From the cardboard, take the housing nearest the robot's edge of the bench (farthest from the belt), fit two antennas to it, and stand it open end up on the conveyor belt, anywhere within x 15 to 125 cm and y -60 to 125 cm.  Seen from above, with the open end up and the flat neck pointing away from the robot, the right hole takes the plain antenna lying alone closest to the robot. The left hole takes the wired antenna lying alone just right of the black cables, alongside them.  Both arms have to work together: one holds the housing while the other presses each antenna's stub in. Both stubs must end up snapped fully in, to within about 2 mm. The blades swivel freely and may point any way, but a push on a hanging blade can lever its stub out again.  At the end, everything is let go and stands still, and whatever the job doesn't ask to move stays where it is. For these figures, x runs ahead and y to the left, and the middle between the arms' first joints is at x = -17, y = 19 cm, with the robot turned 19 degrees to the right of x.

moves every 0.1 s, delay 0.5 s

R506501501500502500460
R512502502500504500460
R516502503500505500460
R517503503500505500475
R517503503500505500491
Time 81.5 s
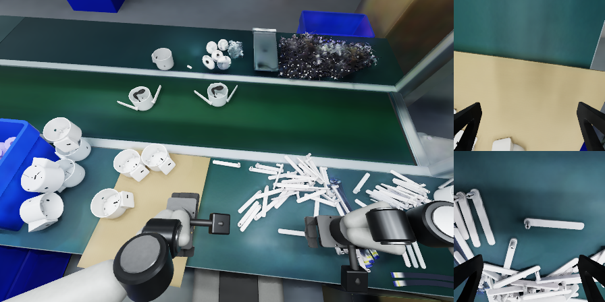C564 R561635255502600498400502503089e618558199 L471631261501600505496505400089e413545207

R517503503500505499500
R518503504501505499500
R514502503501504500500e499488497
R514502503500504500500
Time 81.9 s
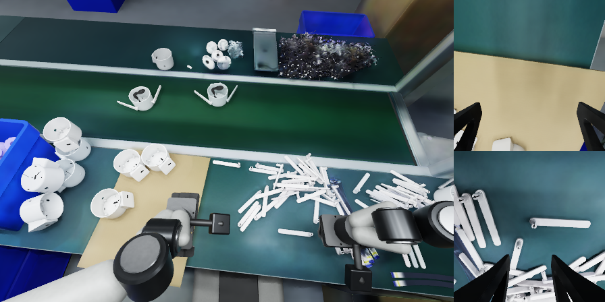C564 R565635255502600497400502506035e619556198 L471631261501600505496505400089e413545207

R515500505501505500500
R517499507502505499500
R518500505501505499500
R517501505501505500500
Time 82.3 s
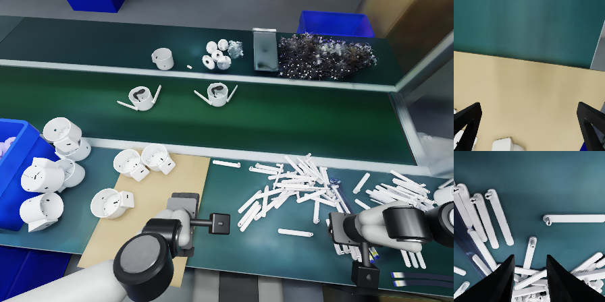C564 R570636256501600497401502512030e619553196 L471631261501600505496505400089e413545207

R517501505501505500500
R517502504501505499500
R514502503500504499500
R514502503500504500500
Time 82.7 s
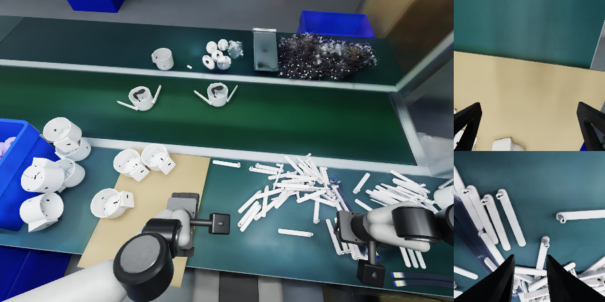C564 R575637257501600497402502518030e619550195 L471631261501600505496505400089e413545207

R515502503501504500500
R516502502500505500500
R517502503500505500500
R517502504501505500500
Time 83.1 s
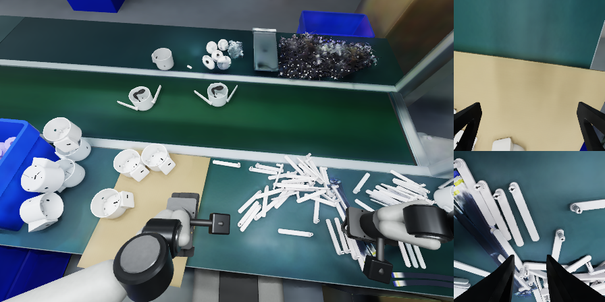C564 R581637258501600498403502524030e619548194 L471631261501600505496505400089e413545207

R515502502500505500500
R516503502500505500500
R514502503501504500500
R513502502500504500500
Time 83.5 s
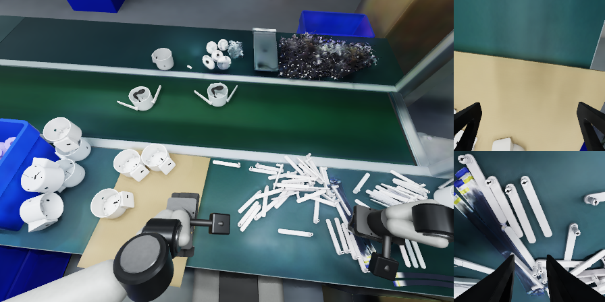C564 R587638259502600498404502530030e619547194 L471631261501600505496505400089e413545207

R515502503500504500500
R516503503501505500500
R514503503501505501500
R516503502500505500500
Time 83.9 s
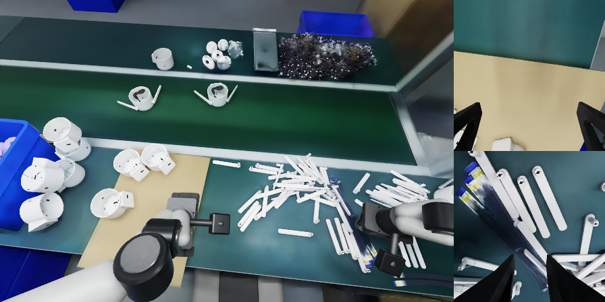C564 R592639260501600498406502535030e619546193 L471631261501600505496505400089e413545207

R517503503500505500500
R515502503500504500500
R511502502500504500500
R510503501500504501500
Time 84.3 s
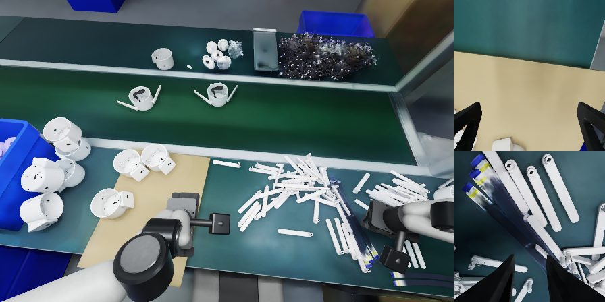C564 R597640261501600498409501541030e619546193 L471631261501600505496505400089e413545207

R512504502500504501500
R516505503501504500500
R513505502501504501500
R513506502500504501500
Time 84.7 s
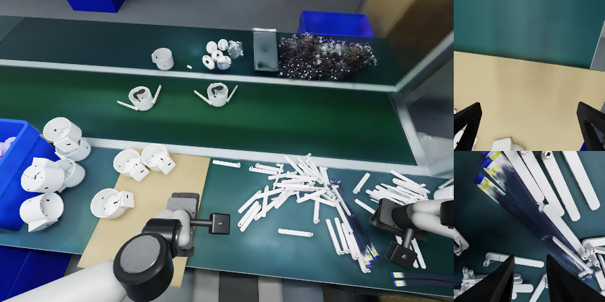C564 R604641263502600499412502547030e619546193 L471631261501600505496505400089e413545207

R515505503500504500500
R512504503500504500500
R510504501500503501500
R509504501500503501500
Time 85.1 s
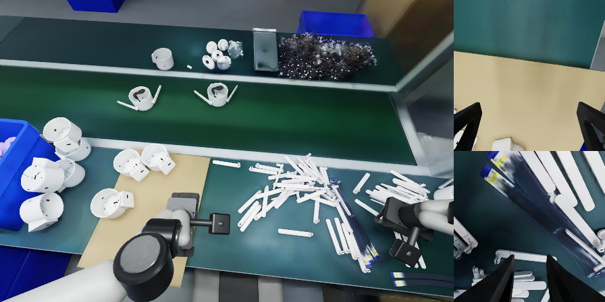C564 R609642263502600499415502552030e619547193 L471631261501600505496505400089e413545207

R508504501500503501500
R508504502
R507504501500502501500
R506504501501503500500
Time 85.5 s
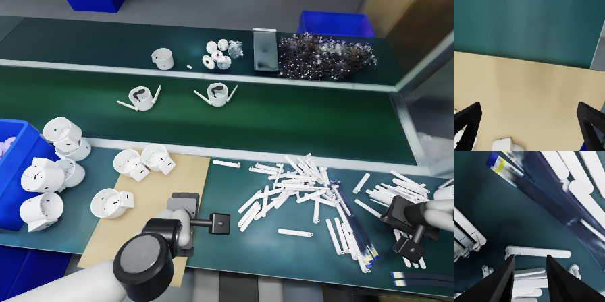C564 R615644264502600499418502557030e620548194 L471631261501600505496505400089e413545207

R506504501
R507503501500502500500
R507502501
R505502501500502500500
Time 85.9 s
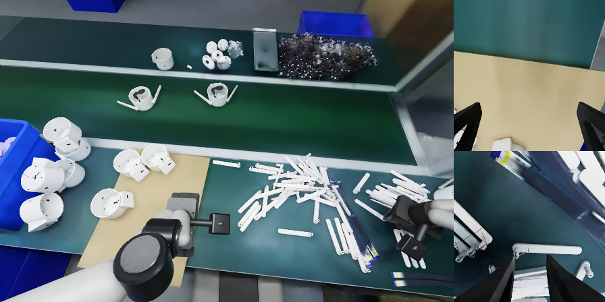C564 R618645265501600499420502560030e620550194 L471631261501600505496505400089e413545207

R505503500
R506503501
R505502501500501500500
R504502501500502500500
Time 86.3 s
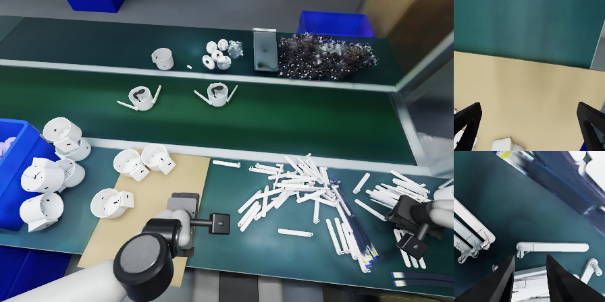C564 R620646265501600499422501562030e620551194 L471631261501600505496505400089e413545207

R506503500
R506503500
R505502500500501500500
R505502500
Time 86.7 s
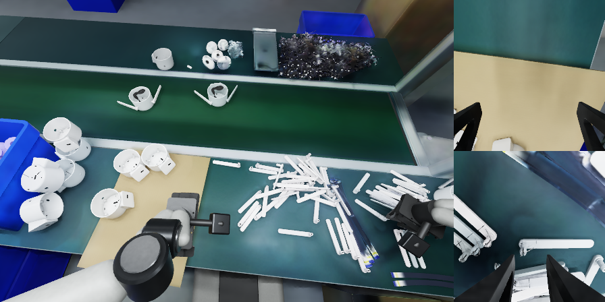C564 R622647266501600499423501564030e620552195 L471631261501600505496505400089e413545207

R506502500500501500500
R504502500
R501501499
hold
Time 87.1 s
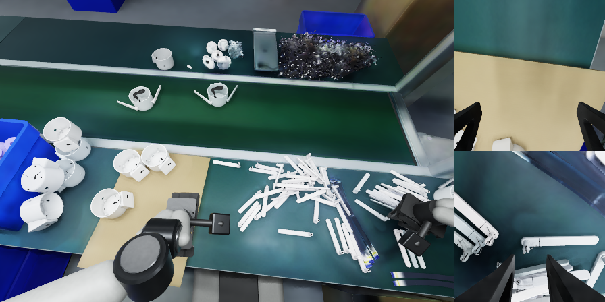C564 R624648266500600500424501565030e620553195 L471631261501600505496505400089e413545207

hold
hold
hold
R502505500
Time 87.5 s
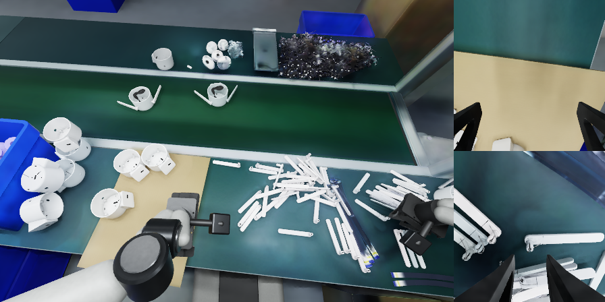C564 R625648266500600500425501566030e620554195 L471631261501600505496505400089e413545207

R503508501
R502509502
R501508503
R502507503
R502507503
R501506502
R500504502
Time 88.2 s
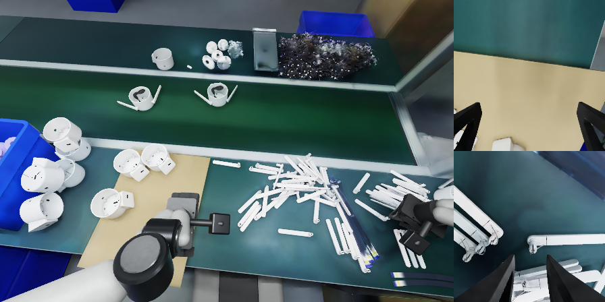C564 R626650266501600499425502566030e620556196 L471631261501600505496505400089e413545207

R500503501
R500504501
R500505501
R499505501
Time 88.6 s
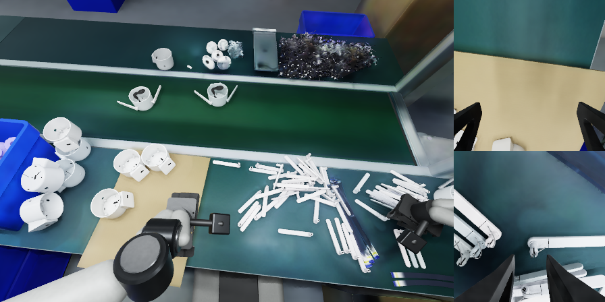C564 R627653267501600499425502566030e619559197 L471631261501600505496505400089e413545207

R499505502
R500504502
R500504501
R499504501
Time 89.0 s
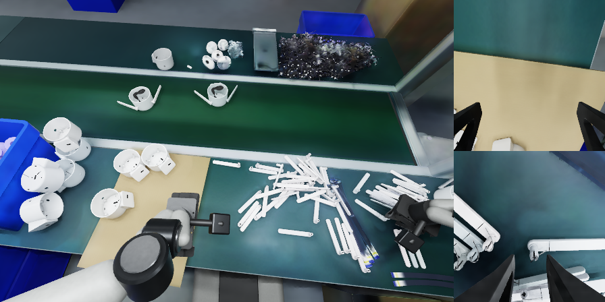C564 R627655267501600499425502566030e619561197 L471631261501600505496505400089e413545207

R499504501
R499504501
R500504501
R500502502501501501495
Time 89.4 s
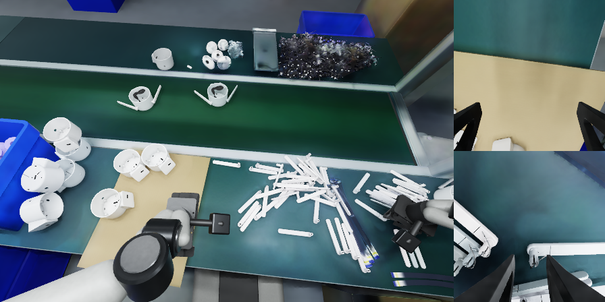C564 R627657267501600499425502566030e619562197 L471631261501600505496505400089e413545207

R500501502501501501495
R500499502501501500492
R499499502501500500492
R500500501500500500492
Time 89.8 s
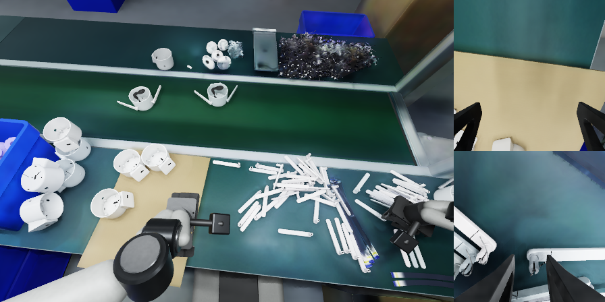C564 R627659267501600499425502566030e619563197 L471631261501600505496505400089e413545207

R499500501500500501492
R500499501500500500493
R501499501501500500495
R501499501501500500495
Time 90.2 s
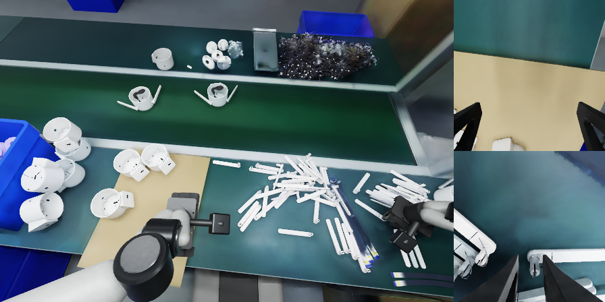C564 R627659267501600499425501566021e619564197 L471631261501600505496505400089e413545207

R500500500500500500495
R500500500500500500495
R500500500500500500495
R500500500500500500506
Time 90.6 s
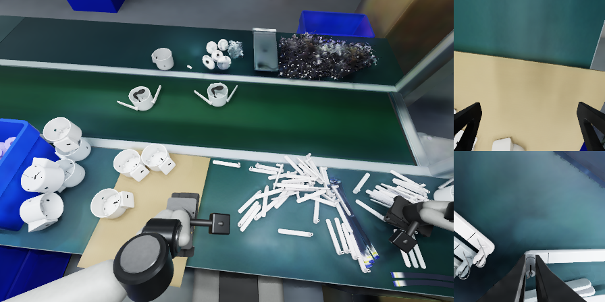C564 R627659267500600499425501566008e619564198 L471631261501600505496505400089e413545207

hold
hold
hold
hold
R499494500
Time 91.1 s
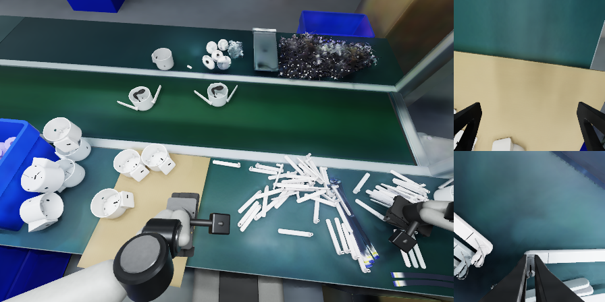C564 R627659268500600500425500566007e619564198 L471631261501600505496505400089e413545207

R498488500
R498484500
R500483500
R499483500500501499500
R498484500
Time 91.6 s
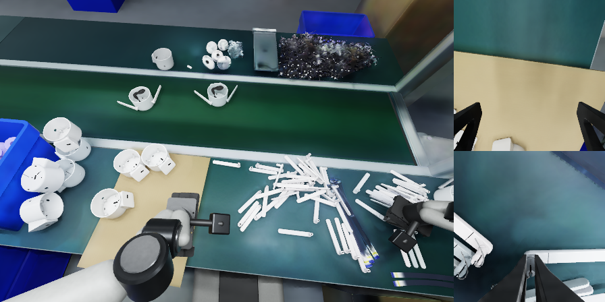C564 R627659268500600500425500566007e619564197 L471631261501600505496505400089e413545207

R499483500
R500488501
R496493500500502499500
R489495498500503500500
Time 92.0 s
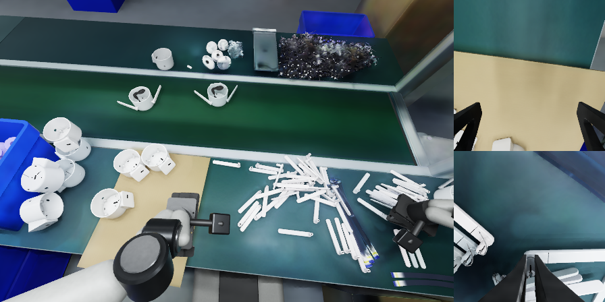C564 R625654267499600500425499566007e619560197 L471631261501600505496505400089e413545207

R485494497500503500500
R488493498500504499500
R488493498500503499500
R487494497500503500500
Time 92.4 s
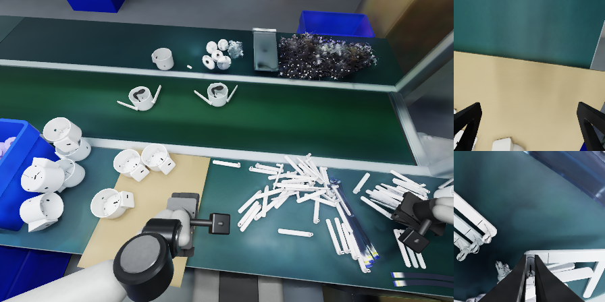C564 R625649268500600500425500567007e620555196 L471631261501600505496505400089e413545207

R488494498500503500500
R489495498500503499500
R488496498500503499500
R486498497499503500500
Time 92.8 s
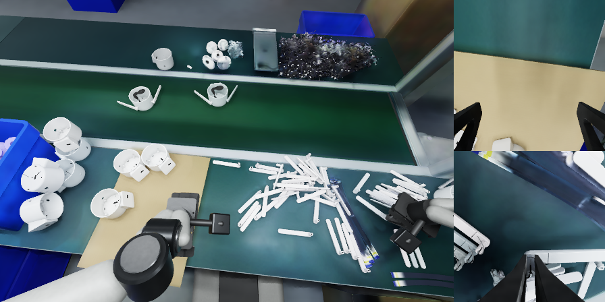C564 R619648267500600500429500570007e620551194 L471631261501600505496505400089e413545207

R486497497499504500500
R486497497500504500500
R486497497500503500500
R486497497500503500500
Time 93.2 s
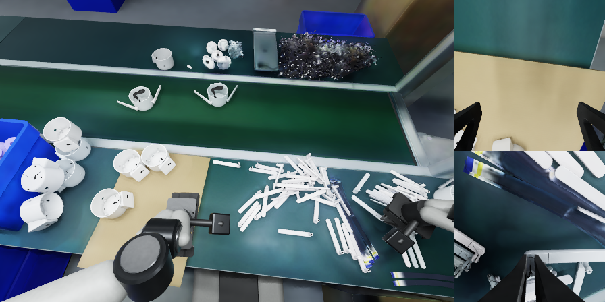C564 R614646266500600500431500573007e620548193 L471631261501600505496505400089e413545207

R486497497500503500500
R486497497500503499500
R487497497500504499500
R485497497500504500500
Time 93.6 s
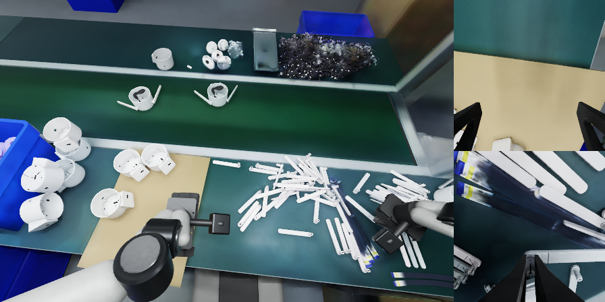C564 R608646265499600500435500576007e619547193 L471631261501600505496505400089e413545207

R486497497499503500500
R486497497499503500500
R485497498500503500500
R484498497500503500500
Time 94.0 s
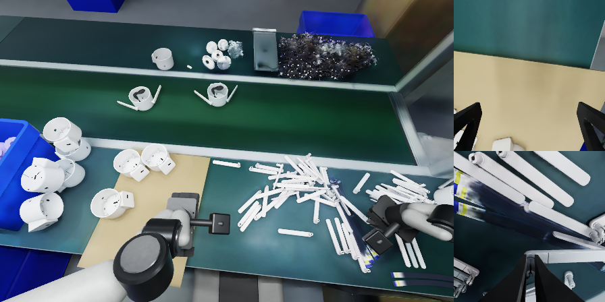C564 R602645264500600500438500579007e619545192 L471631261501600505496505400089e413545207

R485498496500503500500
R485498496500504500500
R485498497499504500500
R485498497499503500500
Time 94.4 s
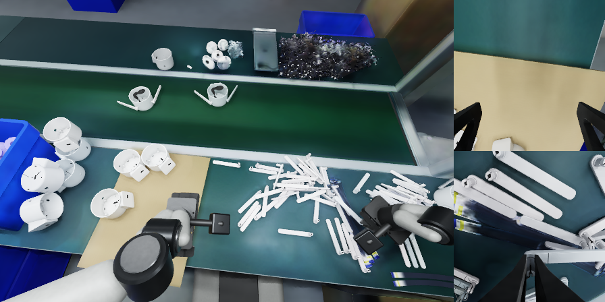C564 R596645263500600500442500582007e619545192 L471631261501600505496505400089e413545207

R485498497500503501500
R482498496500503501500
R484498496500503500500
R484498497500503500500
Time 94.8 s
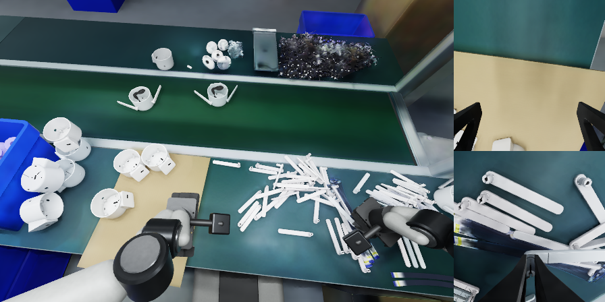C564 R591644262500600500446500584007e619545191 L471631261501600505496505400089e413545207

R485499496500503500500
R485499496500503500500
R485500494499502500500
R486501494499502500500
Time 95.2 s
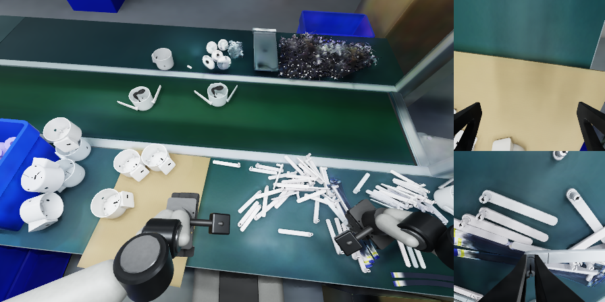C564 R585644261500600500450500587007e619545191 L471631261501600505496505400089e413545207

R486501493500503500500e497499503
R485501493500503500500e496498503
R485497500502502500500
R488493508504503499500
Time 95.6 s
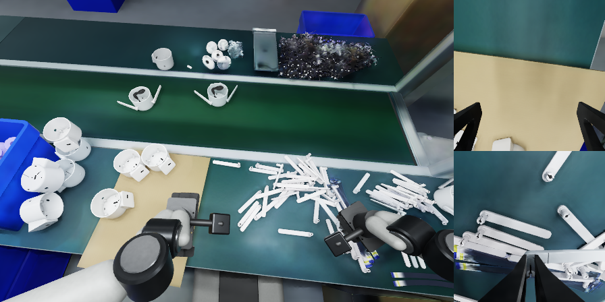C564 R580644259500600500455500589007e619546192 L471631261501600505496505400089e413545207

R486499497501503500500
R484501493500502501500
R485501493500502501500
R485502492500503500500e496500506
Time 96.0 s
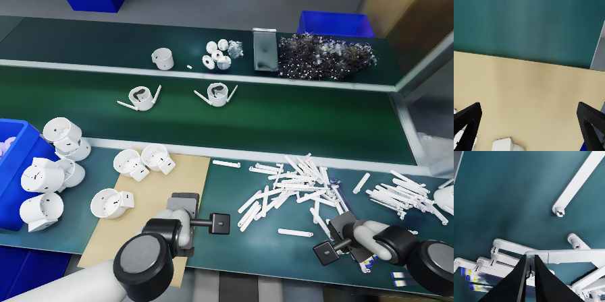C564 R574646254500600496458503591007e618548193 L471631261501600505496505400089e413545207

R484503491e495499507
R486498499501502500500
R488495507504503500500
R486500496501503500500
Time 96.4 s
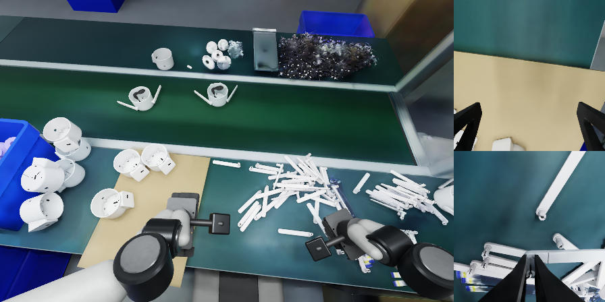C564 R569645255500600500462500593007e618549194 L471631261501600505496505400089e413545207

R483501492500502501500
R484502493500502501500e494500509
R486503493500503500500e493498511
R487499498
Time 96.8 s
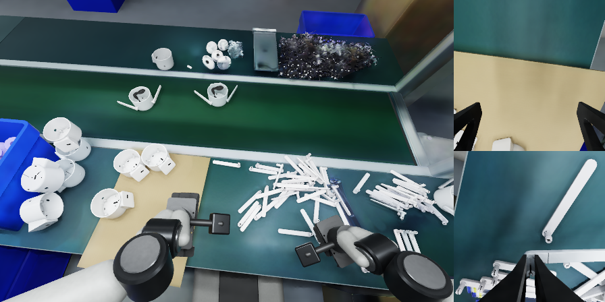C564 R564646251501600498466502594007e616550196 L471631261501600505496505400089e413545207

R486496503503502500500
R485500496501503500500
R484501492500502501500
R484501493500502501500e493501512
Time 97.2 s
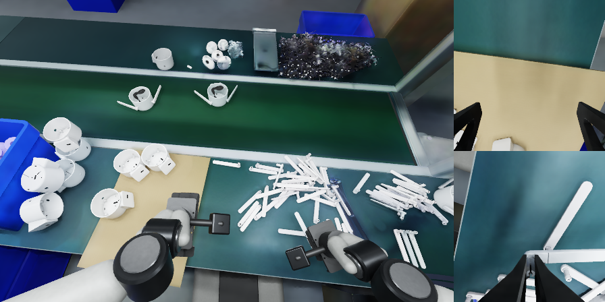C564 R558648247500600497470503595007e615552199 L471631261501600505496505400089e413545207

R485502492500503500500e492500514
R486500496
R486499500502502500500
R486501496501503500500
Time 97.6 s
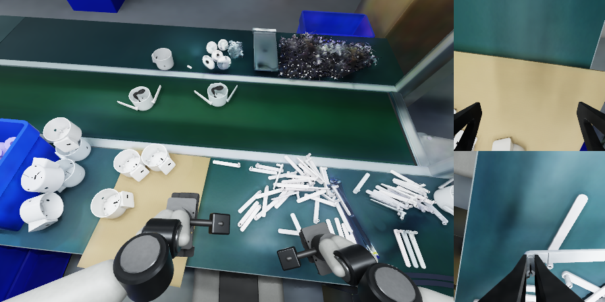C564 R553647247501600499474501597007e614554202 L471631261501600505496505400089e413545207

R486502493501503500500
R484503490500502501500e491506512
R484502492500502501500e491505513
R486501495500502500500
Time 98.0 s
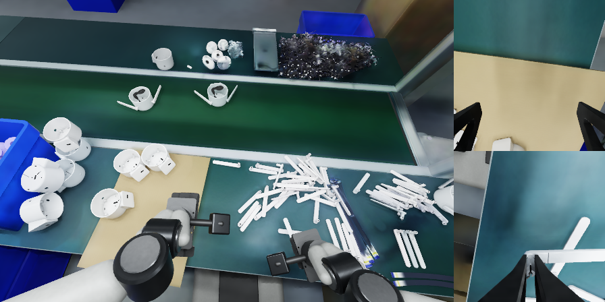C564 R547648244500600498478502598007e611556207 L471631261501600505496505400089e413545207

R488501497501502500500
R490504495
R491507494499502500500
R493508495
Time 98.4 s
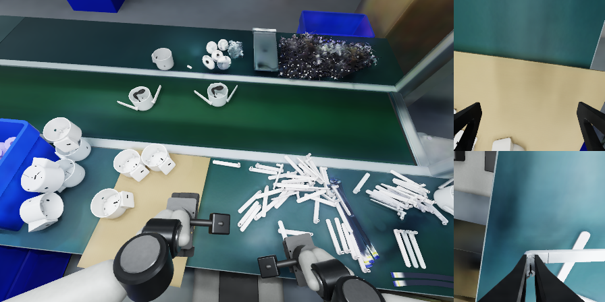C564 R541649241499600498482502598007e609560211 L471631261501600505496505400089e413545207

R494508495e493505507
R495506496500501500500e494502507
R496505498
R496504500
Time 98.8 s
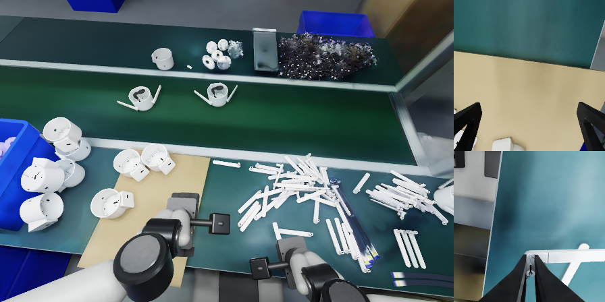C564 R537650240499600500485500599007e606564214 L471631261501600505496505400089e413545207

R497504498500501499500
R498504497
R499505497
R500506498
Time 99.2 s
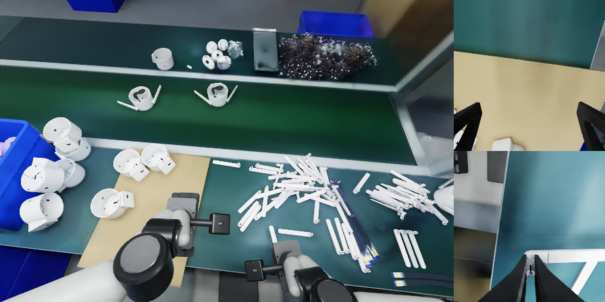C564 R534653238499600499487501599007e604567217 L471631261501600505496505400089e413545207

R500506499
R500506499e497496504
R500506499e497495504
R501504501
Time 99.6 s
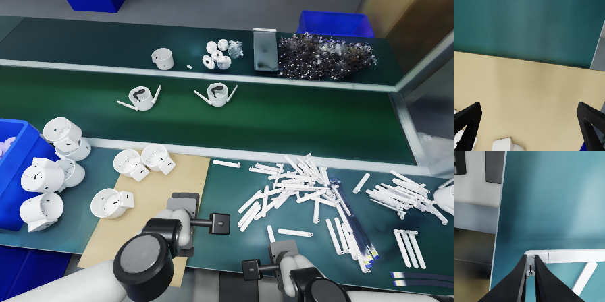C564 R533654238499600499488501599007e603569218 L471631261501600505496505400089e413545207

R499504502
R500505501
R499505500
R499504498
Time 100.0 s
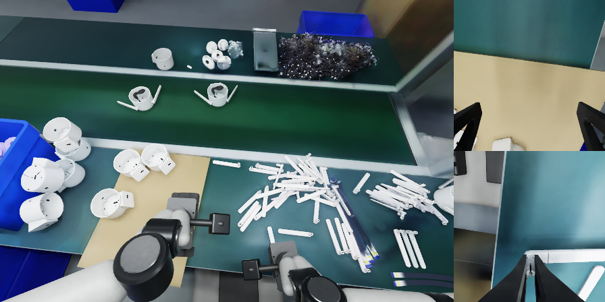C564 R534656237500600498489502599007e602570218 L471631261501600505496505400089e413545207

R499502499500500501523
R499501499500500501523e499496502
R500501499500500500515e498495503
R502500501
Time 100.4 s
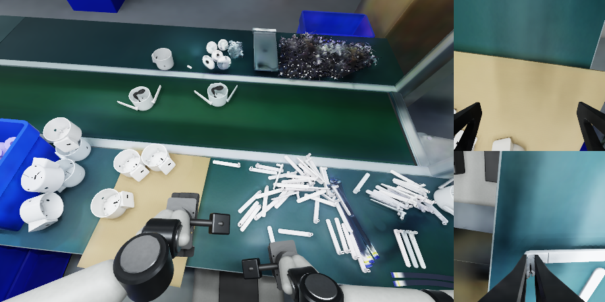C564 R534658238501600499489501599007e601569219 L471631261501600505496505400089e413545207

R500499502
hold
hold
hold
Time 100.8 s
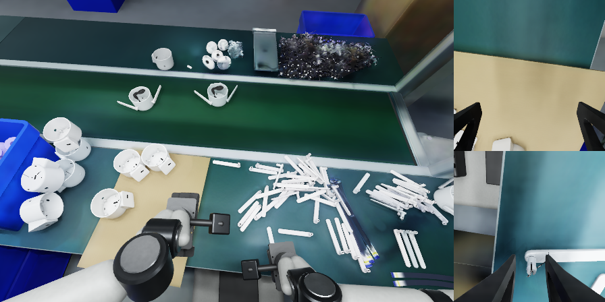C564 R533659237499600498489502599028e601570219 L471631261501600505496505400089e413545207

hold
hold
hold
R500494500500499500500 L496500500501497499460
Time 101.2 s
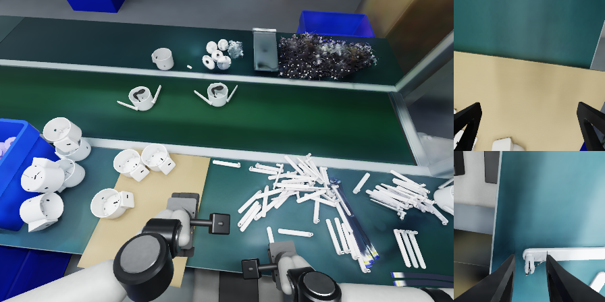C564 R534658238500600499489501599029e601569220 L471631261501600505496505400089e413545207

R500488500 L492500501502493498460
R500484501500498501500 L488500501503491498462
R499484500 L489501500503492499482e500490493
R501489499498499500500 L491501499502494499500e502489496
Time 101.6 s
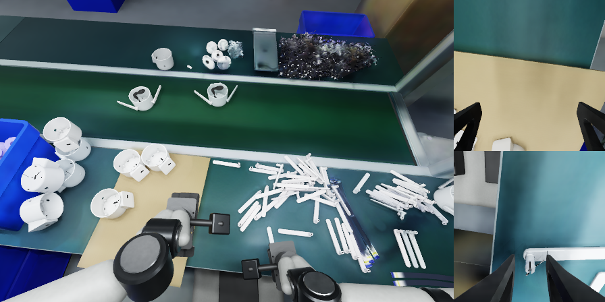C564 R534658238500600499489501599029e601569220 L471631261501600505496505400089e413545207

R500493500497495502500e499480502 L488498503503492499500
R500496502496491503500e500474501 L487496507505490498500
R503496507497491502500 L483500503504488498500
R502496506498494501500 L490503497501493498500
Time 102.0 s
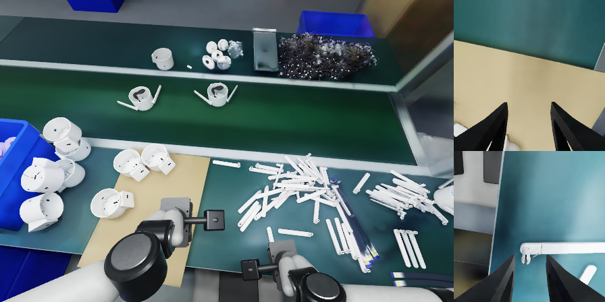C564 R533654239499600500487500599029e601565220 L468631262503600508505508400038e412545205

R502498503497493501500 L490501498502493498500e502489494
R501500502496491502500 L488500501504490497500e502487493
R502500505496489503500 L482497505505488498500
R502500504497493502500 L488496506504493499500
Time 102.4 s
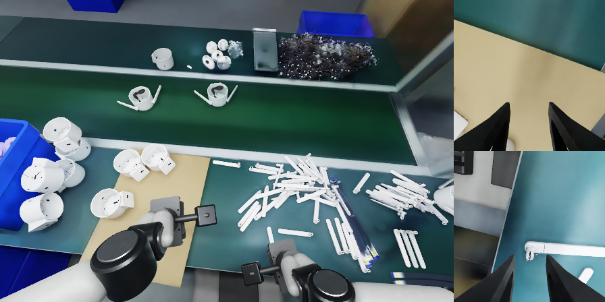C564 R532651238496600495478504597029e601558221 L464630263504599513517512402036e412542202

R504500504497494501500 L488499503503492499500
R501500503496491502500 L487501502503490498500
R501499506496489503500 L482501502504488498500
R502499504497493501500 L487501501502492499500e502492495
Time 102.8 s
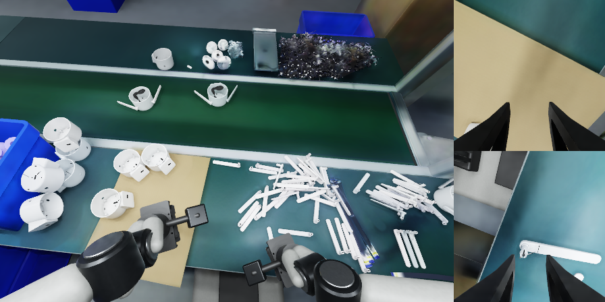C564 R531651240493599490466507594029e601553220 L460631262506598516529514405036e412539199

R502499505498493501500 L488501501502492498500e503492495
R500499505496490503500 L488497505505491498500
R500498507496489503500 L486495508506489498500
R501498506498493502500 L486499502503492499500
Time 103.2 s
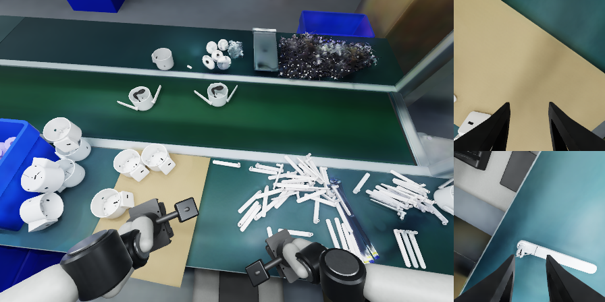C564 R531651240491598483454511588029e602551220 L455630264506597522541518411036e411537197

R501499504497493502500 L487500502503492498500
R500499504496490502500 L486501501503490497500
R501500506496489503500 L482501502504488498500
R499500502497492502500 L487500502503492499500
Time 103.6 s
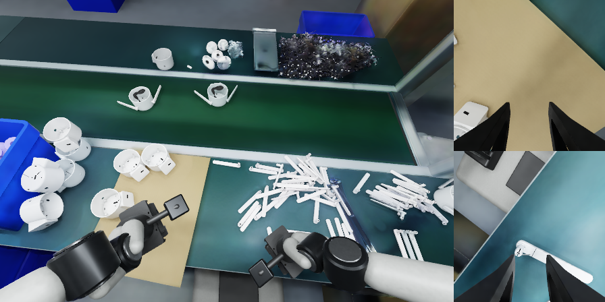C564 R532651241490597477443513581029e601550220 L451631264506596527552520417036e411535195

R500501502497493502500 L488500501503492499500
R499501501496490503500 L486500502503489498500
R499500504495488503500 L482500502504488498500
R499500502497492502500 L487500502503492499500
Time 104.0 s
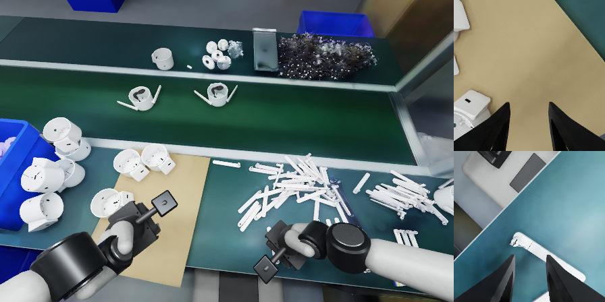C564 R532651243490595472433515573029e601550220 L446630265505595532563521425036e411534192

R499501502497493502500 L487500501502492498500
R500501501496490503500 L486501501503490497500
R500501504495489503500 L481500502504488498500
R499501501497493501500 L487501500502492499500
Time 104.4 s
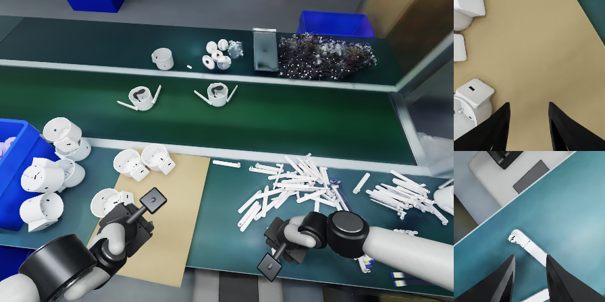C564 R532651244490593466424515563029e600551222 L442630265503593536573523435036e411533190

R499501501496493502500 L488501500502492499500
R499501501495489503500 L486501501504489498500
R499501504495488503500 L481501501504487498500
R498501500497493502500 L487502498502492499500
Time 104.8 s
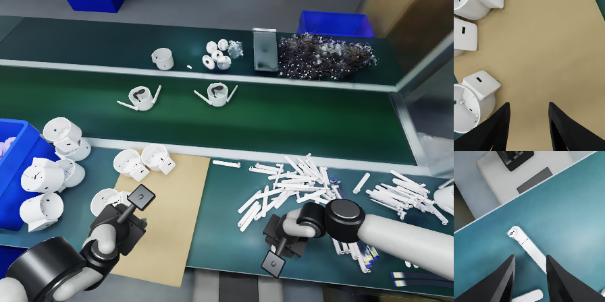C564 R532651246490591460416514553029e599553224 L437630267502591541581523446036e411532189

R498501500497493502500 L487502499502493499500
R500501501495490503500 L486502500503490498500
R499501504495489503500 L481503499504487498500
R498501501497493502500 L487503498502492498500
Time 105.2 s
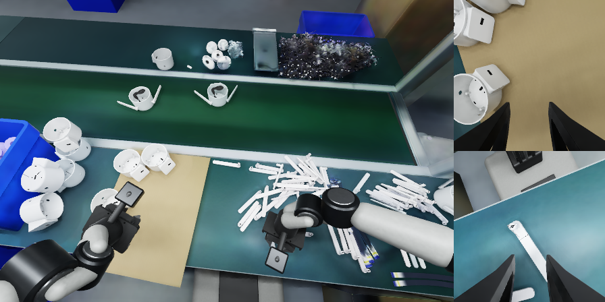C564 R532651247493589455410514541029e597556226 L433630268499589545588523458036e411532187

R498501500496492502500 L487504498501492498500
R499500501495490503500 L486503500503490498500
R498500503495489504500 L483503501504488498500
R498501500496492503500e486501509 L487503499502492499500
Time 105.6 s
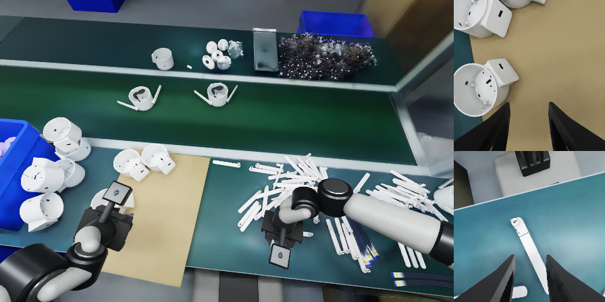C564 R532651249496586450405512528029e594559229 L428630268496587549593522470036e411532187

R498502501496493502500e484499510 L488500503503492499500
R499499503497490502500 L490496509506490498500
R497497506497488504500 L486497508506489499500
R497499503497492503500 L491493511505493501500e513487515
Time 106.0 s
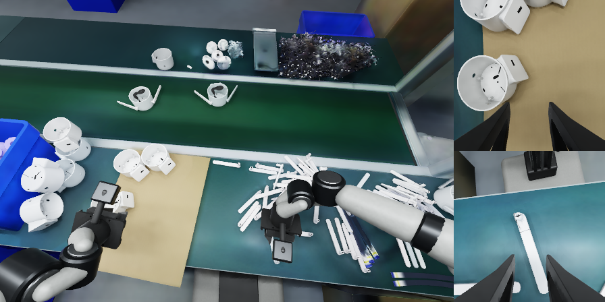C564 R532651250499584445402509516029e591562231 L423631268492586551597519483036e411532186

R498502500496493502500e479500509 L494487520507495501500e511489515
R499502501495490503500e474499511 L492489519507492499500
R498499505496488503500 L486498507505489498500
R495497505498492503500 L489502501502493499500
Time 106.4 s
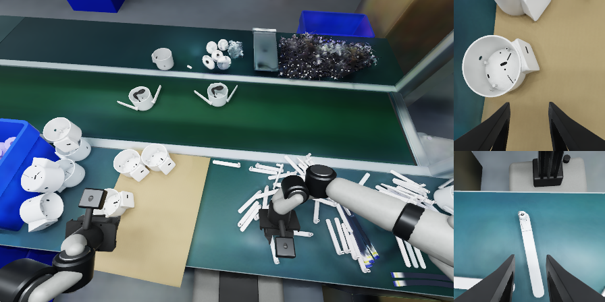C564 R532651251503581441400506503029e584564235 L417635265489585551599515497036e413530187

R497500501499497501500 L490500503503494499500
R500502497e489493503 L489499506504492499500
R501502498e487489504 L486502503504490499500
R499499501 L489503501502492499500
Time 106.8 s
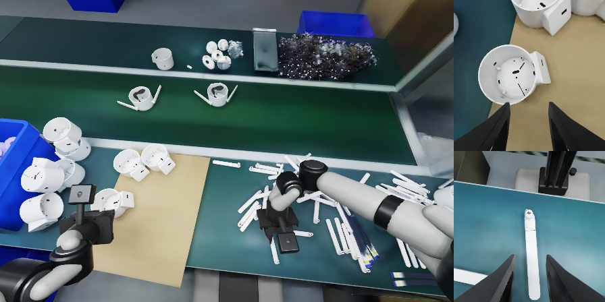C564 R533651251508577437401502490029e577565238 L413633269483582555599513510036e417527192

R495496504 L491499504503493499500
L490499504503493499500
Re488491503 L491502501502494499500
Re486490503 L491502500502494499500
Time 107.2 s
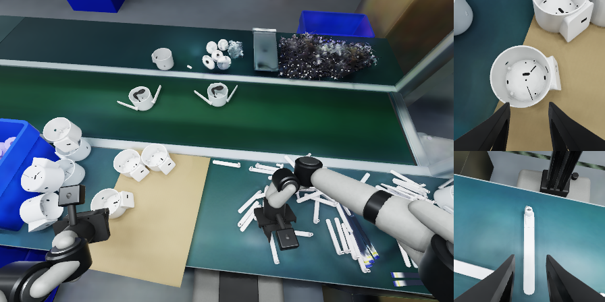C564 R533652251511576436401501485029e573565240 L409634269479580556597510522036e418527194

R499498503 L492502500502494499500
R497498502 L492500502502495499500
L494501501501496500500
L495501501501496500500
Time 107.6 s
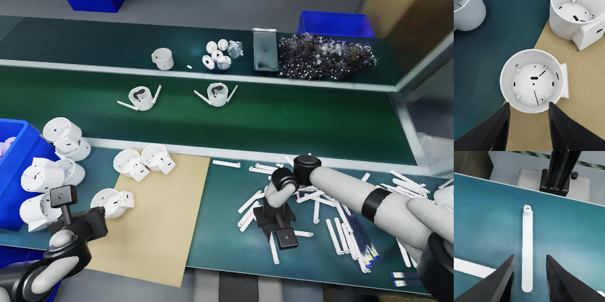C564 R532651252510576436401500485029e571564241 L405634271475579557595507531036e419527196

L495501501501497500500
Re492494501 L493501500501496499500
Re492494501 L493501501502496499500
R499499501 L494501501502496499500
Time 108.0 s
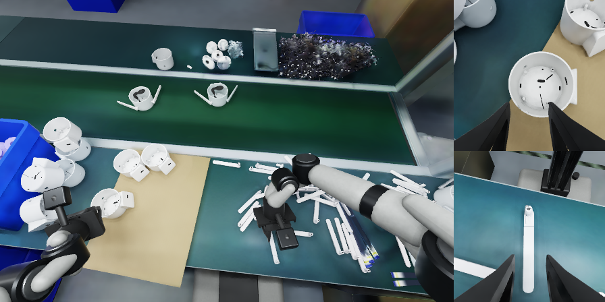C564 R531651252510576436401501485029e568562241 L402635271473578557592505538036e419528197

L493501501502496499500
L493500501502495499500
L492501500501495499500
L493501500501495499500
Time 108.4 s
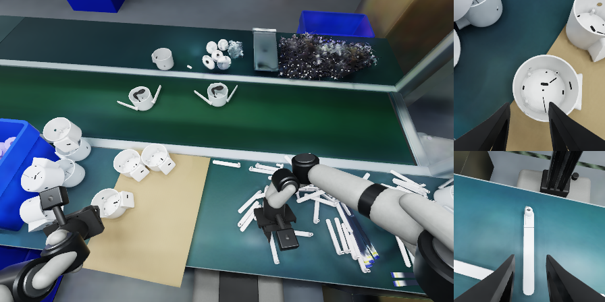C564 R532651252510576436401501485029e567561242 L401635271471577556591504542036e419528198

L493500500501496500500
L495500499
L496500500
L498500499
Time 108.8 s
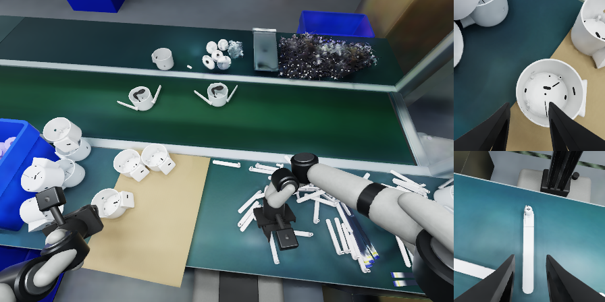C564 R532651252510576436401501485029e566561242 L399636271469577556588501547036e418529198

L498500499
hold
hold
hold
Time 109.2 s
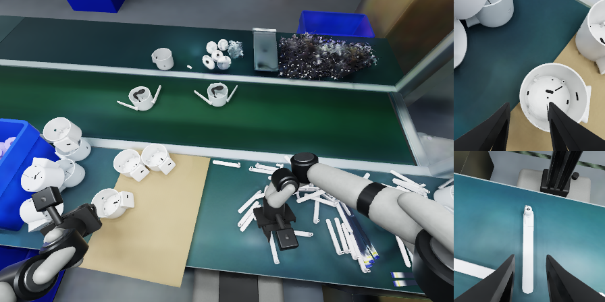C564 R532651252510576436401501485029e566561242 L398636272468576556587500550036e418529198

L497505501501499500500
L495511502501498500500
L496516501500497500500
L501510503
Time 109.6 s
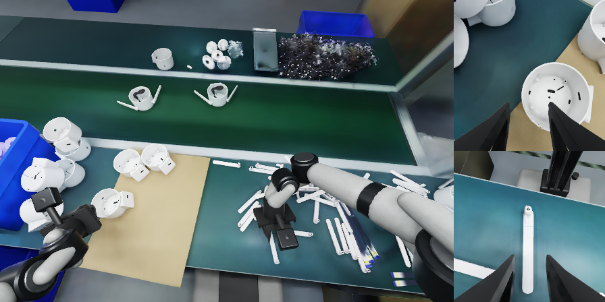C564 R532651252510576436401501485029e566561242 L397636271467576556586500551036e418530199

R500504501 L500508505
R501507501 L497508507
R501510499 L498509507e495512501
R500511497500500501500 L501509506e494512499
R499509498 L498510501
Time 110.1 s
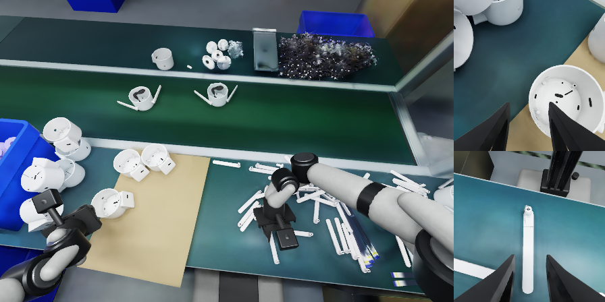C564 R532651252510576436401501485029e566561242 L395640271464575555584501554036e418532201

R500508499 L495512495
R501508499 L496508500
R500506498 L500504503e496506499
R498505498 L503505504e496506498
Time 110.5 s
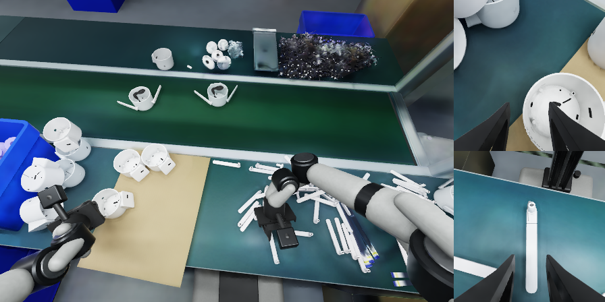C564 R532653253510577437401501485029e565562242 L395642276465574557584499554036e418535204

R498505499 L500506500
R499505499 L498508496
R499506498 L499506499
R499506499 L499505502
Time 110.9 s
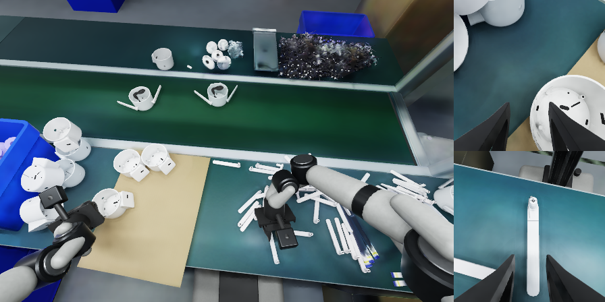C564 R533656253510577437401501485029e565564242 L393645276463575555584501554036e417538205

R499506498 L502506503
R499505498 L502505504
R499505498 L501505503
R499504499 L501504503
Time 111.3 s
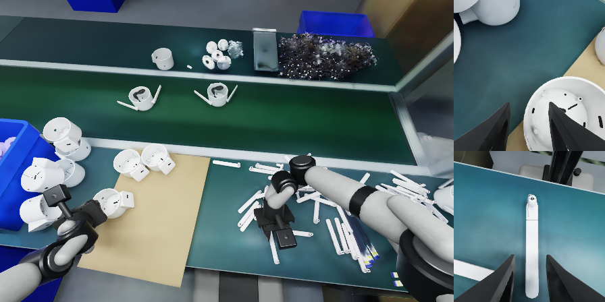C564 R533657253510577437401501485029e564565242 L392646276464575555584500554036e417540205

R499505499 L502504502
R499506499 L502505501
R499507498 L502505502
R499506497 L502504502
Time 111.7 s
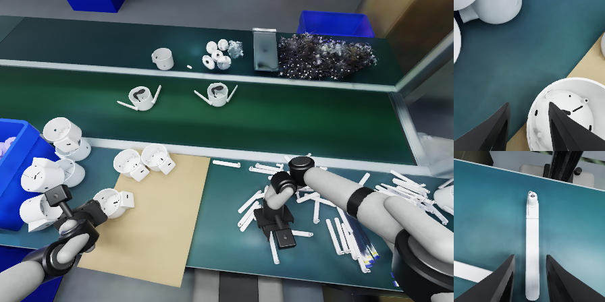C564 R533658253510577437401501485029e564567242 L392648277463575555584501554036e417541206

R499504498499501501471 L503502502501501499465
R499503499500501501471 L502501502501501499465
R499502499500500500485 L502500502500501499479
R500501499500500500488 L502501501500500499490
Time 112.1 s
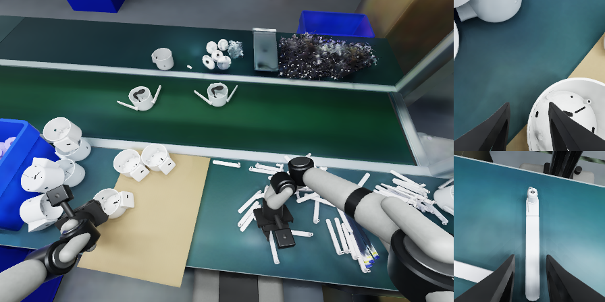C564 R533660253510577437401501485029e563568242 L392650277464575555584502554036e417542207

R500501498500500500488 L501500501500500499490
R500501499500500500488 L501500501500500499490
hold
hold
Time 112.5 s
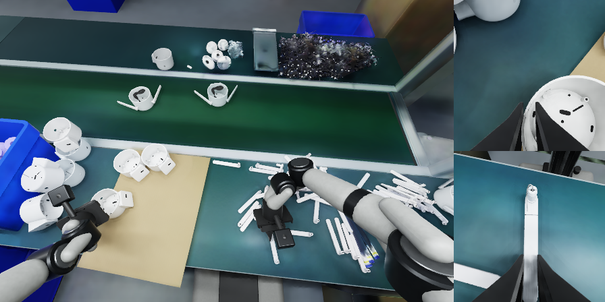C564 R533661253509577437401500486012e563569242 L392650277464575555584501554011e417542208

hold
hold
hold
hold
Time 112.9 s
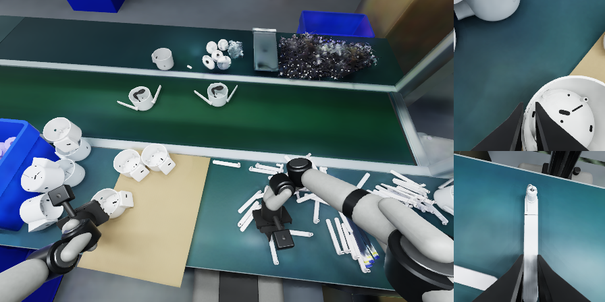C564 R532661252509577437401499485012e563569242 L392650277464575555584501554011e417542208

hold
R500496501500501501490 L503495500
R500492502501502502490 L505489500501501499490
R501489503502503503490 L506485500
R502488506502504503490 L503484499501500499491
R504488506502504503490 L504485498
R502492504502502502490 L503490498501500500491
R501493505502502502490 L503490498501500499491
R501493505502504504490 L505489497
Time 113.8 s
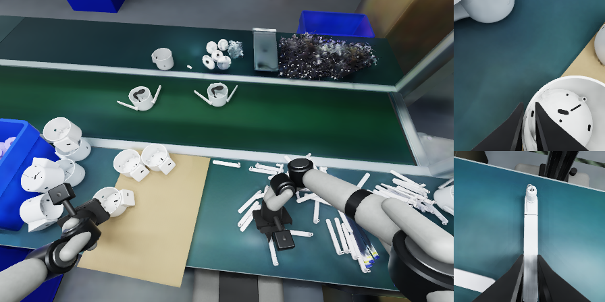C564 R531659252506577437401496486012e565568242 L394648278466575556585498553011e417541207

R502492506503505505490e518496496 L506485499502501499491
R503491507503505504490e519496495 L508485500502501499491
R502492505502505504490 L506486497501501499491
R503495503502504504490 L506487499501501499491
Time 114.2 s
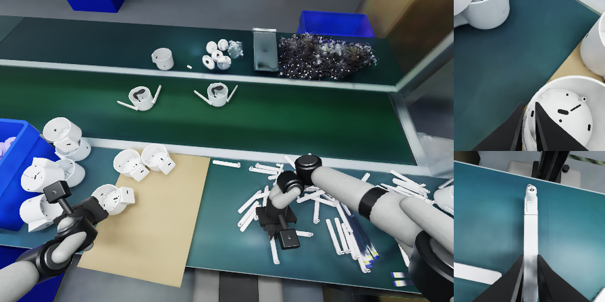C564 R532656253501578438401493490012e569564241 L396644278468575558585496553011e416538204

R502494504502504504490 L507488499502500498491
R501493505502504504490 L510489498502501498491
R501493506502505505490 L511490498502501497491
R501493506502505505490 L510489499502501497491
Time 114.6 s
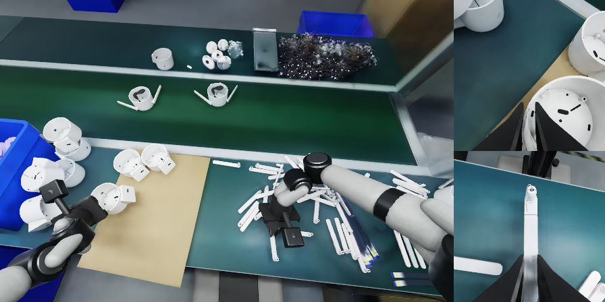C564 R532653255492580441401487495012e574563240 L399639279470575560585492552011e416535201

R502493506502505505490 L511489500502501498491
R501494504502504504490 L510490500502500498491
R501495506502504504490 L511493499502500497491
R501496507502504504490 L512495498502501497491
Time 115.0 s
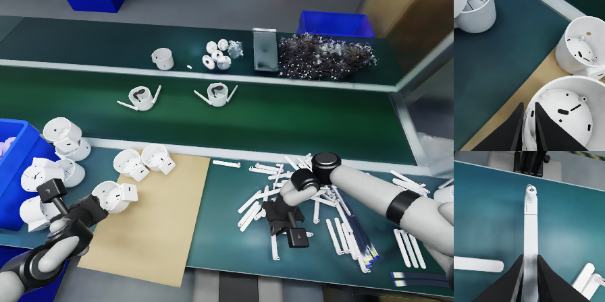C564 R532651256484581443402481500012e579562238 L402635279474574562585488551011e416532198

R501495507502505505490 L514495499503501497491
R501495506502504505490 L514495500504501497491e497501492
R502496507502504505490 L514494500504501496491e496502492
R501496506502504505490 L510496499503500497491
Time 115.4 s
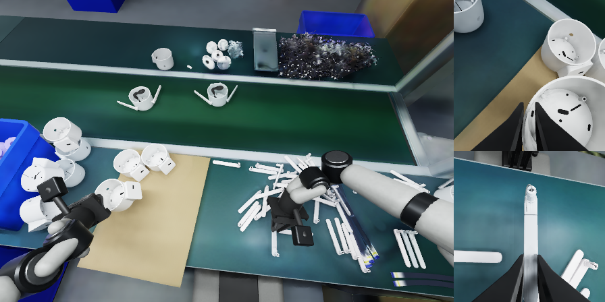C564 R532648258476581447403474505012e583561236 L407631279478574564586483549011e416531195

R501497505501504504490 L511499498502500497491
R502497506501504504490 L514499499502501497491
R502496508502504505490 L516499499503502496491
R502497508502504505490 L515498499503501496491
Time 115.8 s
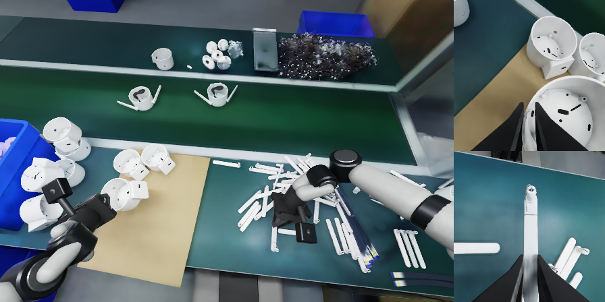C564 R533646262468581452406468509012e586561235 L413629280483572567585477547011e415530193

R501497506501504505490 L514499498503500496491
R501497505501504505490 L515500498503500496491
R501497503501502503490 L509501497
R501497504501502503490 L509501498501501498491
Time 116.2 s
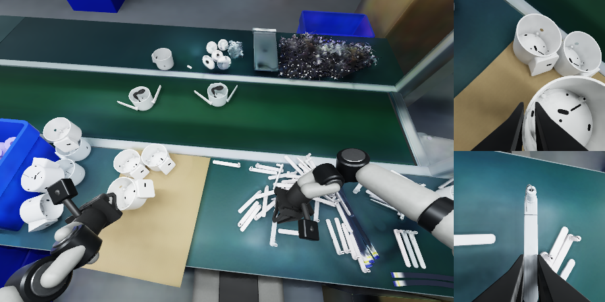C564 R533645265460580456408462514012e588561234 L418628280487570570585471544010e415531192

R500496506502503505490e507506495 L512499499502501497491
R501496507502504505490e509507494 L517499499503501496491
R503498505501504505490 L516500498503501496491
R502498505501504505490 L515501498502501496491
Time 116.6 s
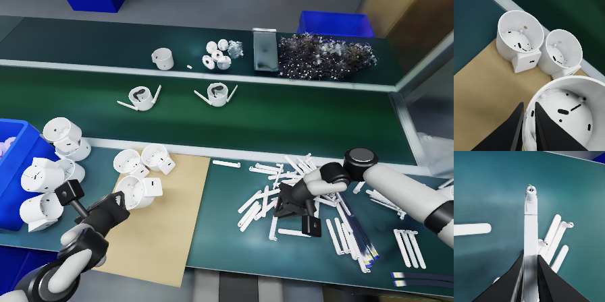C564 R534644268453579461412457518012e591562232 L424627281492567574584465542010e415531192

R501496506501503505490 L516500498502501495491
R501497503501502503490 L511500499502500497491e496505497
R500497504501502503490 L511500499502500497491e496506498
R502497506502503504490 L510501497502500498491
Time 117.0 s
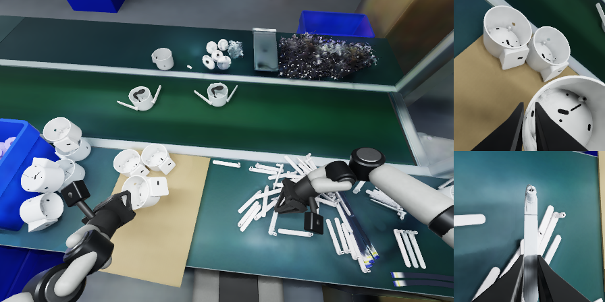C564 R534642271447577465415451520012e593564231 L429627281496565576583459539010e415531192

R501496508502504505490 L513501496502501497491
R502497506501504505490 L517499499503502496491
R501498506501504505490 L517498500503502496491
R501497507502504505490 L517499500503501496491
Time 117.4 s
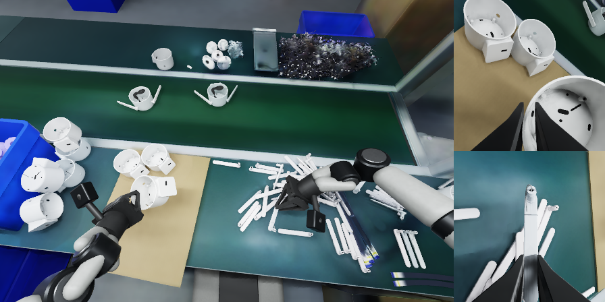C564 R534641273442575469419446522012e594566230 L435627282501562578581453536010e414533192

R501498504501502503490 L513501499502501497491
R501497504501502503490 L514501498501501497491
R501496506502503504490 L515500498502501497491
R501496507502504505490 L519499500503502496491
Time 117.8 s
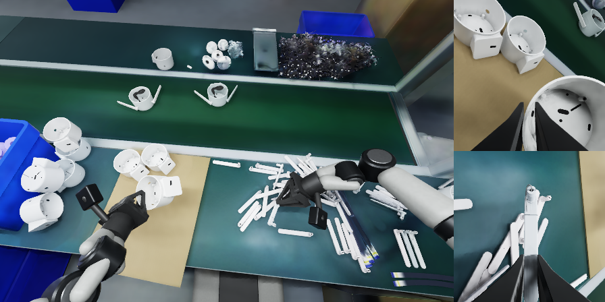C564 R535640277436572474424441525012e596567229 L439626282504559580579448534010e413534193

R502497506501504505490 L518500499502502496491
R501497506501504505490 L517500499502501496491e496509501
R501497507502504505490 L518499499503501495491e496510501
R501498504501502503490 L510501497501500497491
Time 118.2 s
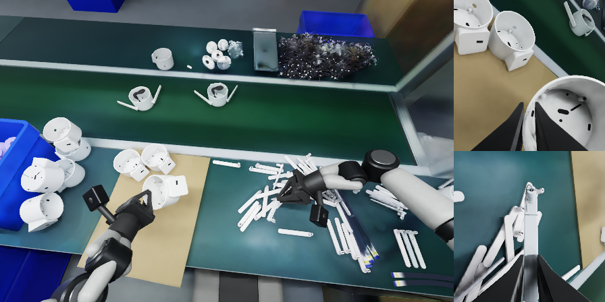C564 R535639279431569479428436526012e597569228 L443626282508556582577444531010e413535194

R501498504501502503490 L508502496501500498491
R501496507502504504490 L512499499503501497491
R501496508502504505490 L517499499503502496491
R501497507501504505490 L520500499502502496491
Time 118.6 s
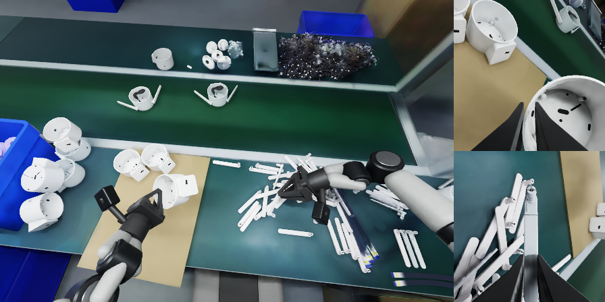C564 R536637282426565484434431529012e598571226 L451625283513552584574438526010e413537195

R500496507501504505490 L519499499503502496491
R501497507502504505490 L519498499503502496491
R501498505501503503490 L513499499502501497491
R501498505501503503490 L514499499502501497491e497510501
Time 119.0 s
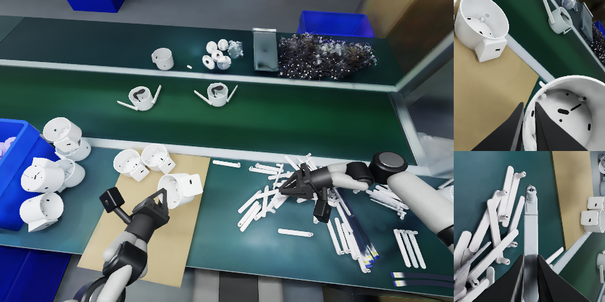C564 R536636285422561489438427529012e599572225 L454625283515549586572435524010e412539196

R501497507502503504490 L516498499503501496491e497511502
R501496509502504505490 L516499498502501496491
R501497507501504505490 L515500498502501497491
R501496508502504505490 L519498500503502496491
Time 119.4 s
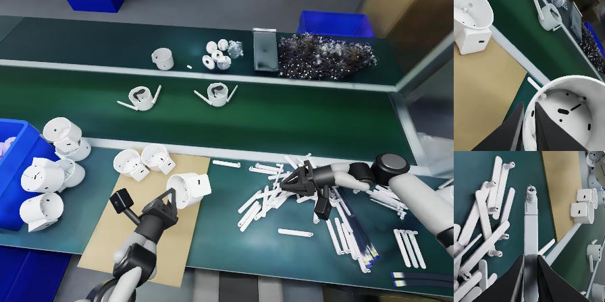C564 R537634288418557494444423530012e599574224 L460625283519545587569430521010e412542198

R501497508502504505490 L520498500503502495491
R500498505501503503490 L514498499502502497491
R500498505501503503490 L513498499502501497491
R500496507502503504490 L515497500503501496491
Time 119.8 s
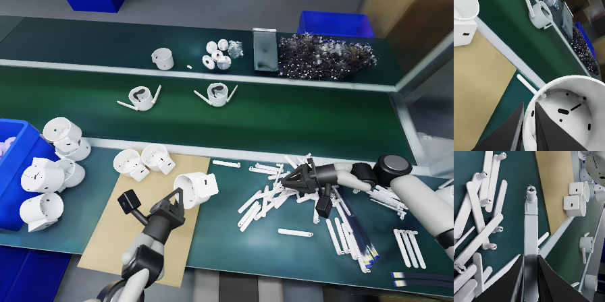C564 R538633290415552499450419531012e600576224 L465624283522541589565426517010e412545200

R501496509502504505490 L520497500504502495491
R501497508502504505490 L520496501504502496491
R499496508502504505490 L519496501504502496491
R500496508501504505490e498501501 L518496501504502496491e500515503
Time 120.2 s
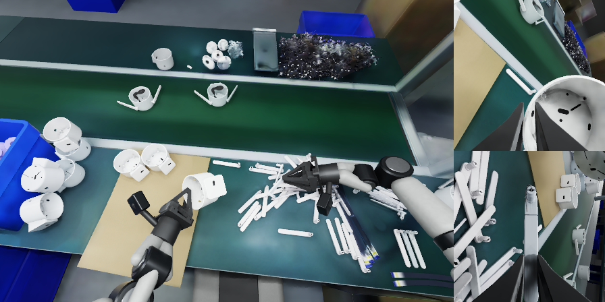C564 R538632293412548505456416531012e600578223 L470624283526537589562423514010e412549202

R499497505501502504490e498499502 L512497500502501497491e499512501
R500497506502503503490 L512500498501501497491
R500495508502503504490 L513500499502501497491
R500495509502504505490 L517499500503501496491
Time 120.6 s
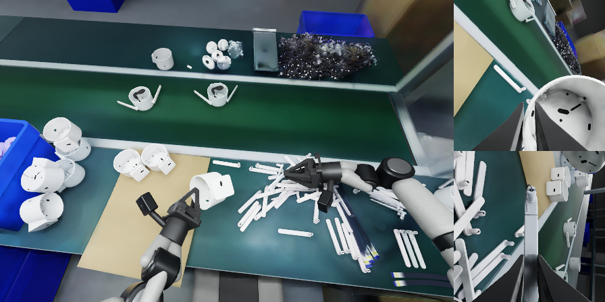C564 R540630296410543511462413531012e600580222 L476624283529532590558419510010e413552204

R500496509502504505490 L518497501504502496491
R500497507502503505490 L517497501504502496491
R500495508502504505490 L516498501503501496491
R500497505501503504490 L511498501502501498491
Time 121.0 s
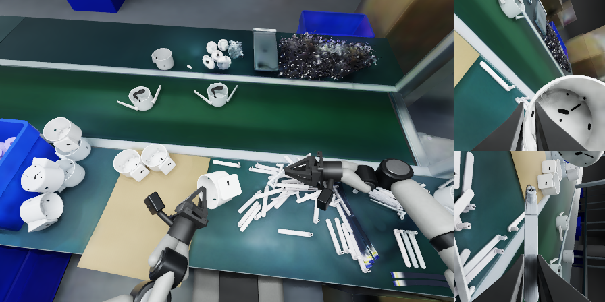C564 R540629299409538516468410531012e600581222 L481623284532527591554416506010e413557205

R500498505501503504490 L511498501503501498491
R501495508502503505490 L512498501504501497491
R500495509502504505490 L517499500504502496491
R500496508502504505490 L517499500504502496491
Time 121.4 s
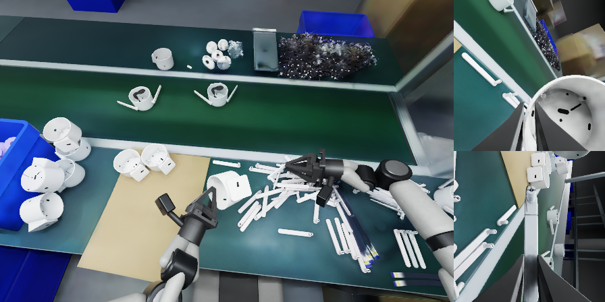C564 R540628302407532521475408529012e599583222 L488623284535522591549413502010e414562208

R500497508502504505490 L516498501504501496491
R500496509502504505490e494514498 L516498501503501496491
R500497506501503504490e495513497 L511498501502501497491
R497501501500501503490 L511498501503501497491
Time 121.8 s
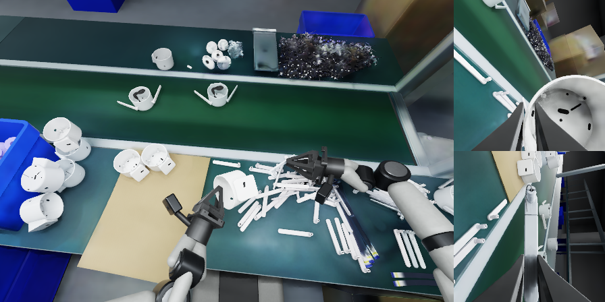C564 R541626305407526526481406528012e598585222 L493623284537517591545411498010e416566210

R494499501500501503490 L513499501504501497491
R495496504501502504490 L517499500503501496491
R496495505502503504490e496512496 L516498501503501496491
R497495506502503504490e495513495 L514497501504501497491
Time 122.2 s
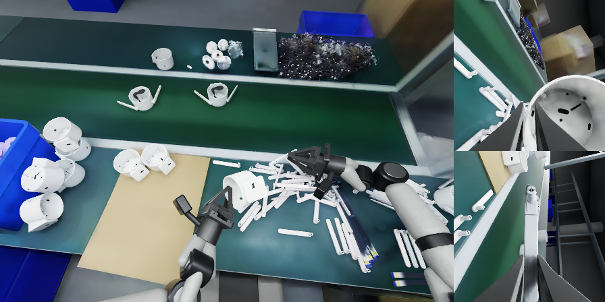C564 R543624309408519533489404525012e597588222 L499623285540512591540409494010e418571212

R495499503501502504490 L513498501504501497491
R495499502501502503490 L512499500503501497491
R494498500 L511498500502501497491
R493496499 L510498500502501498491
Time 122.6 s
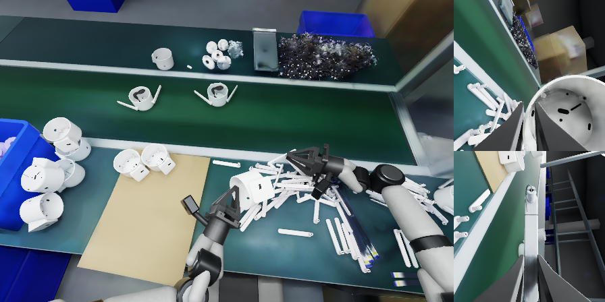C564 R542624310408515535493403525012e596591221 L504623285541506591536407490010e420576214

R493497498500500502490 L509498501503501498491
R494500497 L508498501503501498491e504511498
R493501497 L508498500
R493500497e500507494 L508500498501501499491
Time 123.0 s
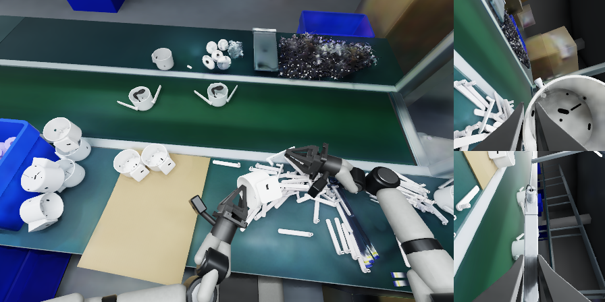C564 R540623311408511538498403523012e594595219 L508623285543501590531406487010e423580215

R495499498e500507494 L507501498
R496500498 L506501499501501499491
R494499498500501501490 L507499499
R494498499 L507498499501501498491
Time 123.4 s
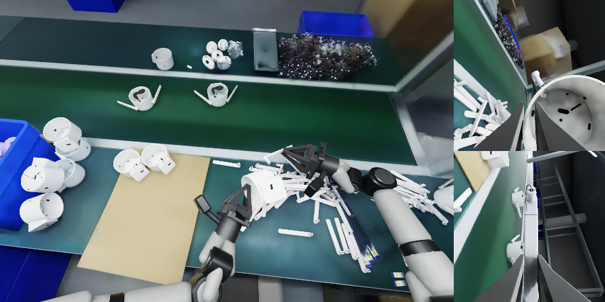C564 R537621311408508539501402522012e594596218 L511622286543497590529406483010e424584215

R494499498 L507498499
R496501498 L507499500502500498491
R494501498 L507499500
R494501498 L507499499502501499491
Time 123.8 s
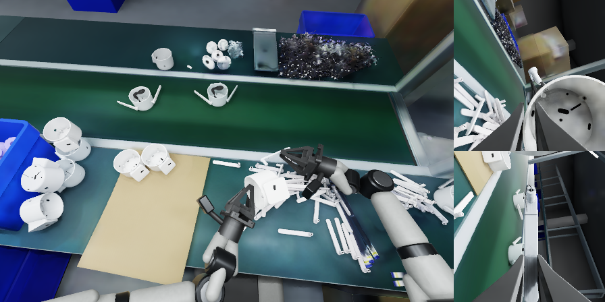C564 R536622310408508539500402522012e594598217 L513623286544496590527405482010e425586215

R494500498 L506498500
R494499497 L505499500501501499491
R497500498 L504498500
R498501498 L502498499
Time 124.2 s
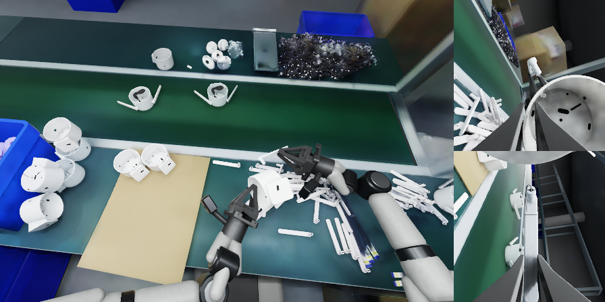C564 R534621310409507540501402521012e595599216 L516623286544494590525405481010e427588215

R499501499 L502499499
R499501499 L502499499
L502499499
L502499499
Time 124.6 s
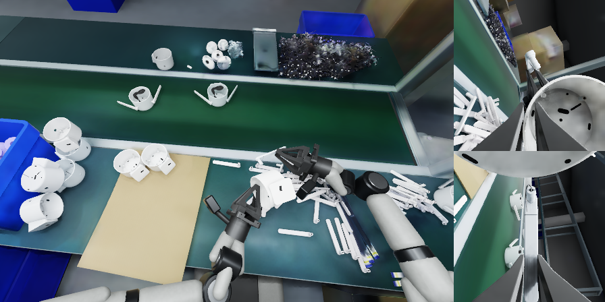C564 R532620310409507540502402521012e595599215 L517623286544492589524405480010e428589216

hold
hold
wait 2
R498500499
R496500498
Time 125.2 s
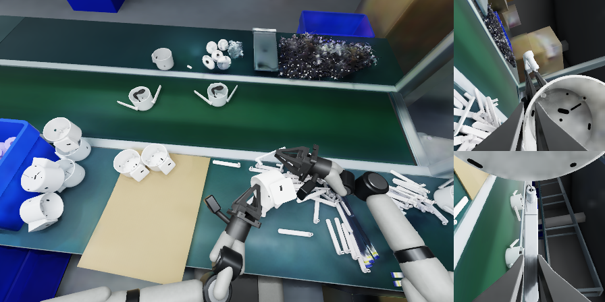C564 R532621309409508540502402522012e595599215 L518622286545491589523405479010e428589216

R495500496
R496502496
R496502496
R497501497
R499500496
R501500496
R501501495
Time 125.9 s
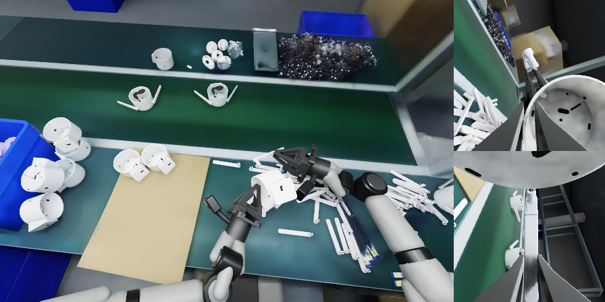C564 R531620309409508540501402522012e595599214 L518622286545491589523405479010e428589216

R500501496
R501501496
R502500495
R502500495
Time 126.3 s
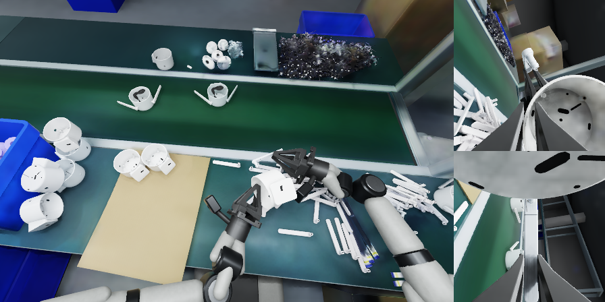C564 R530620307409508540501402522012e596600213 L518622286545491589523405479010e428589216

R502501497
hold
hold
hold
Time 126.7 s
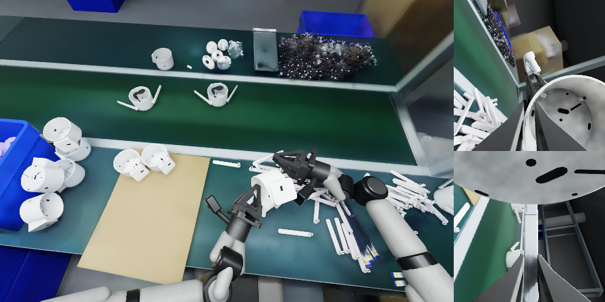C564 R530620306409508540501402522012e597599212 L518622286545491589523405479010e428589216

hold
R501499498
R502499496499500500490
R502499497
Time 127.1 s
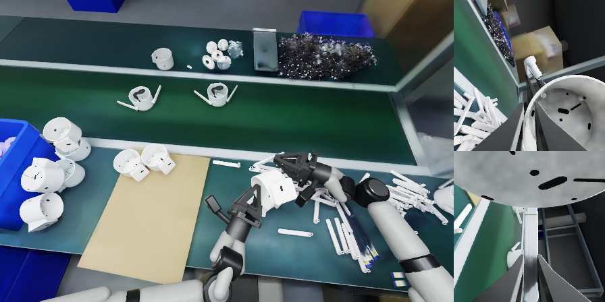C564 R531620305409508540501402522012e598599211 L518622286545491589523405479010e428589216

R502500497
R501501495499500499490
R502501495
R501501497
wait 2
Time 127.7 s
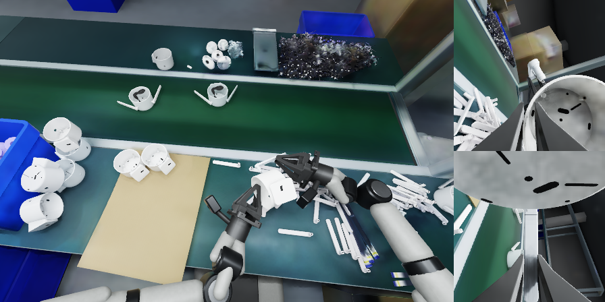C564 R531620304409508540502403523012e599599210 L518622286545491589523405479010e428589216

hold
R500501499
R500501498499500500490
R501501498
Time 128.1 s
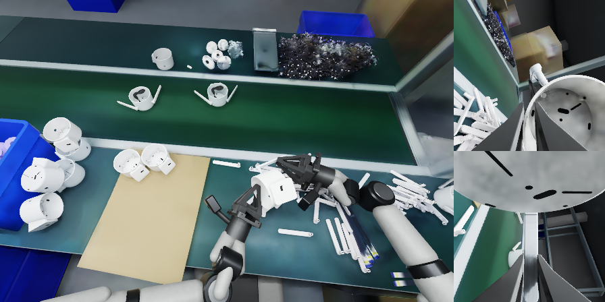C564 R532619303409509540501403523012e600598208 L518622286545491589523405479010e428589216

R501501498
R502500497499500499490
R502499497
R502499496
R502500496
R502500498
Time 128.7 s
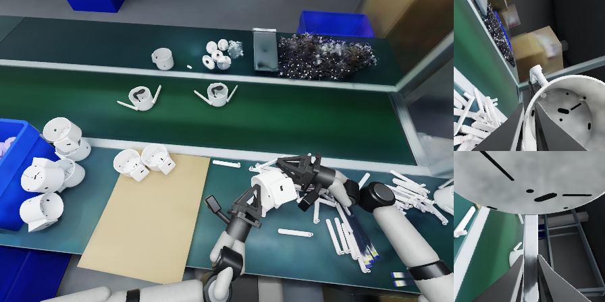C564 R532620302409509540501403524012e601598208 L518622286545491589523405479010e428589216

hold
hold
hold
hold
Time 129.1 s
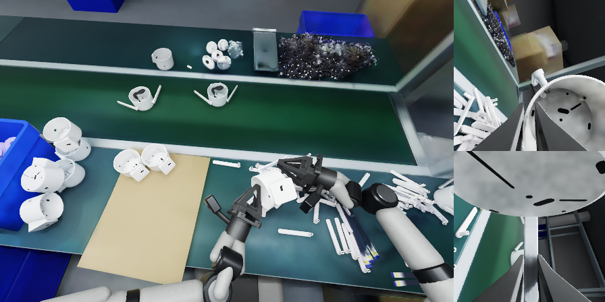C564 R532619301409510540500403525012e602597207 L518622286545491589523405479010e428589216

R501498499
R502498497
R503499495
R502500496
R502500496
R502499496
R503499496
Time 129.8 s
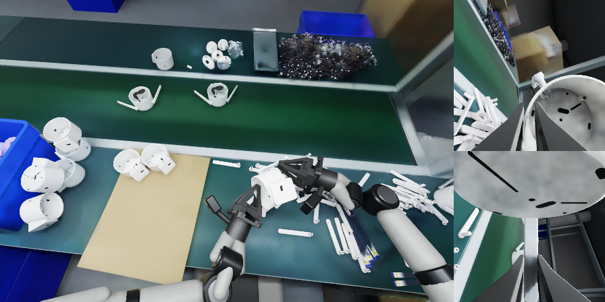C564 R533620300409511540500403525012e603597206 L518622286545491589523405479010e428589216

R502499496
R502499495
R501499496 L498500501
R500500497
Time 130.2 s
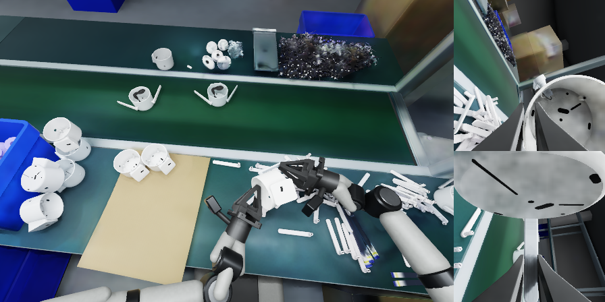C564 R534620299409511540499403526012e604596205 L518622286545492589523405479010e428589216

hold
hold
R499500500
R499501501
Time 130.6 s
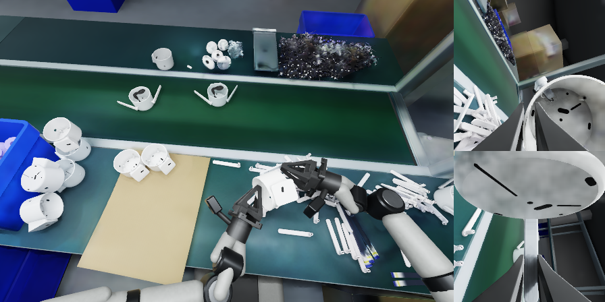C564 R535619298409511541499403526012e605596204 L518622285545492589523405479010e428589216

R499501501500499500518
R499500500500499500518
R500499501500500500516
R500499502
R500499502
hold
R500498501
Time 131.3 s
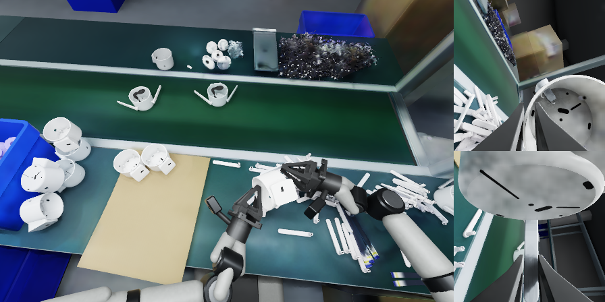C564 R535620297409511540500403526020e605596204 L518622286545492589523405479010e428589216

R506498500
R512499499
R516499499
R515498499
R514499499
R515500499
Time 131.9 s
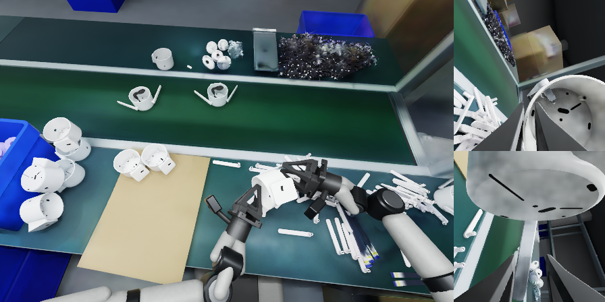C564 R535620297409511540500403526029e605596204 L518622286545491589523405479010e428589216

R518501500
R518499500500500499500
R517498500
R513498501
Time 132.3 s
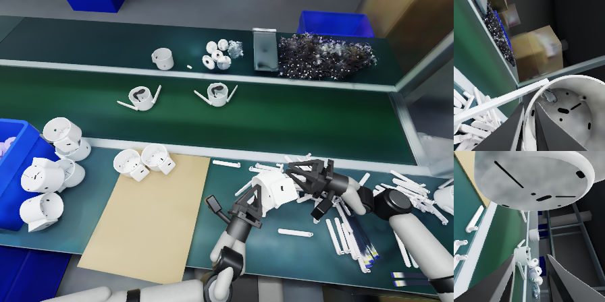C564 R539619297409511540500403526029e606594203 L518622286545491589523405479010e428589216

R513499500501499499500
R514501498501498498500
R517501499501498496500
R516501498501497496500
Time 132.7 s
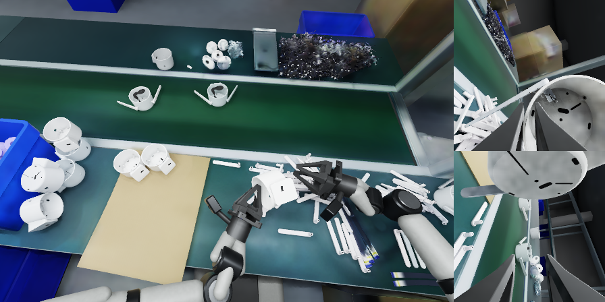C564 R545620296409512539499403526029e607593203 L518622286545491589523405479010e428589216

R513504495502495492500 L500498506503502501491
R509506492503493490500 L500496511506505502491
R505505492502493491500 L500495513506505502491
R504505492502493490500 L498495514506505503491
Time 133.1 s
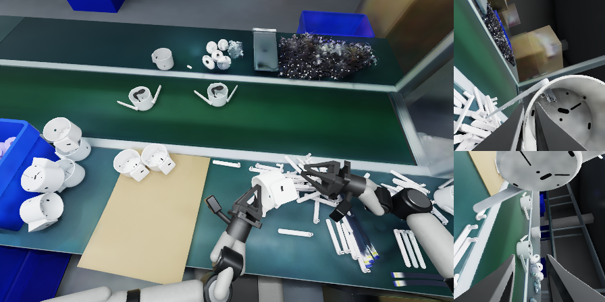C564 R550620296408513537497403526029e608592204 L518622286545491589523405479010e428589216

R504507490503491488500 L501496513506506503491
R504507491503493489500 L498496513505504503491
R503505492503493490500 L499495513506505502491
R502508489502491488500 L501495513506506502491
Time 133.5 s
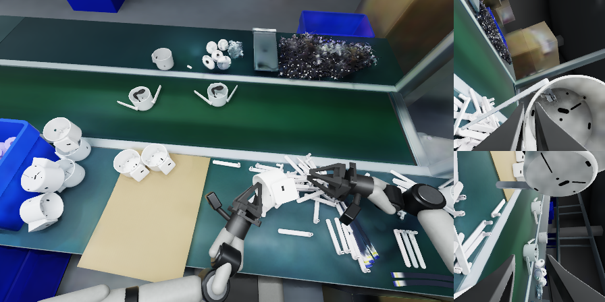C564 R554622293407522530485404522029e608590205 L519621288549488586523406474010e428589216

R503507491502492489500 L499496513505504503491
R502505491503492489500 L500494513506505502491
R503507489503491488500e505487502 L501494514507506502491
R503506490502493490500e505485502 L501494513506505502491
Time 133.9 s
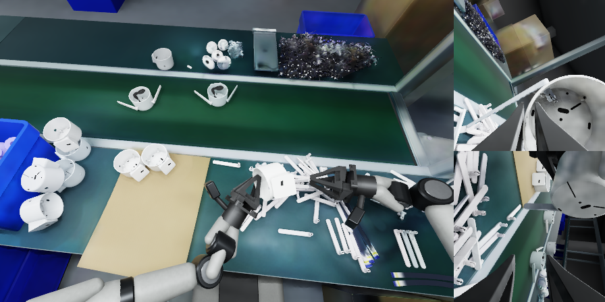C564 R555625289408534522469406517029e609588206 L519620292555482581524410464010e427586218

R504503491503493490500 L503493512506505502491
R504506489503491488500 L504493513507507503491
R503506491502492490500 L502494512506505503491
R503507491502492490500 L502492512506505502491
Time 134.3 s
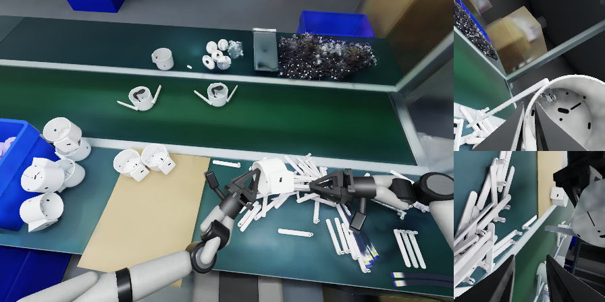C564 R556628285413548512453412510029e609586207 L518619297562478576524414456010e427585219

R503509489503491488500e504485502 L504493512506507502491
R502507490502493489500e505482501 L502493513506505502491
R504503492503493490500 L502492513506505502491
R507504493504492488500 L505493512507507502491
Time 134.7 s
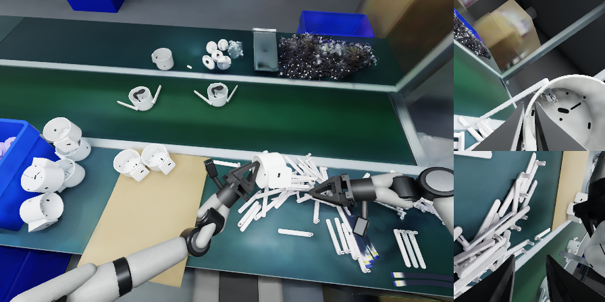C564 R557631281420560505440420501029e610582208 L518617302568475569523419447010e428583221

R504506492503493489500e503486501 L503494512506505502491
R504507490502492489500e503483502 L502493512506505502491
R505507490503491488500 L504494511506507503491
R503502493503493491500 L502494512506505502491
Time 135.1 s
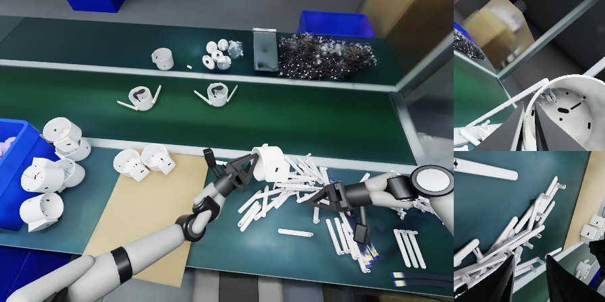C564 R557635276429571497430429492029e611578209 L518615306573471562522424439010e430582224

R504505492503493490500 L503492513506505502491
R506509488503491487500 L505493512506507502491
R504507489502492489500e500483503 L503493512506506502491
R504506491502493489500e500481504 L502492513506505502491
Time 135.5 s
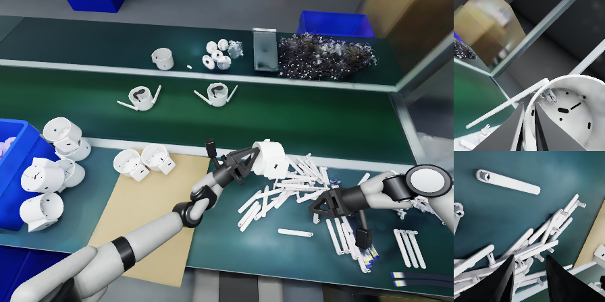C564 R558638272442581492421442481029e612574209 L519614311579469553519430431010e432582226

R505504494504493489500 L504494512506506502491
R506503496504493489500 L504494511506505502491
R504505492502493490500 L504493510505505502491
R503506492502493491500 L504494509504505502491
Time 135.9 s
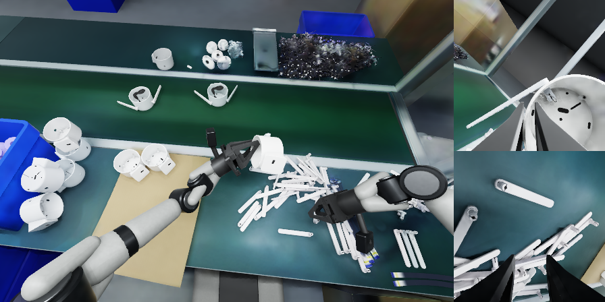C564 R559640268456589489416455470029e612572209 L519612315584468544515436424010e436581230

R502504493502493492500e497487504 L503494510505504502491e511503507
R503504494502494492500e497484504 L503494509504504501491e511503506
R502501498503495494500 L503497507503503500491
R503500502503496494500 L504501505502503501491
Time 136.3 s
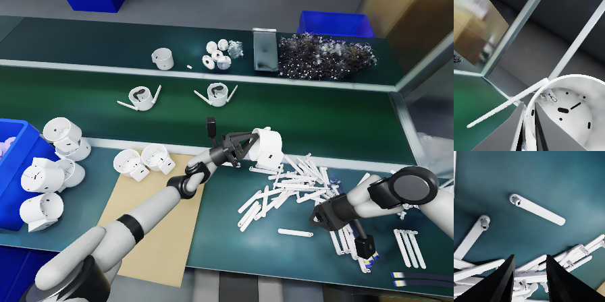C564 R561643265470595489414468460029e612567211 L519611320588467535511443418010e440581233

R502503497502496494500 L503498506502503501491
R500504495501496495500 L502496506503503501491
R500503495501497496500e497489503 L503495506503503501491
R500501496501497496500e496487504 L503496506502502501491
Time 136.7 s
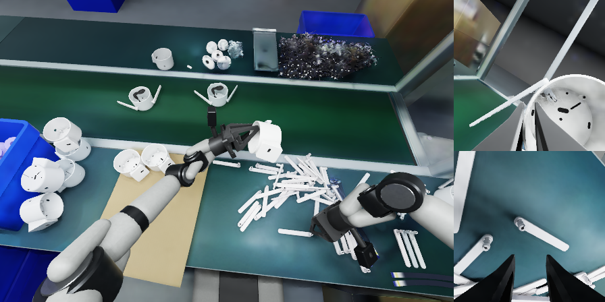C564 R562645260482597486415478452029e611563212 L519608324590467528508449414010e444581236

R501500501502498497500 L503496504
R502499504503498496500 L502497502
R502502500502497495500 L501498502
R500503496501497496500
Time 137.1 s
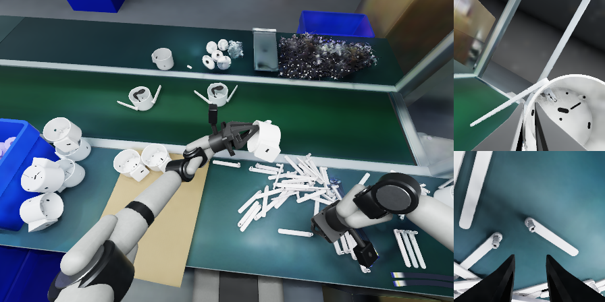C564 R563646259491599489416486447029e610562213 L519609325592468523506452412010e448581238

R500503495501497496500 L502499501
R501502496501496496500e496490504 L502499500
R499501496501496496500e495489505
R500500500502497496500
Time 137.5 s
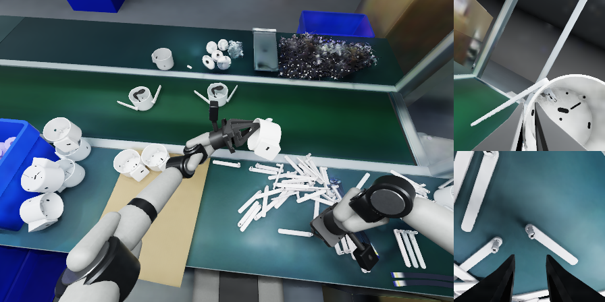C564 R563647258497599490418492444029e609559214 L519608326592468522505454411010e450580239

R501500503502498497500
hold
R501502499
R502501499
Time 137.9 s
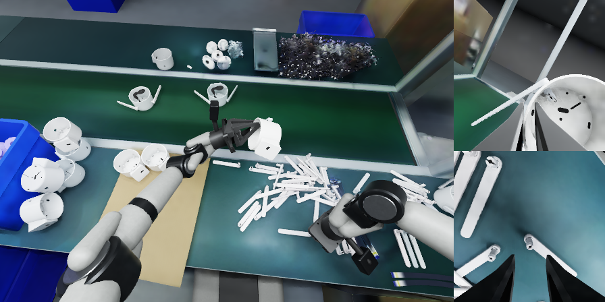C564 R563649255503599490421496439029e608558215 L520608326592468522505454412010e450580239

R501501499
R501501499
hold
hold
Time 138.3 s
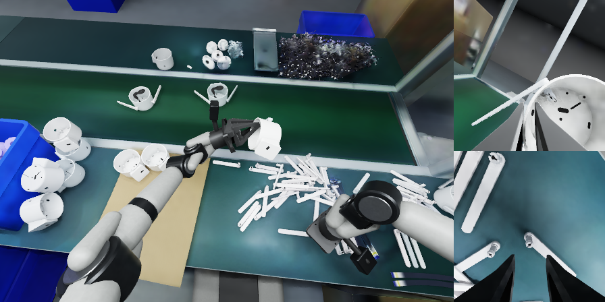C564 R563648256506599492422499437029e607557216 L520608326592468522505454412010e450580239

hold
R500505500
R500509500
R500511500
R497511500
R497509500e496500504
R497508500e496498504
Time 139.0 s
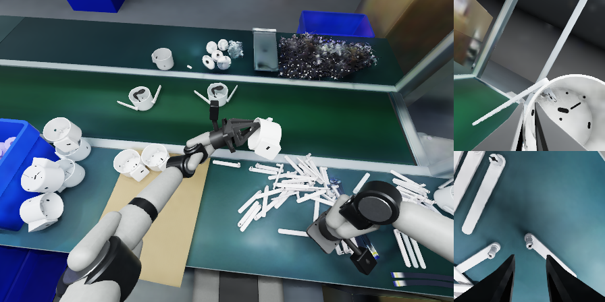C564 R563649256507599492422500437029e607557216 L520608326592468522505454412010e450580239

R499505501
R498503504
R497504503
R497505502
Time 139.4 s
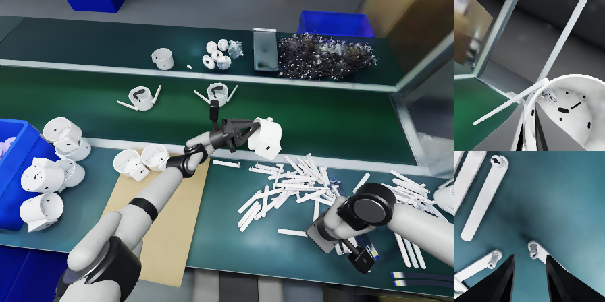C564 R564653256508599492422501437029e607559216 L520608326592468522505454412010e450580239

R497506501
R498505500
R497505501e497498503
R497505501e497498503
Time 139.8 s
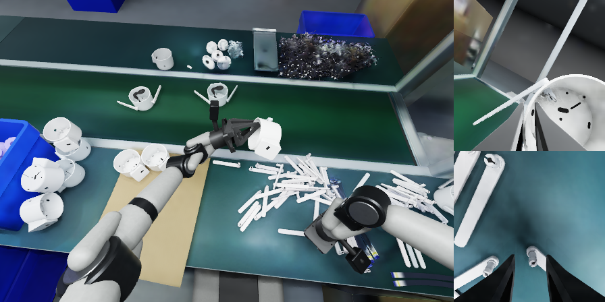C564 R564655256508599491422501437029e606559217 L520608326592468522505454412010e450580239

R498503501
R498502502
R498504501
R498505501
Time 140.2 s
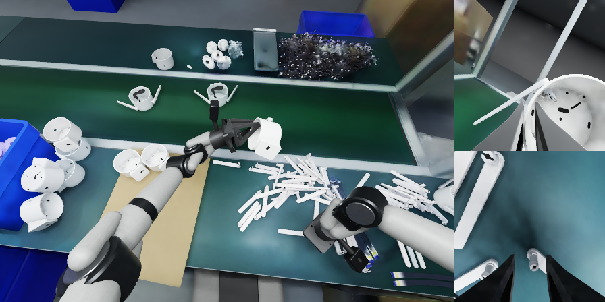C564 R564657256508599492422501437029e606560218 L520608326592468522505454412010e450580239

R497505500
R497503499500501501495
R497501500500500501495
R498501500500500501492
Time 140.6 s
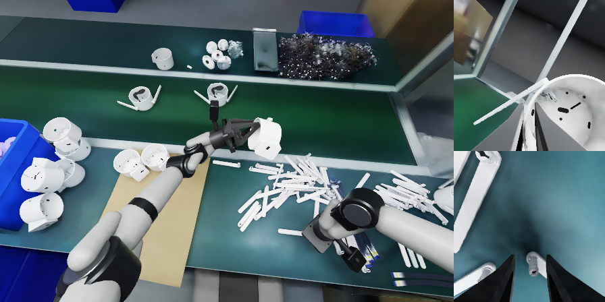C564 R564659256508599492422501437029e605560218 L520608326592468522505454412010e450580239

R499501499500500500492
R499501499500500500492
R498500500500500501492
R498500500500500501494
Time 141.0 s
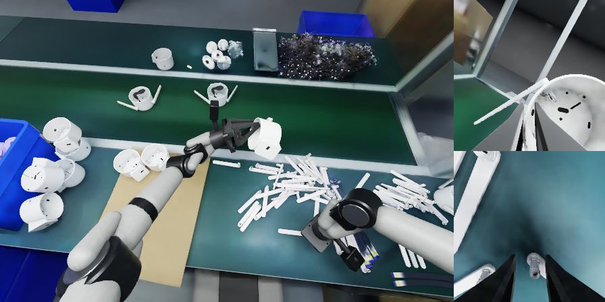C564 R564660256508599492422501437026e605561218 L520608326592468522505454412010e450580239

R499500500500500500495
R500500500500500500495
R500500500500500500495
R500500500500500500495
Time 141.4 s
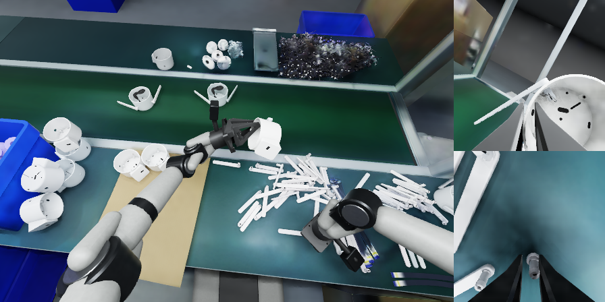C564 R564660256508599492422501437014e605561218 L520608326592468522505454412010e450580239

R500500500500500500495
R500500500500500500495
R500500500500500500506
hold
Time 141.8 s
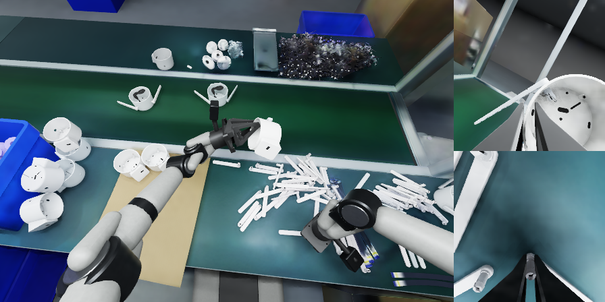C564 R564660256507599492422501437007e605561218 L520608326592468522505454412010e450580239

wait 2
R499494499500504500500
R497488499500508500500
R498484502501510500500
R500483503501510499500
R499486500501513499500
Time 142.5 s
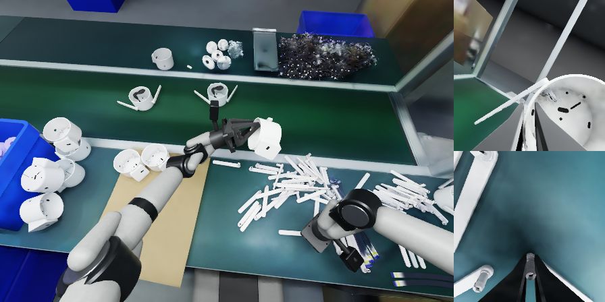C564 R564660256507599492422501437007e605561218 L520608326592468522505454412010e450580239

R497489499501517499500
R498492499500519499500
R498495500500519499500
R498498499501519499500
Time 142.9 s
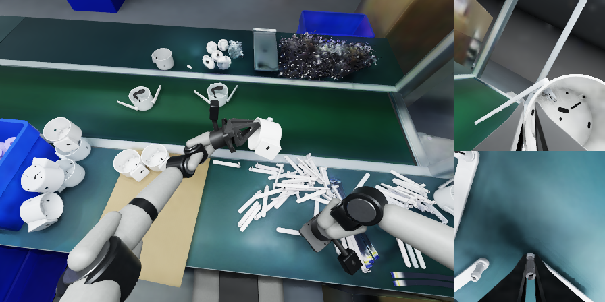C564 R561656255505599491416499446007e605558218 L520608326592468522505454412010e450580239

R498499498500519499500
R496498497500519499500
R496497498500519499500
R497497497500519499500
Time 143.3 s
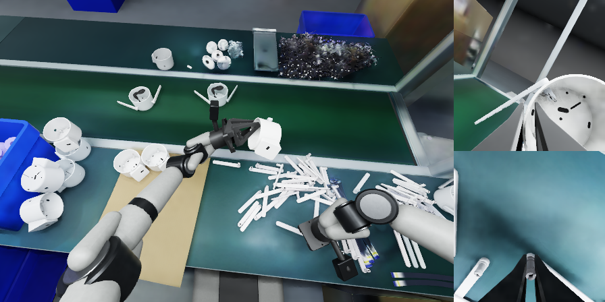C564 R558653255502599489405498468007e606553216 L520608326592468522505454412010e450580239

R498498498500519499500
R497499497500519499500
R496499496500519499500
R496499495499519500500
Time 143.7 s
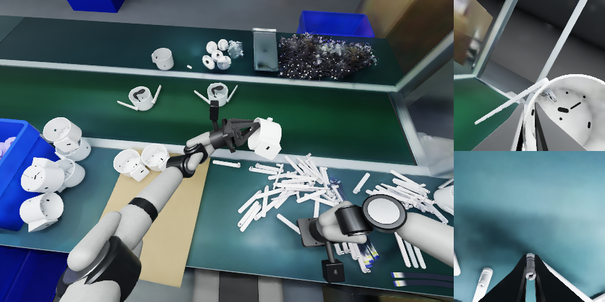C564 R556653254499599489400499496007e608552214 L520608326592468522505454412010e450580239

R496500494499519500500
R496501494499519499500
R495501492499519499500
R495500493499519500500
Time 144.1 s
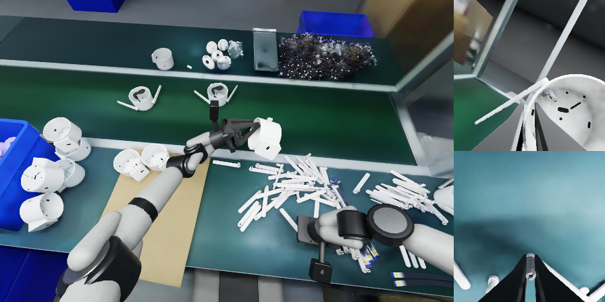C564 R554652254497600491403499524007e609550211 L520608326592468522505454412010e450580239

R496500493499519500500
R495500495499519500500
R494501494499519500500e503507496
R494501494499519501500e503508496
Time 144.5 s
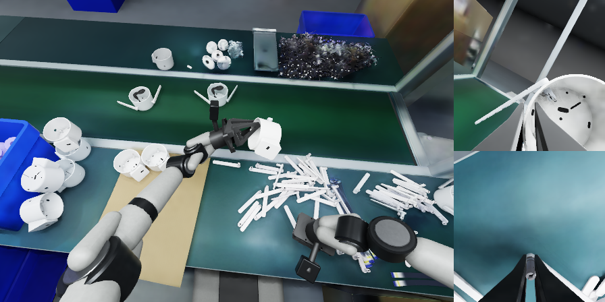C564 R552651253494600492413499550007e610550208 L520608326592468522505454412010e450580239

R494501494499519501500
R494499497500519500500
R492499497500519501500
R492500496500519501500
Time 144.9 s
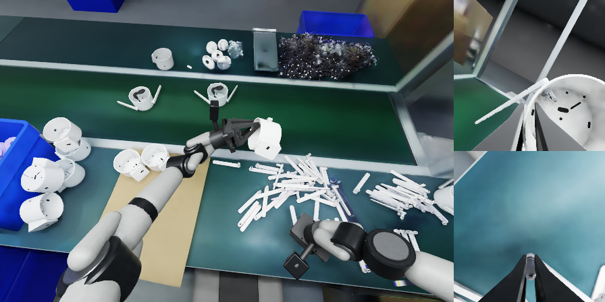C564 R550651252493600493431500572007e611550207 L520608326592468522505454412010e450580239

R492500496500518501500
R491502498500514501500
R493505499500511501500
R495506498500509501500e496505507
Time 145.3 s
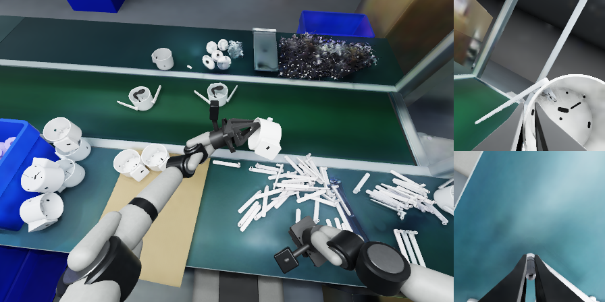C564 R548651250492599495454501589007e612553206 L520608326592468522505454412010e450580239

R495505498500506501500e496502507
R498504501501504499500
R500503503501504499500
R498504501500504500500
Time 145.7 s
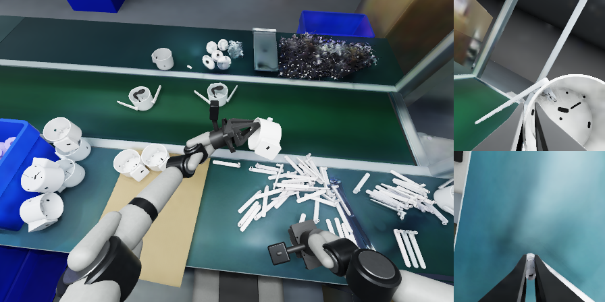C564 R546652249490599497476501597007e611557207 L520608326592468522505454412010e450580239

R499506499500505500500
R499504500500504500500
R499504500
R499504501501501501500e497499504
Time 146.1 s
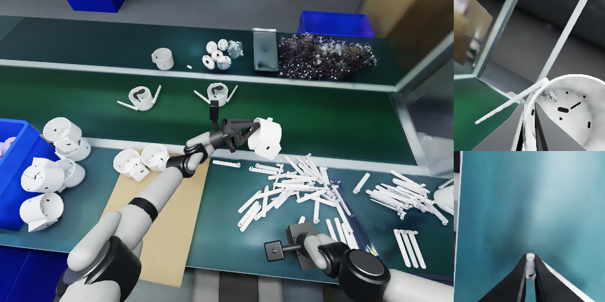C564 R544654248489599498485501599007e610559209 L520608326592468522505454412010e450580239

R499505501501502500500e497498504
R500504501
R497503503501501500500
R501504502
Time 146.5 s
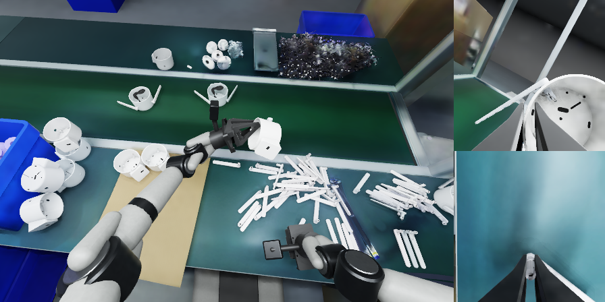C564 R544656248490599498490501599007e610561210 L520608326592468522505454412010e450580239

R501503500500501500523
R500502500500501500523
R500501500500500500515
hold
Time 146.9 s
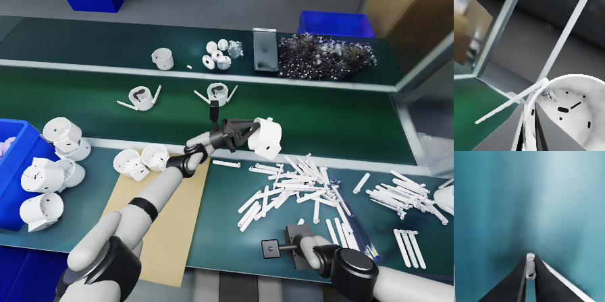C564 R543658248489599498492501600007e609561211 L520608326592468522505454412010e450580239

hold
hold
hold
hold
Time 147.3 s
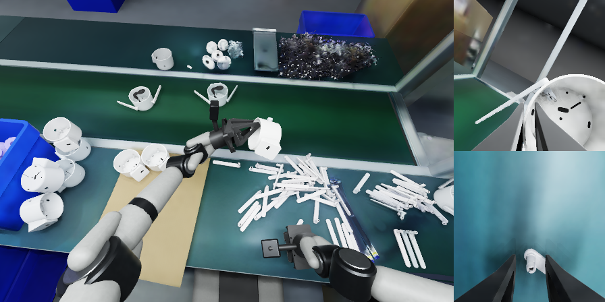C564 R544658248489599498493501600028e609562211 L520608326592468522505454412010e450580239

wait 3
R500494500
R500488501500499501500
R500483501499498502500
R502483500
R501487501
R502491504498494504500
R505493506496489508500
R511495510496487509500e504481491
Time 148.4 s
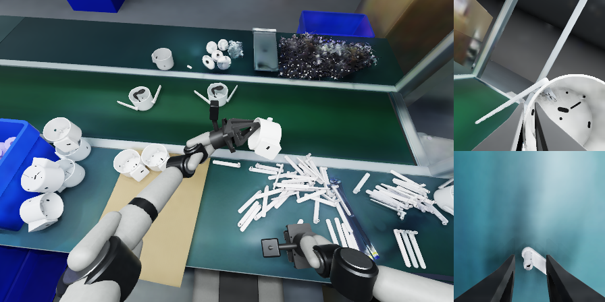C564 R543656249489599499492500600029e609561211 L520608326592468522505454412010e450580239

R513498511496487509500e503486494
R511498510495486509500
R509499507494487509500
R506500503496492505500
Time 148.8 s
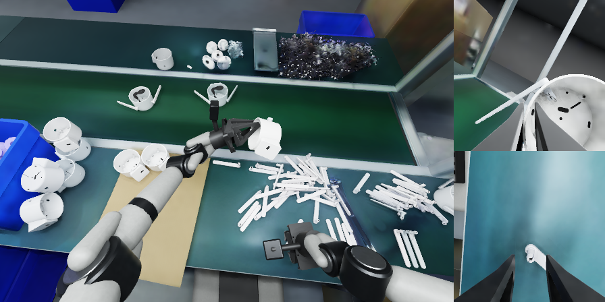C564 R542652248483598494485503599029e610556209 L520608326592468522505454412010e450580239

R505502500496493505500
R503500501495490507500
R507501504496491506500
R504501502496492506500
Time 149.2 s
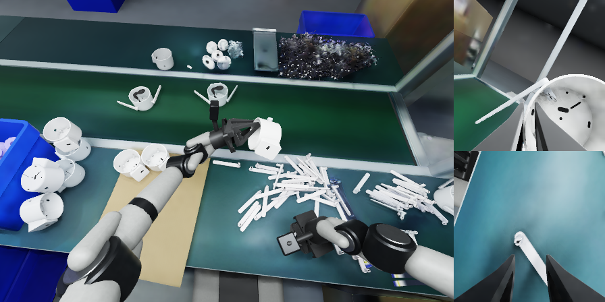C564 R546651253472595485465504593029e611552207 L520608326592468522505454412010e450580239

R501501500495492507500
R502501502496492506500
R503501502497493505500
R501501501497493505500
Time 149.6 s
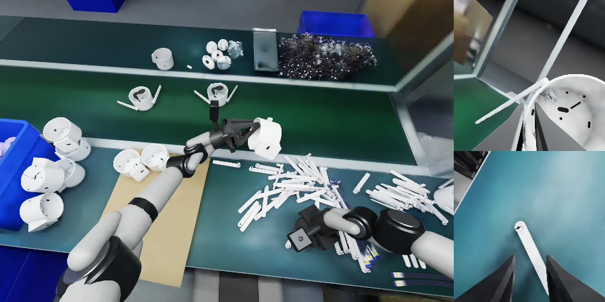C564 R550651255467591477453505588029e612553208 L520608326592468522505454412010e450580239

R501501500497494505500
R501500501497494505500
R502500501496493504500
R501500501497494504500
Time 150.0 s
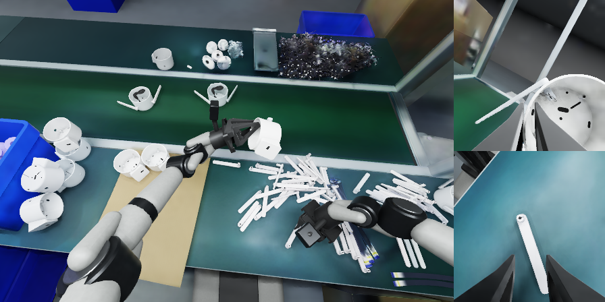C564 R551651257462587469443505582029e611556210 L520608326592468522505454412010e450580239

R500500501498494504500
R501501500497494505500
R502501502497493505500
R502501501497493505500
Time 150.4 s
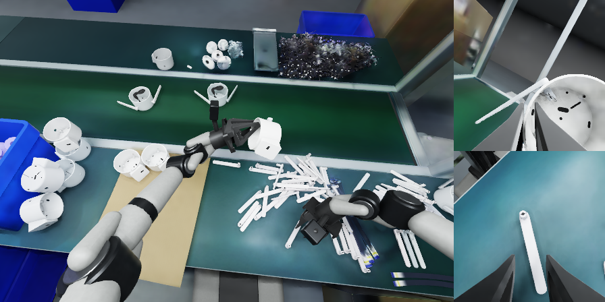C564 R552651258460583462436504577029e610560212 L520608326592468522505454412010e450580239

R500501500497494504500
R499501499498497502500
R498500499
hold
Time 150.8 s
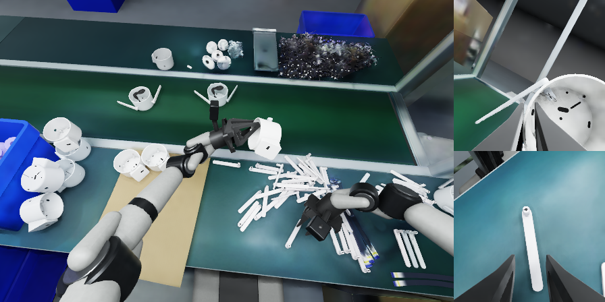C564 R554651259458580457429502571029e608564214 L520608326592468522505454412010e450580239

hold
hold
R499504499500498501500
R499508500500497501500
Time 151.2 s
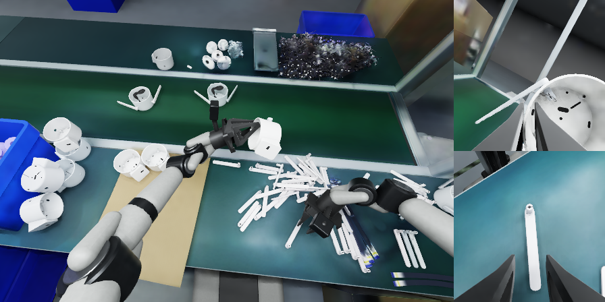C564 R554651260458577452425501567029e607567216 L520608326592468522505454412010e450580239

R498510499500496500500
R498510499500496499500
R498508500500497500500
R500507500500497500500
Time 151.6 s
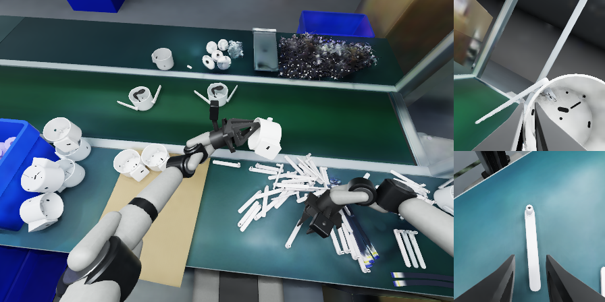C564 R554651260458577452425500566029e607567217 L520608326592468522505454412010e450580239

R500507499e493501507
R500505500e494498506
R500503501
R499501504
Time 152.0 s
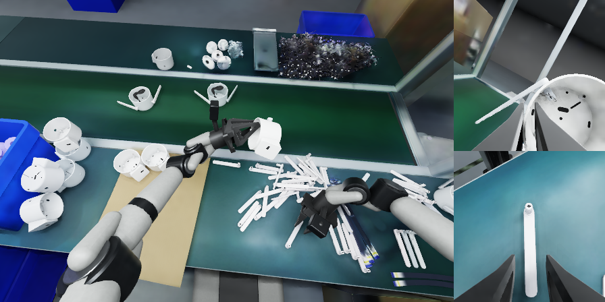C564 R553654260459576450422499563029e605570218 L520608326592468522505454412010e450580239

R500503503
R500504503
R500505502
R500506501
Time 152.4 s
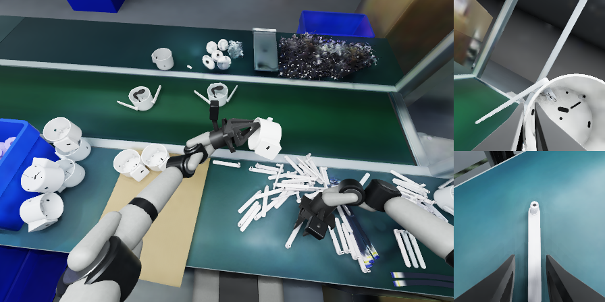C564 R553657258461576447420501561029e603572220 L520608326592468522505454412010e450580239

R500505500e495499505
R500505500e495499505
R499504501
R499503503
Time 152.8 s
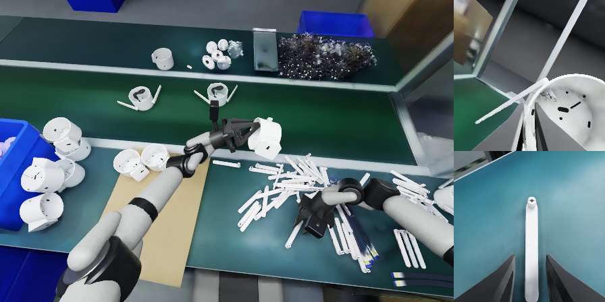C564 R553658259461576448420500560029e602572220 L520608326592468522505454412010e450580239

R500503502
R500502502500500500471
R500502501500500500471
R500500500500500500485
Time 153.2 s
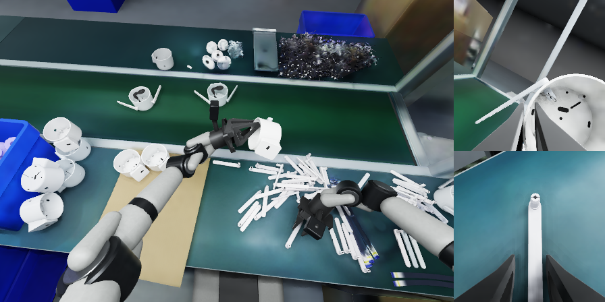C564 R553660258461576448420501561029e601573221 L520608326592468522505454412010e450580239

R500500500500500500489
R501500499500500500488
R501500500500500500488
R500495502501502500490
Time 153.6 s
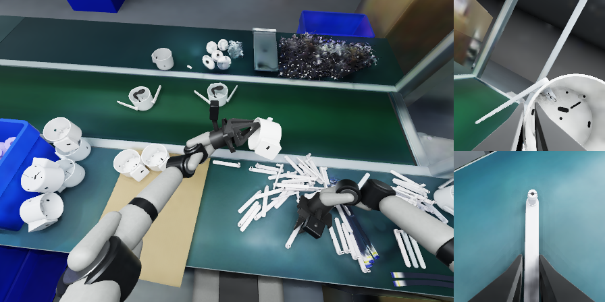C564 R553661259461576448420500560014e601573222 L520608326592468522505454412010e450580239

R500489504501504501490
R499484506502505502490
R503485507502505501490
R502486506502505501490
R500487508502506502490
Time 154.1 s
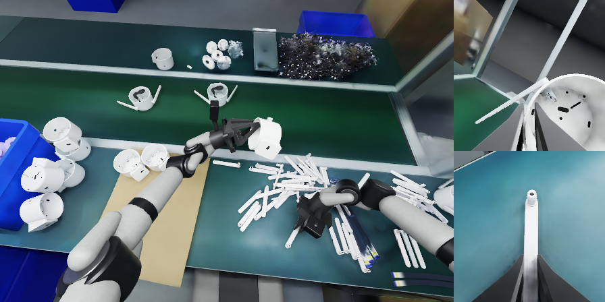C564 R553660259461576448420500560012e601573222 L520608326592468522505454412010e450580239

R500487509502507502490
R500487511502508502490
R500487511503508503490
R500489509503506502490
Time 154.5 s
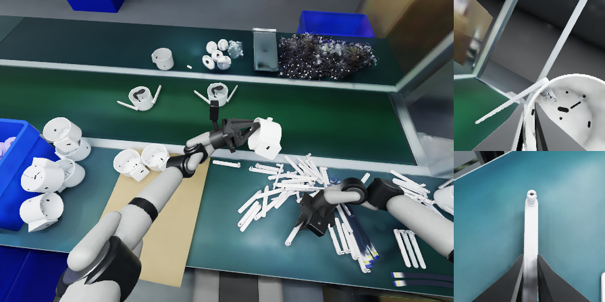C564 R552655261456576452423496564012e603570220 L520608326592468522505454412010e450580239

R500491511502506502490
R499491514502507502490
R499493515502508502490
R501492517503508502490
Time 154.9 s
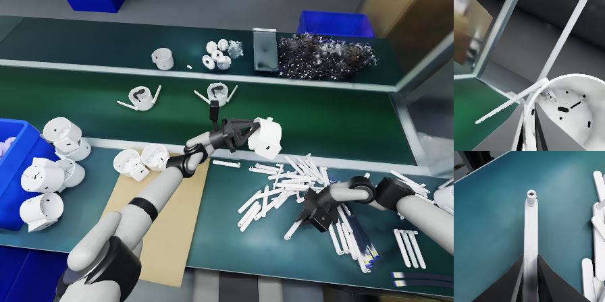C564 R552650264449575458430492571012e605567219 L520608326592468522505454412010e450580239

R500491518503508503490
R501494512502505502490
R500496512502505501490
R500497514502506502490
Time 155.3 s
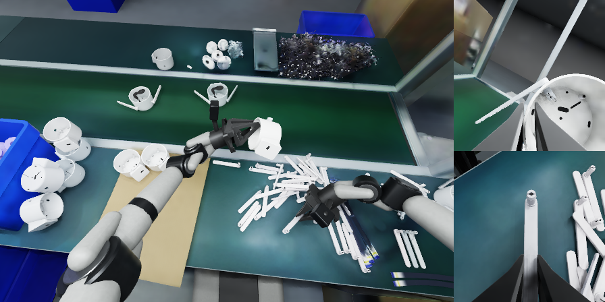C564 R551648268443574464436488576012e606565218 L520608326592468522505454412010e450580239

R500495517502507502490
R500496517502507502490
R499497516502507502490
R499497514502507502490
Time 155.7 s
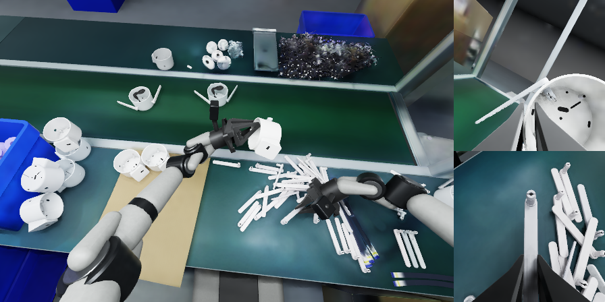C564 R550645273438573470443484580012e606565218 L520608326592468522505454412010e450580239

R498497513502506503490
R499498514502506503490
R498497516502507503490
R497497516502507503490
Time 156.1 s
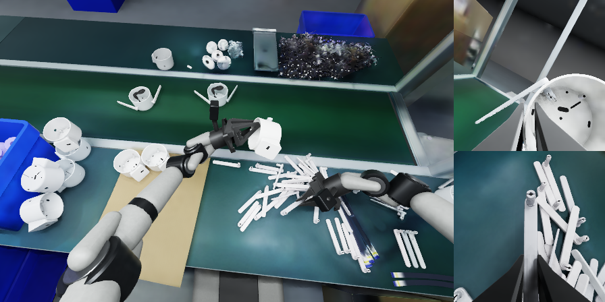C564 R551643278434572477450481584012e606565218 L520608326592468522505454412010e450580239

R498497516502507502490
R499498513501506502490
R499497513501506502490
R499497516502507502490
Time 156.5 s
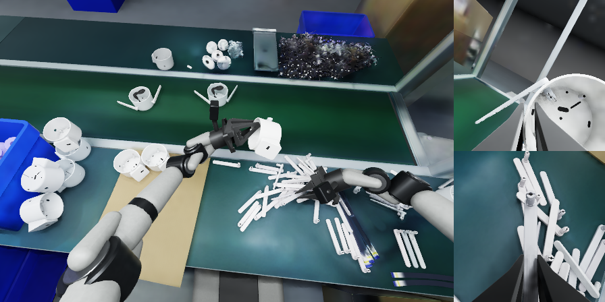C564 R550642284430570485458477587012e606566218 L520608326592468522505454412010e450580239

R499497516502507503490
R499497516502507503490
R499498516502507503490
R499498513501506502490
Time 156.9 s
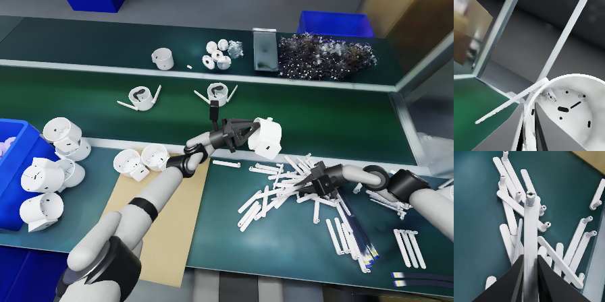C564 R550641289427568492465474590012e605566219 L520608326592468522505454412010e450580239

R499497514501506502490
R499497515502507502490
R499496517502508503490
R498497515502507503490
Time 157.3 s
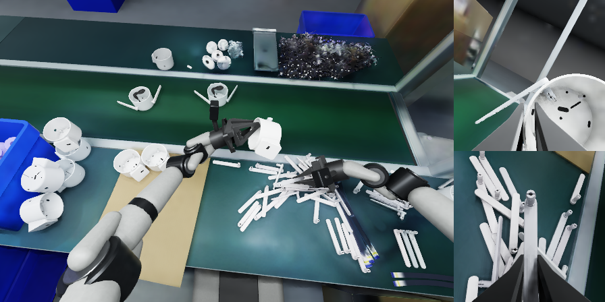C564 R549639295424565500474470592012e605567219 L520608326592468522505454412010e450580239

R498497516502507503490
R499498513501506502490
R500498513501506502490
R500497515502507502490
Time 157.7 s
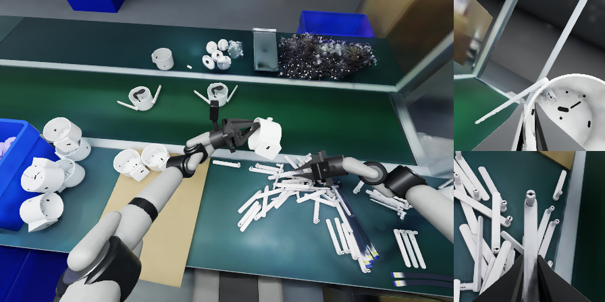C564 R549638301423563508483467593012e604568220 L520608326592468522505454412010e450580239

R499497517502507503490
R498497516502507503490
R499497516502507503490
R499498512501506502490
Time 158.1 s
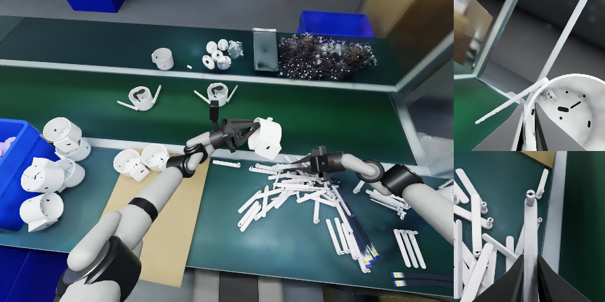C564 R548637306421560515491465593012e603569221 L520608326592468522505454412010e450580239

R498497513501506502490
R496496514501506502490e498507501
R494495515502506502490e498508501
R494497512502505502490
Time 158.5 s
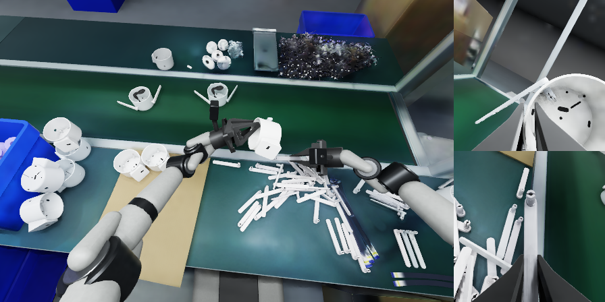C564 R548635312421556524501462592012e602571222 L520608326592468522505454412010e450580239

R493499510501504502490
R495500508501504501490
R495497507501503500490
R494498504
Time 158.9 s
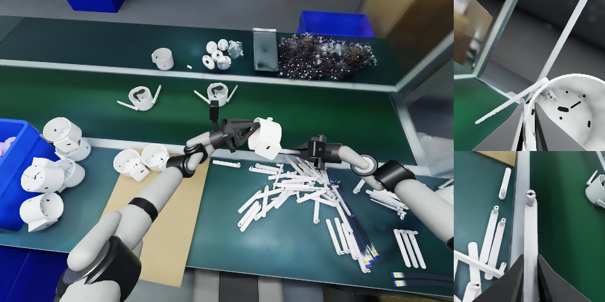C564 R547633318422553532510460591012e601572223 L520608326592468522505454412010e450580239

R492497503
R491495504
R493496504501501500490
R493496503
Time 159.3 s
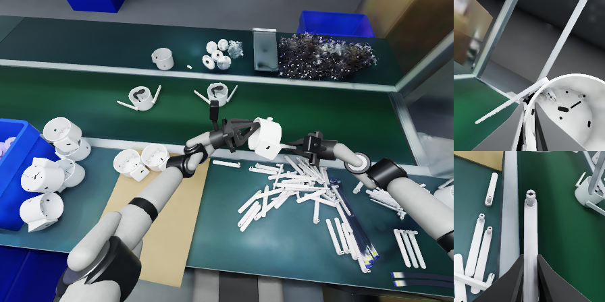C564 R545633321422551536515459590012e600574224 L520608326592468522505454412010e450580239

R493498502
R494497502
R494496503
R494497502
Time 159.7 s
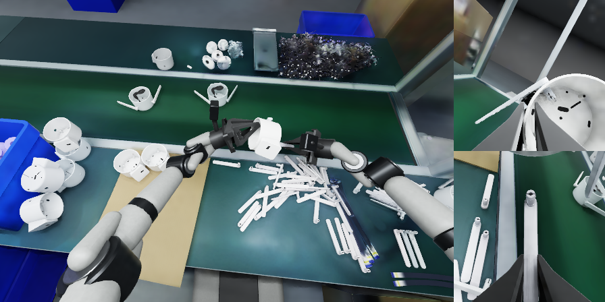C564 R543632322422551537517460590012e599574224 L520608326592468522505454412010e450580239

R494497502501501500490
R494497502
R494497502
R494497503
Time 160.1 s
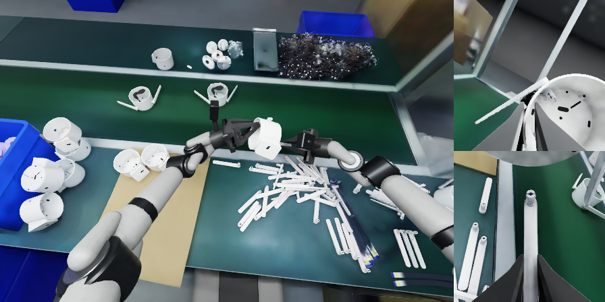C564 R540632323422550538517460590012e599574225 L520608326592468522505454412010e450580239

R494496503
R495497503
R497497502
R498498501
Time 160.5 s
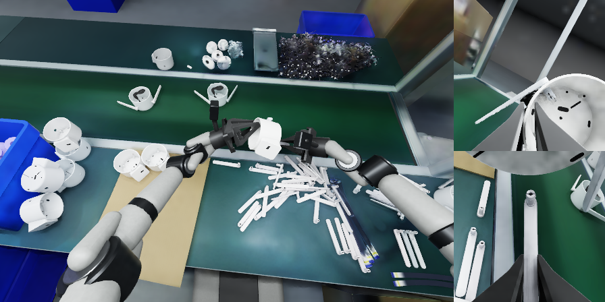C564 R539631323422550538518459590012e598574225 L520608326592468522505454412010e450580239

R499499501
hold
hold
hold
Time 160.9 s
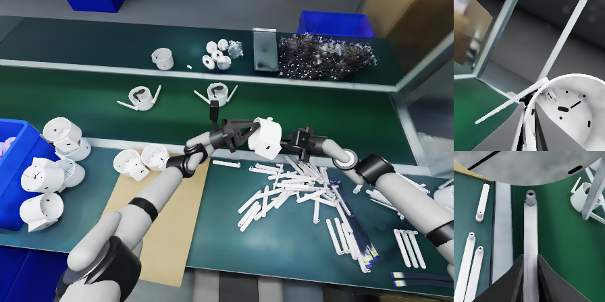C564 R537631324422550538518460590012e598574226 L520608326592468522505454412010e450580239

hold
hold
hold
R498499500
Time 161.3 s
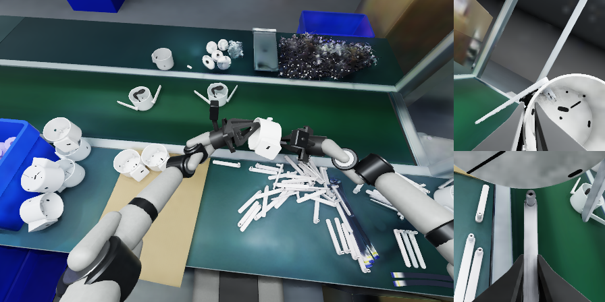C564 R536630324422550538518459590012e598574226 L520608326592468522505454412010e450580239

R496499499
R494498499
R495498499
R495498499
R495498499
R497497498
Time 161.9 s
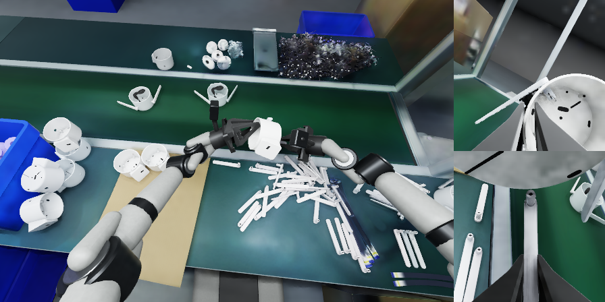C564 R536630324423550539518459589012e598574226 L520608326592468522505454412010e450580239

R499495497
R501494497501501500490
R504494498
R505498499
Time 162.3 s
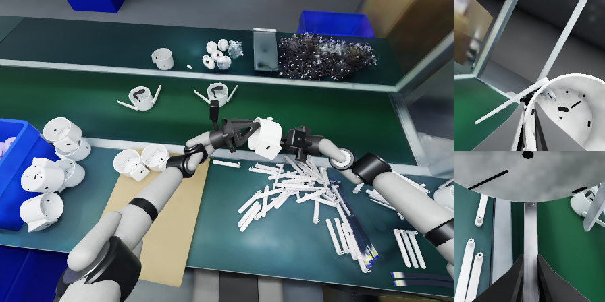C564 R534630324423550539518459589012e598574226 L520608326592468522505454412010e450580239

R503499500
hold
hold
hold
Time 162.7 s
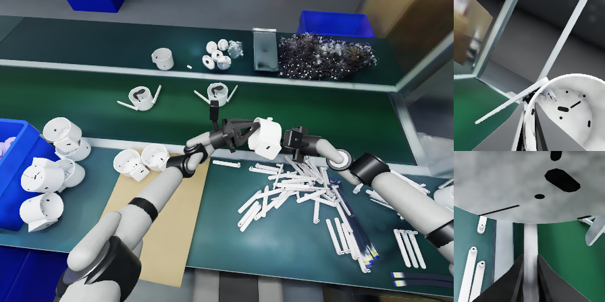C564 R531628323422550539517458589012e598573226 L520608326592468522505454412010e450580239

hold
hold
hold
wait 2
R502499499
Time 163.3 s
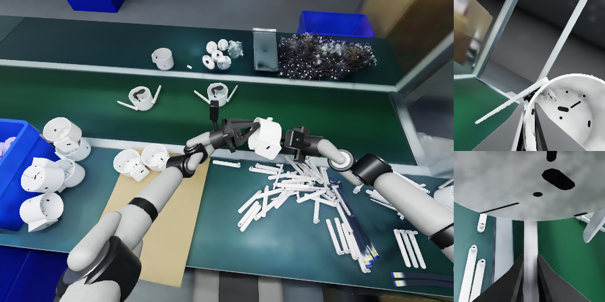C564 R532627322423550539518458589012e599572225 L520608326592468522505454412010e450580239

R504497499
R505496498
R503496498
R501497498
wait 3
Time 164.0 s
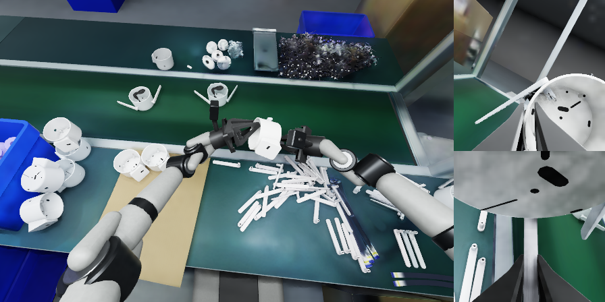C564 R533627322423550539518458589012e600572225 L520608326592468522505454412010e450580239

hold
R501500500
R502500499
R502499499
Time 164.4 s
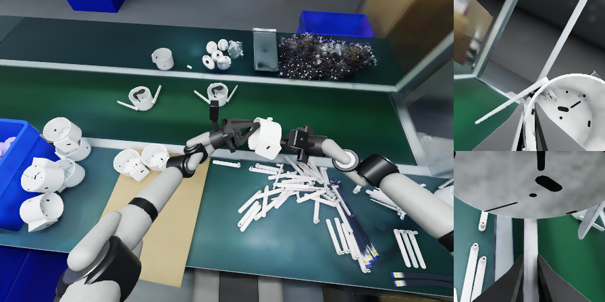C564 R534625322423550539518458589012e600571224 L520608326592468522505454412010e450580239

R501498499500500499490
R500497498
R500495499
R501496499
R501496498
R501497499
R501499500
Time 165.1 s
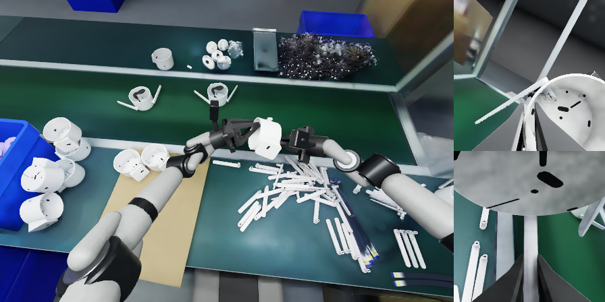C564 R534625321423550539518458589012e601570224 L520608326592468522505454412010e450580239

hold
hold
R501496499
R502493497
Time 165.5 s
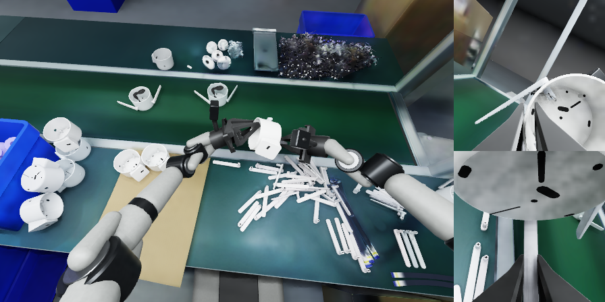C564 R534624320423550539518458589012e602569223 L520608326592468522505454412010e450580239

R502491497
R502492497
R500492497
R500493498
R498494499 L498502501
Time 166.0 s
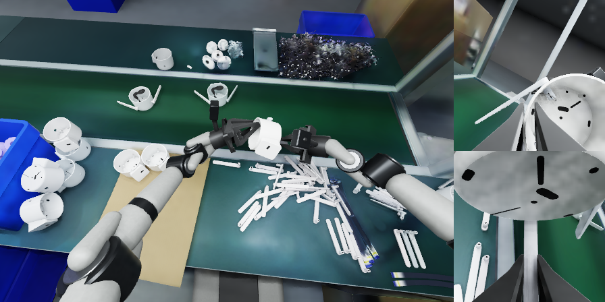C564 R535623320423550539518458589012e602568223 L520608326592468522505454412010e450580239

R498495499 L497502501
R497496500 L497502501
R498496500 L497502501
R497496500 L497502501
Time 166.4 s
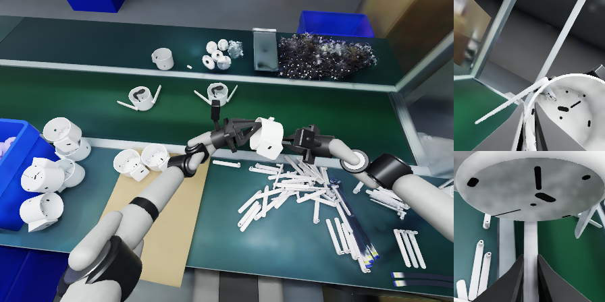C564 R536621319424552540519459589012e603566221 L521607326592467521503454411010e451580240

R497496500 L498502501
R498496500 L498501501
R498496500 L498501501
R498498500
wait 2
R501498498
R501496498
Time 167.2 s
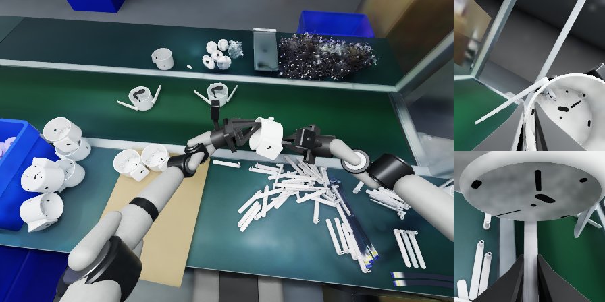C564 R536621319424551540518459589012e604566221 L520607326592467521504454411010e451580239

R500496498
R500498500
hold
L502499499
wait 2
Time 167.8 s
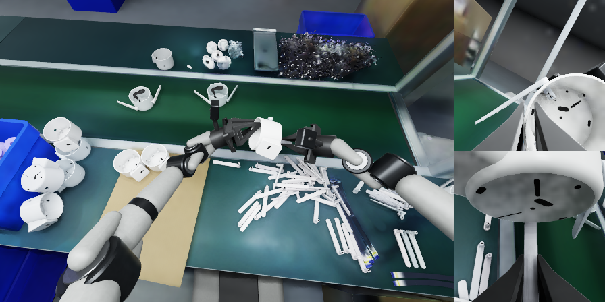C564 R536620319424551540518458589012e604565221 L520607326592468521504454411010e450580239

hold
hold
hold
R501502500
hold
hold
R501501500500501499518
R500501499500501500518
R500500499500500500516
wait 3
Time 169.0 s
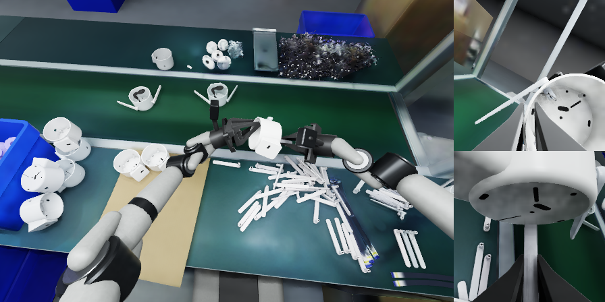C564 R536619318423551540518458589013e604565221 L520607327592468522505454411010e450580239

hold
R505498498
R510496496
R514495496
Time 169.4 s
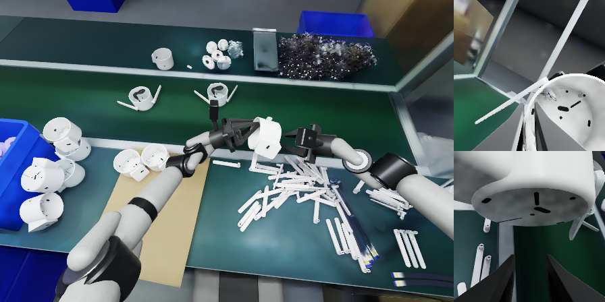C564 R536619318423550540518458589029e604565221 L520608327592468522505454412009e450580239

R513494496
R512495495
R513495495
R513495495
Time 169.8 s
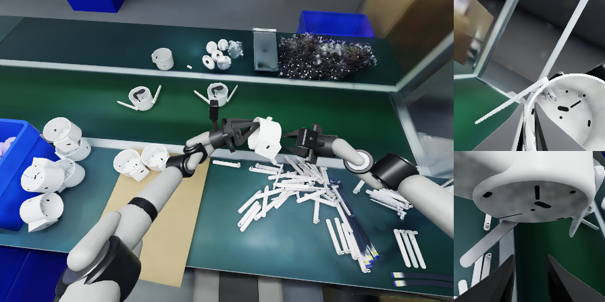C564 R537619318424551540519458589029e605564220 L520608327592468522505454412009e450580239

R510496497
R510497497
R511498497
R515499497
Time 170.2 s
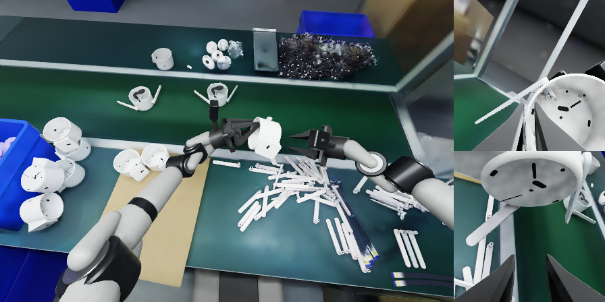C564 R543618316424551541519458589029e607562218 L520608327592468522505454412009e450580239

R515499497
R515500497
R514501498
R509500499
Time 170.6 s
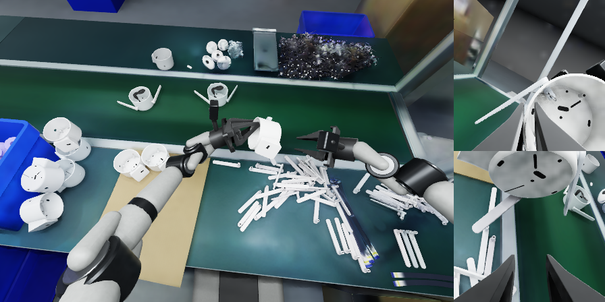C564 R547616315424551540518458589029e609560215 L520608327592468522505454412009e450580239

R509501499
R509501498
R510502499
R509502499
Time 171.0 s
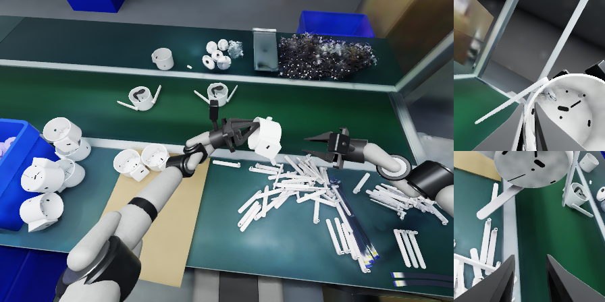C564 R552616313424551540518458589029e610559214 L520608327592468522505454412009e450580239

R507502500
R507501500
R507501499
R506501499
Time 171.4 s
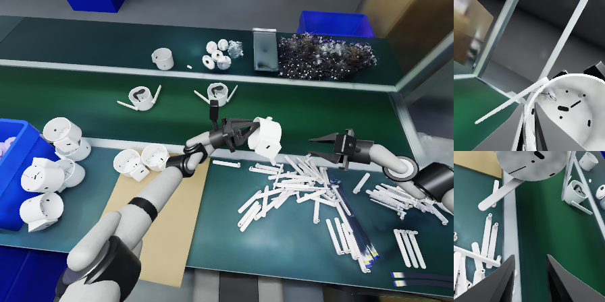C564 R556616313424551540518458589029e611559213 L520608327592468522505454412009e450580239

R506502499
R506501500
R506501500
R506501500
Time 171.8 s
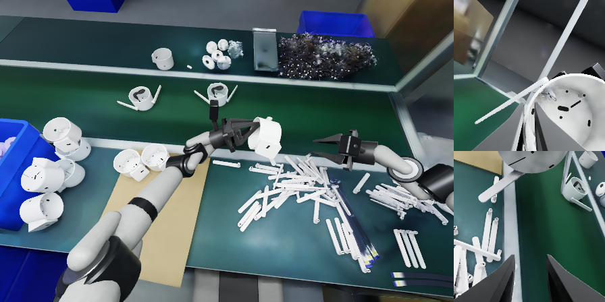C564 R558617312424551540518458589029e611559212 L520608327592468522505454412009e450580239

R505501499
R505501499
R506501500
R506501500
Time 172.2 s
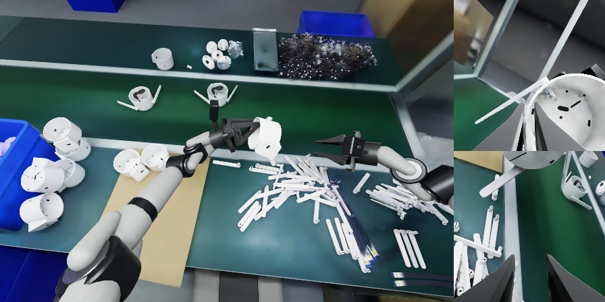C564 R560617312424551540518458589029e611559212 L520608327592468522505454412009e450580239

R505501499
R503500499
hold
hold
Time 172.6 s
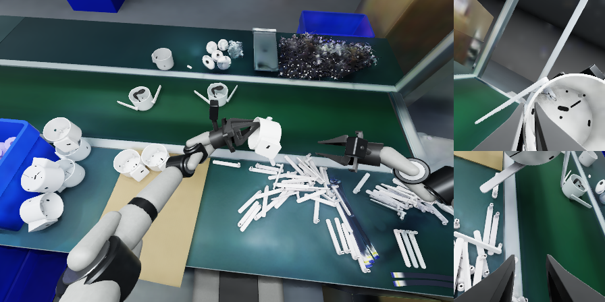C564 R562617312424551540518458589029e611559212 L520608327592468522505454412009e450580239

hold
L501501499500501500492e502501500
L506502497498502500492e500503499
L512504494496503500492e498507498
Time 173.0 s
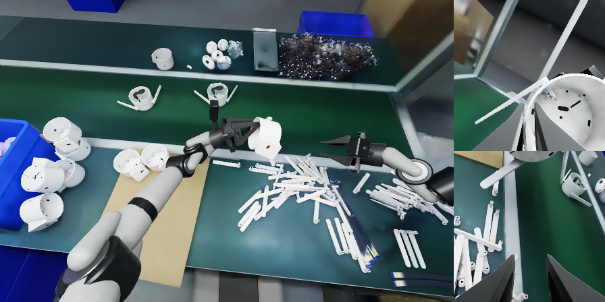C564 R564618312424551540518458589029e612559211 L520608327592468522505454412009e450580239

L518507489494504502492e496510495
L520509487493505504492e494513493
L519509485494505506492e492515491
L517511485494504508492e491517489
L515514483495504511492e491519488
L510514484496502514492e490520486
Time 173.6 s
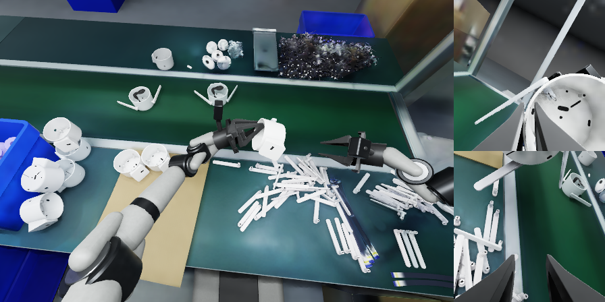C564 R564618312424551540518458589029e612559211 L524608325593469519502451413009e450582239

L503515486498500517492e489520484
L494518490500497520492e489520482
L483521495502494523492e489520481
L472522500504490526492e489520479
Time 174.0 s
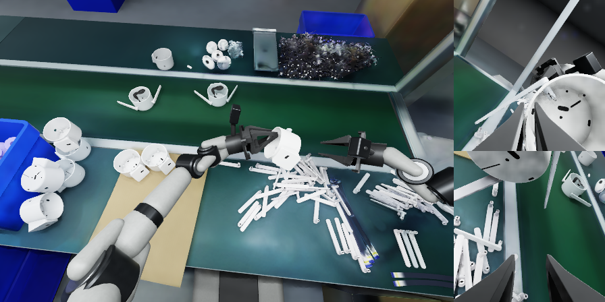C564 R564618312424551540518458589029e612559211 L533610318597479514500444417009e447588236

L461521504505487527492e489519478
L451519506505484528492e490517478
L441517508506481528492e490516478
L434512508507480527492e491515478
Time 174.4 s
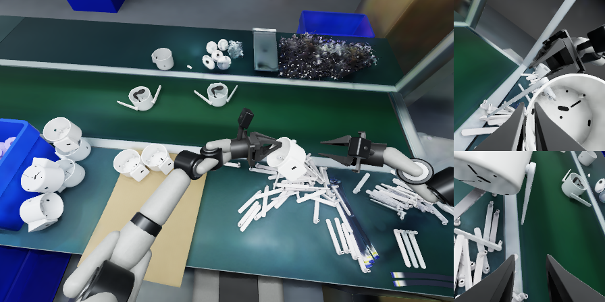C564 R564618312424551540518458589029e612559211 L534615313599504515514445417009e444595229

L431507505506479526492e492513479
L431501502506479524492e493511480
L435496498506480522492e494509482
L441494496505481519492e495507484
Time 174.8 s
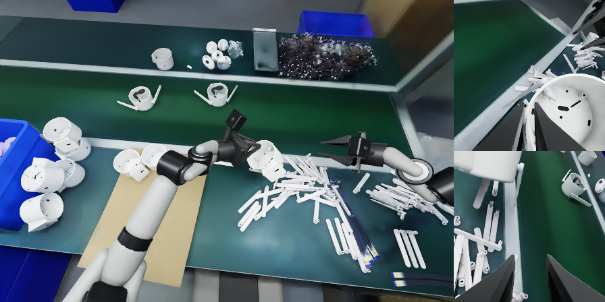C564 R564618312424551540518458589029e612559211 L518621316585539535549465420009e440603221

L452494494504485515492e496506487
L464494494503489511492e497504490
L477496495502493507492e497502494
L490499498501497503492e498500497
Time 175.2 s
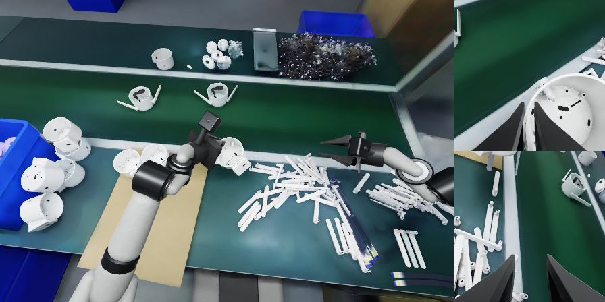C564 R564618312424551540518458589029e612559211 L490622319553559561577495437009e437608214

L495501500
L496501500
L496501500
L496501500
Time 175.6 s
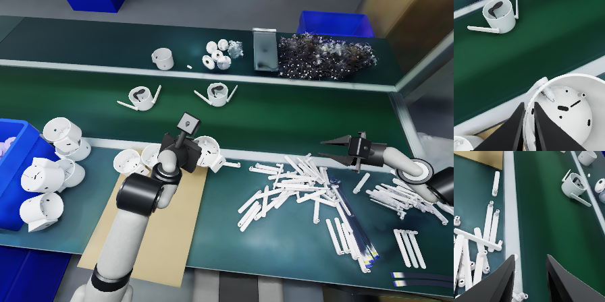C564 R564618312424551540518458589029e612559211 L473619318529563572587514453009e436610209

L497500500
L498500500
hold
hold
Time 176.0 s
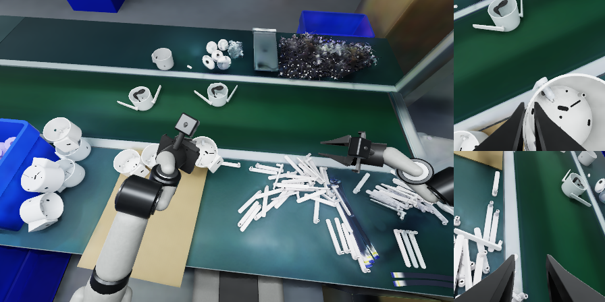C564 R564618312424551540518458589029e612559211 L472619317528563573587515454009e435610209

L495506498500495500492
L491512496500490500492
L492517494499488499492
L493516495499489499492
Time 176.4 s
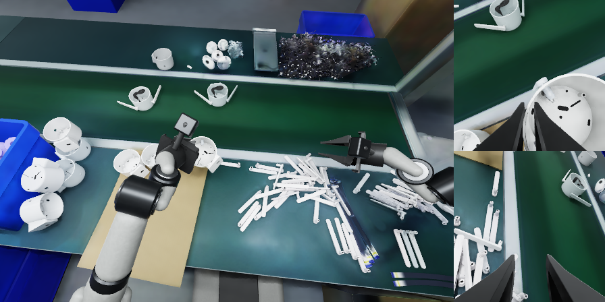C564 R564618312424551540518458589029e612559211 L472619317527563573588516454009e435610208

L492514496500489500492
L492514496500488500492
L493513504500492499492
L493512514499496498492e502498507
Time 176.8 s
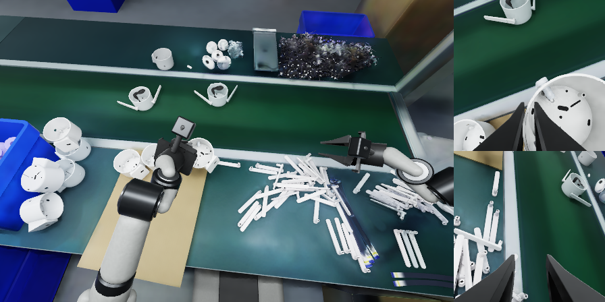C564 R564618312424551540518458589029e612559211 L468622317519563575591517463009e438613207

L490510523e496492514
L490508526
L489509526
L490509525
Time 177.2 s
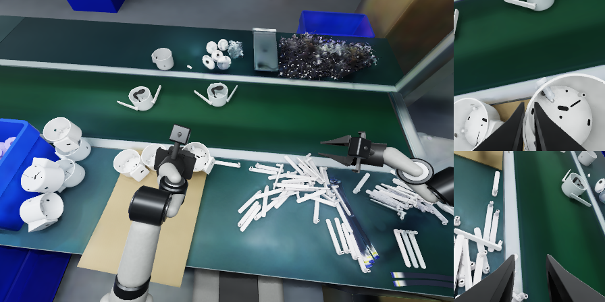C564 R564618312424551540518458589029e612559211 L464627315507563577596517478009e444618205

L493507522498501499492
L496503520496501498492
L504500518494502497492
L510499517493503496492
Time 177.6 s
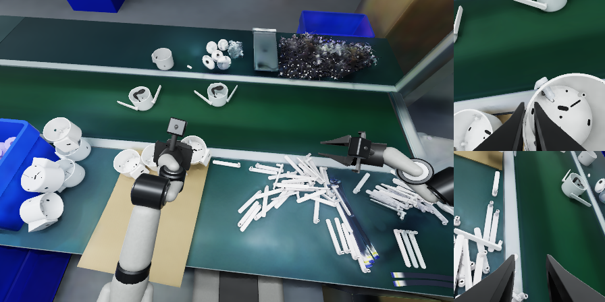C564 R564618312424551540518458589029e612559211 L460631324505563578597516481009e445615209

L518501516492505495492
L521502516492505495492
L523501516492505495492
L523503515491505495492
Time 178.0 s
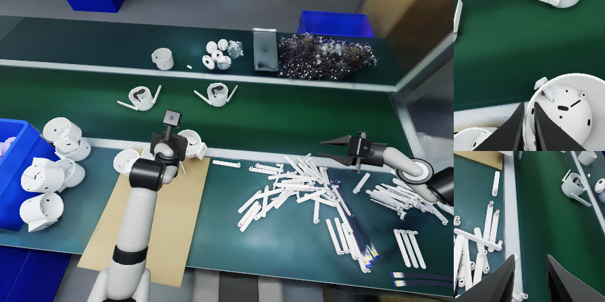C564 R564618312424551540518458589029e612559211 L455635332505567574597515480009e444611216

L523505515491505495492
L524505514491505496492
L526503513494506498492
L527501513498507499492
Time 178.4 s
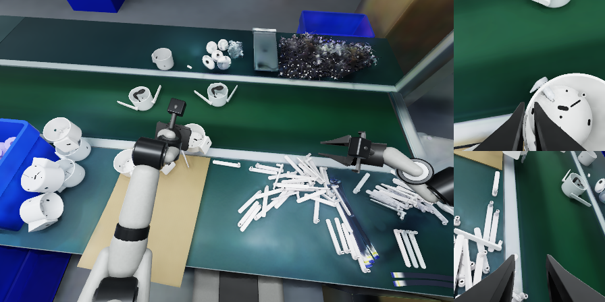C564 R564618312424551540518458589029e612559211 L460636338512574567596508475009e446603226

L526501514500509499492
L524502514501511500492
L523504516502511500492
L525506517503510500492
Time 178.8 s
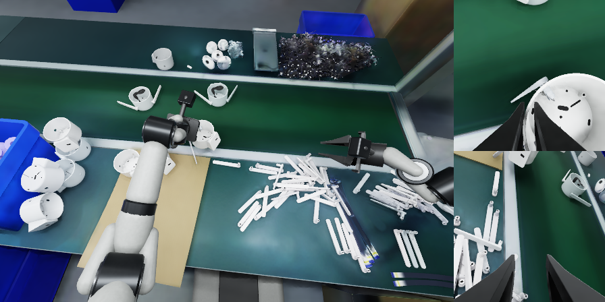C564 R564618312424551540518458589029e612559211 L468638344519581556595499469009e451593236

L527508515505509499492
L528507513507508499492
L518506508504505499492
L513507505504503499492
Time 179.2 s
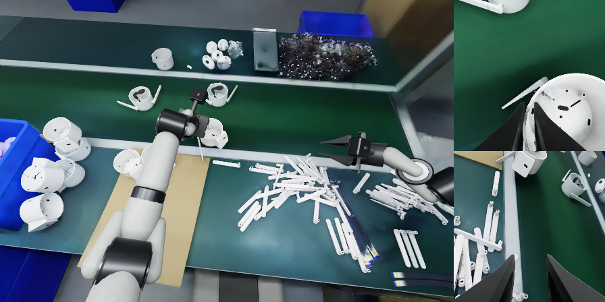C564 R564618312424551540518458589029e612559211 L476641349526581553591499458009e456587241

L513506506505503499492
L514508505505503499492
L512508501503502500492
L508507501
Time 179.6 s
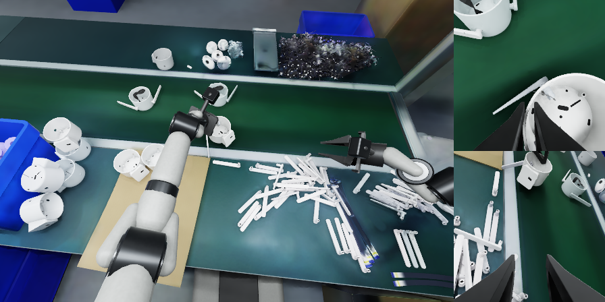C564 R564618312424551540518458589029e612559211 L483645354531577555586502449009e462583244

L506507500501501500492
L509505500
L508504501501502500492
L509504501
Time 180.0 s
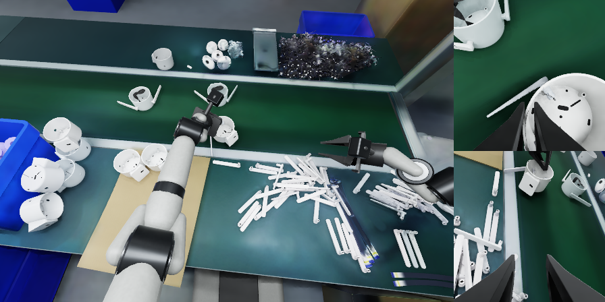C564 R564618312424551540518458589029e612559211 L487647356534573559584505446009e465583245

L508504501501502499492
L509502501
L508502499
L507502498e499503499
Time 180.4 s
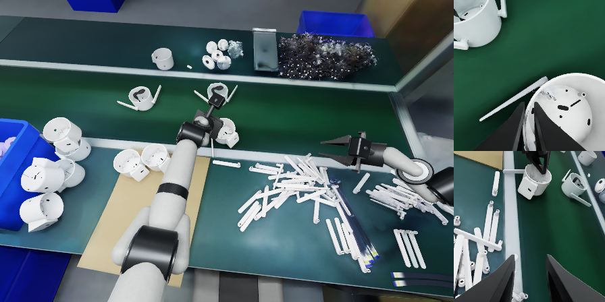C564 R564618312424551540518458589029e612559211 L488650356533573560584506446009e467583245

L506501498
L506502497
L505502498
L501501499
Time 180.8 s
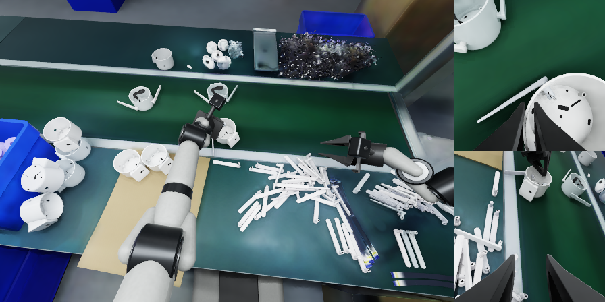C564 R564618312424551540518458589029e612559211 L488651357534571561584507446009e469582245

hold
hold
hold
hold
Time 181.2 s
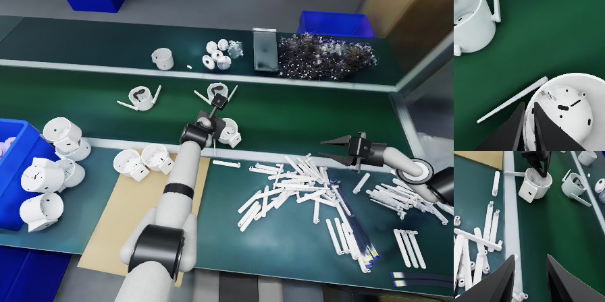C564 R564618312424551540518458589029e612559211 L490651357535571561583506445009e469583245

hold
L500501499500500500528
L500501499500500500528
L498501500500500501523
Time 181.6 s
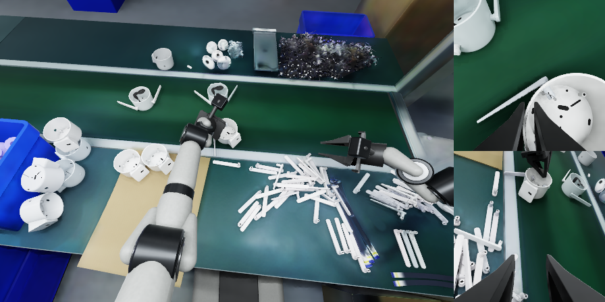C564 R564618312424551540518458589029e612559211 L490651357535571561583506445009e469583245

L498499501501499501505
L499499501
L500498501
hold
L498491498
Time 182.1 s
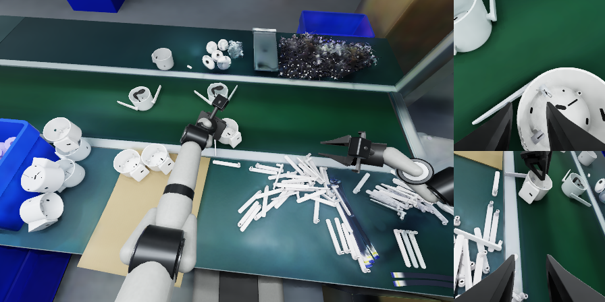C564 R564618312424551540518458589029e612559211 L491651356536572560583506444033e469584245

L498481495
L492472492
L486470489
L486467485
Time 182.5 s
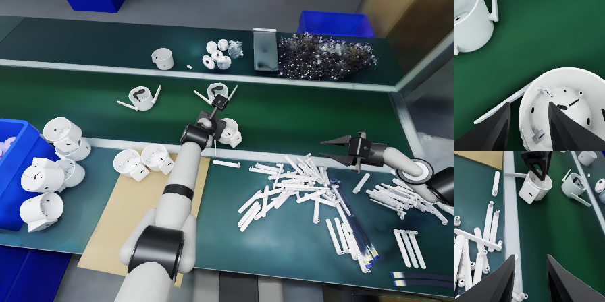C564 R564618312424551540518458589029e612559211 L490651356535571561583506445035e468584244

L489463483
L493477490
L497495497
L501506497
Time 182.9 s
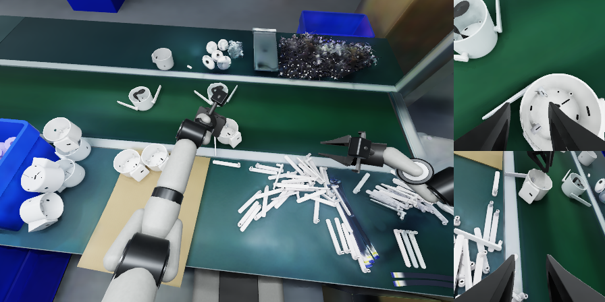C564 R564618312424551540518458589029e612559211 L490642354535571561583506445035e460588241

L502504498
L503502499
L503501499
L502501499
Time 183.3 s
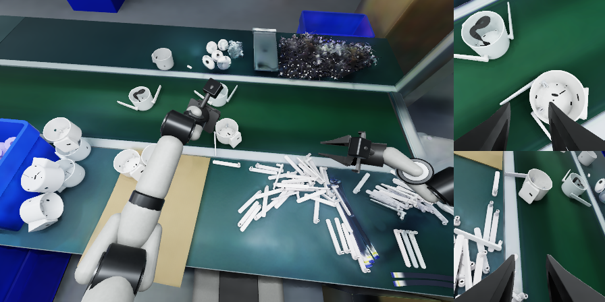C564 R564618312424551540518458589029e612559211 L486629351534571562583507445035e451589238

hold
hold
hold
hold
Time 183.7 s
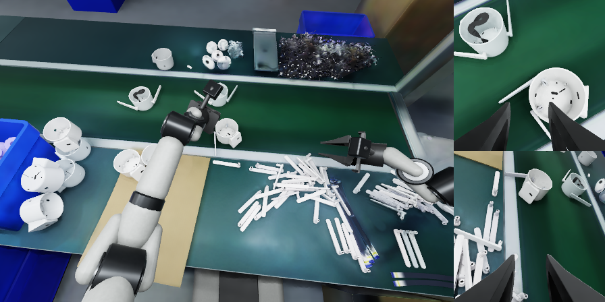C564 R564618312424551540518458589029e612559211 L486630350534571561583507445035e451590238

hold
hold
hold
hold
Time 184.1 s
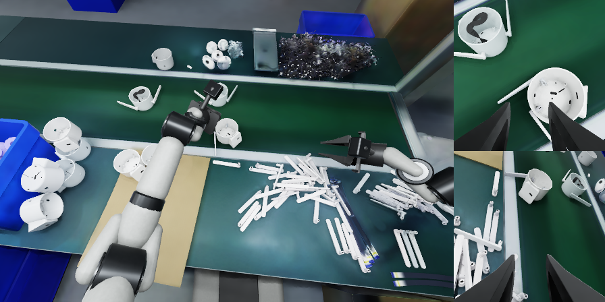C564 R564618312424551540518458589029e612559211 L486630350535571561583507445035e451590238

hold
hold
hold
hold
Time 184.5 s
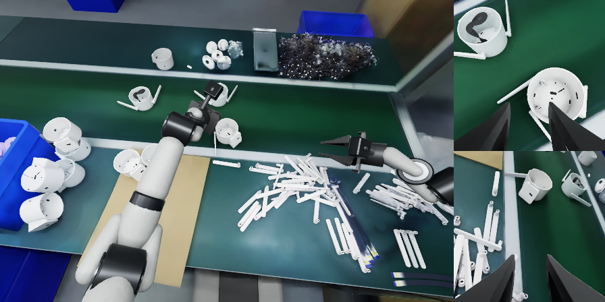C564 R564618312424551540518458589029e612559211 L486630350535571561583507445035e451590238

done
